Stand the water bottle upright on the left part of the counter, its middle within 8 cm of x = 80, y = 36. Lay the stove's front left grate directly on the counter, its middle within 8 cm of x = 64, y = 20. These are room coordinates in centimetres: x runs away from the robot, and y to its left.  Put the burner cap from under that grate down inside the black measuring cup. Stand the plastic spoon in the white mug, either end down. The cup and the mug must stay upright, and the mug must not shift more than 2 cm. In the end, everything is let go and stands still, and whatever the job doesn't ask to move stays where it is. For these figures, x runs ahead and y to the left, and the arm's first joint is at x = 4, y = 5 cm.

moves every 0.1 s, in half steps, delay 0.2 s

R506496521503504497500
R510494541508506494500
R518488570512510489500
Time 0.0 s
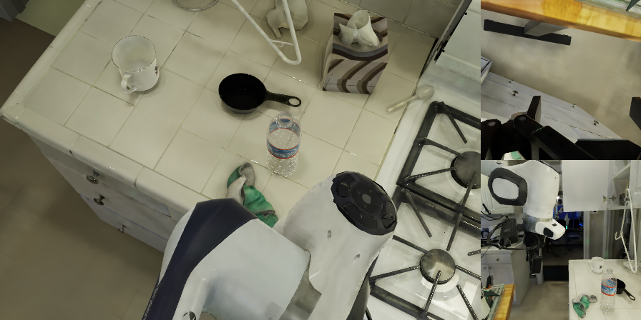C568 R498692272468594486405468504085e468586182

R522484593515514486500
R518486583512514487500
R520488586512514487500
R522488593512516487500
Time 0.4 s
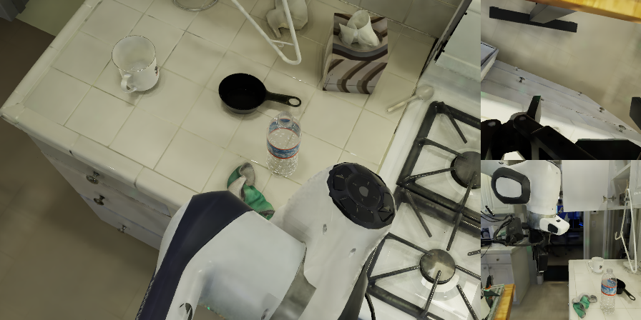C568 R501691281473596494404473506085e468585184

R524486598515516486500
R524486604515518486500
R526488606515518484500
R525490608515518484500
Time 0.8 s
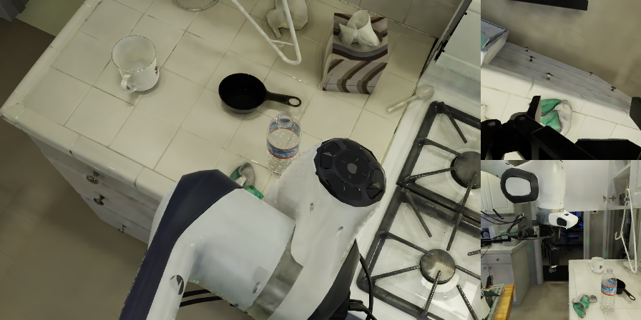C568 R504689293480598503403479511085e469584189

R527492609515518484500
R526492611517518486500
R527494609517518486500
R527494609517518486500
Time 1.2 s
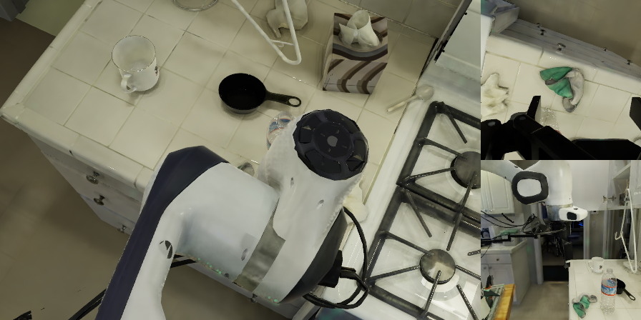C568 R507688307488599513402486517085e470583196

R526496611517518484500
R526496611517518484500
R527498609517516484500
R527500603515516486500
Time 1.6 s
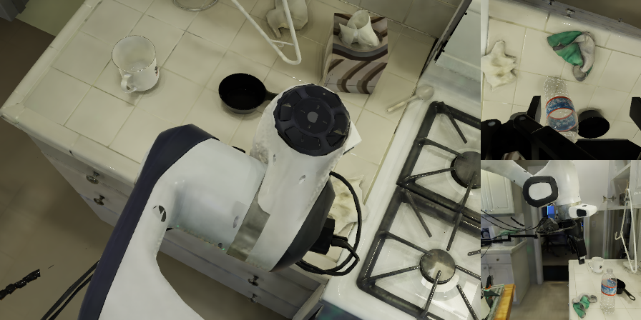C568 R511687322497597523403492524085e471582204

R526500592512514487500
R521500567507510490500
R520500558507510490500
R519498552507508490500
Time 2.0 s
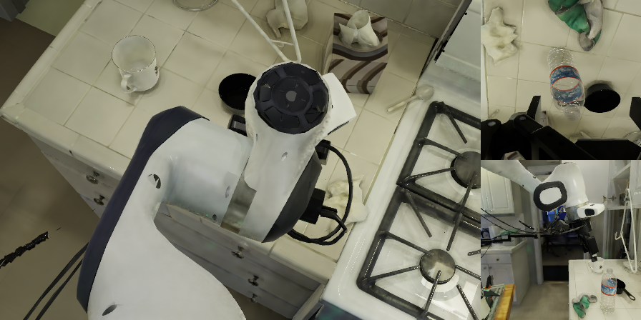C568 R513687334504596529404495529085e471582212

R518498550507508490500
R515498545507508492500
R515500538504506493500
R514498529504504495500
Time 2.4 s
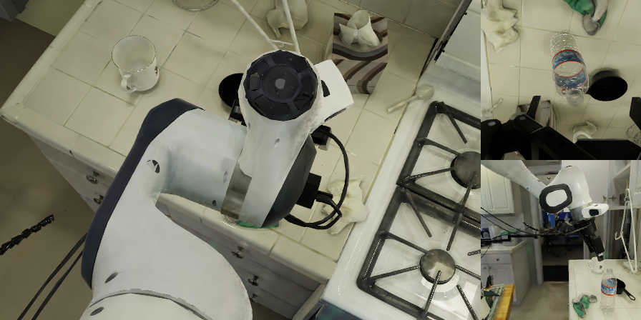C568 R515687340508594532405497532085e472582217

R513498527504504495500
R513498527504504493500
R512498529504506493500
R511498531504506493500
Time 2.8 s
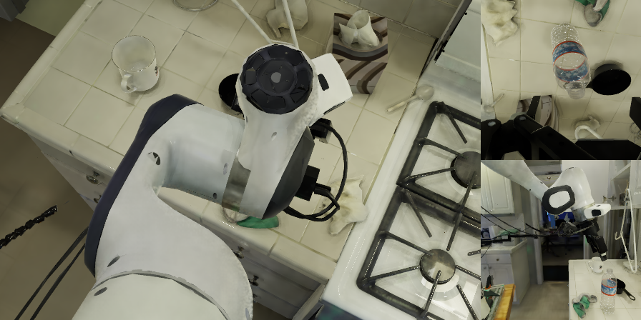C568 R516687343510594533406498533085e472582219

R511498526504504495500
R511498520
R510498514
R509498511
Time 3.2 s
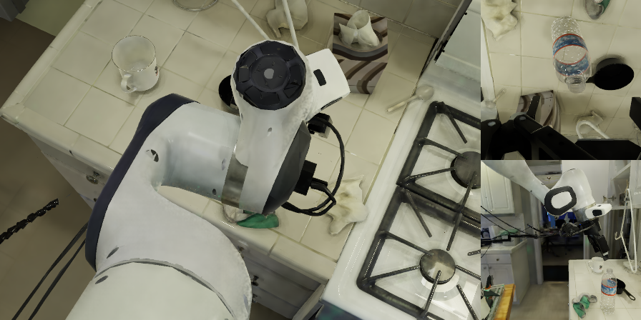C568 R516687345512593534406499535085e472582221

R509498511
R508498509
R506500506
R503500503
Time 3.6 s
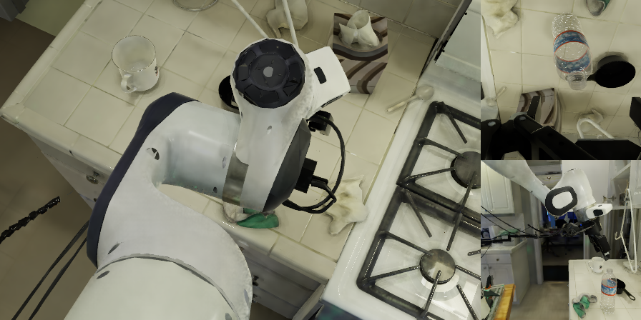C568 R517687346513593535406500535085e472582222

hold
hold
hold
hold
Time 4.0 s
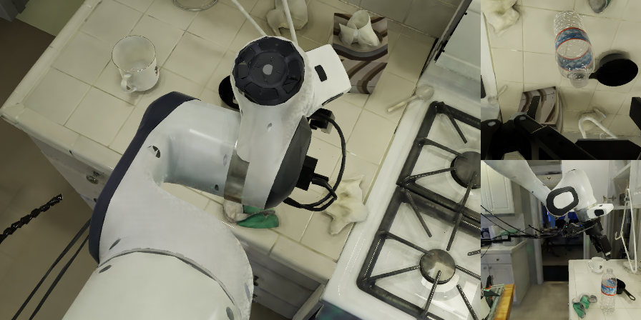C568 R517687347513593535407500536085e472583223

R500518506500500500489
R502538513500500500489
R504562522500500500480
R506580529500500500489
R506576529499500502487
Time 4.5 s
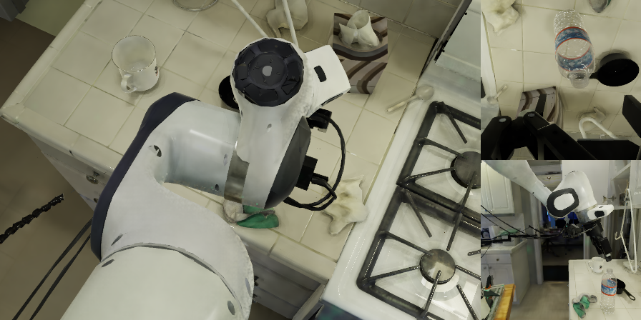C568 R518690348514593535406500535073e473583226

R506568527
R505548525
R504532520
R502516513
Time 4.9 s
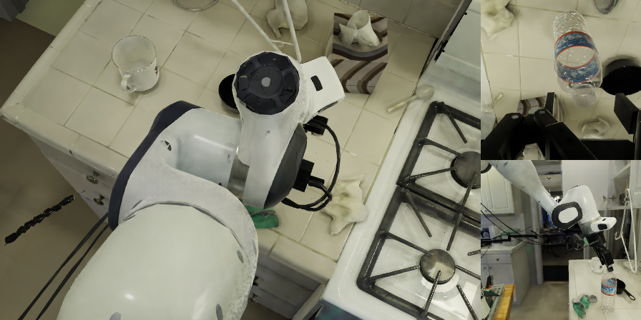C568 R519701351514593535407501537060e474585234

R501506509
R501500504
hold
R497498501500496500460
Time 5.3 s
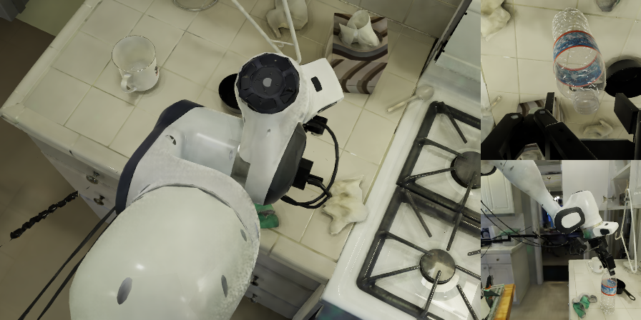C568 R519704353514593534407501537060e475587237

R497500501500496500460
R498500499500496500460
R498500499500498500460
R498500499500498500462
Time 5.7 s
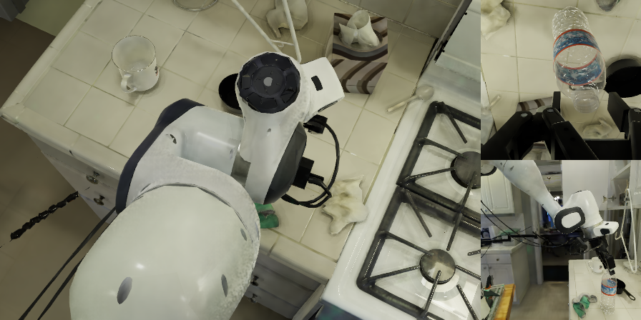C568 R519703353514593535407501536039e475587237

R498500499500500500471
R498500499500500500474
R498500499500500500474
R498500499500500500475
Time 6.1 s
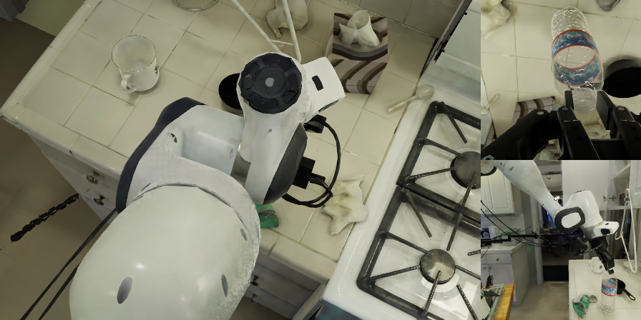C568 R519703353514593535406500535026e475587237

hold
hold
hold
hold
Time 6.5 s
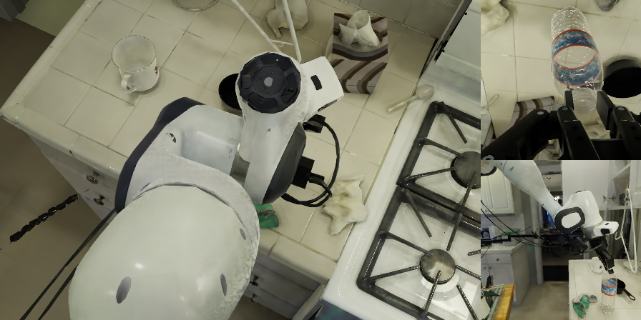C568 R519703353514593535406501535026e475586237

R503480499
R501458498
R500444500
R497436495
R497450491
R498468487
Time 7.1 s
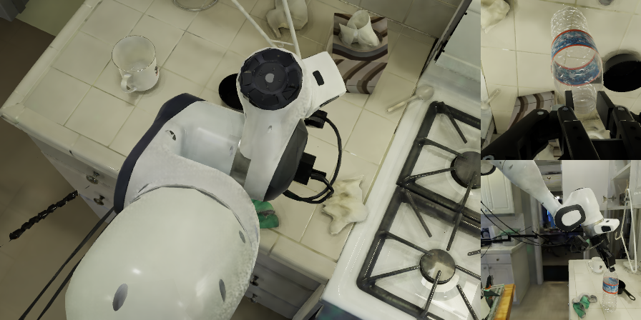C568 R519698354514592537406500535026e474586235

R498484487
R498492487
R498494487
R497494489
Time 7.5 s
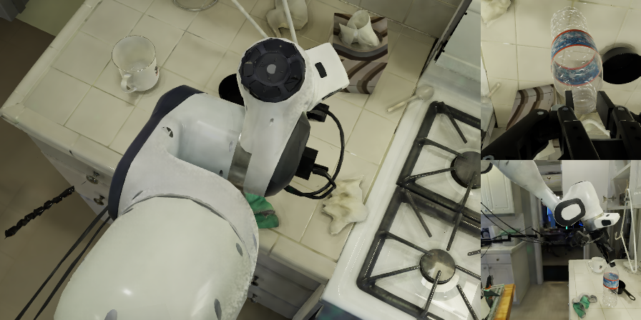C568 R519696354514592537406500535026e474585233

R499492489
R500492494
R501494496
hold
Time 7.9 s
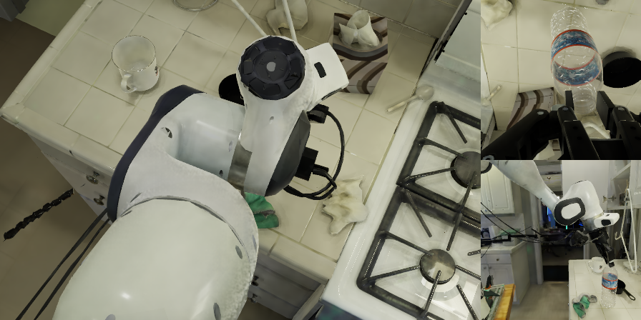C568 R519695353513593535406501535026e474585232

hold
hold
hold
R495480503
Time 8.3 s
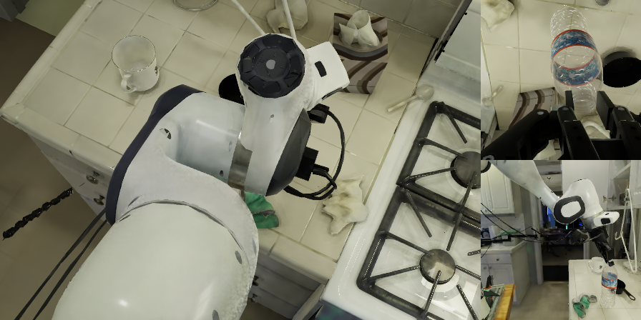C568 R519695353514593535406500535026e474585232

R491458503
R465446510500496500490
R441440515502494501490
R437454514502494501490
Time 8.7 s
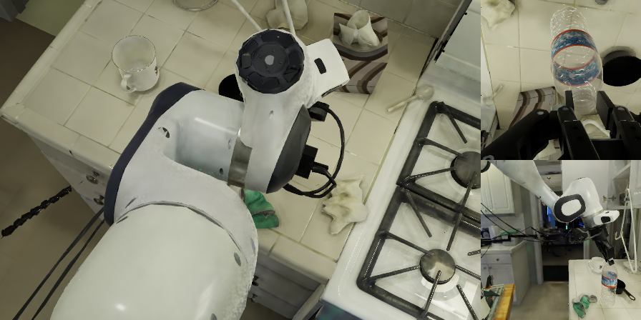C568 R518691353514593534406501535026e473584230

R424466514501492503490
R420476515499492502490
R411480518500490500490
R433486515500492500490
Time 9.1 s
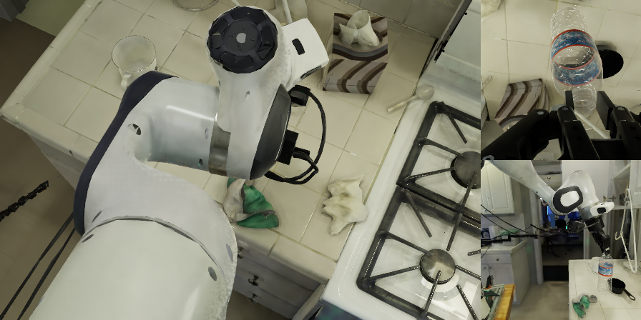C568 R506684356512593536405500531026e471583227

R430486516500492500490
R428486515500492500490
R416484520500492500490
R432488517500492500490
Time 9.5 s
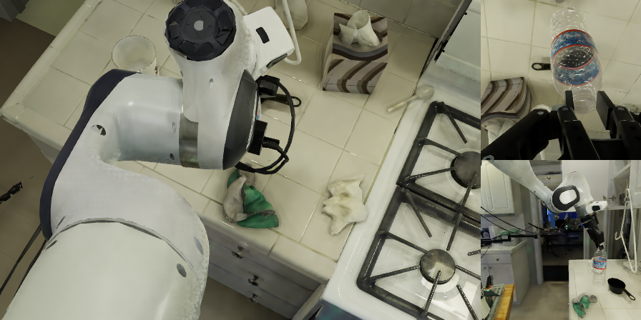C568 R497683358511593536404500528026e470583226

R428490515500492500490
R424492514500492500490
R413492517500490500490
R431492514500492500490
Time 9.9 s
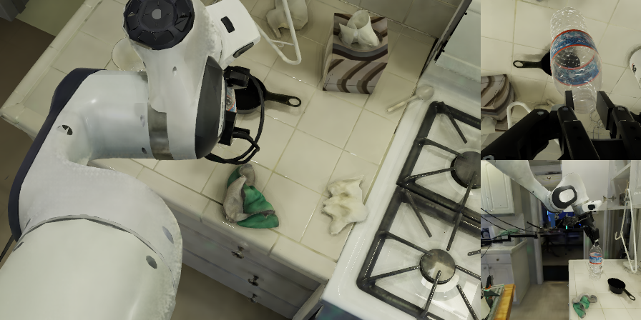C568 R485681360509593536403500524026e469583226

R428494515500492500490
R424498516500492500490
R412500519500490500490
R430502518500492500490
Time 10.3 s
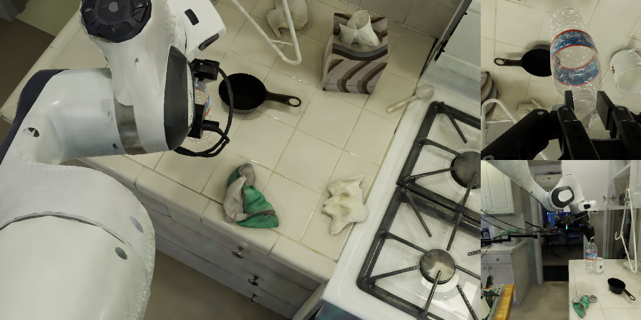C568 R474680361508593537402500520025e467583226

R427504519498492499490
R424506522498490499490
R410508527498490499490
R428508524500492500490
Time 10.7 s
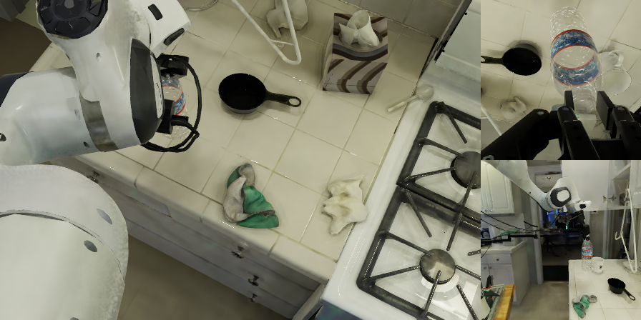C568 R463679362506593537401501516025e466583227

R425510527500492500490
R422510528500490500490
R410510533497490501490
R427510527497492501490
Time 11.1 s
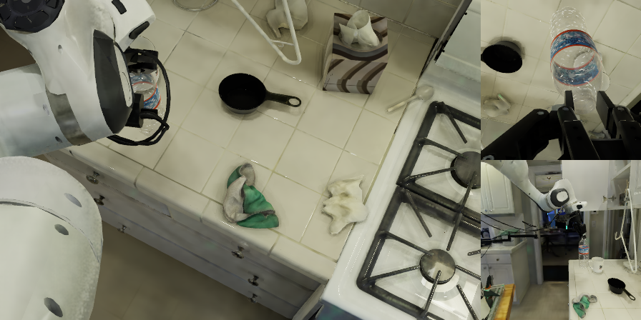C568 R452679364505592538401501511025e464584229

R425510533497492501490
R422512541500490500490
R412512546500488500490
R429514539500490500490
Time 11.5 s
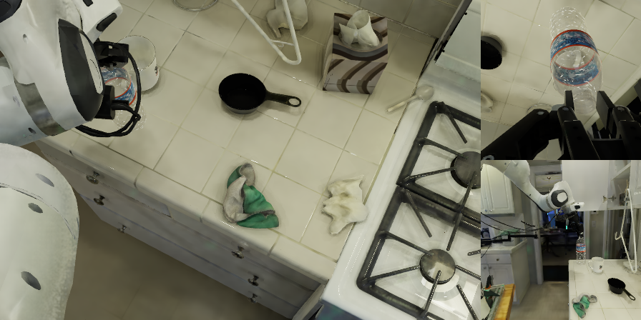C568 R439679368503592538400501506025e462585233

R428516545497490501490
R425516552497490501490
R415516559497490501490
R430516551499492502490
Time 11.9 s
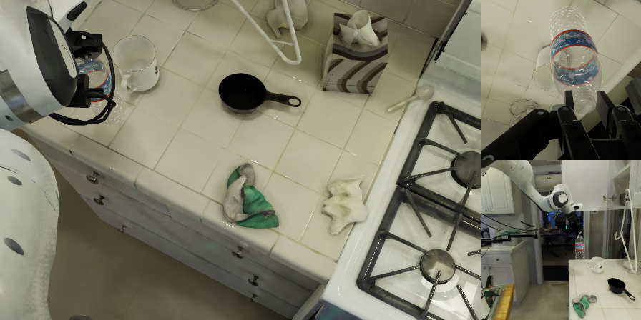C568 R430680371502593538400501502025e460587238

R430520558499492502490
R430524564497490501490
R423524572498488499490
R435522560497490501490
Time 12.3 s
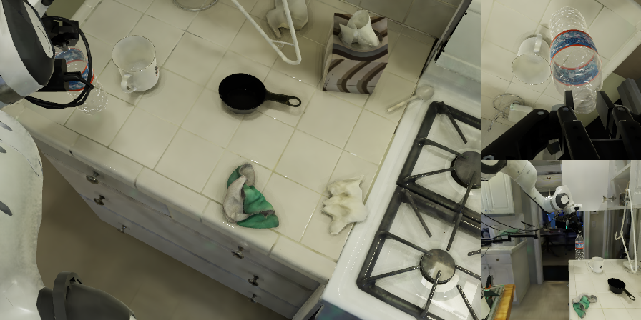C568 R421680378500593538400501498025e458590245

R443532570499492502490
R452538579499492502490
R453544592499490502490
R460538576497492501490
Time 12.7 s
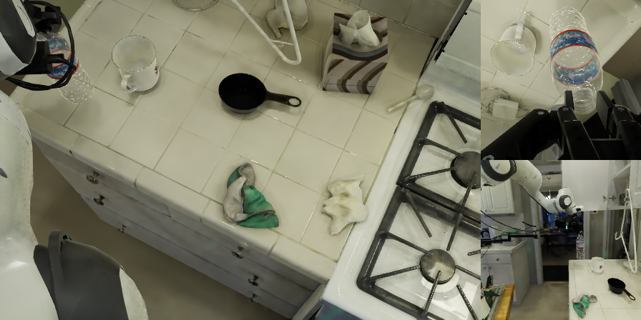C568 R413683385499592538400501495025e455595253

R465546579497490501490
R468550584498490499490
R471550587500490500490
R473560573500490500490
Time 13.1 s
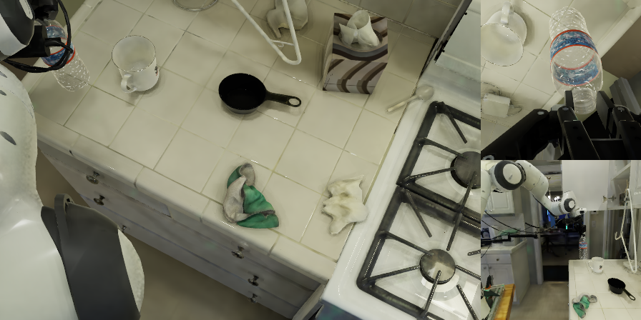C568 R410687395499593538400501494025e452602262

R478564556499490502490
R481562540499492502490
R485552529500492500490
R487542523502492501490
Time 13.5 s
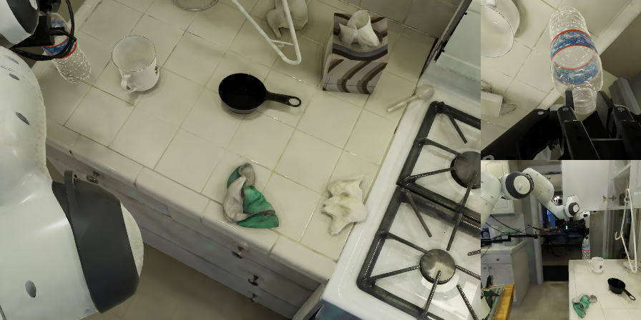C568 R408695402498593537400501492025e451609269

R488536519502492501490
R488532517501494503490
R488530517503494503490
R488532517503494503490
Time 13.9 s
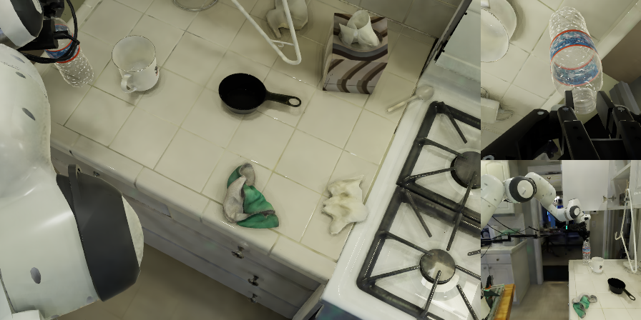C568 R408699403499593536400502492025e450612272

R489532515503494503490
R489530515504494501490
R489524515506494502490
R489518515505494504490
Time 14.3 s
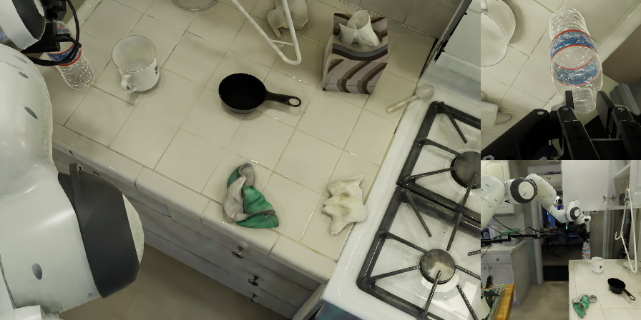C568 R408702403499594535400502492025e450613272

R489516515505494504490
R490514514503494503490
R490514514503494503490
R492514512503494503490
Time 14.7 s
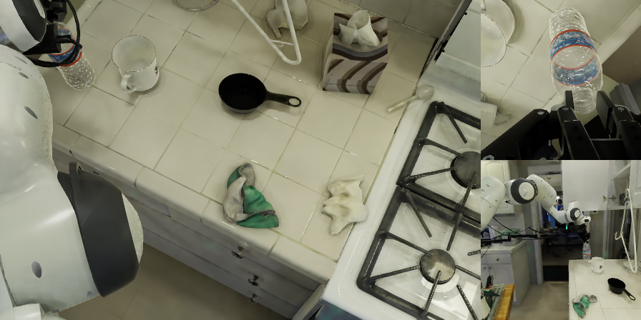C568 R407702404498593536400502491025e449614273

R493510508
R496506505
R497506501
R498506499
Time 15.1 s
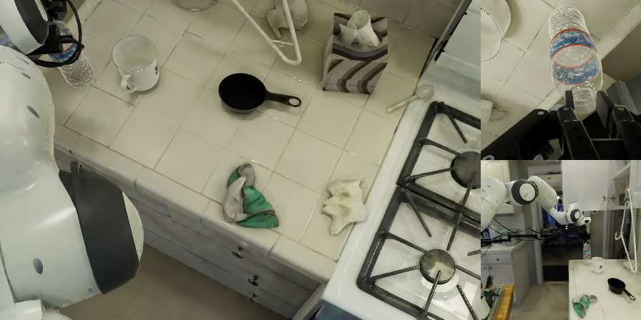C568 R407703405497593538401502489025e449614273

R498506499
R499506497
R497506497
R497506497
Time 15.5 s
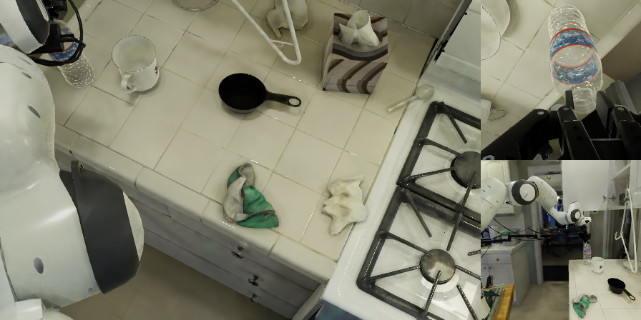C568 R407703406497593538401501489025e449615274

R497506497
R497506495
R497506495498500499535
R497506495498500499535
R497506495498500499534
R499498497500500500526
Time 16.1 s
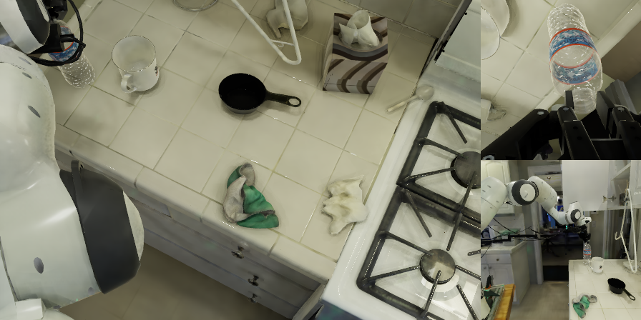C568 R406704405496593537401501489034e449615274

R500486500502500501518
R501482503502500501509
R502484501
R503486499
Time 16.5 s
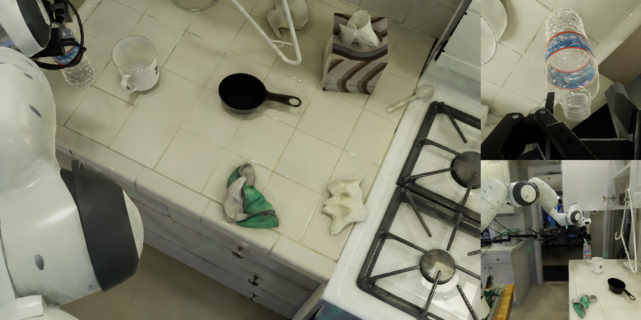C568 R406706405496593537401501489060e449616274

R504490495
R504494495
R504498493
R502502492
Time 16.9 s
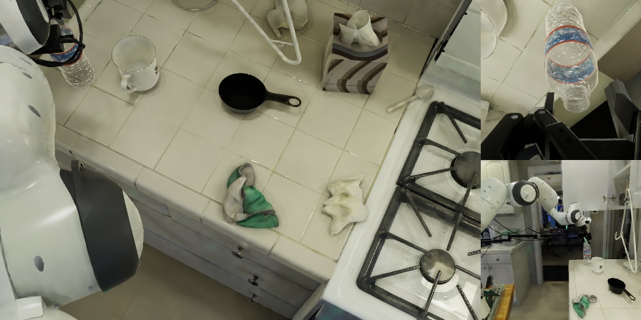C568 R406704406496592538401500489060e449615274

R502504492
R505484485
R505462476
R514438462
R522424448
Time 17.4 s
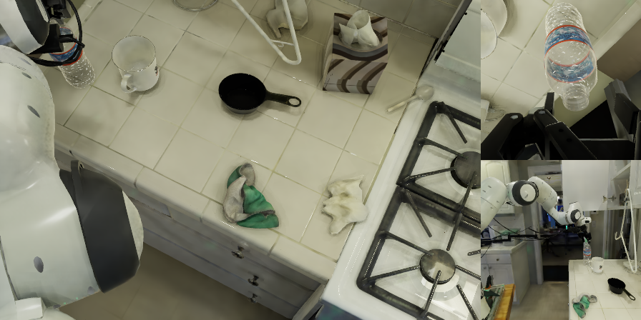C568 R406702406496592538401500489060e450613272

R540438431
R557456417
R564478415
R570492417498500499495
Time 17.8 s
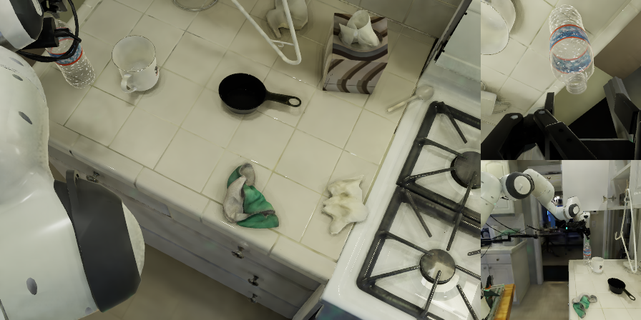C568 R410692399496592538401500489060e452606266

R572500422500502500495
R574504423
R554502441
R559502445501502503500
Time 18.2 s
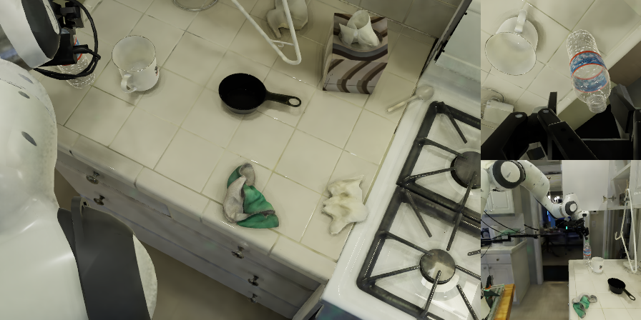C568 R420692389498593536401501490055e456598258

R564502449
R574506450501504503500
R560502462
R564504463502504501493
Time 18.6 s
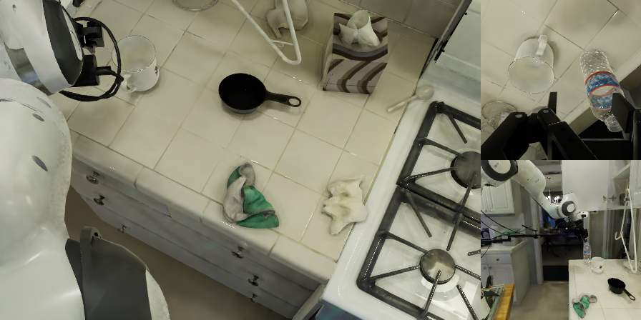C568 R430693380498594534400501491055e459593251

R568506464501506503493
R578508464501506503495
R563504473
R567504473502506501500
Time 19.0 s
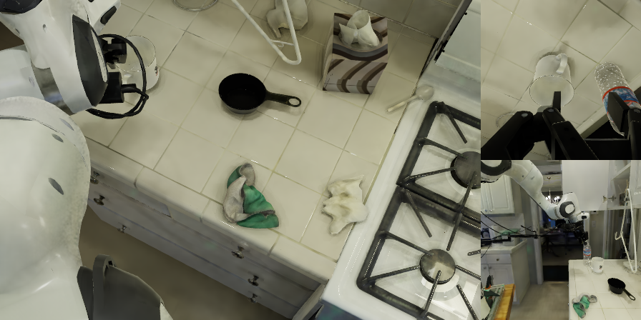C568 R441696373498595532400500495048e462590246

R568506471501506503500
R577508467501506503500
R564504476
R567504475502506501492
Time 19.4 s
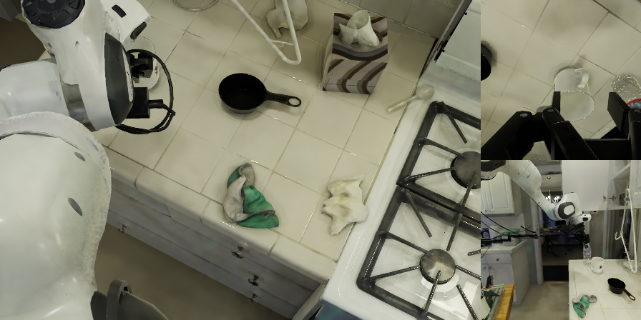C568 R450698369498595530400499497048e464588243

R569504473502506501492
R577506469502508501494
R563502478502506501500
R566502476502506501500
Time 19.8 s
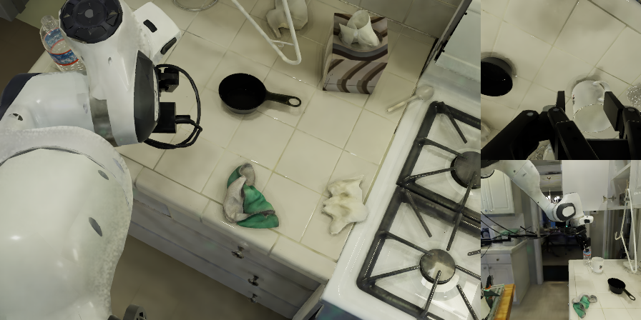C568 R462700363499596528400499501040e466587239

R568502475502506501500
R578506472502506501500
R565502480
R567504479502506501492
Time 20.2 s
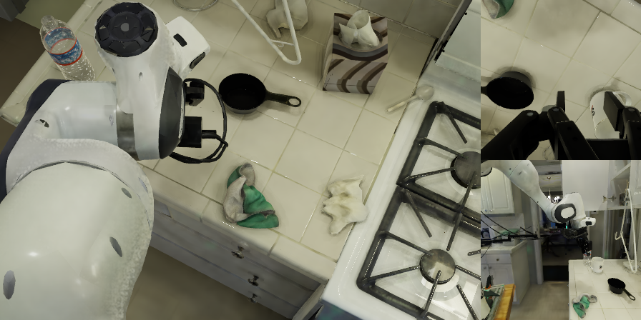C568 R471702358500597526400499504040e468586237

R570504478502506501492
R580506472502508501494
R565502480502506501500
R567502479502506501500
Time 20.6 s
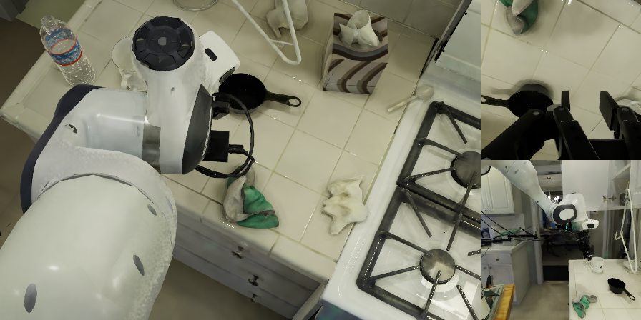C568 R481704353500597524400498507032e469585235

R570504478502506501500
R582506473502506501500
R567502479
R570502478503506499492
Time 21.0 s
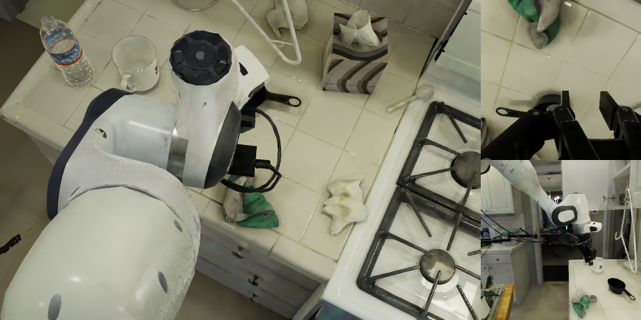C568 R491706348500598522401497510032e471585234

R572504478501506498492
R582506473500508500494
R567502481
R571504480500506500500
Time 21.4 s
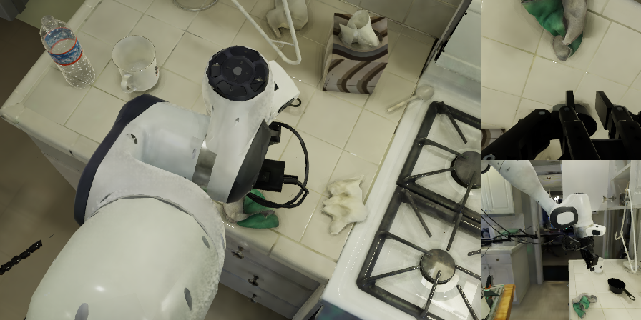C568 R503709342500598520401497514024e473585233

R574504477500506500500
R582508473498506499500
R567506479
R570508478498506499492
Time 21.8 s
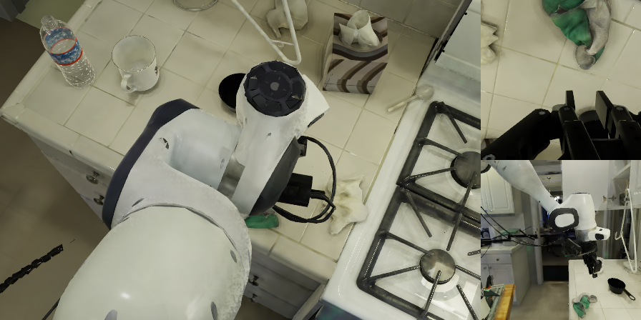C568 R512710337500598520401497517024e474585232

R574510477496506501492
R584514472496506501495
R570512482496506501500
R574514483496506501500
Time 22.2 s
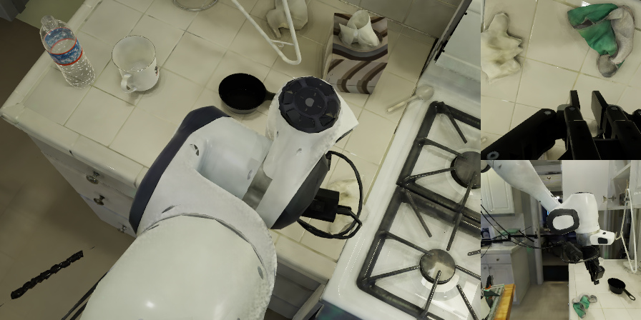C568 R521711332501598518402497520015e476585232

R579514483496506501500
R590514480496506501500
R579510489496506499500
R581512489496506499492
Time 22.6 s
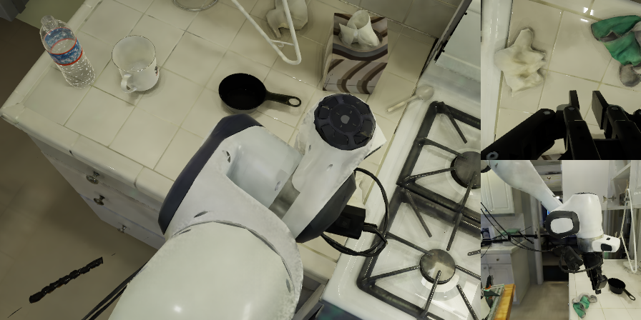C568 R531714326501599516403497523016e478586232

R585512489496506501492
R593516483494506500494
R581512489496504501500
R585514489496506501500
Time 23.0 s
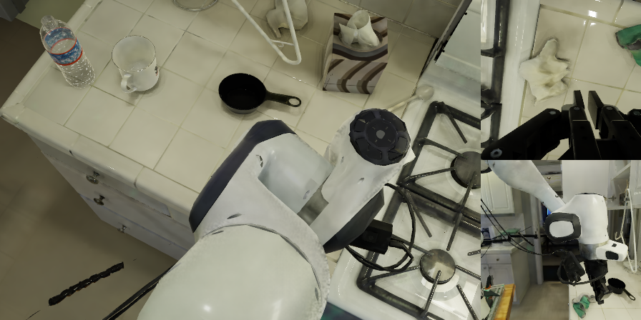C568 R542716320501599514404497527008e481587234

R588516487494506500500
R598520482494508500500
R583516490494506498500
R586520487494506500494
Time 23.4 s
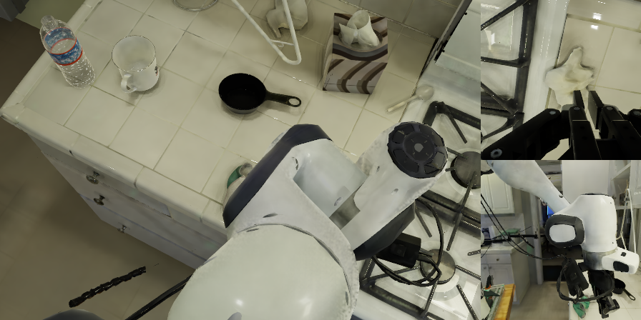C568 R551718316501599512405497530008e484588236

R586522485494506500494
R596526480494508500500
R583522488494506500500
R586526487494506500500
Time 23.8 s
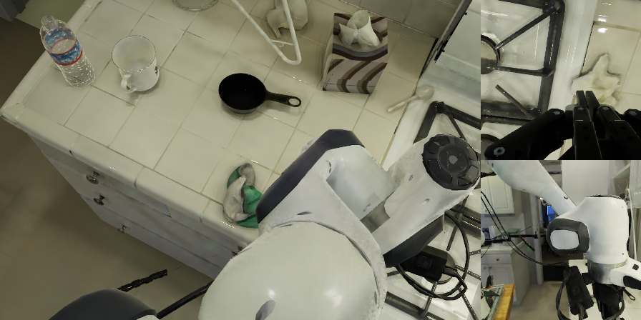C568 R561721311501600510406497533002e488590239

R588528485494508500500
R598532480492510500498
R584526486494508500498
R586530485492508500498
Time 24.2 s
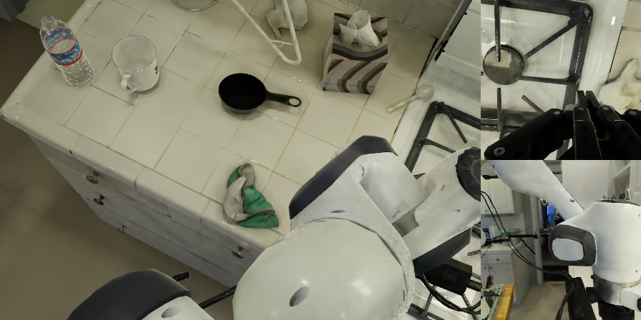C568 R570725306500600507407497538002e492593242

R586534485492508500498
R587534483492508500498
R574530490494506500498
R569526494494504498498
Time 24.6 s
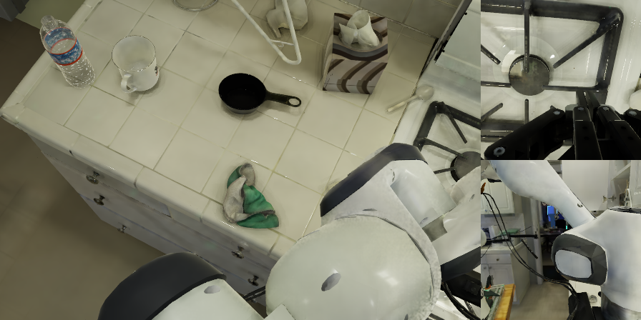C568 R581730300500600504409498542002e498598246

R562524496496504499498
R557520499496504499498
R553518498
R549516498496502499498
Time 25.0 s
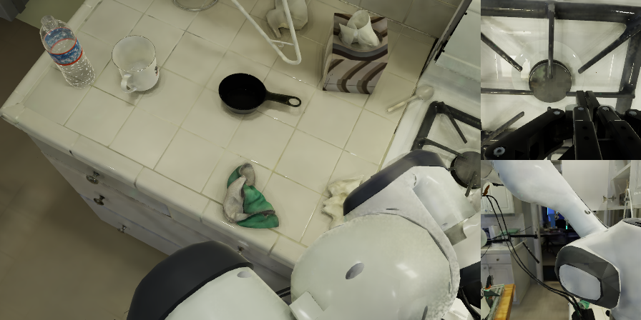C568 R586733298500600502411499545002e501601248

R541510502
R539510504496502499498
R536508505
R539510504
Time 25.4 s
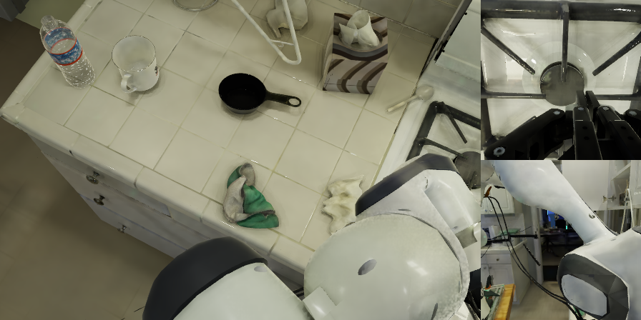C568 R589734297499600501411499546002e503603249

R539512502496502499498
R537510501
R532508504
R527504506
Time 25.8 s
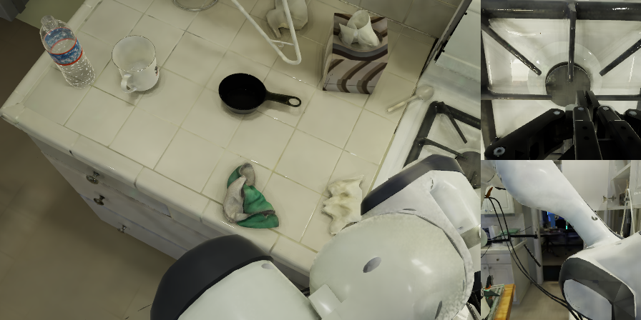C568 R591736296499600500412499547002e504604250

R525502508
R522502509
R520502508
R515504505
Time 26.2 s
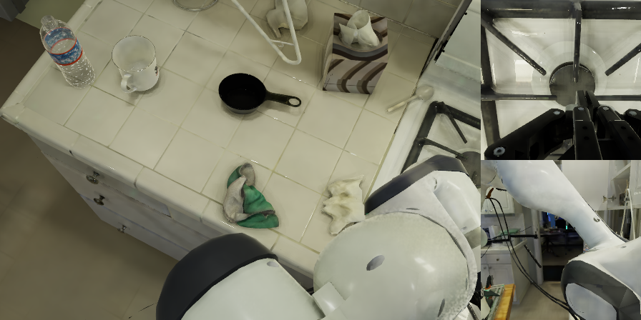C568 R593736296499600500412500547002e505605251

R508504502
hold
hold
R496498501
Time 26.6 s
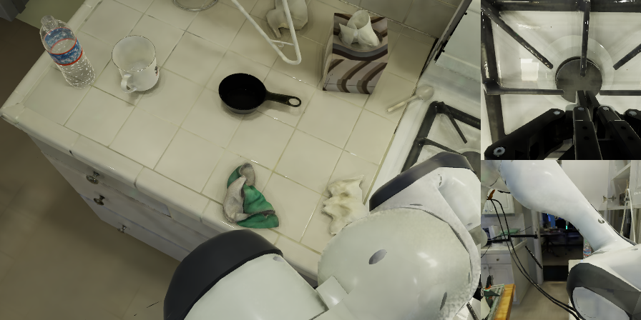C568 R595736297500600499412500547002e506606252

R496496501
R496496499
R496496499
R496496499
R496496499
R496496499
R496496499
R496498499
R496498499
R496498499
R496498499
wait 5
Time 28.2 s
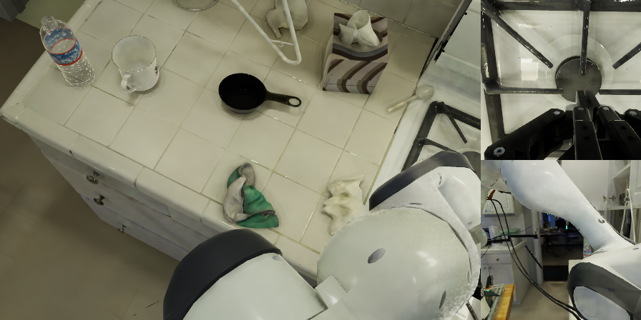C568 R595736297500600499412500547002e506606252

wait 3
R503514505
R501528509
R503536511
R504542514
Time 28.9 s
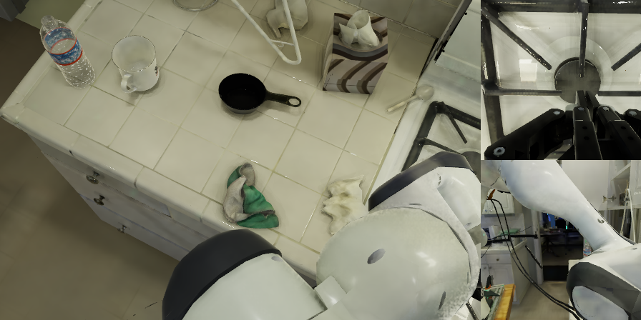C568 R594736296499600499412500547002e506606252

R509538511
R515530511
R515534511
R517542512
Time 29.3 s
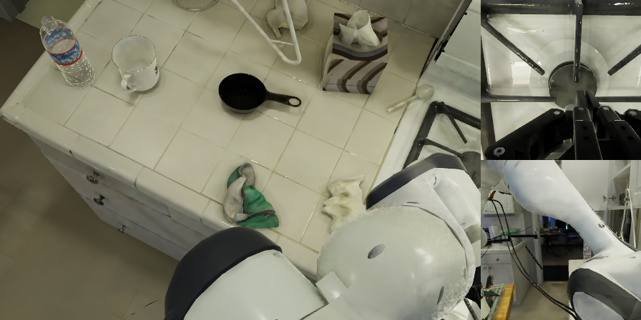C568 R592740297498600499412499547002e507608253

R515554511
R516562509
R516560509
R519554508
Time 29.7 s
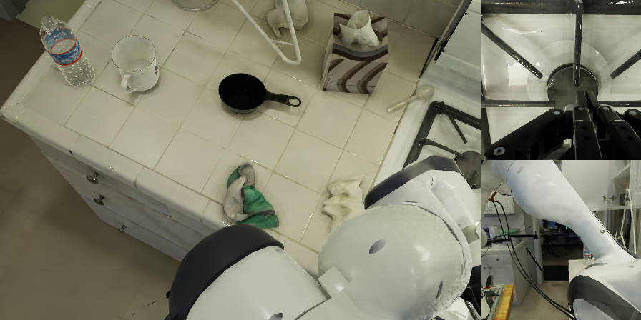C568 R592745297498600499412499547002e508610255

R517542505
R519530506
R519522506
R519520506
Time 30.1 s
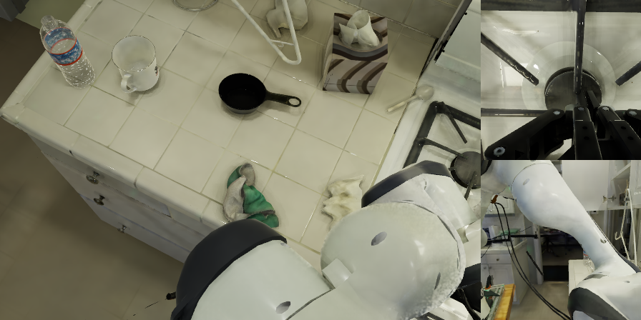C568 R592748297499600499412500547002e508612256

R519518506
R519518506
R517518507503500499540
R515512507503500499540
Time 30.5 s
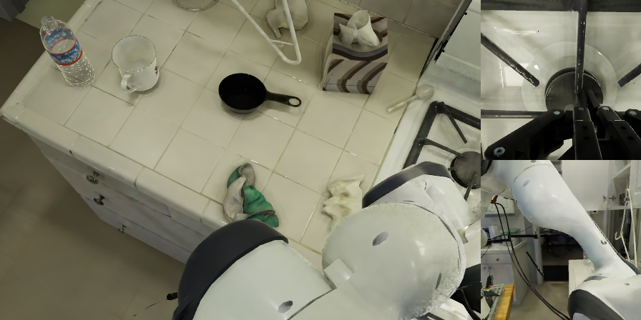C568 R592749297499600499412500547002e509612256

R508506507503500499540
R505500506501500498540
R498498506500500500540
R498498506500500500540
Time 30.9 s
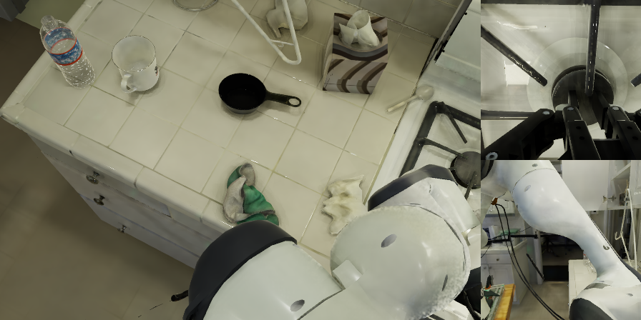C568 R594751297500600500412500547018e511614256

R498498506500500500540
R498498506500500500540
R498498506500500500540
R498498506500500500540
R498498506500500500540
R498492506500500500540
R498484506500500500540
R498474506500500500540
R499466504500500500540
R499444502500500500540
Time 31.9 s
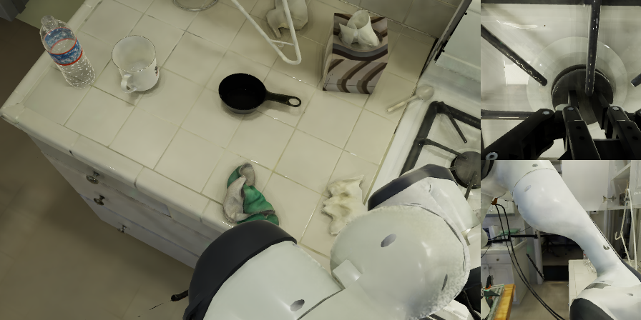C568 R594751297500600500412500547018e511614256

R499424502500500500540
R500398500500500500540
R501374496500502500540
R502358492500502500540
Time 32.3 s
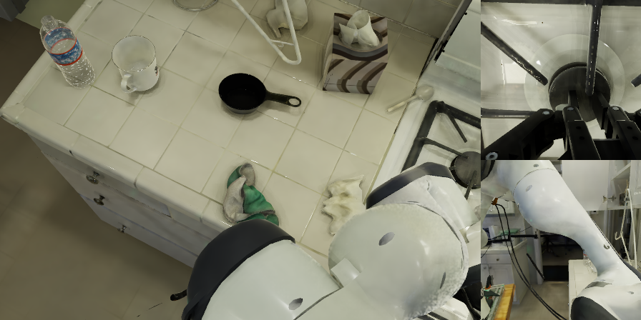C568 R594749299499600500411499546018e509612256

R502354488500502500540
R503366484499504497540
R498384479498504499540
R498410474496504499540
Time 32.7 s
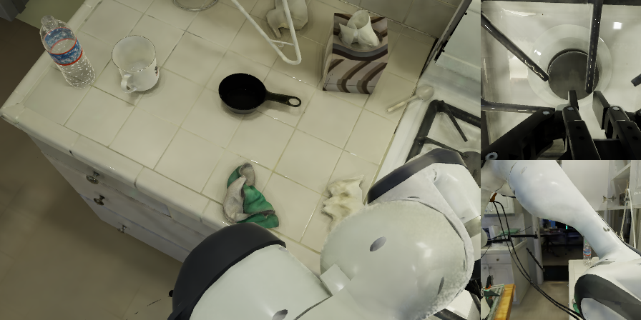C568 R595738301499600501411499545018e507609254

R496432472496504501540
R496444472496506499540
R496448472496506499540
R496448472496506499540
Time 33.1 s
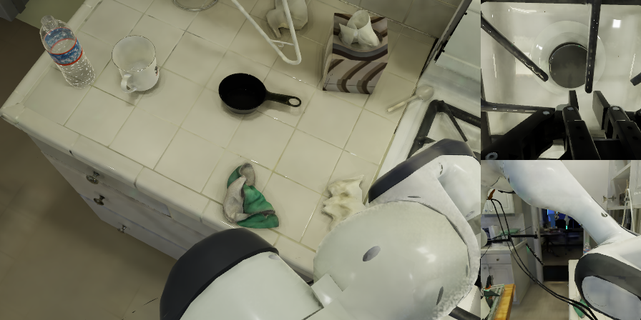C568 R595733301499600501411499545018e505606252

R498448472496504499540
R497450476498504499540
R496454486500502500540
R495466494503502499540
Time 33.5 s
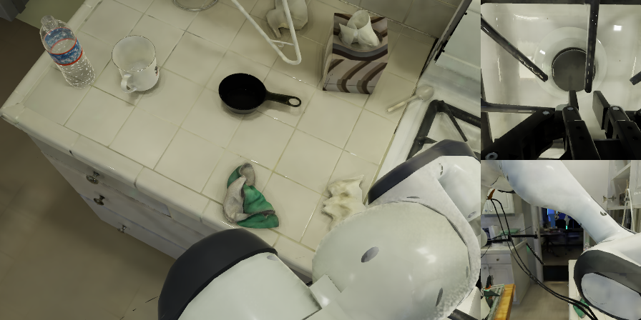C568 R595731299499600499411500546018e505605251

R495480503503500499540
R496494505503500499540
R499504504500500500540
R503508503500500500540
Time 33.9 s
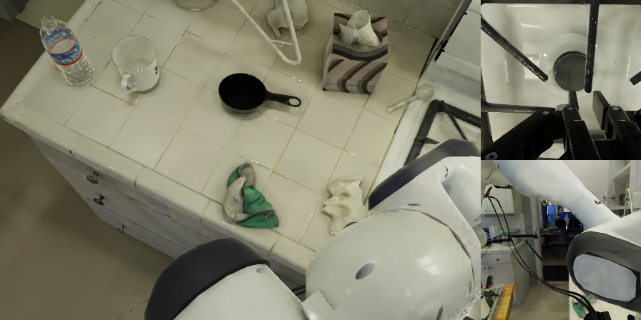C568 R594725297499600500412500547018e503602249

R508508502500500500540
R510506503501500498540
R511506504501500498540
R511504504501500498540
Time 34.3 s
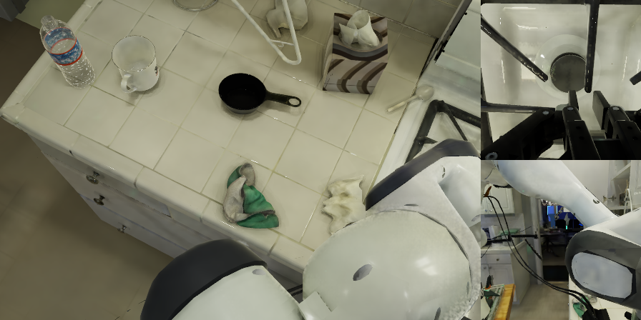C568 R593726297499600499412499547018e502601249

R490504514501492498540
R470504522501486498540
R443502535501478496540
R420500542503472497540
R417496537503472499540
R410490533504470499540
R408484528504468499540
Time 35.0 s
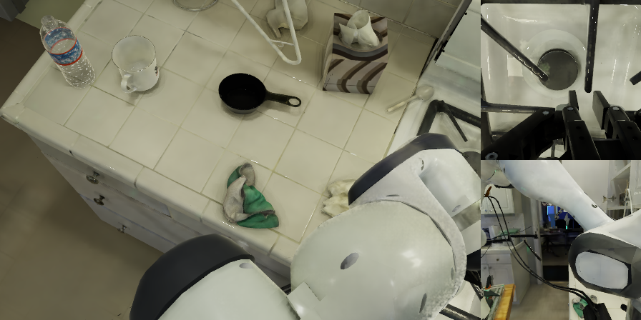C568 R584728304500600498407501537018e499600249

R406482527505466497540
R426484517505474497540
R421484519505474497540
R418484521505472497540
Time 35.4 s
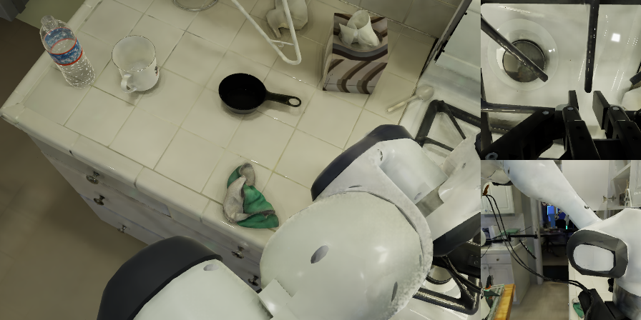C568 R573728309500600499404501526018e495598249

R410486527505468497540
R425486521504474499540
R422484522504472499540
R420484523504470499540
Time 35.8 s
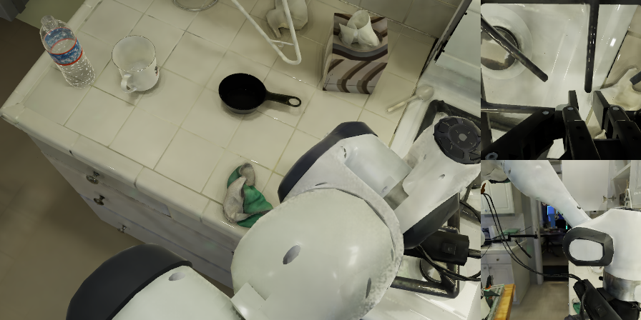C568 R562728313501600499401501515018e491595247

R414484528505468497540
R428484522505474497540
R424484522505472497540
R421484524505470497540
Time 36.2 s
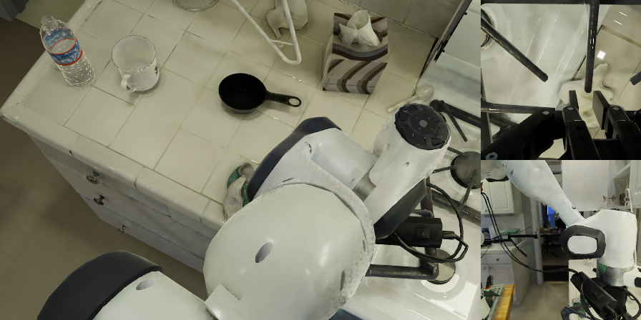C568 R552727318502600499400502503018e488594246

R414486528505468497540
R429486520504474499540
R426486523504474499540
R423484524504472499540
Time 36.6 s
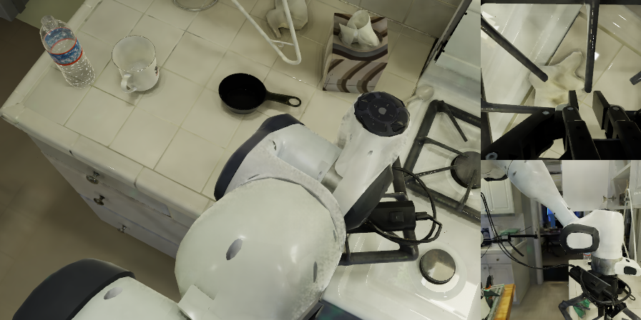C568 R541727323502600500400502491018e484592246

R416484528505468497540
R433484521505474497540
R428484524506472500540
R423484524504470499540
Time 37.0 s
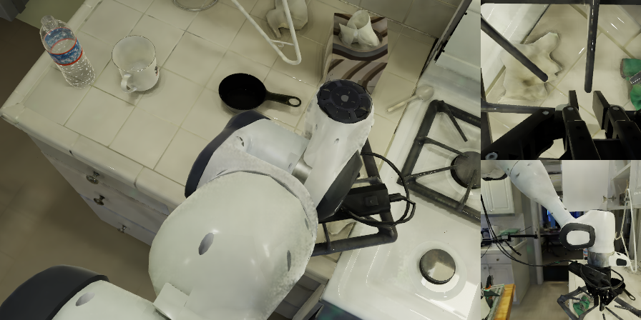C568 R530727328503600500402503480018e482592246

R416484528504468499540
R433486521505474497540
R428486524504474499540
R425486525504472499540
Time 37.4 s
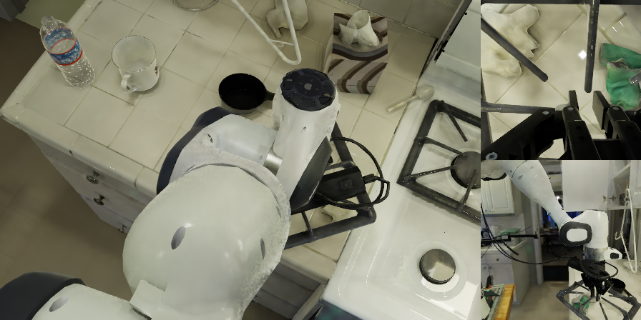C568 R518727333503600501406503467018e479591246

R418486529504468499540
R434486524504474499540
R430486524504474499540
R427488527505474497540
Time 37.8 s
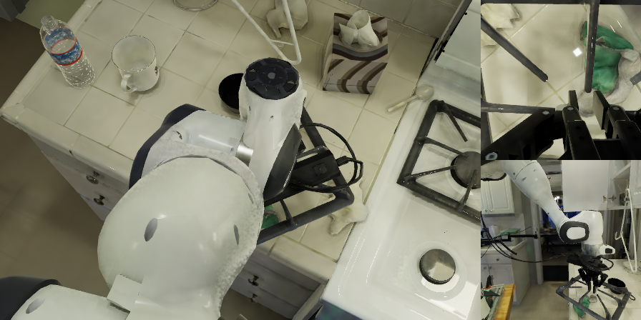C568 R508727337503600502409503458018e476591247

R418488533505472497540
R435488526504478499540
R432492529504480499540
R431494533504482499540
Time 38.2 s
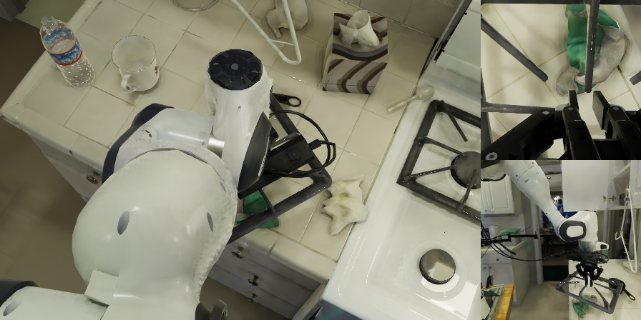C568 R497727341503600503415504448018e474591247

R427496538504482499540
R417502545504484499540
R411506550504486499540
R425508546503490499540
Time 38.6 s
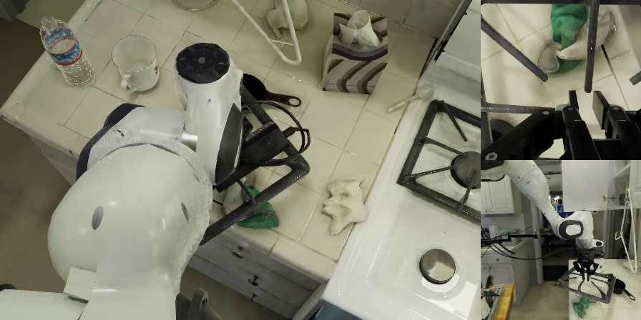C568 R486726344503600504420505440018e471591249

R427510546503492499540
R432512544503494499540
R444510537502496501540
R449508535502496501540
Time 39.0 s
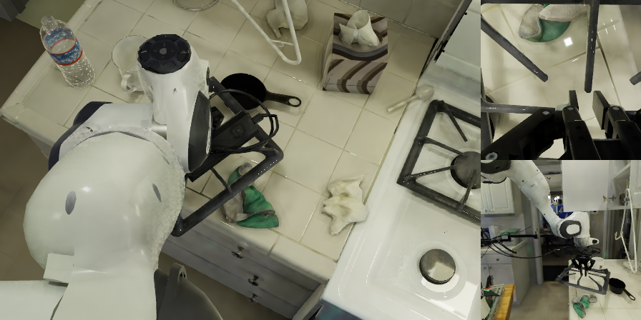C568 R476728349504600504422505437018e469593251

R455506532502496501540
R460506529502498501540
R463504526502498501540
R468504522500498500540
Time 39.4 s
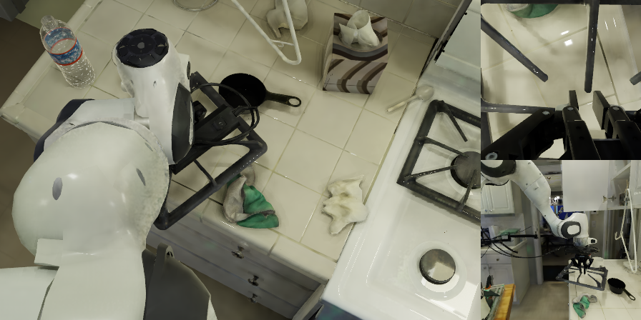C568 R469729352503600505423506436018e467594254

R473502519500498500540
R474502517500498500540
R474502517500498500540
R474502515500498500540
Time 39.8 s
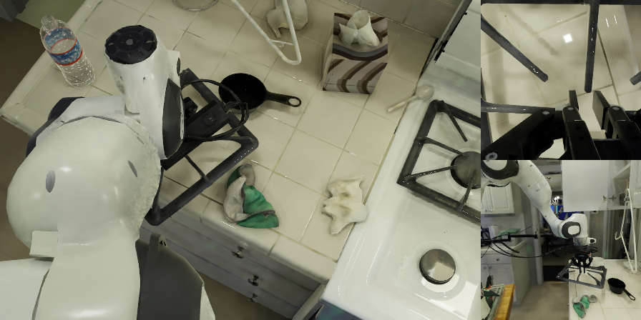C568 R465730354503600505424506435018e466596256

R477500514500498500540
R482500511500500500540
R487498509500500500540
R489498507500500500540
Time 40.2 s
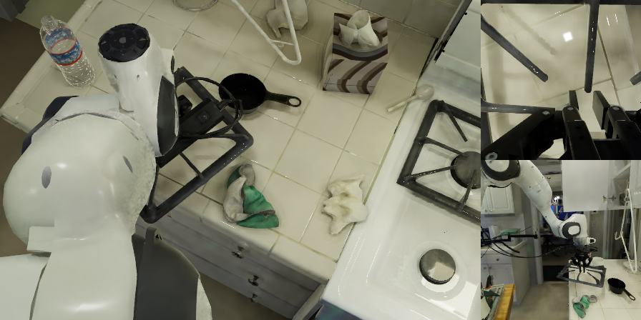C568 R463730355503600505424506435018e466596256

R492498506500500500540
R492498506500500500540
R492498506500500500540
R492500504498500499540
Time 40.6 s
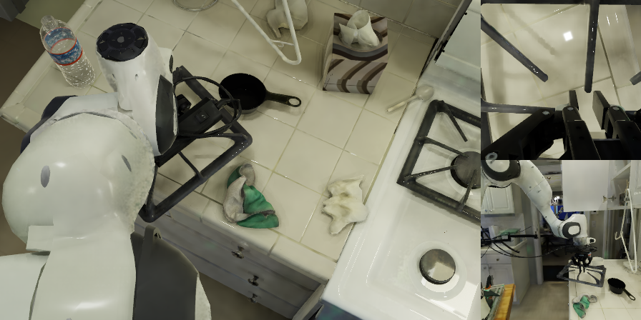C568 R463730356503600506424506435018e465596257

R496500501498500499540
R499500497498500499540
R501500496498500499540
R503500497498500499540
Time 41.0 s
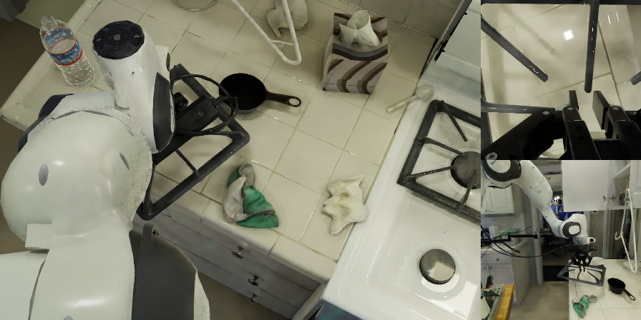C568 R462730356503600506424506435018e465597257

R503500499500500500540
R503498499500500500540
R502498501500500500540
R499514502500500500540
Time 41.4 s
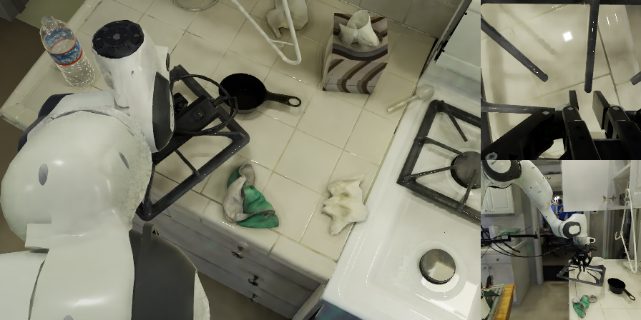C568 R462730356503600505424506435018e465597258

R496528505500500500540
R493542508500500500540
R492552512502500501540
R491556514504500501540
R493554515504500501540
R494552513504498499540
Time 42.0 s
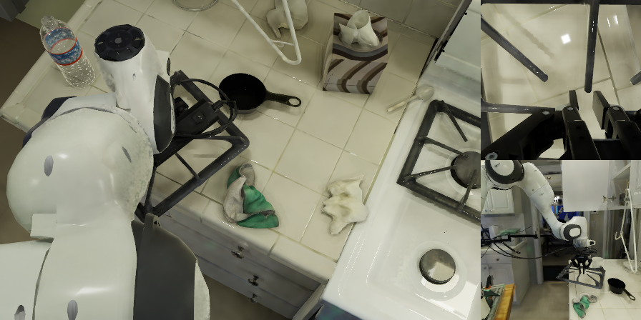C568 R461737356503600503424505435018e465600261

R496546511504498499540
R496534511506500500540
R499528510506500500540
R499524510506500500540
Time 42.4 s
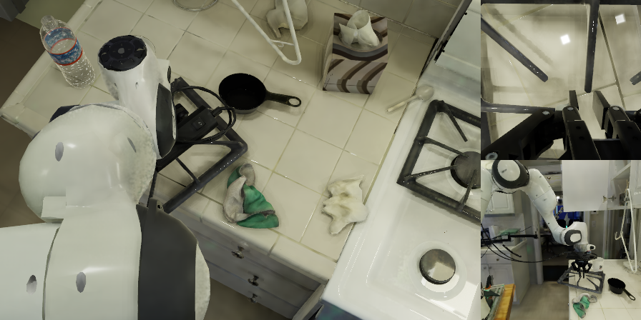C568 R461743356504600503425504434018e465602264

R500522508504500499540
R500520506504500499540
R500522506504500499540
R500522506506500500540
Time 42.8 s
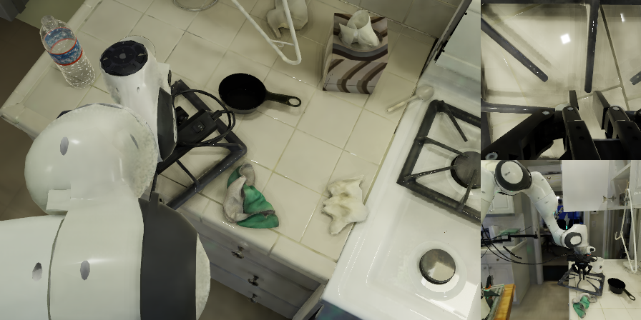C568 R461745357504600503424504435018e465604266

R500520506506500500540
R501518503504500499540
R502514501504500501540
R502512501504500501540
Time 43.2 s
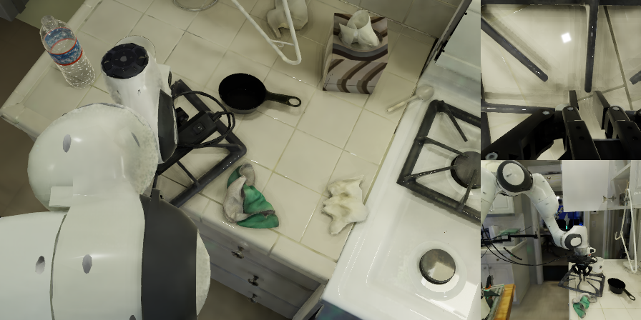C568 R461747357503600504424505435018e465605267

R502512501504500501540
R502510501504500501540
R502510501502500501540
R501508498502500501482
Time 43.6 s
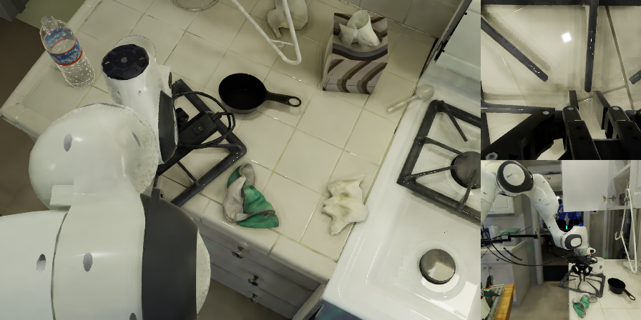C568 R461748358503600504424505435018e465605268

R499508496500500500482
R500508494500500500482
R500508494
R498508493
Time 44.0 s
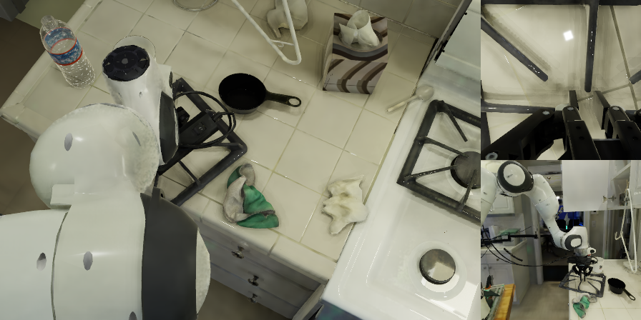C568 R461747358503600505424506435018e465606268

R499508491
R499508491
R500510487497500501491
R500510487
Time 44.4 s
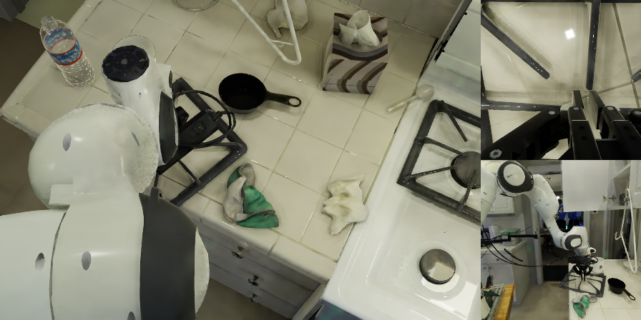C568 R461747359504600507424507435001e464606268

R499508489
R500500500
R500500500
hold
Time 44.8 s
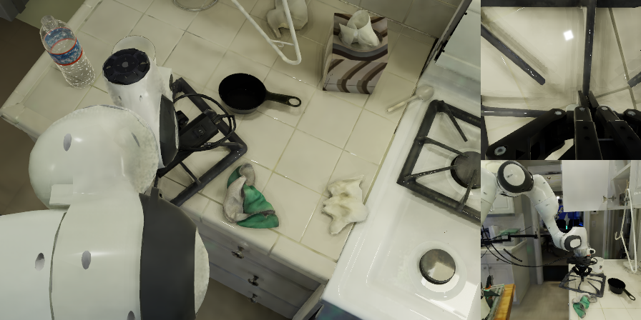C568 R461748358503600506424506435000e464605267

hold
R499476502
R499454502
R513422493
R526400483
R558392461496504499514
R586392445496510501500
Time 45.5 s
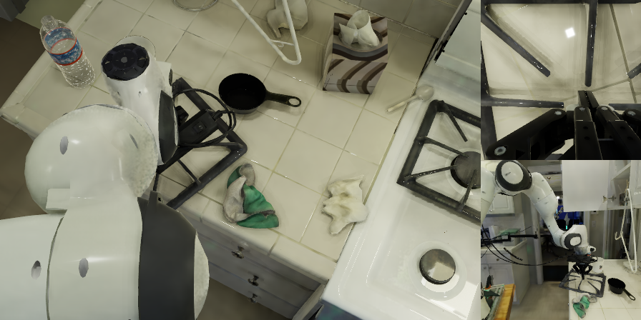C568 R462740359503600508424507436002e466601263

R600422435496516501509
R600454433495518503500
R595478435493520502500
R563492451493514502500
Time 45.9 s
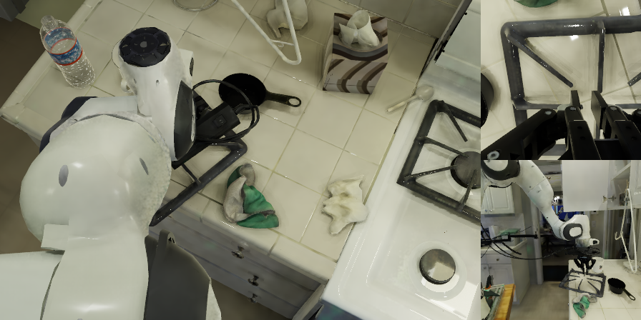C568 R475729354504600508419508442012e468596256

R560496456493516502508
R563496459495518503508
R576494457496520501506
R561492465497516501500
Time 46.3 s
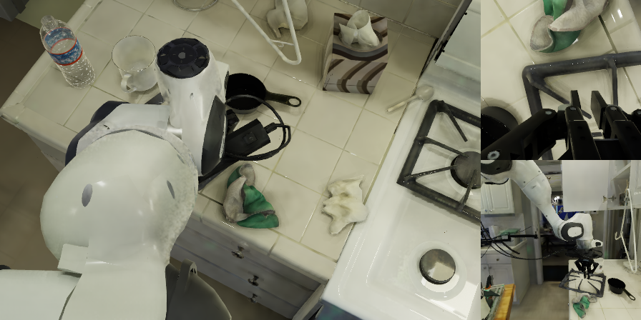C568 R486729348503600506414506450020e471593252

R564490463497518501508
R566490462497520501508
R578490459499522502506
R561492466499518502500
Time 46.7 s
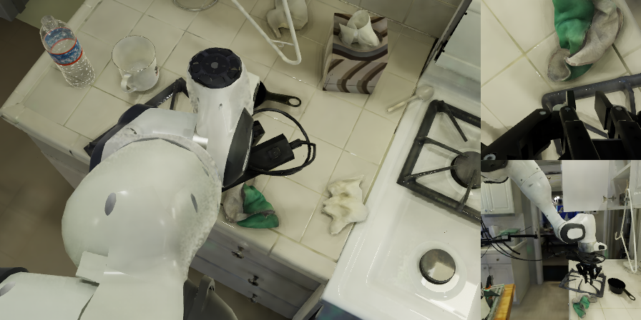C568 R497729343504600505409505459029e473592250

R564492468499518502508
R566492468499520502508
R576492463499522502506
R561492471499518502500
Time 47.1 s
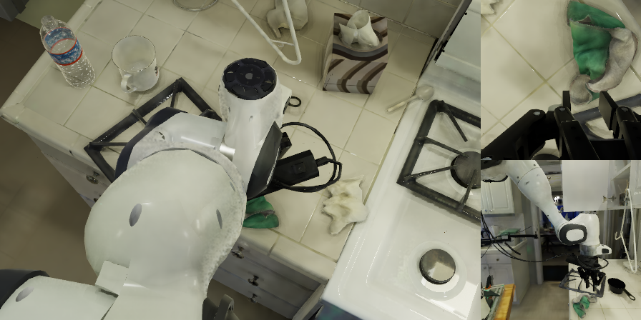C568 R508729338504600504405505468037e476592248

R564492470499518502508
R566492468499518502508
R576494463499522502506
R559494470497516501500
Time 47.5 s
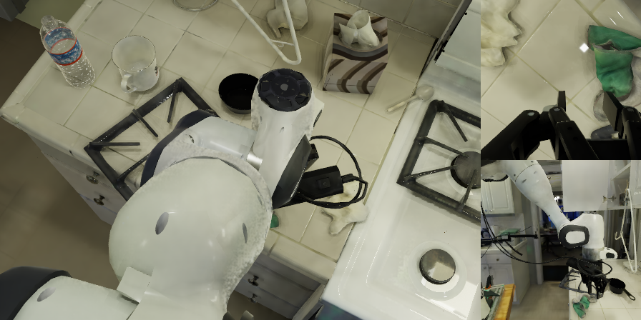C568 R518729334504600503402504479045e478592247

R564494470497518503508
R566494470497518503508
R578496465497522503506
R563496473497516503500
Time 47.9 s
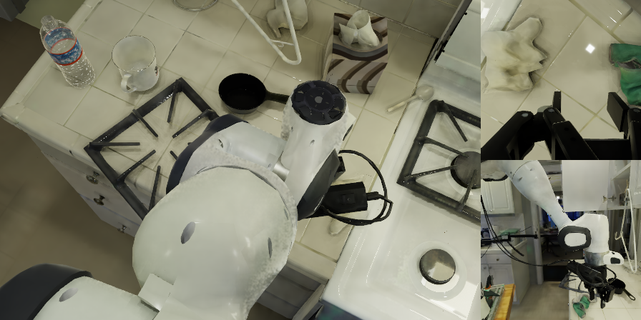C568 R529729329504600503401504489053e481592247

R567496475497518503508
R570498476496518505508
R582498473496520505506
R567500481494516505500
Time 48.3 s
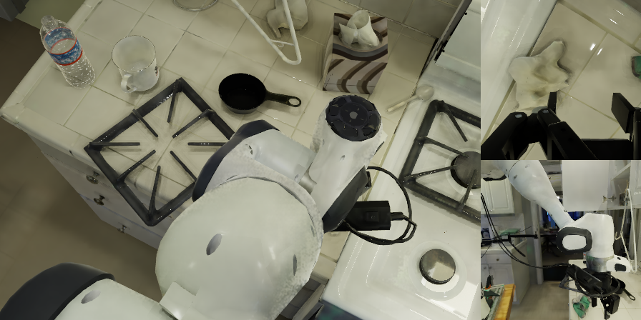C568 R539729323504600504400504500062e483592246

R571502480494516505508
R575504481494516505508
R585506476494520505506
R569506481494514505500
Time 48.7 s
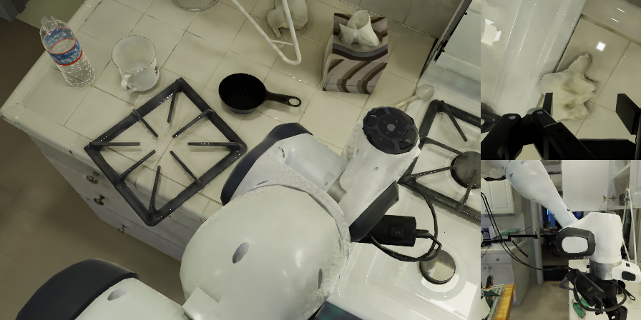C568 R549728319503600503401503510070e486593246

R571508480494516505506
R575512479494516505506
R585514474496520505506
R569512480496514505500
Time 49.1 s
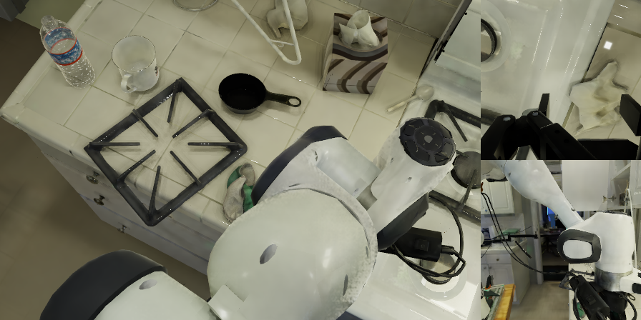C568 R562729314503600503402503521076e490595247

R572518478494514505500
R572522476494514505500
R581526475496516505500
R567522481496512505500
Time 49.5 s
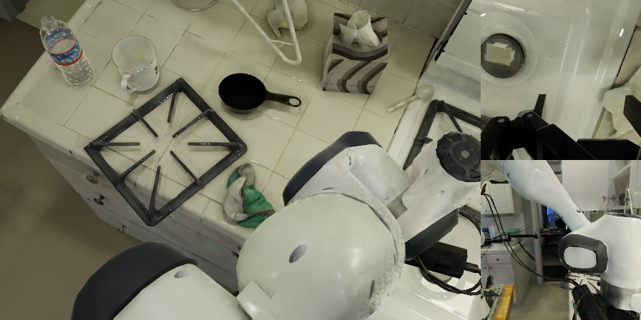C568 R571730310503600502404503529076e494597248

R569528480496512507505
R567532479496512507505
R570534478496512507505
R555528484496508505500
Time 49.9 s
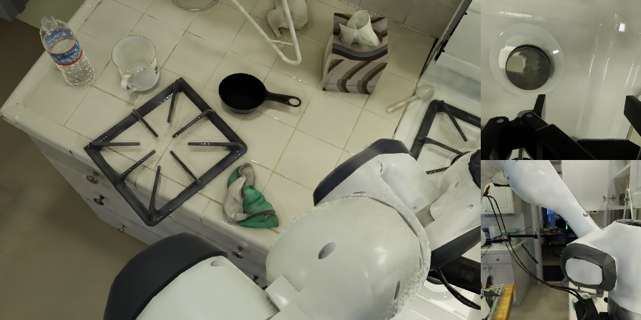C568 R580734305503600502407502538081e498601250

R550528486496506505500
R540524492496506505500
R538522493498504506500
R533520494498504506500
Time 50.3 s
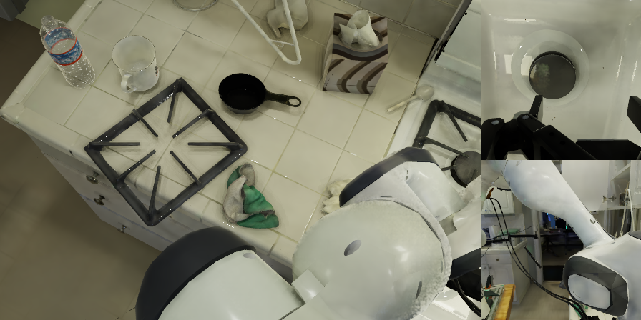C568 R588737301503600501410502543082e502604252

R529518494498502506500
R520514498498500506500
R517514499498500506500
R516514501498500508500
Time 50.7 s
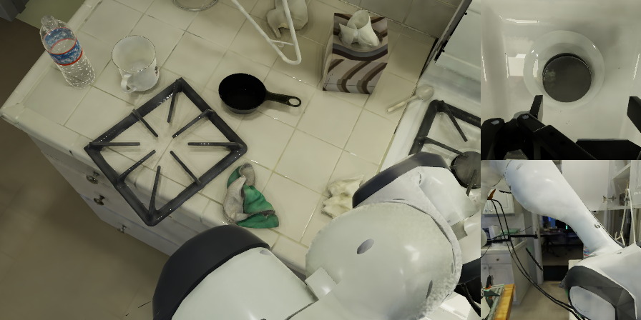C568 R592739299503600501411502546082e505606253

R519514500498500508500
R520514498498500506500
R517514499498500506500
R513512500498498506500
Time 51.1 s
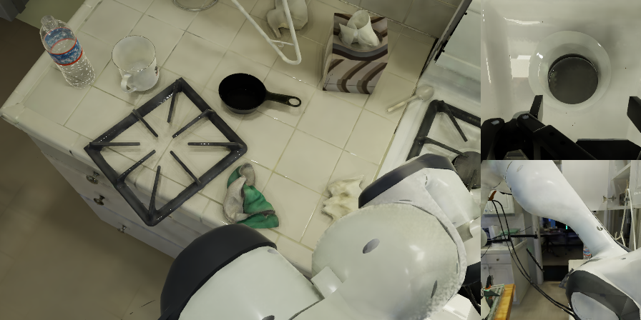C568 R594740298502600501412502547082e506608254

R510508503498498506500
R506506506498496506500
R505506506498496506500
R503506505498496506500
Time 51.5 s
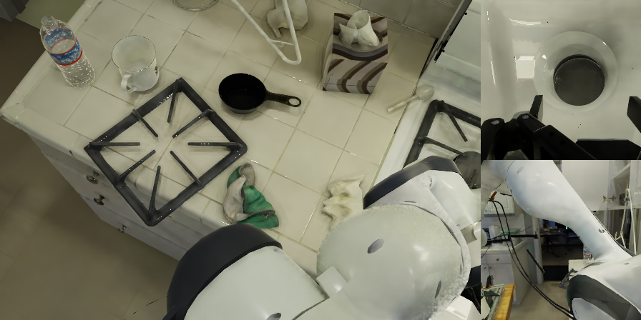C568 R595741298503600501412502548082e507609254

R503506505498498506500
R503506503
R503504503
R501504503
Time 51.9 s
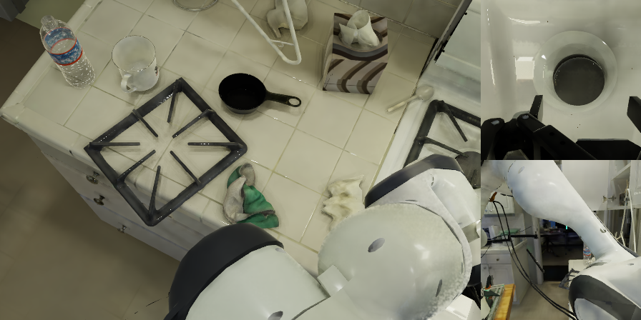C568 R595741298501600500412501547082e507609254

hold
hold
hold
hold
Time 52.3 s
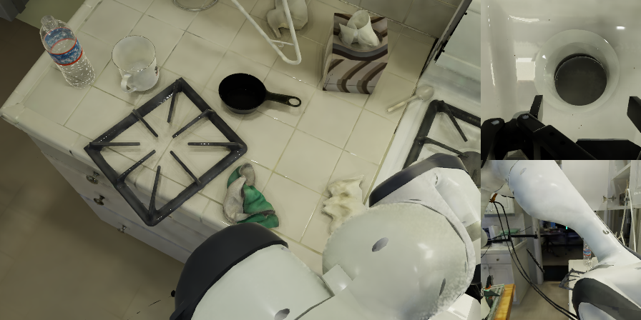C568 R595742299500600500412500547082e508610255

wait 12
R499516502
R499532504
R499534504
R503544503
R508546502
R511546504
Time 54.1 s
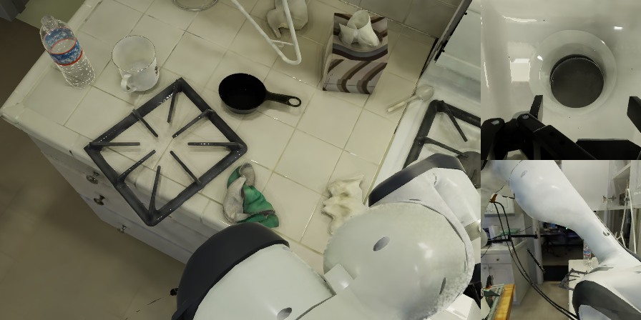C568 R594744299498600500412499547081e509611255

R513542506
R515538507
R517534507
R517532507
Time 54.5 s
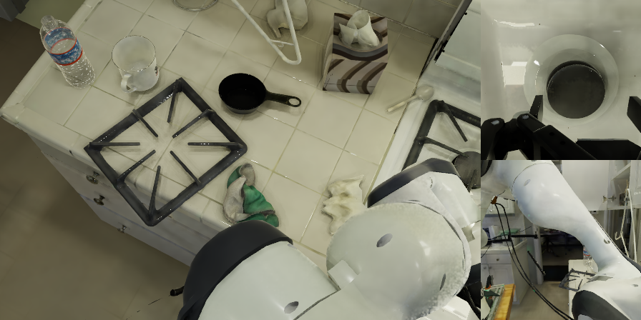C568 R593749298498600499412499548081e510613256

R519532508
R519530508
R518526510
R518522510
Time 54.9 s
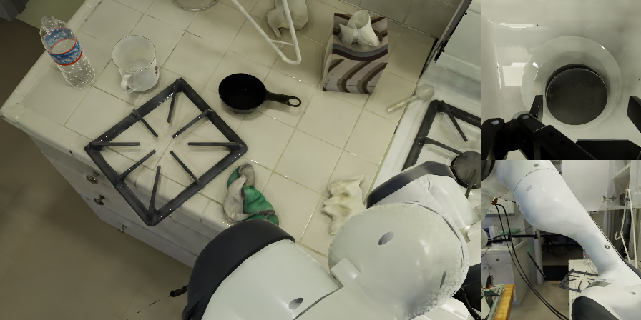C568 R593751298498600499412499548081e511614257

R518518510
R519514508
R519514508
R515514507
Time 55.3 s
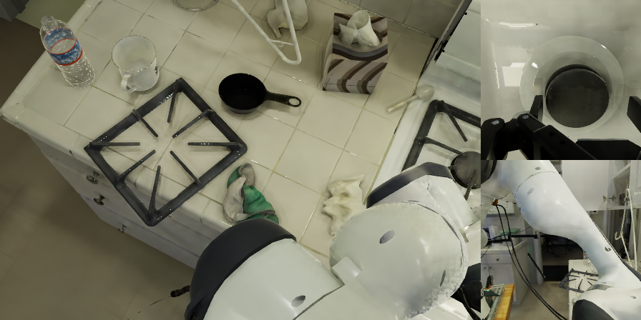C568 R594752299498600500412499548081e511615257

R509510505
R505506504
R502502501500498500460
R500498500500498500460
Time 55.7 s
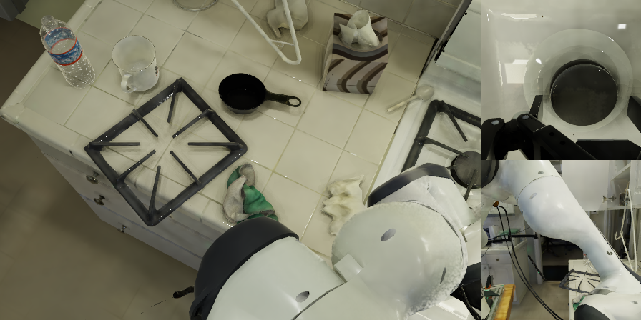C568 R595754299500600500412500547081e512617258

R498496499500500500460
R498496499500500500460
R496496499500500500460
R496496499500500500460
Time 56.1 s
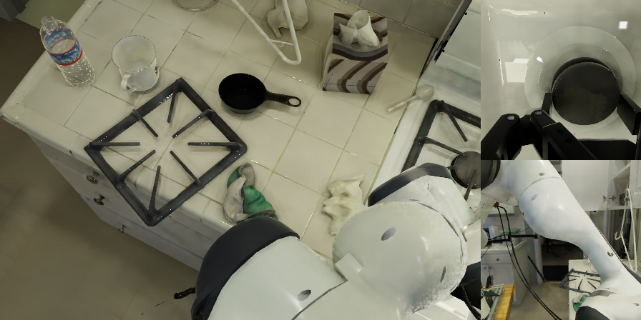C568 R596754300500600500411500546065e512617258

R496496499500500500460
R496496499
R496496499
R496498499
R496498499
R496498499
R496498499
R496498499
R496498499
R497498497
R499498497
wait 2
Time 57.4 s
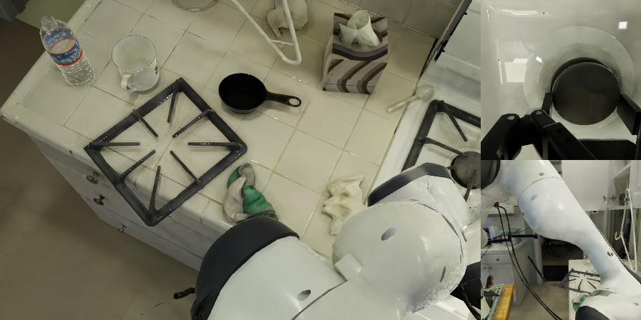C568 R595754300500600500411500546065e512617258

hold
R498498499500500500514
R500498500500500500511
R500500500500500500511
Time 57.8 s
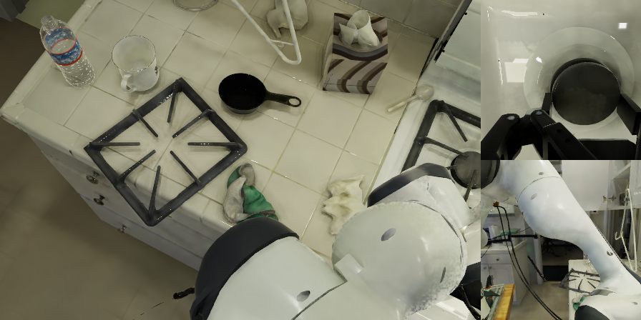C568 R595754299500600500411500546065e512617258

R500500500500500500505
hold
hold
hold
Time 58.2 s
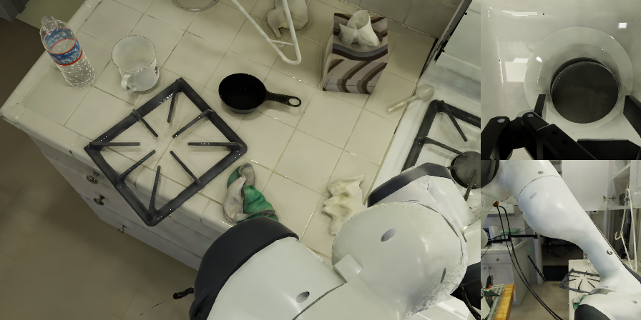C568 R595754299500600500411500546076e512617258

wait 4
R500504500
R500506500
R500506500
R502506501
R504504501
R504504499
R504504499
R504504499
R504504499500500500460
R503504499500500500460
R502504501500500500460
R499504502499500502460
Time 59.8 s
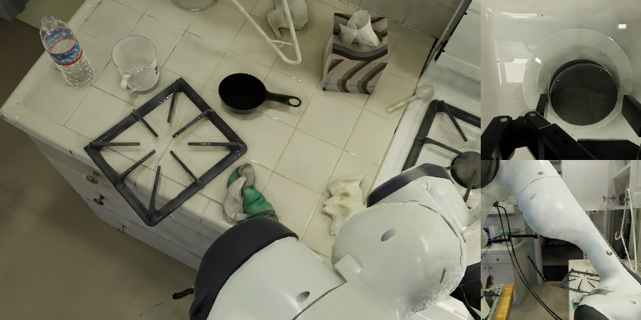C568 R595754299501600500412501547065e512617258

R499504502499500502460
R499504502499500502460
R499504502
R499504502
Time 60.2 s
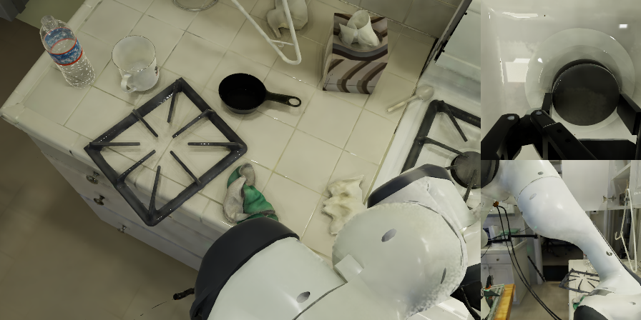C568 R595754299501600500412500547065e512617258

R499504502
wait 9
R498494499
R498484499
R498470499
R498458499
R500440500
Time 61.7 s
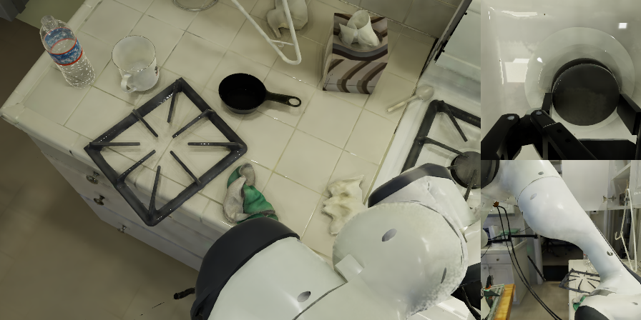C568 R595754299500600500411500546065e512617258

R498424499
R499420497
R496422492
R495438488
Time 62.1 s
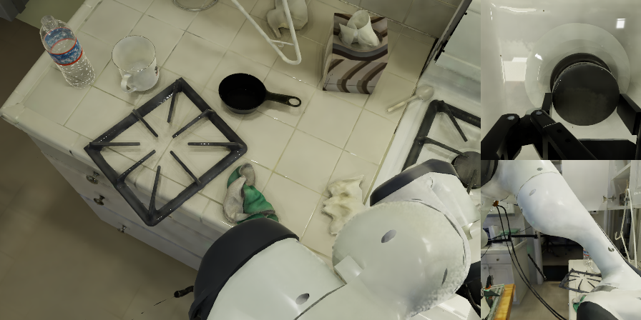C568 R596750301499600501411499546065e511615257

R494454486
R493464483
R493470483
R491474487
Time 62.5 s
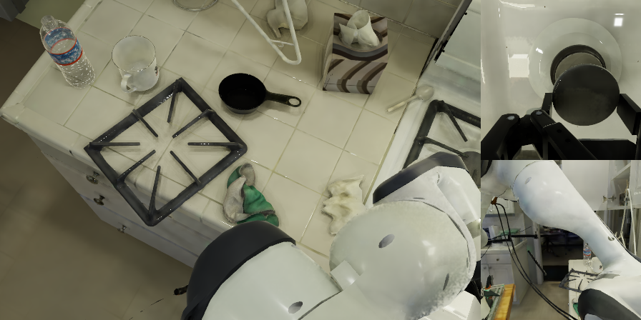C568 R596745301499600501411499546065e510613256

R490480491
R493488496
R495494496
hold
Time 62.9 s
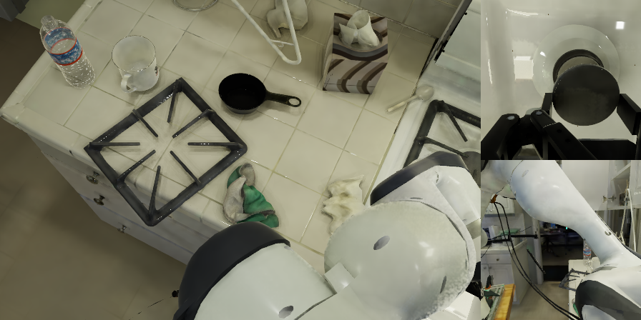C568 R595742300500600500411500546065e509611255

R502504501
R504504501
R505504504
R505504504
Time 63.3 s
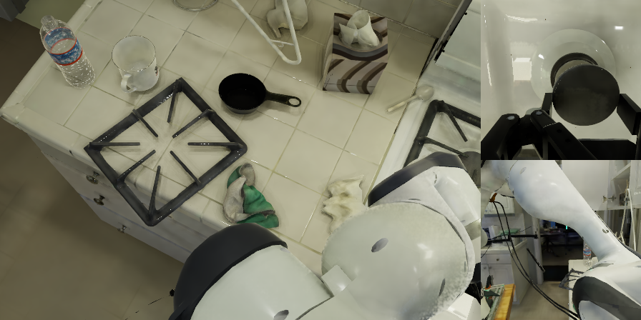C568 R595742299499600500412500547065e508610254

R505504504
R505504504
R505504504
R505504504
R505504504
R505504504
R505502504
R505502504
R505502504
R504502501
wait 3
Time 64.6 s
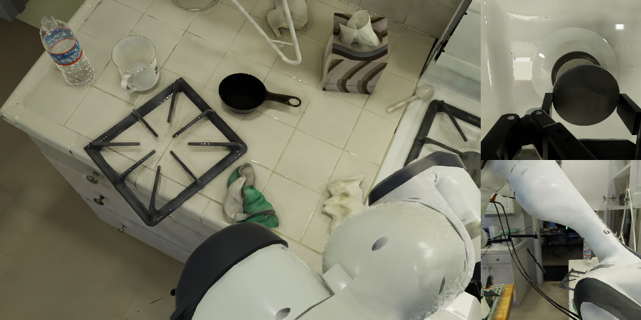C568 R595742299500600500411500547065e508610255

hold
R483484507503498499490
R464472514504494499490
R435452528507490498490
R407434536509486497490
R391432540511486497490
R386436538511488497490
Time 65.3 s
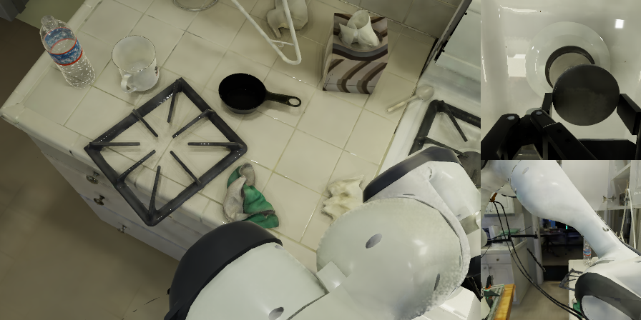C568 R591739304501600501410500544065e505608254

R389442533511490497490
R413458517509494499490
R417466518509496497490
R418472523509496497490
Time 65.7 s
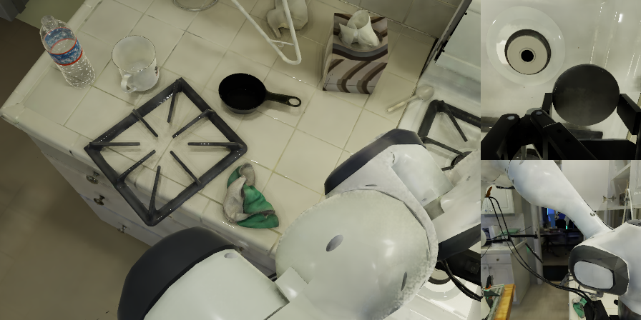C568 R578731312502600507408499538065e498601251

R410474533510496495490
R423478526509496497490
R419480531509498497490
R420482534512498495490
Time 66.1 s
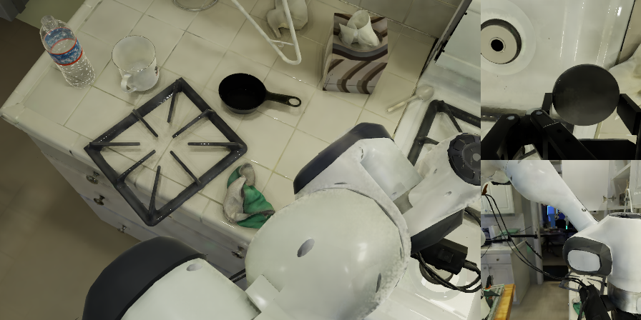C568 R567729319504599511407499536065e493597249

R414484540512500495490
R426486529511500497490
R423486533511500497490
R422484535511500497490
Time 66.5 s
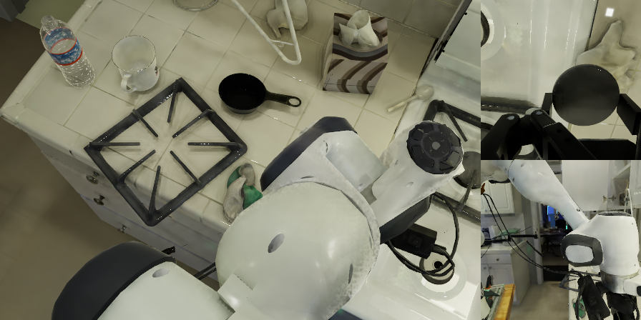C568 R559728326506599515407500536065e489595249

R416484541514500496490
R427486532511500497490
R425486533511500497490
R424486535513500498490
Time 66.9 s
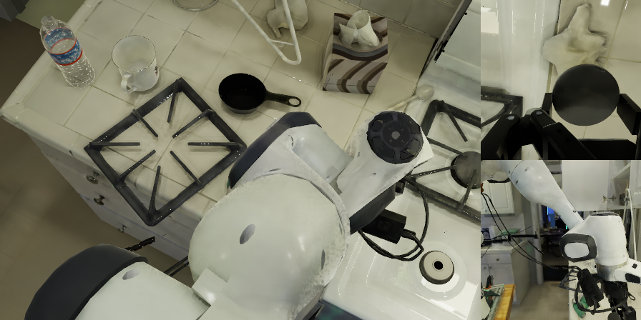C568 R549727334508598520406501535065e486595249

R418484542513500498490
R430486531511502499490
R429486533511502499490
R429486534513502498490
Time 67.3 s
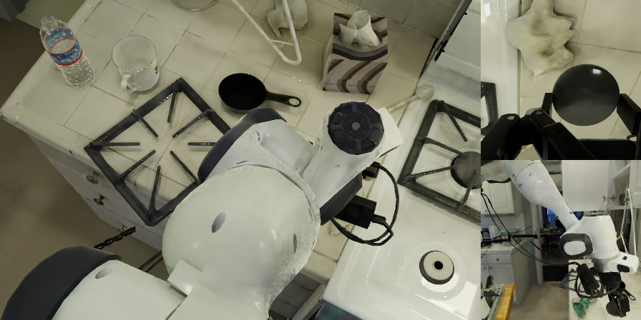C568 R540726341510596525406501534065e483594250

R424486541513500498490
R434490530511500499490
R436492537511500499490
R438496544511500497490
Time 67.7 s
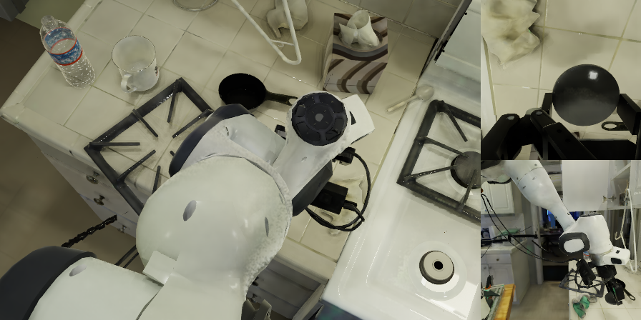C568 R530725349511595530406500534065e480594251

R435498553511500497490
R447502544509498497490
R449506551508498496490
R454506561508498496490
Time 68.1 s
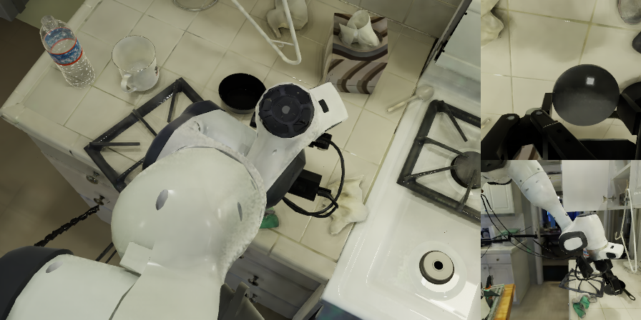C568 R520724357512593536406499533065e476595254

R452506573508496496490
R466506563508498496490
R469510566508496496490
R470512570508496496490
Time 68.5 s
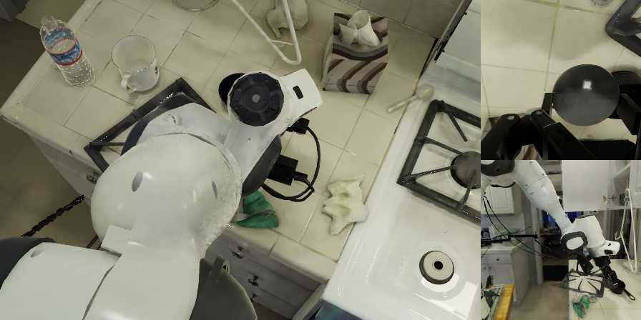C568 R512724365512591539405499531065e474597257

R464512581508496496490
R470510568506496495490
R467512573506496495490
R467512578508494494490
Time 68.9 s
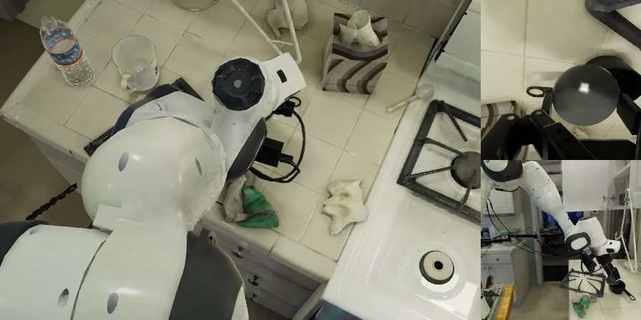C568 R507725375512590542404498529065e472601262

R473512575508494494490
R478528564506496495490
R485540550505498497490
R493538536
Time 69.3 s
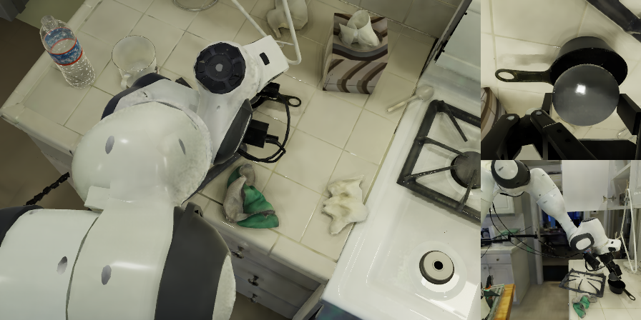C568 R501727385511588545404499527065e470606268

R498540520
R500538513
R502530507
R503526505
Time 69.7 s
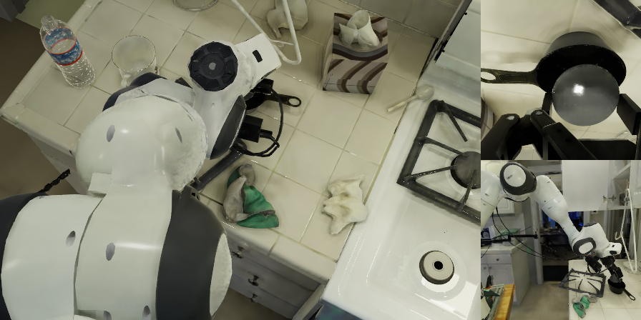C568 R500733389512588546404500526065e469611272

R503522503
R503520503
R501514503
R501514503
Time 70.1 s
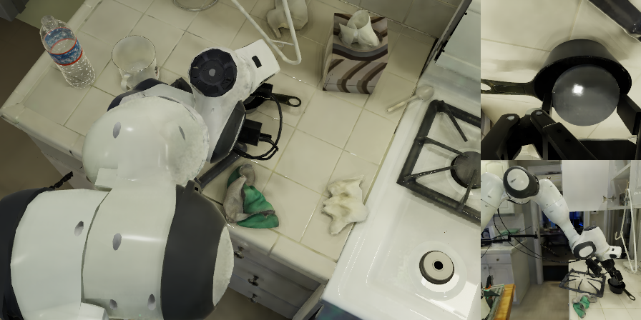C568 R500737389512588546404500526065e470613274

R501514503
R502516501
R502514501
R501510503
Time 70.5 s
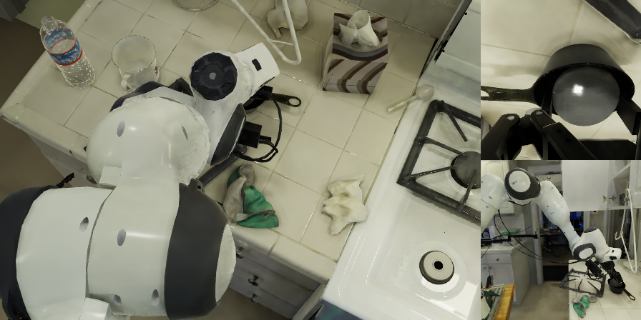C568 R500739389512588546404500527065e470614275

R501504503
hold
hold
hold
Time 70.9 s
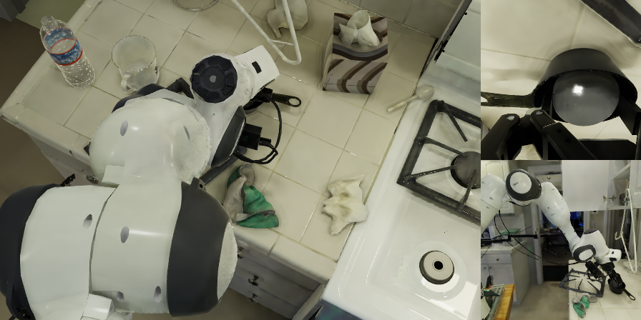C568 R500740389512588546404500527065e470615276

hold
hold
hold
hold
hold
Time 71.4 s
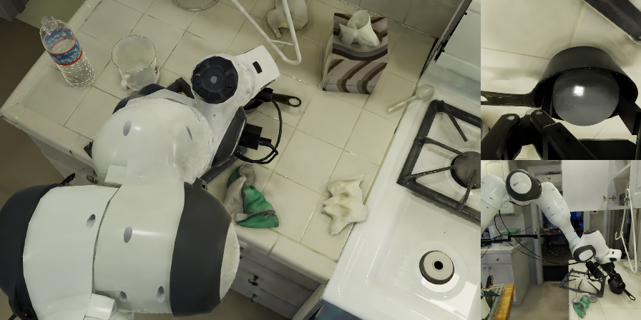C568 R500740389512588547404499527065e471615276

hold
R501500498499498497514
R501500498499498497510
R500500500501500498510
hold
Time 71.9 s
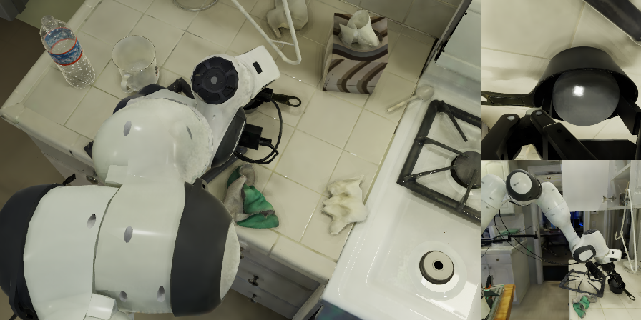C568 R500740389512588547403499526071e471615276

hold
hold
hold
R501502496
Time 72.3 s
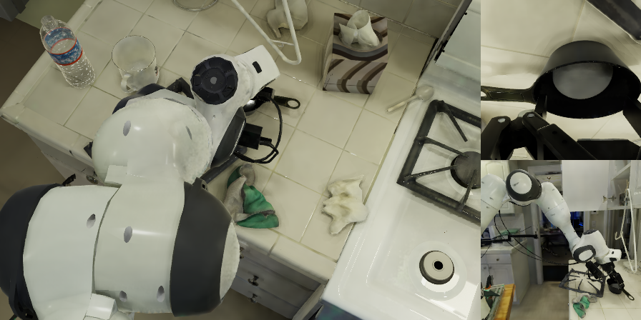C568 R500740389512587547403499526075e471615276

R501502496
hold
hold
R497478489
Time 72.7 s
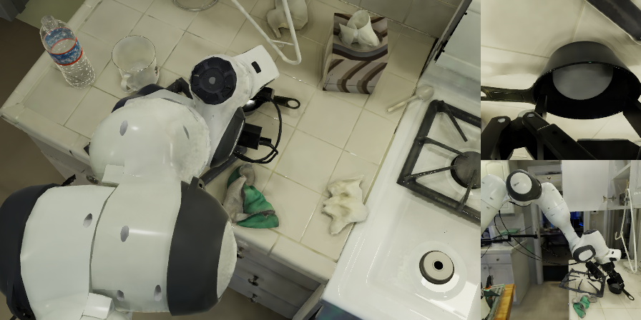C568 R500740389513587547403500526075e470615275

R494458477
R490432464497498501500
R487410448
R495412429492484498500
R502424413486472491500
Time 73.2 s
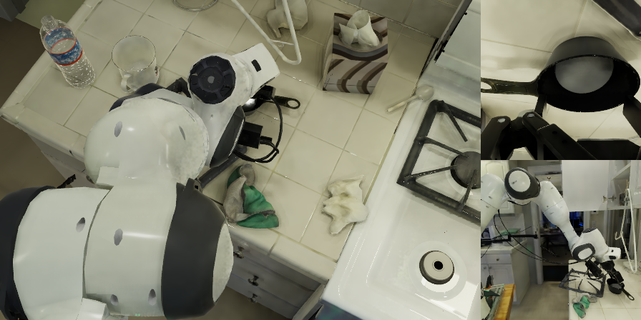C568 R501734388514586548403501526075e469612273

R511442403479460487500
R521454400478454485500
R524462401476450482500
R523466405476448482500
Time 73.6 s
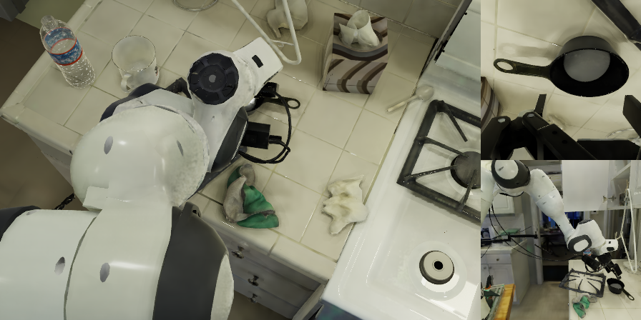C568 R503725379513588546401508512075e471603265

R523468411478448483500
R525468420478446483500
R530472430481446481500
R536474438481446480500
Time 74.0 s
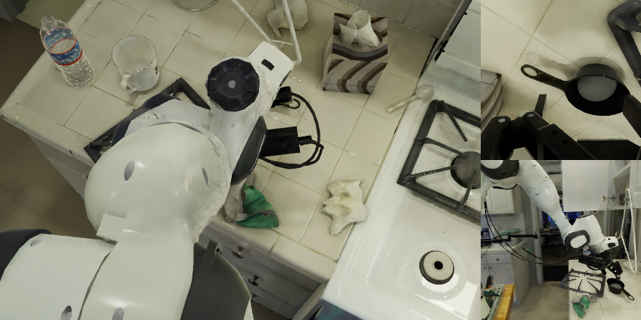C568 R508722369511591540403518486075e475597257

R541480448483446480492
R543484455483446480492
R548488460485446481491
R551488463485446481500
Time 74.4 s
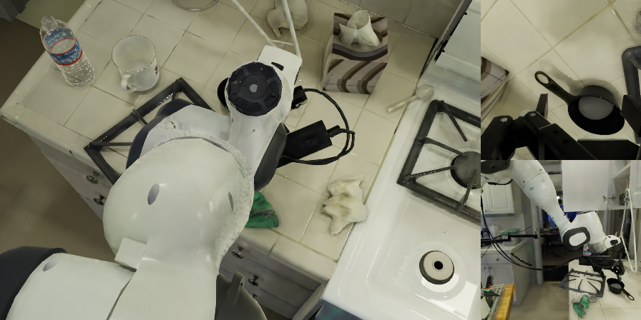C568 R515721363511592537412526461066e478595253

R552488466485446481494
R553488470486444479500
R552486474486444479493
R553484477486446479500
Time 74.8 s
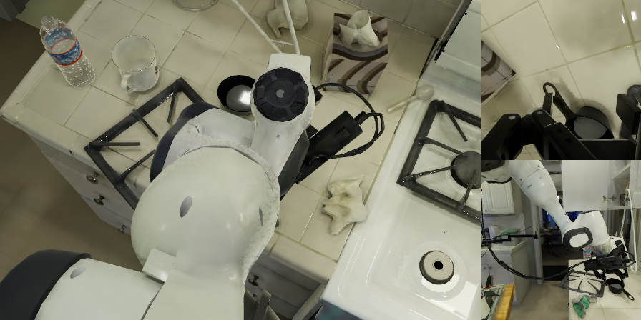C568 R525721358512593535431533436059e482595251

R555484479486446479493
R557486480486446479500
R558488480484446478493
R560490483483446480500
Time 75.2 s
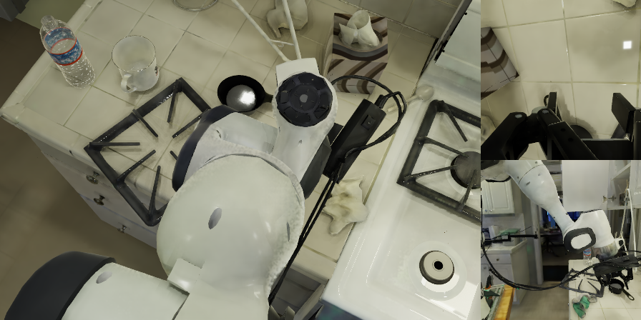C568 R533720355514593533454535419052e486595249

R564494489483446480493
R570500497485446481500
R579510508483446480493
R587520516483448482500
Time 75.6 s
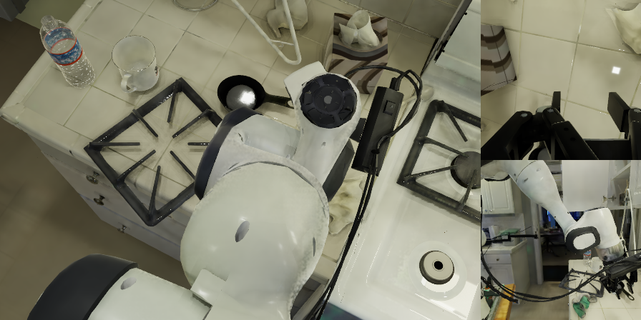C568 R541720353515594531477534409045e489596249

R592528528482450484494
R593532537481454486500
R581528538483462488500
R579530541485466489496
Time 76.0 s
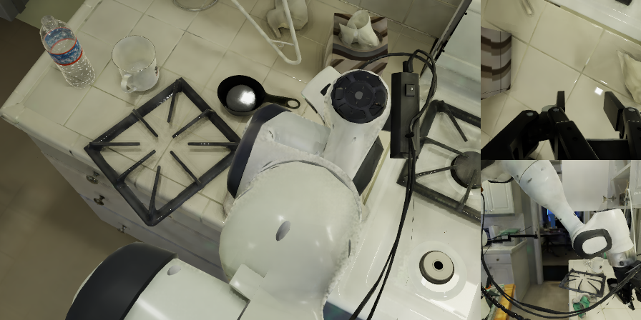C568 R553723354517595528503528404038e495600252

R580532546484466491500
R586532548484466491500
R592534549484466491500
R593536550484468491500
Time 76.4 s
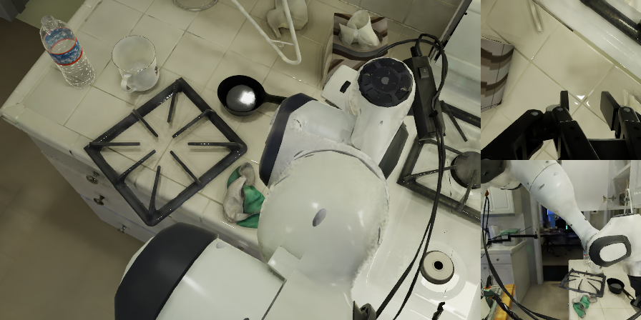C568 R563728359518595524521521404034e502608257

R588534548484470491500
R570526538487478494500
R561520533489482495493
R554516529491484495493
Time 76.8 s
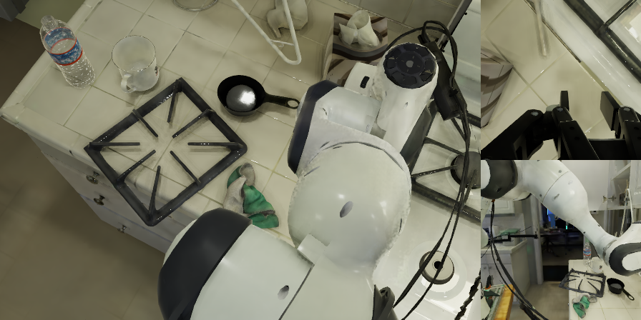C568 R574733365519596521535513407034e507617262

R551512524491484495495
R546508521492486498500
R541506515492490498500
R532502510494494498500
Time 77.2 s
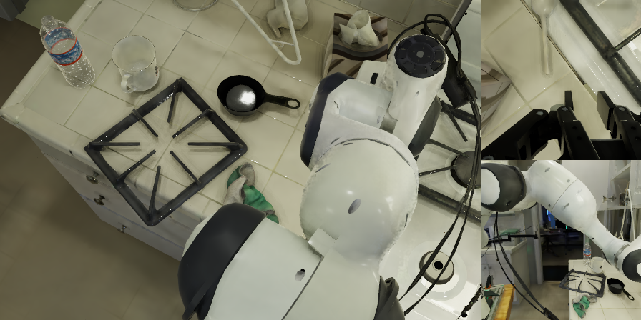C568 R580736368520596519543509410027e510624265

R529502507494494498500
R527502506494494498500
R529502507494494498500
R529502507494494498500
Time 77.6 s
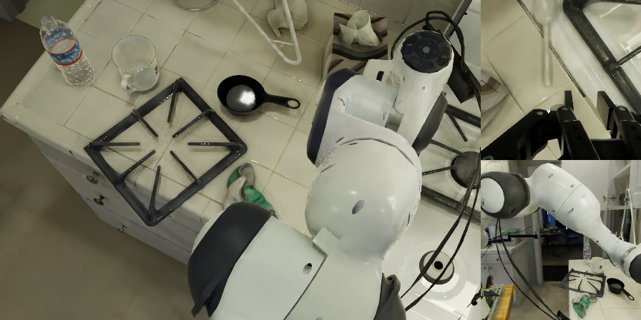C568 R582737370520596518546507411027e512628266

R528500504494494500500
R522500503496496501500
R519496500
R515496498
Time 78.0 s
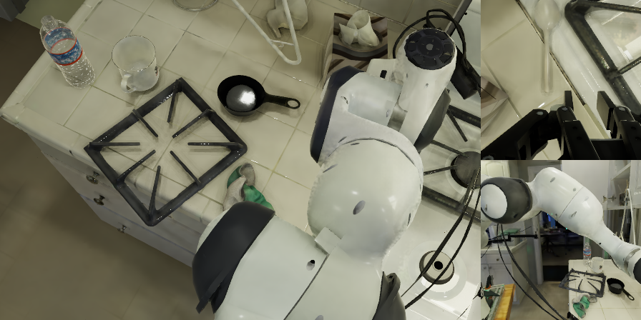C568 R584738371521596518548506413027e513630267

R514494496
R512494495
R512494495
R508496496
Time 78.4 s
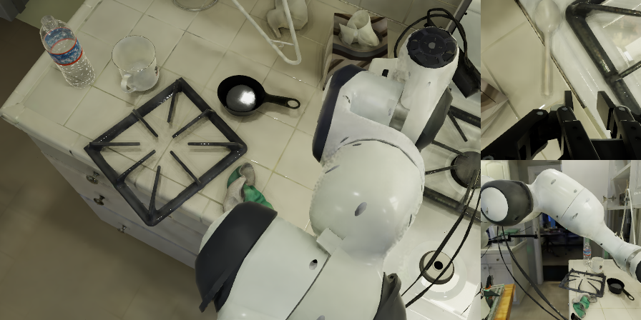C568 R585738371520596517549505413027e513631267

hold
hold
R497502501
hold
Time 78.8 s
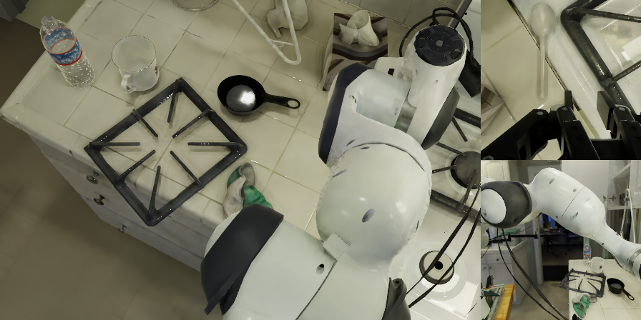C568 R587737371520597517549505413027e514632267

hold
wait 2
R505504516501500498500
R512508535501498496500
R518514556502498494495
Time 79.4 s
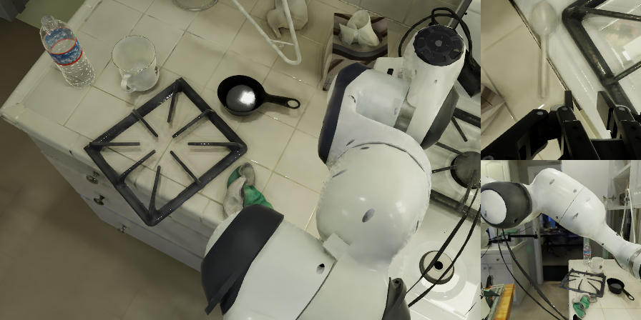C568 R587738371520597517549505413027e514633267

R524522572502498494495
R521534575502498494495
R520540571502498494500
R517536553
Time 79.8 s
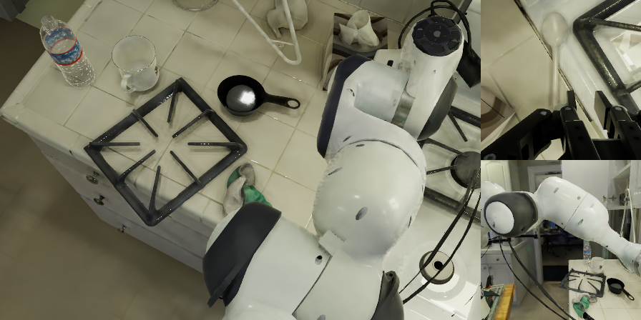C568 R588740380521596517550505413021e514642271

R514534542
R511528533
R509516524
R507508519
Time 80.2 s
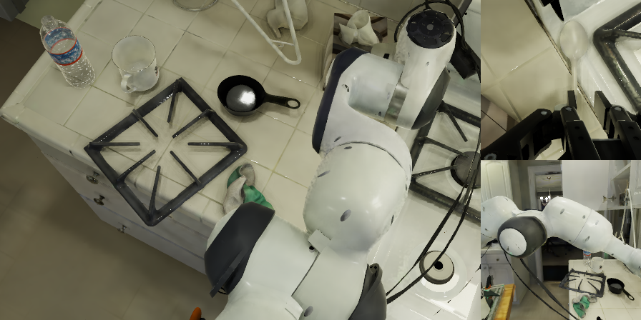C568 R589745384521596518550505414021e514652274

R505502512
R503506509
R502512507
R500516506
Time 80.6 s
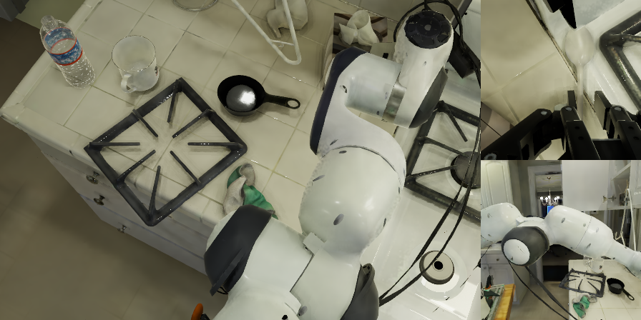C568 R590746386522596518550505413021e513658275

R500518506
R500516506
R500514506
R500512506
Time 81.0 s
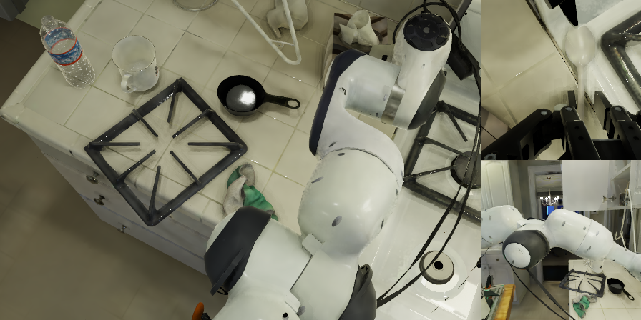C568 R590749386522596518550505413021e513660275

R500510506
R499512504
R497512503
R497512501
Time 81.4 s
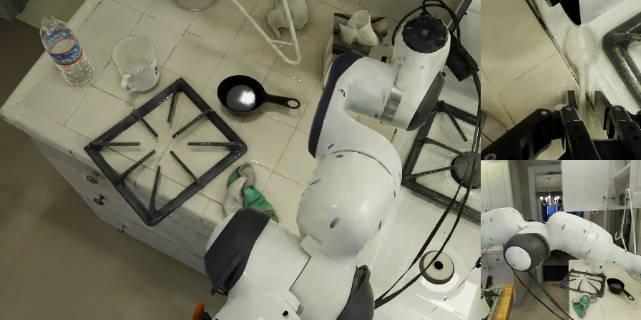C568 R590750386522596519550505413021e513662275

R497512501
R497512501
R497512501
R496512501
R496512501
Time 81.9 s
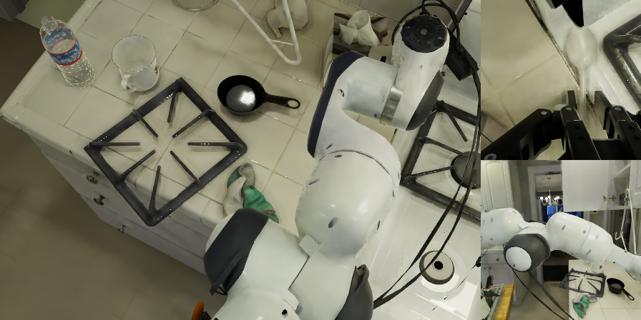C568 R590750387523596518550505414021e513662276

R496512501
R496512499
R494512498
R494512498
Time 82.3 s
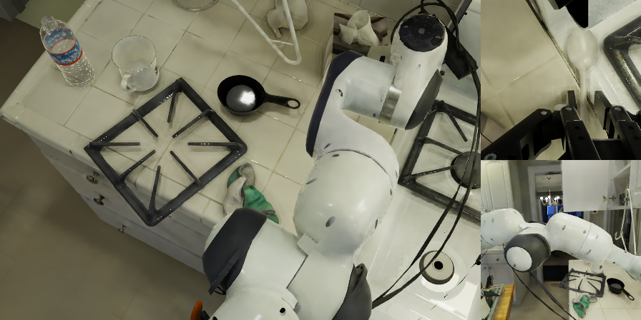C568 R590750387524595518550504414021e513662276

R494512498
R494512498501500503479
R494512498501500503479
R494512498501500503482
R489514501501500503492
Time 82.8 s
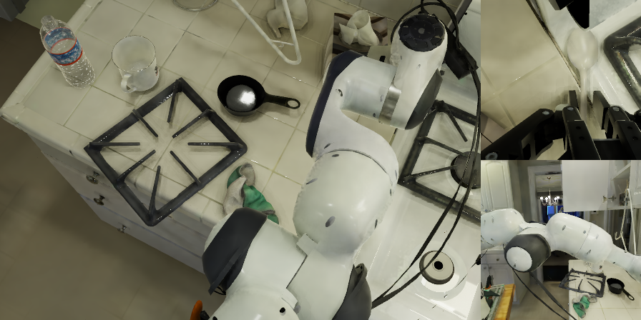C568 R591749387524595518550503414007e513662276

R487514502501500504495
R487514502501500504495
R487514502501500504495
R487514502
R487514502
R487514502
R487514502
R489498503
R489482503
R489466501
R490450499
R489438482
R488432465
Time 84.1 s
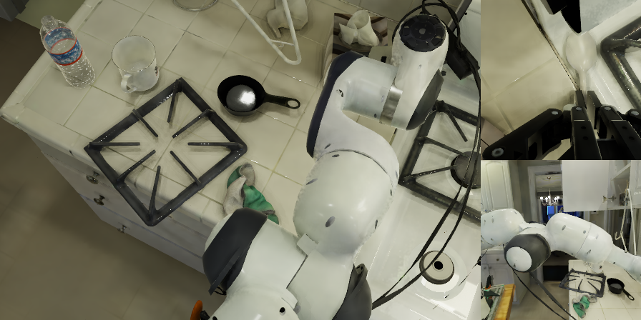C568 R591749387525595518550503414005e513661276

R486440452
R484448449
R482458450
R479466458
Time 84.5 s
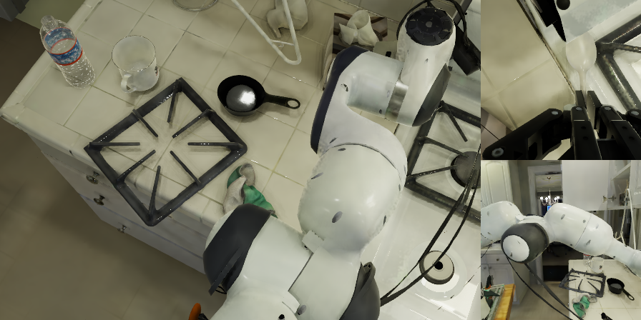C568 R592742384524595517550503414005e514653274

R478470464
R478472468
R480472471
R482470471
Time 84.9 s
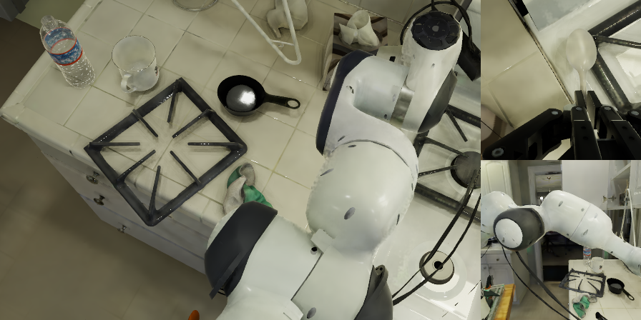C568 R591741379523596517551503414005e514645272

R485470474
R486472479
R486474485
R486476490
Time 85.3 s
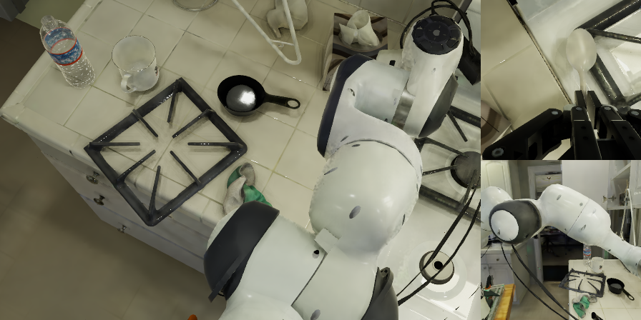C568 R591740377523596516551503414005e514642271

R488478492
R488478492
R486482490
R483494486
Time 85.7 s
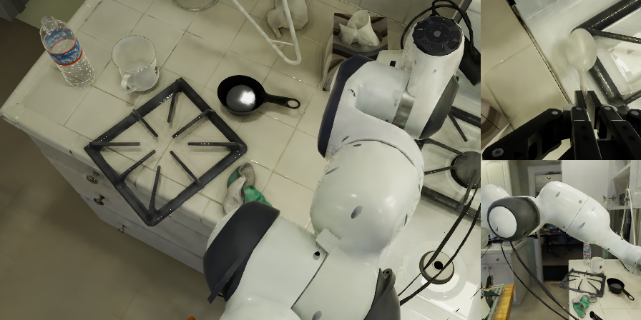C568 R591737377524595519551504414005e514638270

R481508488
R484518491
R489518496
R496512499
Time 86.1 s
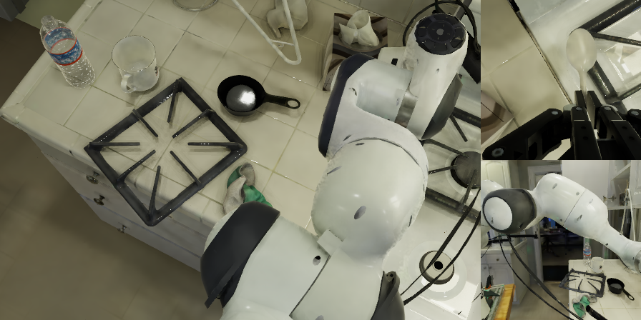C568 R589736375523596518551504414005e514635269

R501504503
R505500506
R505498506
R505498506
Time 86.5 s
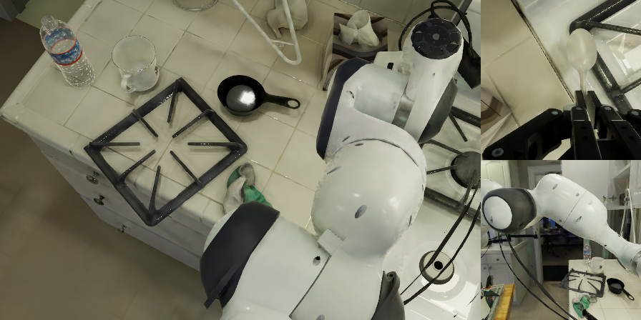C568 R588737375522596518550505414005e514635269

R505498506
R505498506
R505500506
R503502503
R503504503
R501504503
R502506501
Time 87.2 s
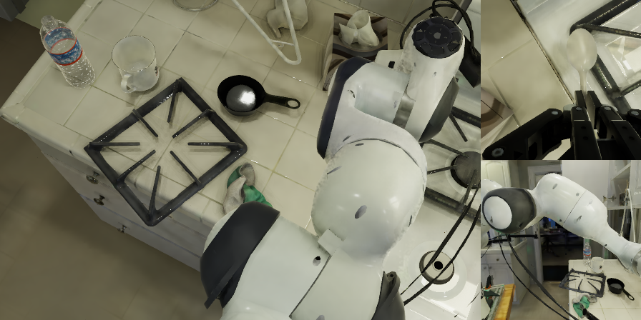C568 R589736375523596519550505414005e514635269

R502506501
R500504500
hold
hold
hold
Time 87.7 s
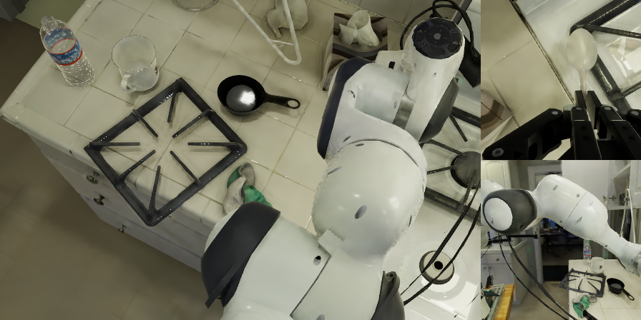C568 R589737376523596519550505414005e514636269

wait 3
R490492486504506501495
R479482475508514502495
R463468457513524506495
R448454438517530507495
R437444420518534510495
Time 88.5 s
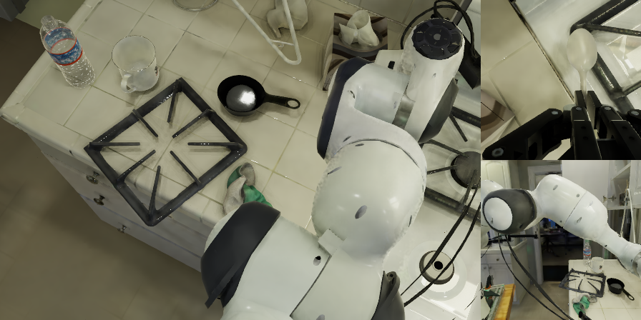C568 R588737375522595520546508411005e513633268

R430438407520538510495
R435446411517532507495
R427448410516534509495
R420450414518538510495
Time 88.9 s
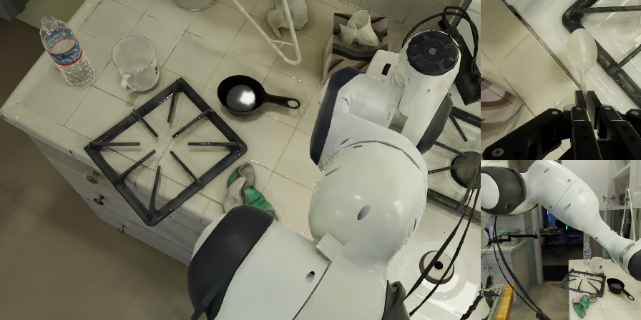C568 R581730369521594525530518406005e510621263

R431458426514532509495
R425458433516534509495
R416458440515538511495
R427466450514532509495
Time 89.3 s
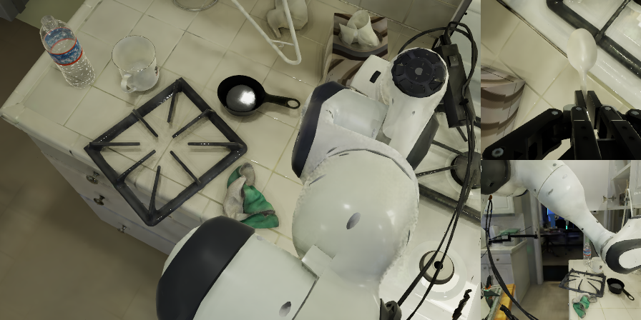C568 R572725362520594529514526405005e505610257

R417466456514534510495
R414466461515536511495
R428470463512532508495
R423468464514534510495
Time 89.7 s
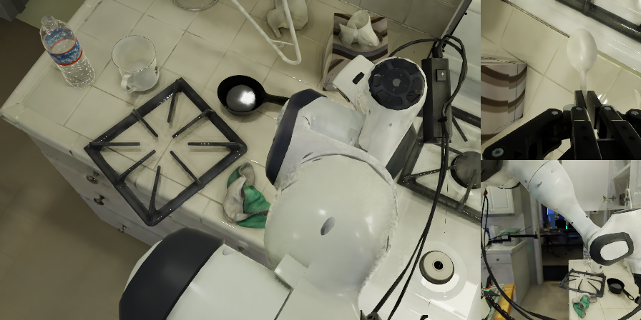C568 R561721360518593531496533406005e499603253

R419464464515538511495
R431468466514532510495
R425466466514534510495
R420466467515536513495
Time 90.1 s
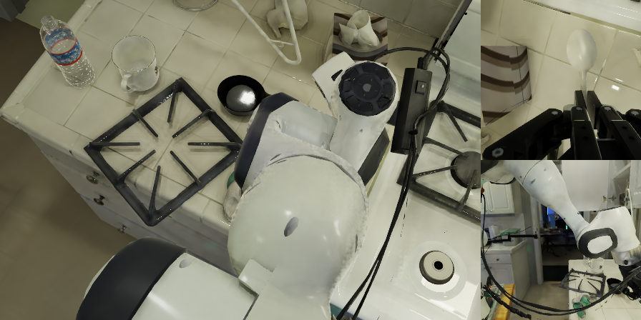C568 R548718358516593534477537410005e493598251

R430468468514532510495
R425468471514532510495
R420466473515534513495
R428468476515532513495
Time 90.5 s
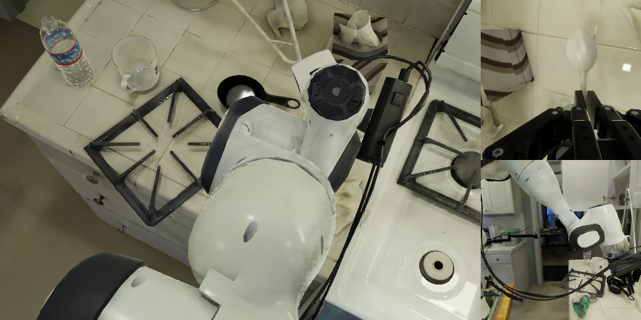C568 R538716358515592536463539415005e488595248

R420468480515532513495
R419466483516532515495
R423468485516532515495
R420468488516530515495
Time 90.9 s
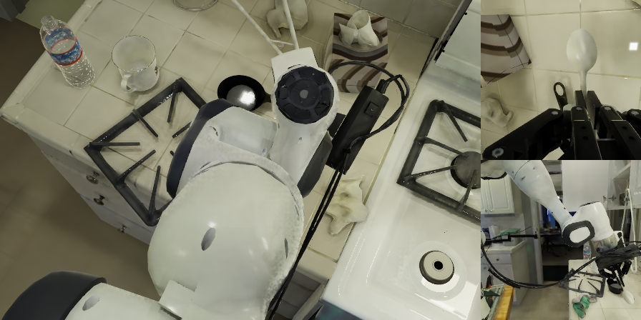C568 R526713358512591539448539424005e483592245

R415468490516530517495
R416468493516528517495
R413468498517528518495
R414468501517528520495
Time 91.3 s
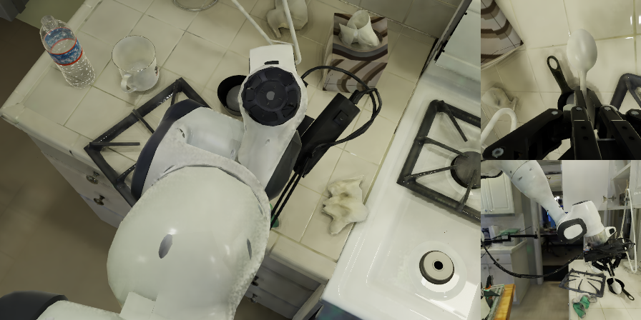C568 R512709361508590543433537436005e478590243

R413468502519528520495
R413470504519526520495
R414470507519526520495
R414470507517526520495
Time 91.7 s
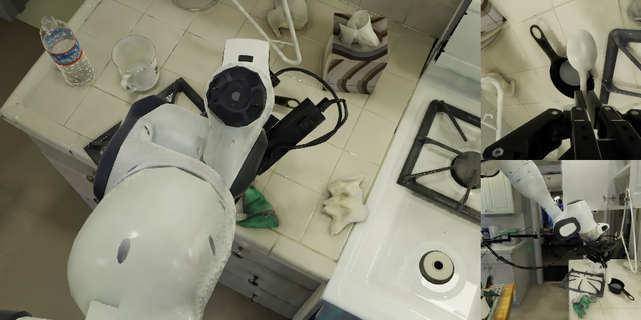C568 R499706364504588548423533446005e475589242

R444476499513520512495
R444476504513520512495
R443476509514520515495
R432476517516522517495
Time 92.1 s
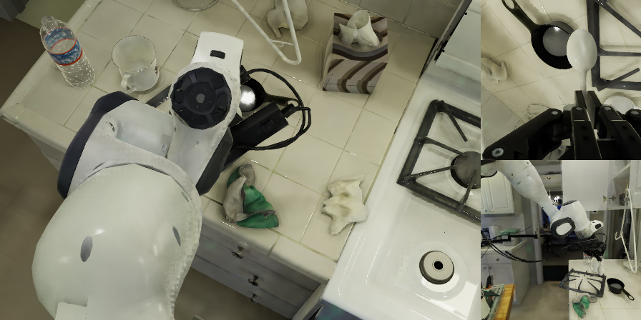C568 R487704368500585552415528455005e472588242

R446480513512518514495
R447484521512516514495
R446486532512516514495
R440486546514518517495
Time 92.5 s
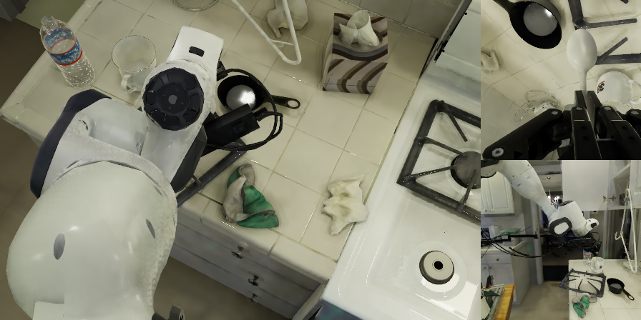C568 R475701371496582557409521464005e470588243

R454490540513514512495
R454494548513514512495
R454496555512514514495
R446496565512514516495
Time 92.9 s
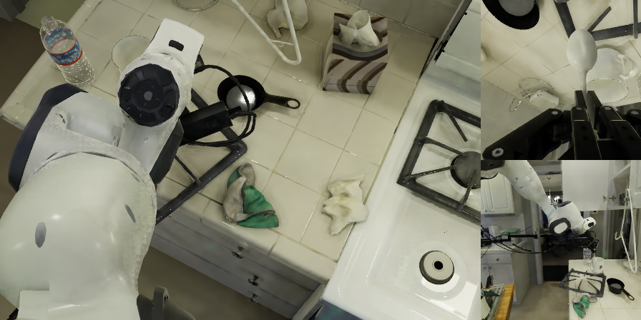C568 R466699376493580560406516469005e468590246

R458496554511512512495
R458498560511510512495
R461498563511510512495
R461498565511510512495
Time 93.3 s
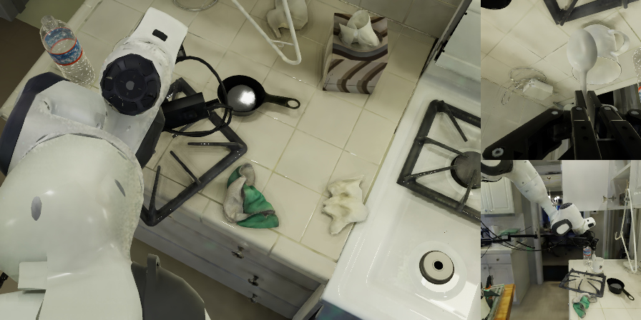C568 R457699383490577563404509473005e467593251

R473500554510510509495
R476500549508508507495
R480500544509508505495
R485496541509508505495
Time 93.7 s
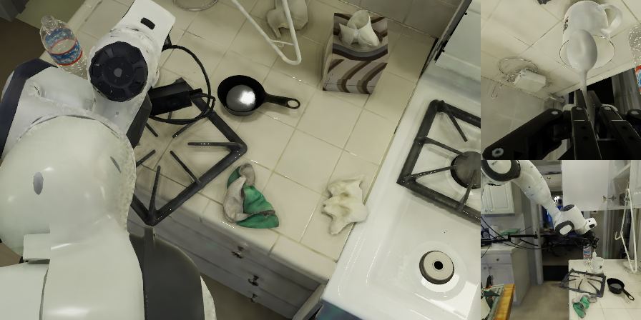C568 R450699391487575565403504476005e466596256

R489496536507508504495
R495498530508508502495
R502498521506506500495
R505498518506506500495
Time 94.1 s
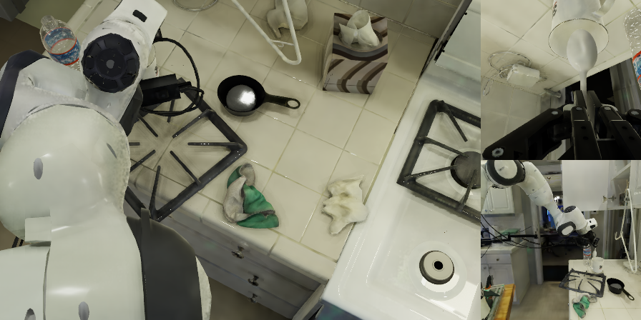C568 R446699396485573566403501477005e465598260

R505496518506506500495
R503496518506506502495
R500496519506506502495
R501496517506506500495
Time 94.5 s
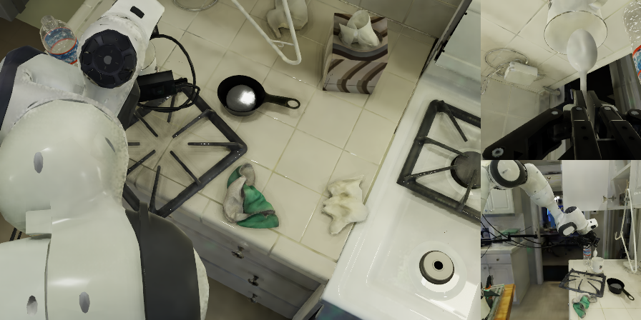C568 R445699398484573567402500478005e465600261

R503496511506506500495
R506498508504506499495
R511498505505506497495
R513496504505506497495
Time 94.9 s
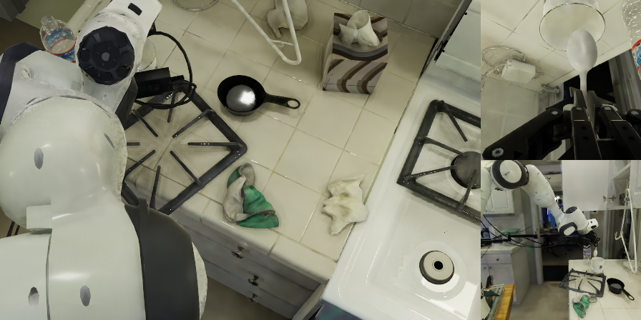C568 R443699400484572567402498478005e464601262

R513496504505504497495
R510498501
R506500500
R505500497
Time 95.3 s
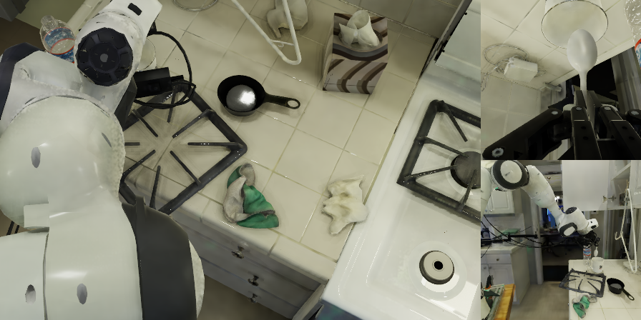C568 R444699400486571569402499480005e464601263

R503500497
R501500496
R499500496
R499500496
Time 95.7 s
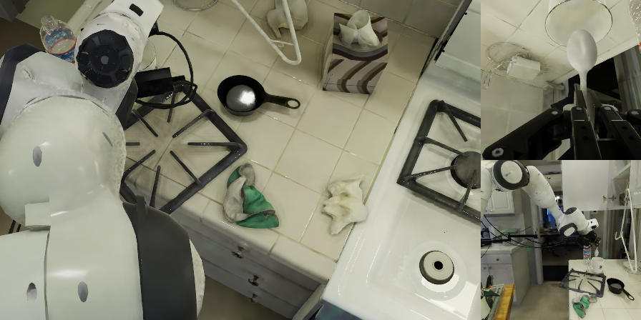C568 R445699400486571569402500480005e464601263

R499500496
R499500496
R499500496
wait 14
R500518508
R499536516
R498556520
R498572527
R499582529
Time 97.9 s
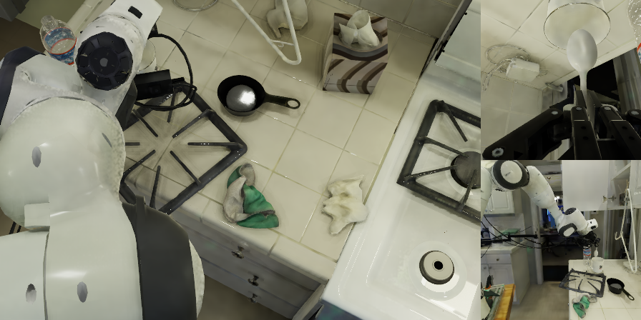C568 R444701400486571569402500480005e464602264

R501582530
R503560530
R504552528
R504546528
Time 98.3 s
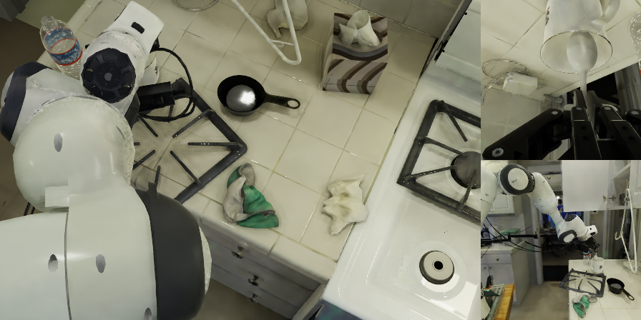C568 R444713400486572568402500480005e466607269

R502544526
R503536524
R503532524
R504528522
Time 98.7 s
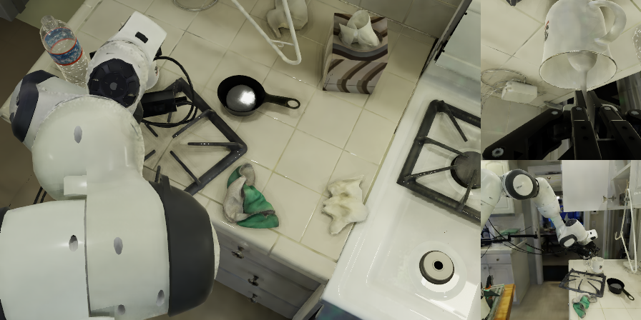C568 R444718400486572568402500480005e467610272

R504528522
R504526522
R504528520
R506528521
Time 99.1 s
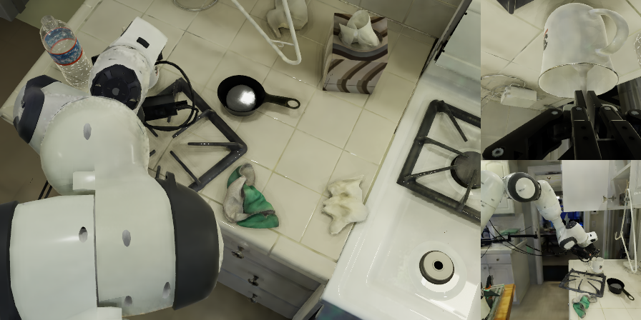C568 R444720400486572568402500480005e468612273

R506526521
R506522521
R504516520
R504512520
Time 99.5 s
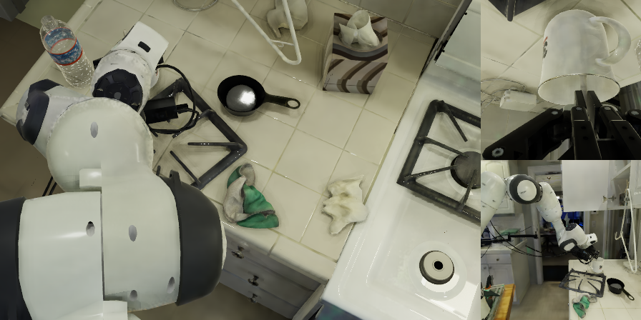C568 R444723400486572568402500480005e468613274

R504510520
R504508520
R506510521
R505510518
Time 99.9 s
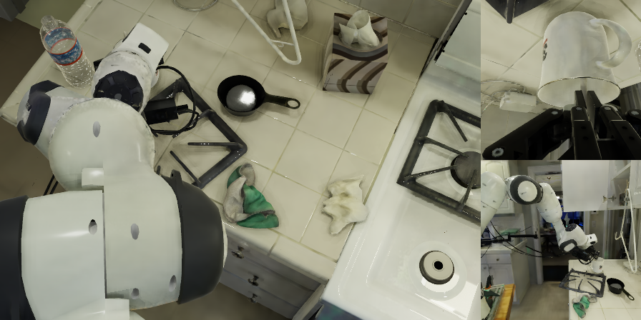C568 R444723400486572568402499480005e469614275

R504508514
R501506509
hold
hold
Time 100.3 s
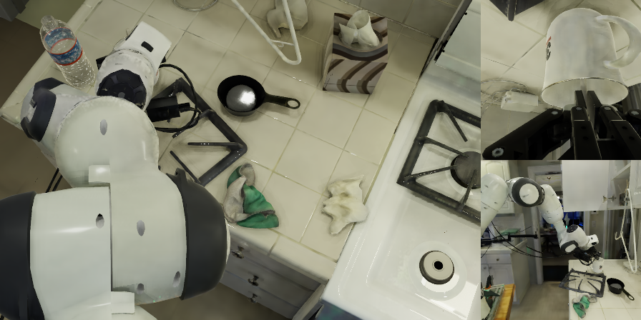C568 R445725402486571569402500481005e469616276

R499496497
R499496496
R501498496
R501498496
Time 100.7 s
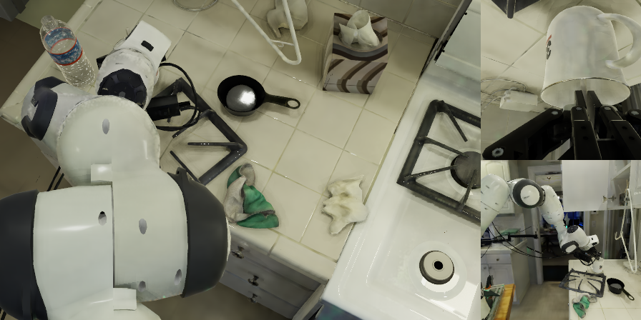C568 R444724403486571569402500480005e469617277

R501498496
R501498496
R501498496
R501498496
R501498496
R501498496
R501498496
R501498496
R501498496
R502500494
R500502494
R500502494
R501502496
hold
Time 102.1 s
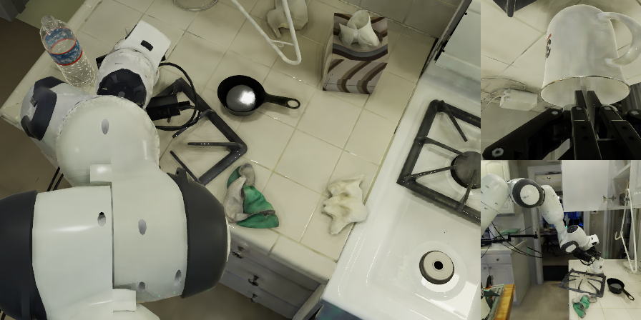C568 R444724403486571569402500480005e469616277

hold
hold
R502500501500502500523
R500500500500502500523
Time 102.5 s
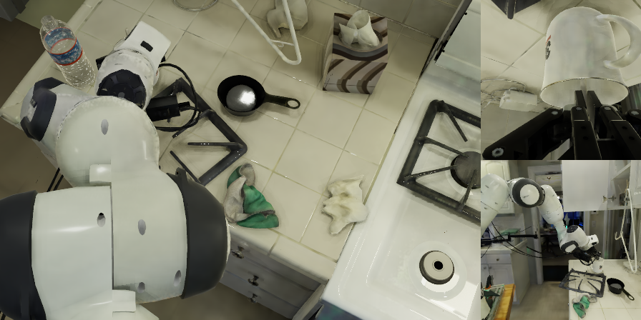C568 R444724402486571569402500480005e469616276

R500500500500502500522
R497500501500502500513
hold
R496500501
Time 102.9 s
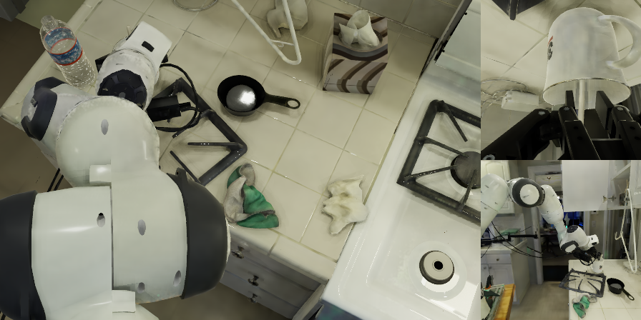C568 R445724402486571569402500481029e469616276

hold
hold
hold
hold
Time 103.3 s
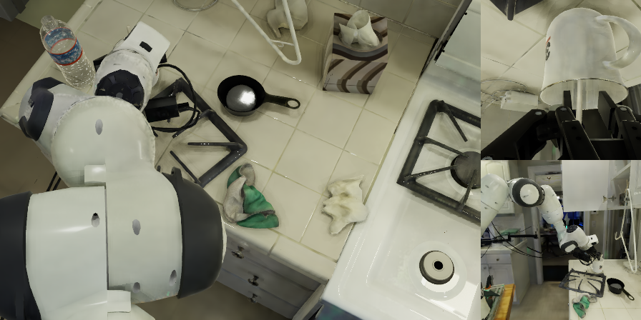C568 R444725402487571569402500481029e468616276

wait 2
R501482490
R505466478
R507450463
R510440449
R513436431496498501506
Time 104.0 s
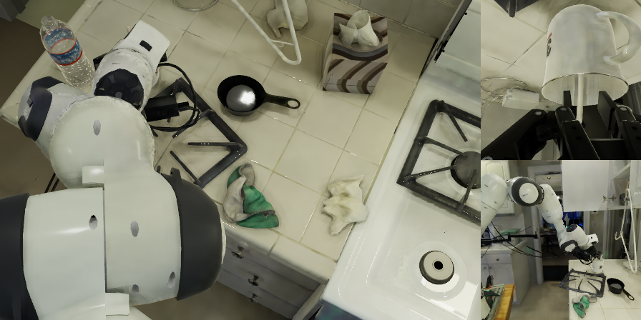C568 R445721402487571570402500481029e468613274

R513436416492498500506
R515442404488498498519
R513450397484498499514
R509458402484496499513
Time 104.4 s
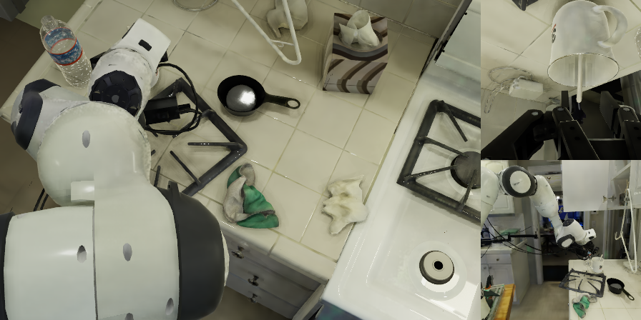C568 R447712394488571570402501482035e469605266

R507472425485496500505
R508478433487498500508
R505484443489498501508
R505488449490498499506
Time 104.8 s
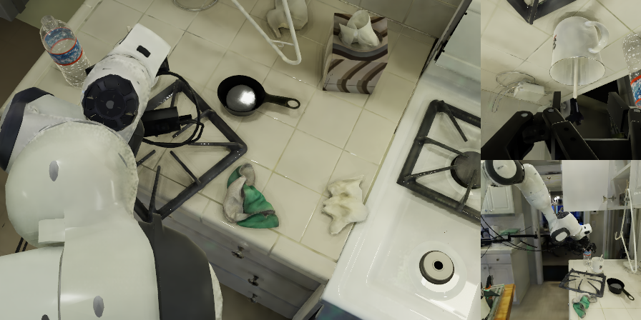C568 R449706384488574566402501482049e468596257

R503488455490496499500
R502488461492496500500
R499492470494498500500
R498494474494498500500
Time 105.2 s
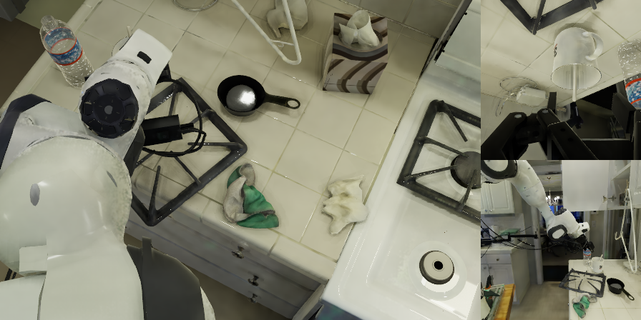C568 R450704378489576564402501482056e467593252

R499496477494498500500
R497494476492496500500
R498492474492496500500
R496492478494496500500
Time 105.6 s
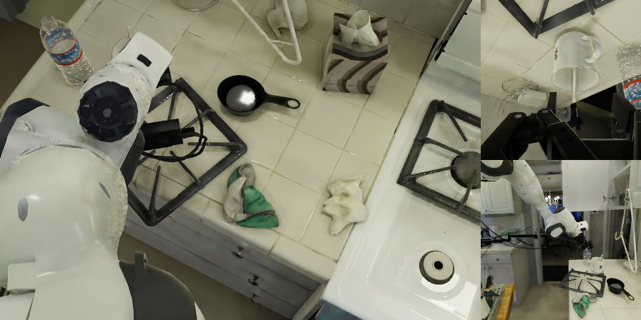C568 R451703375489577562402501482056e466591248

R495496482496498501500
R493500487
R493502489
R492502493
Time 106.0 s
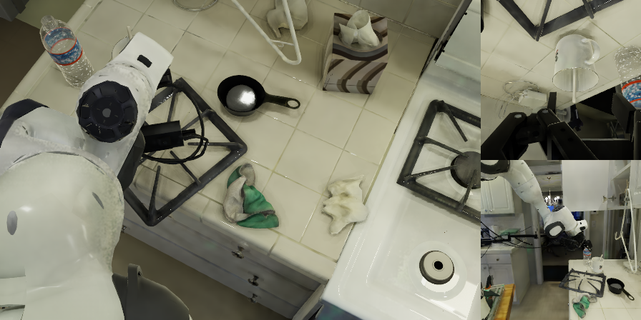C568 R451702374490578562402501482056e466590246

R492502493
R493500496
R495500496
hold
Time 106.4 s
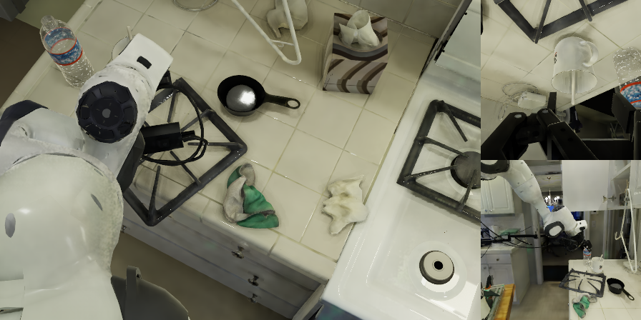C568 R451702373489578561402500482056e466590246

hold
hold
hold
hold
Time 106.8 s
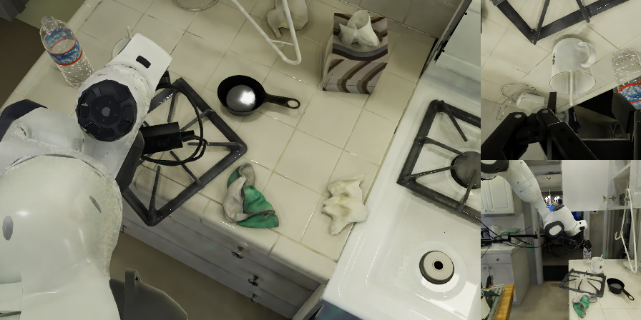C568 R450702373489579561402500481056e466590246

hold
hold
hold
hold
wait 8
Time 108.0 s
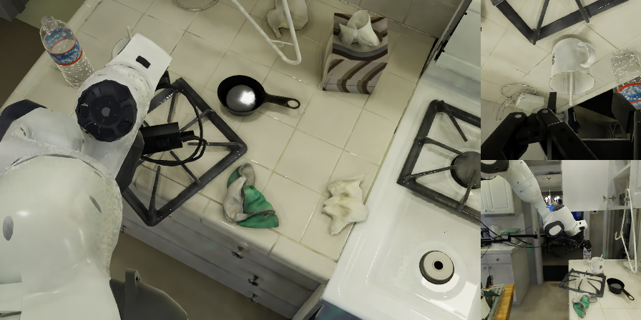C568 R450702373489579561402500482056e466590246

hold
hold
hold
hold
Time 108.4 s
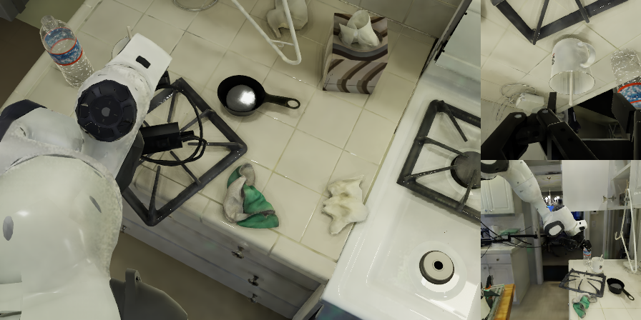C568 R450702373489579561402500482056e466590246

done
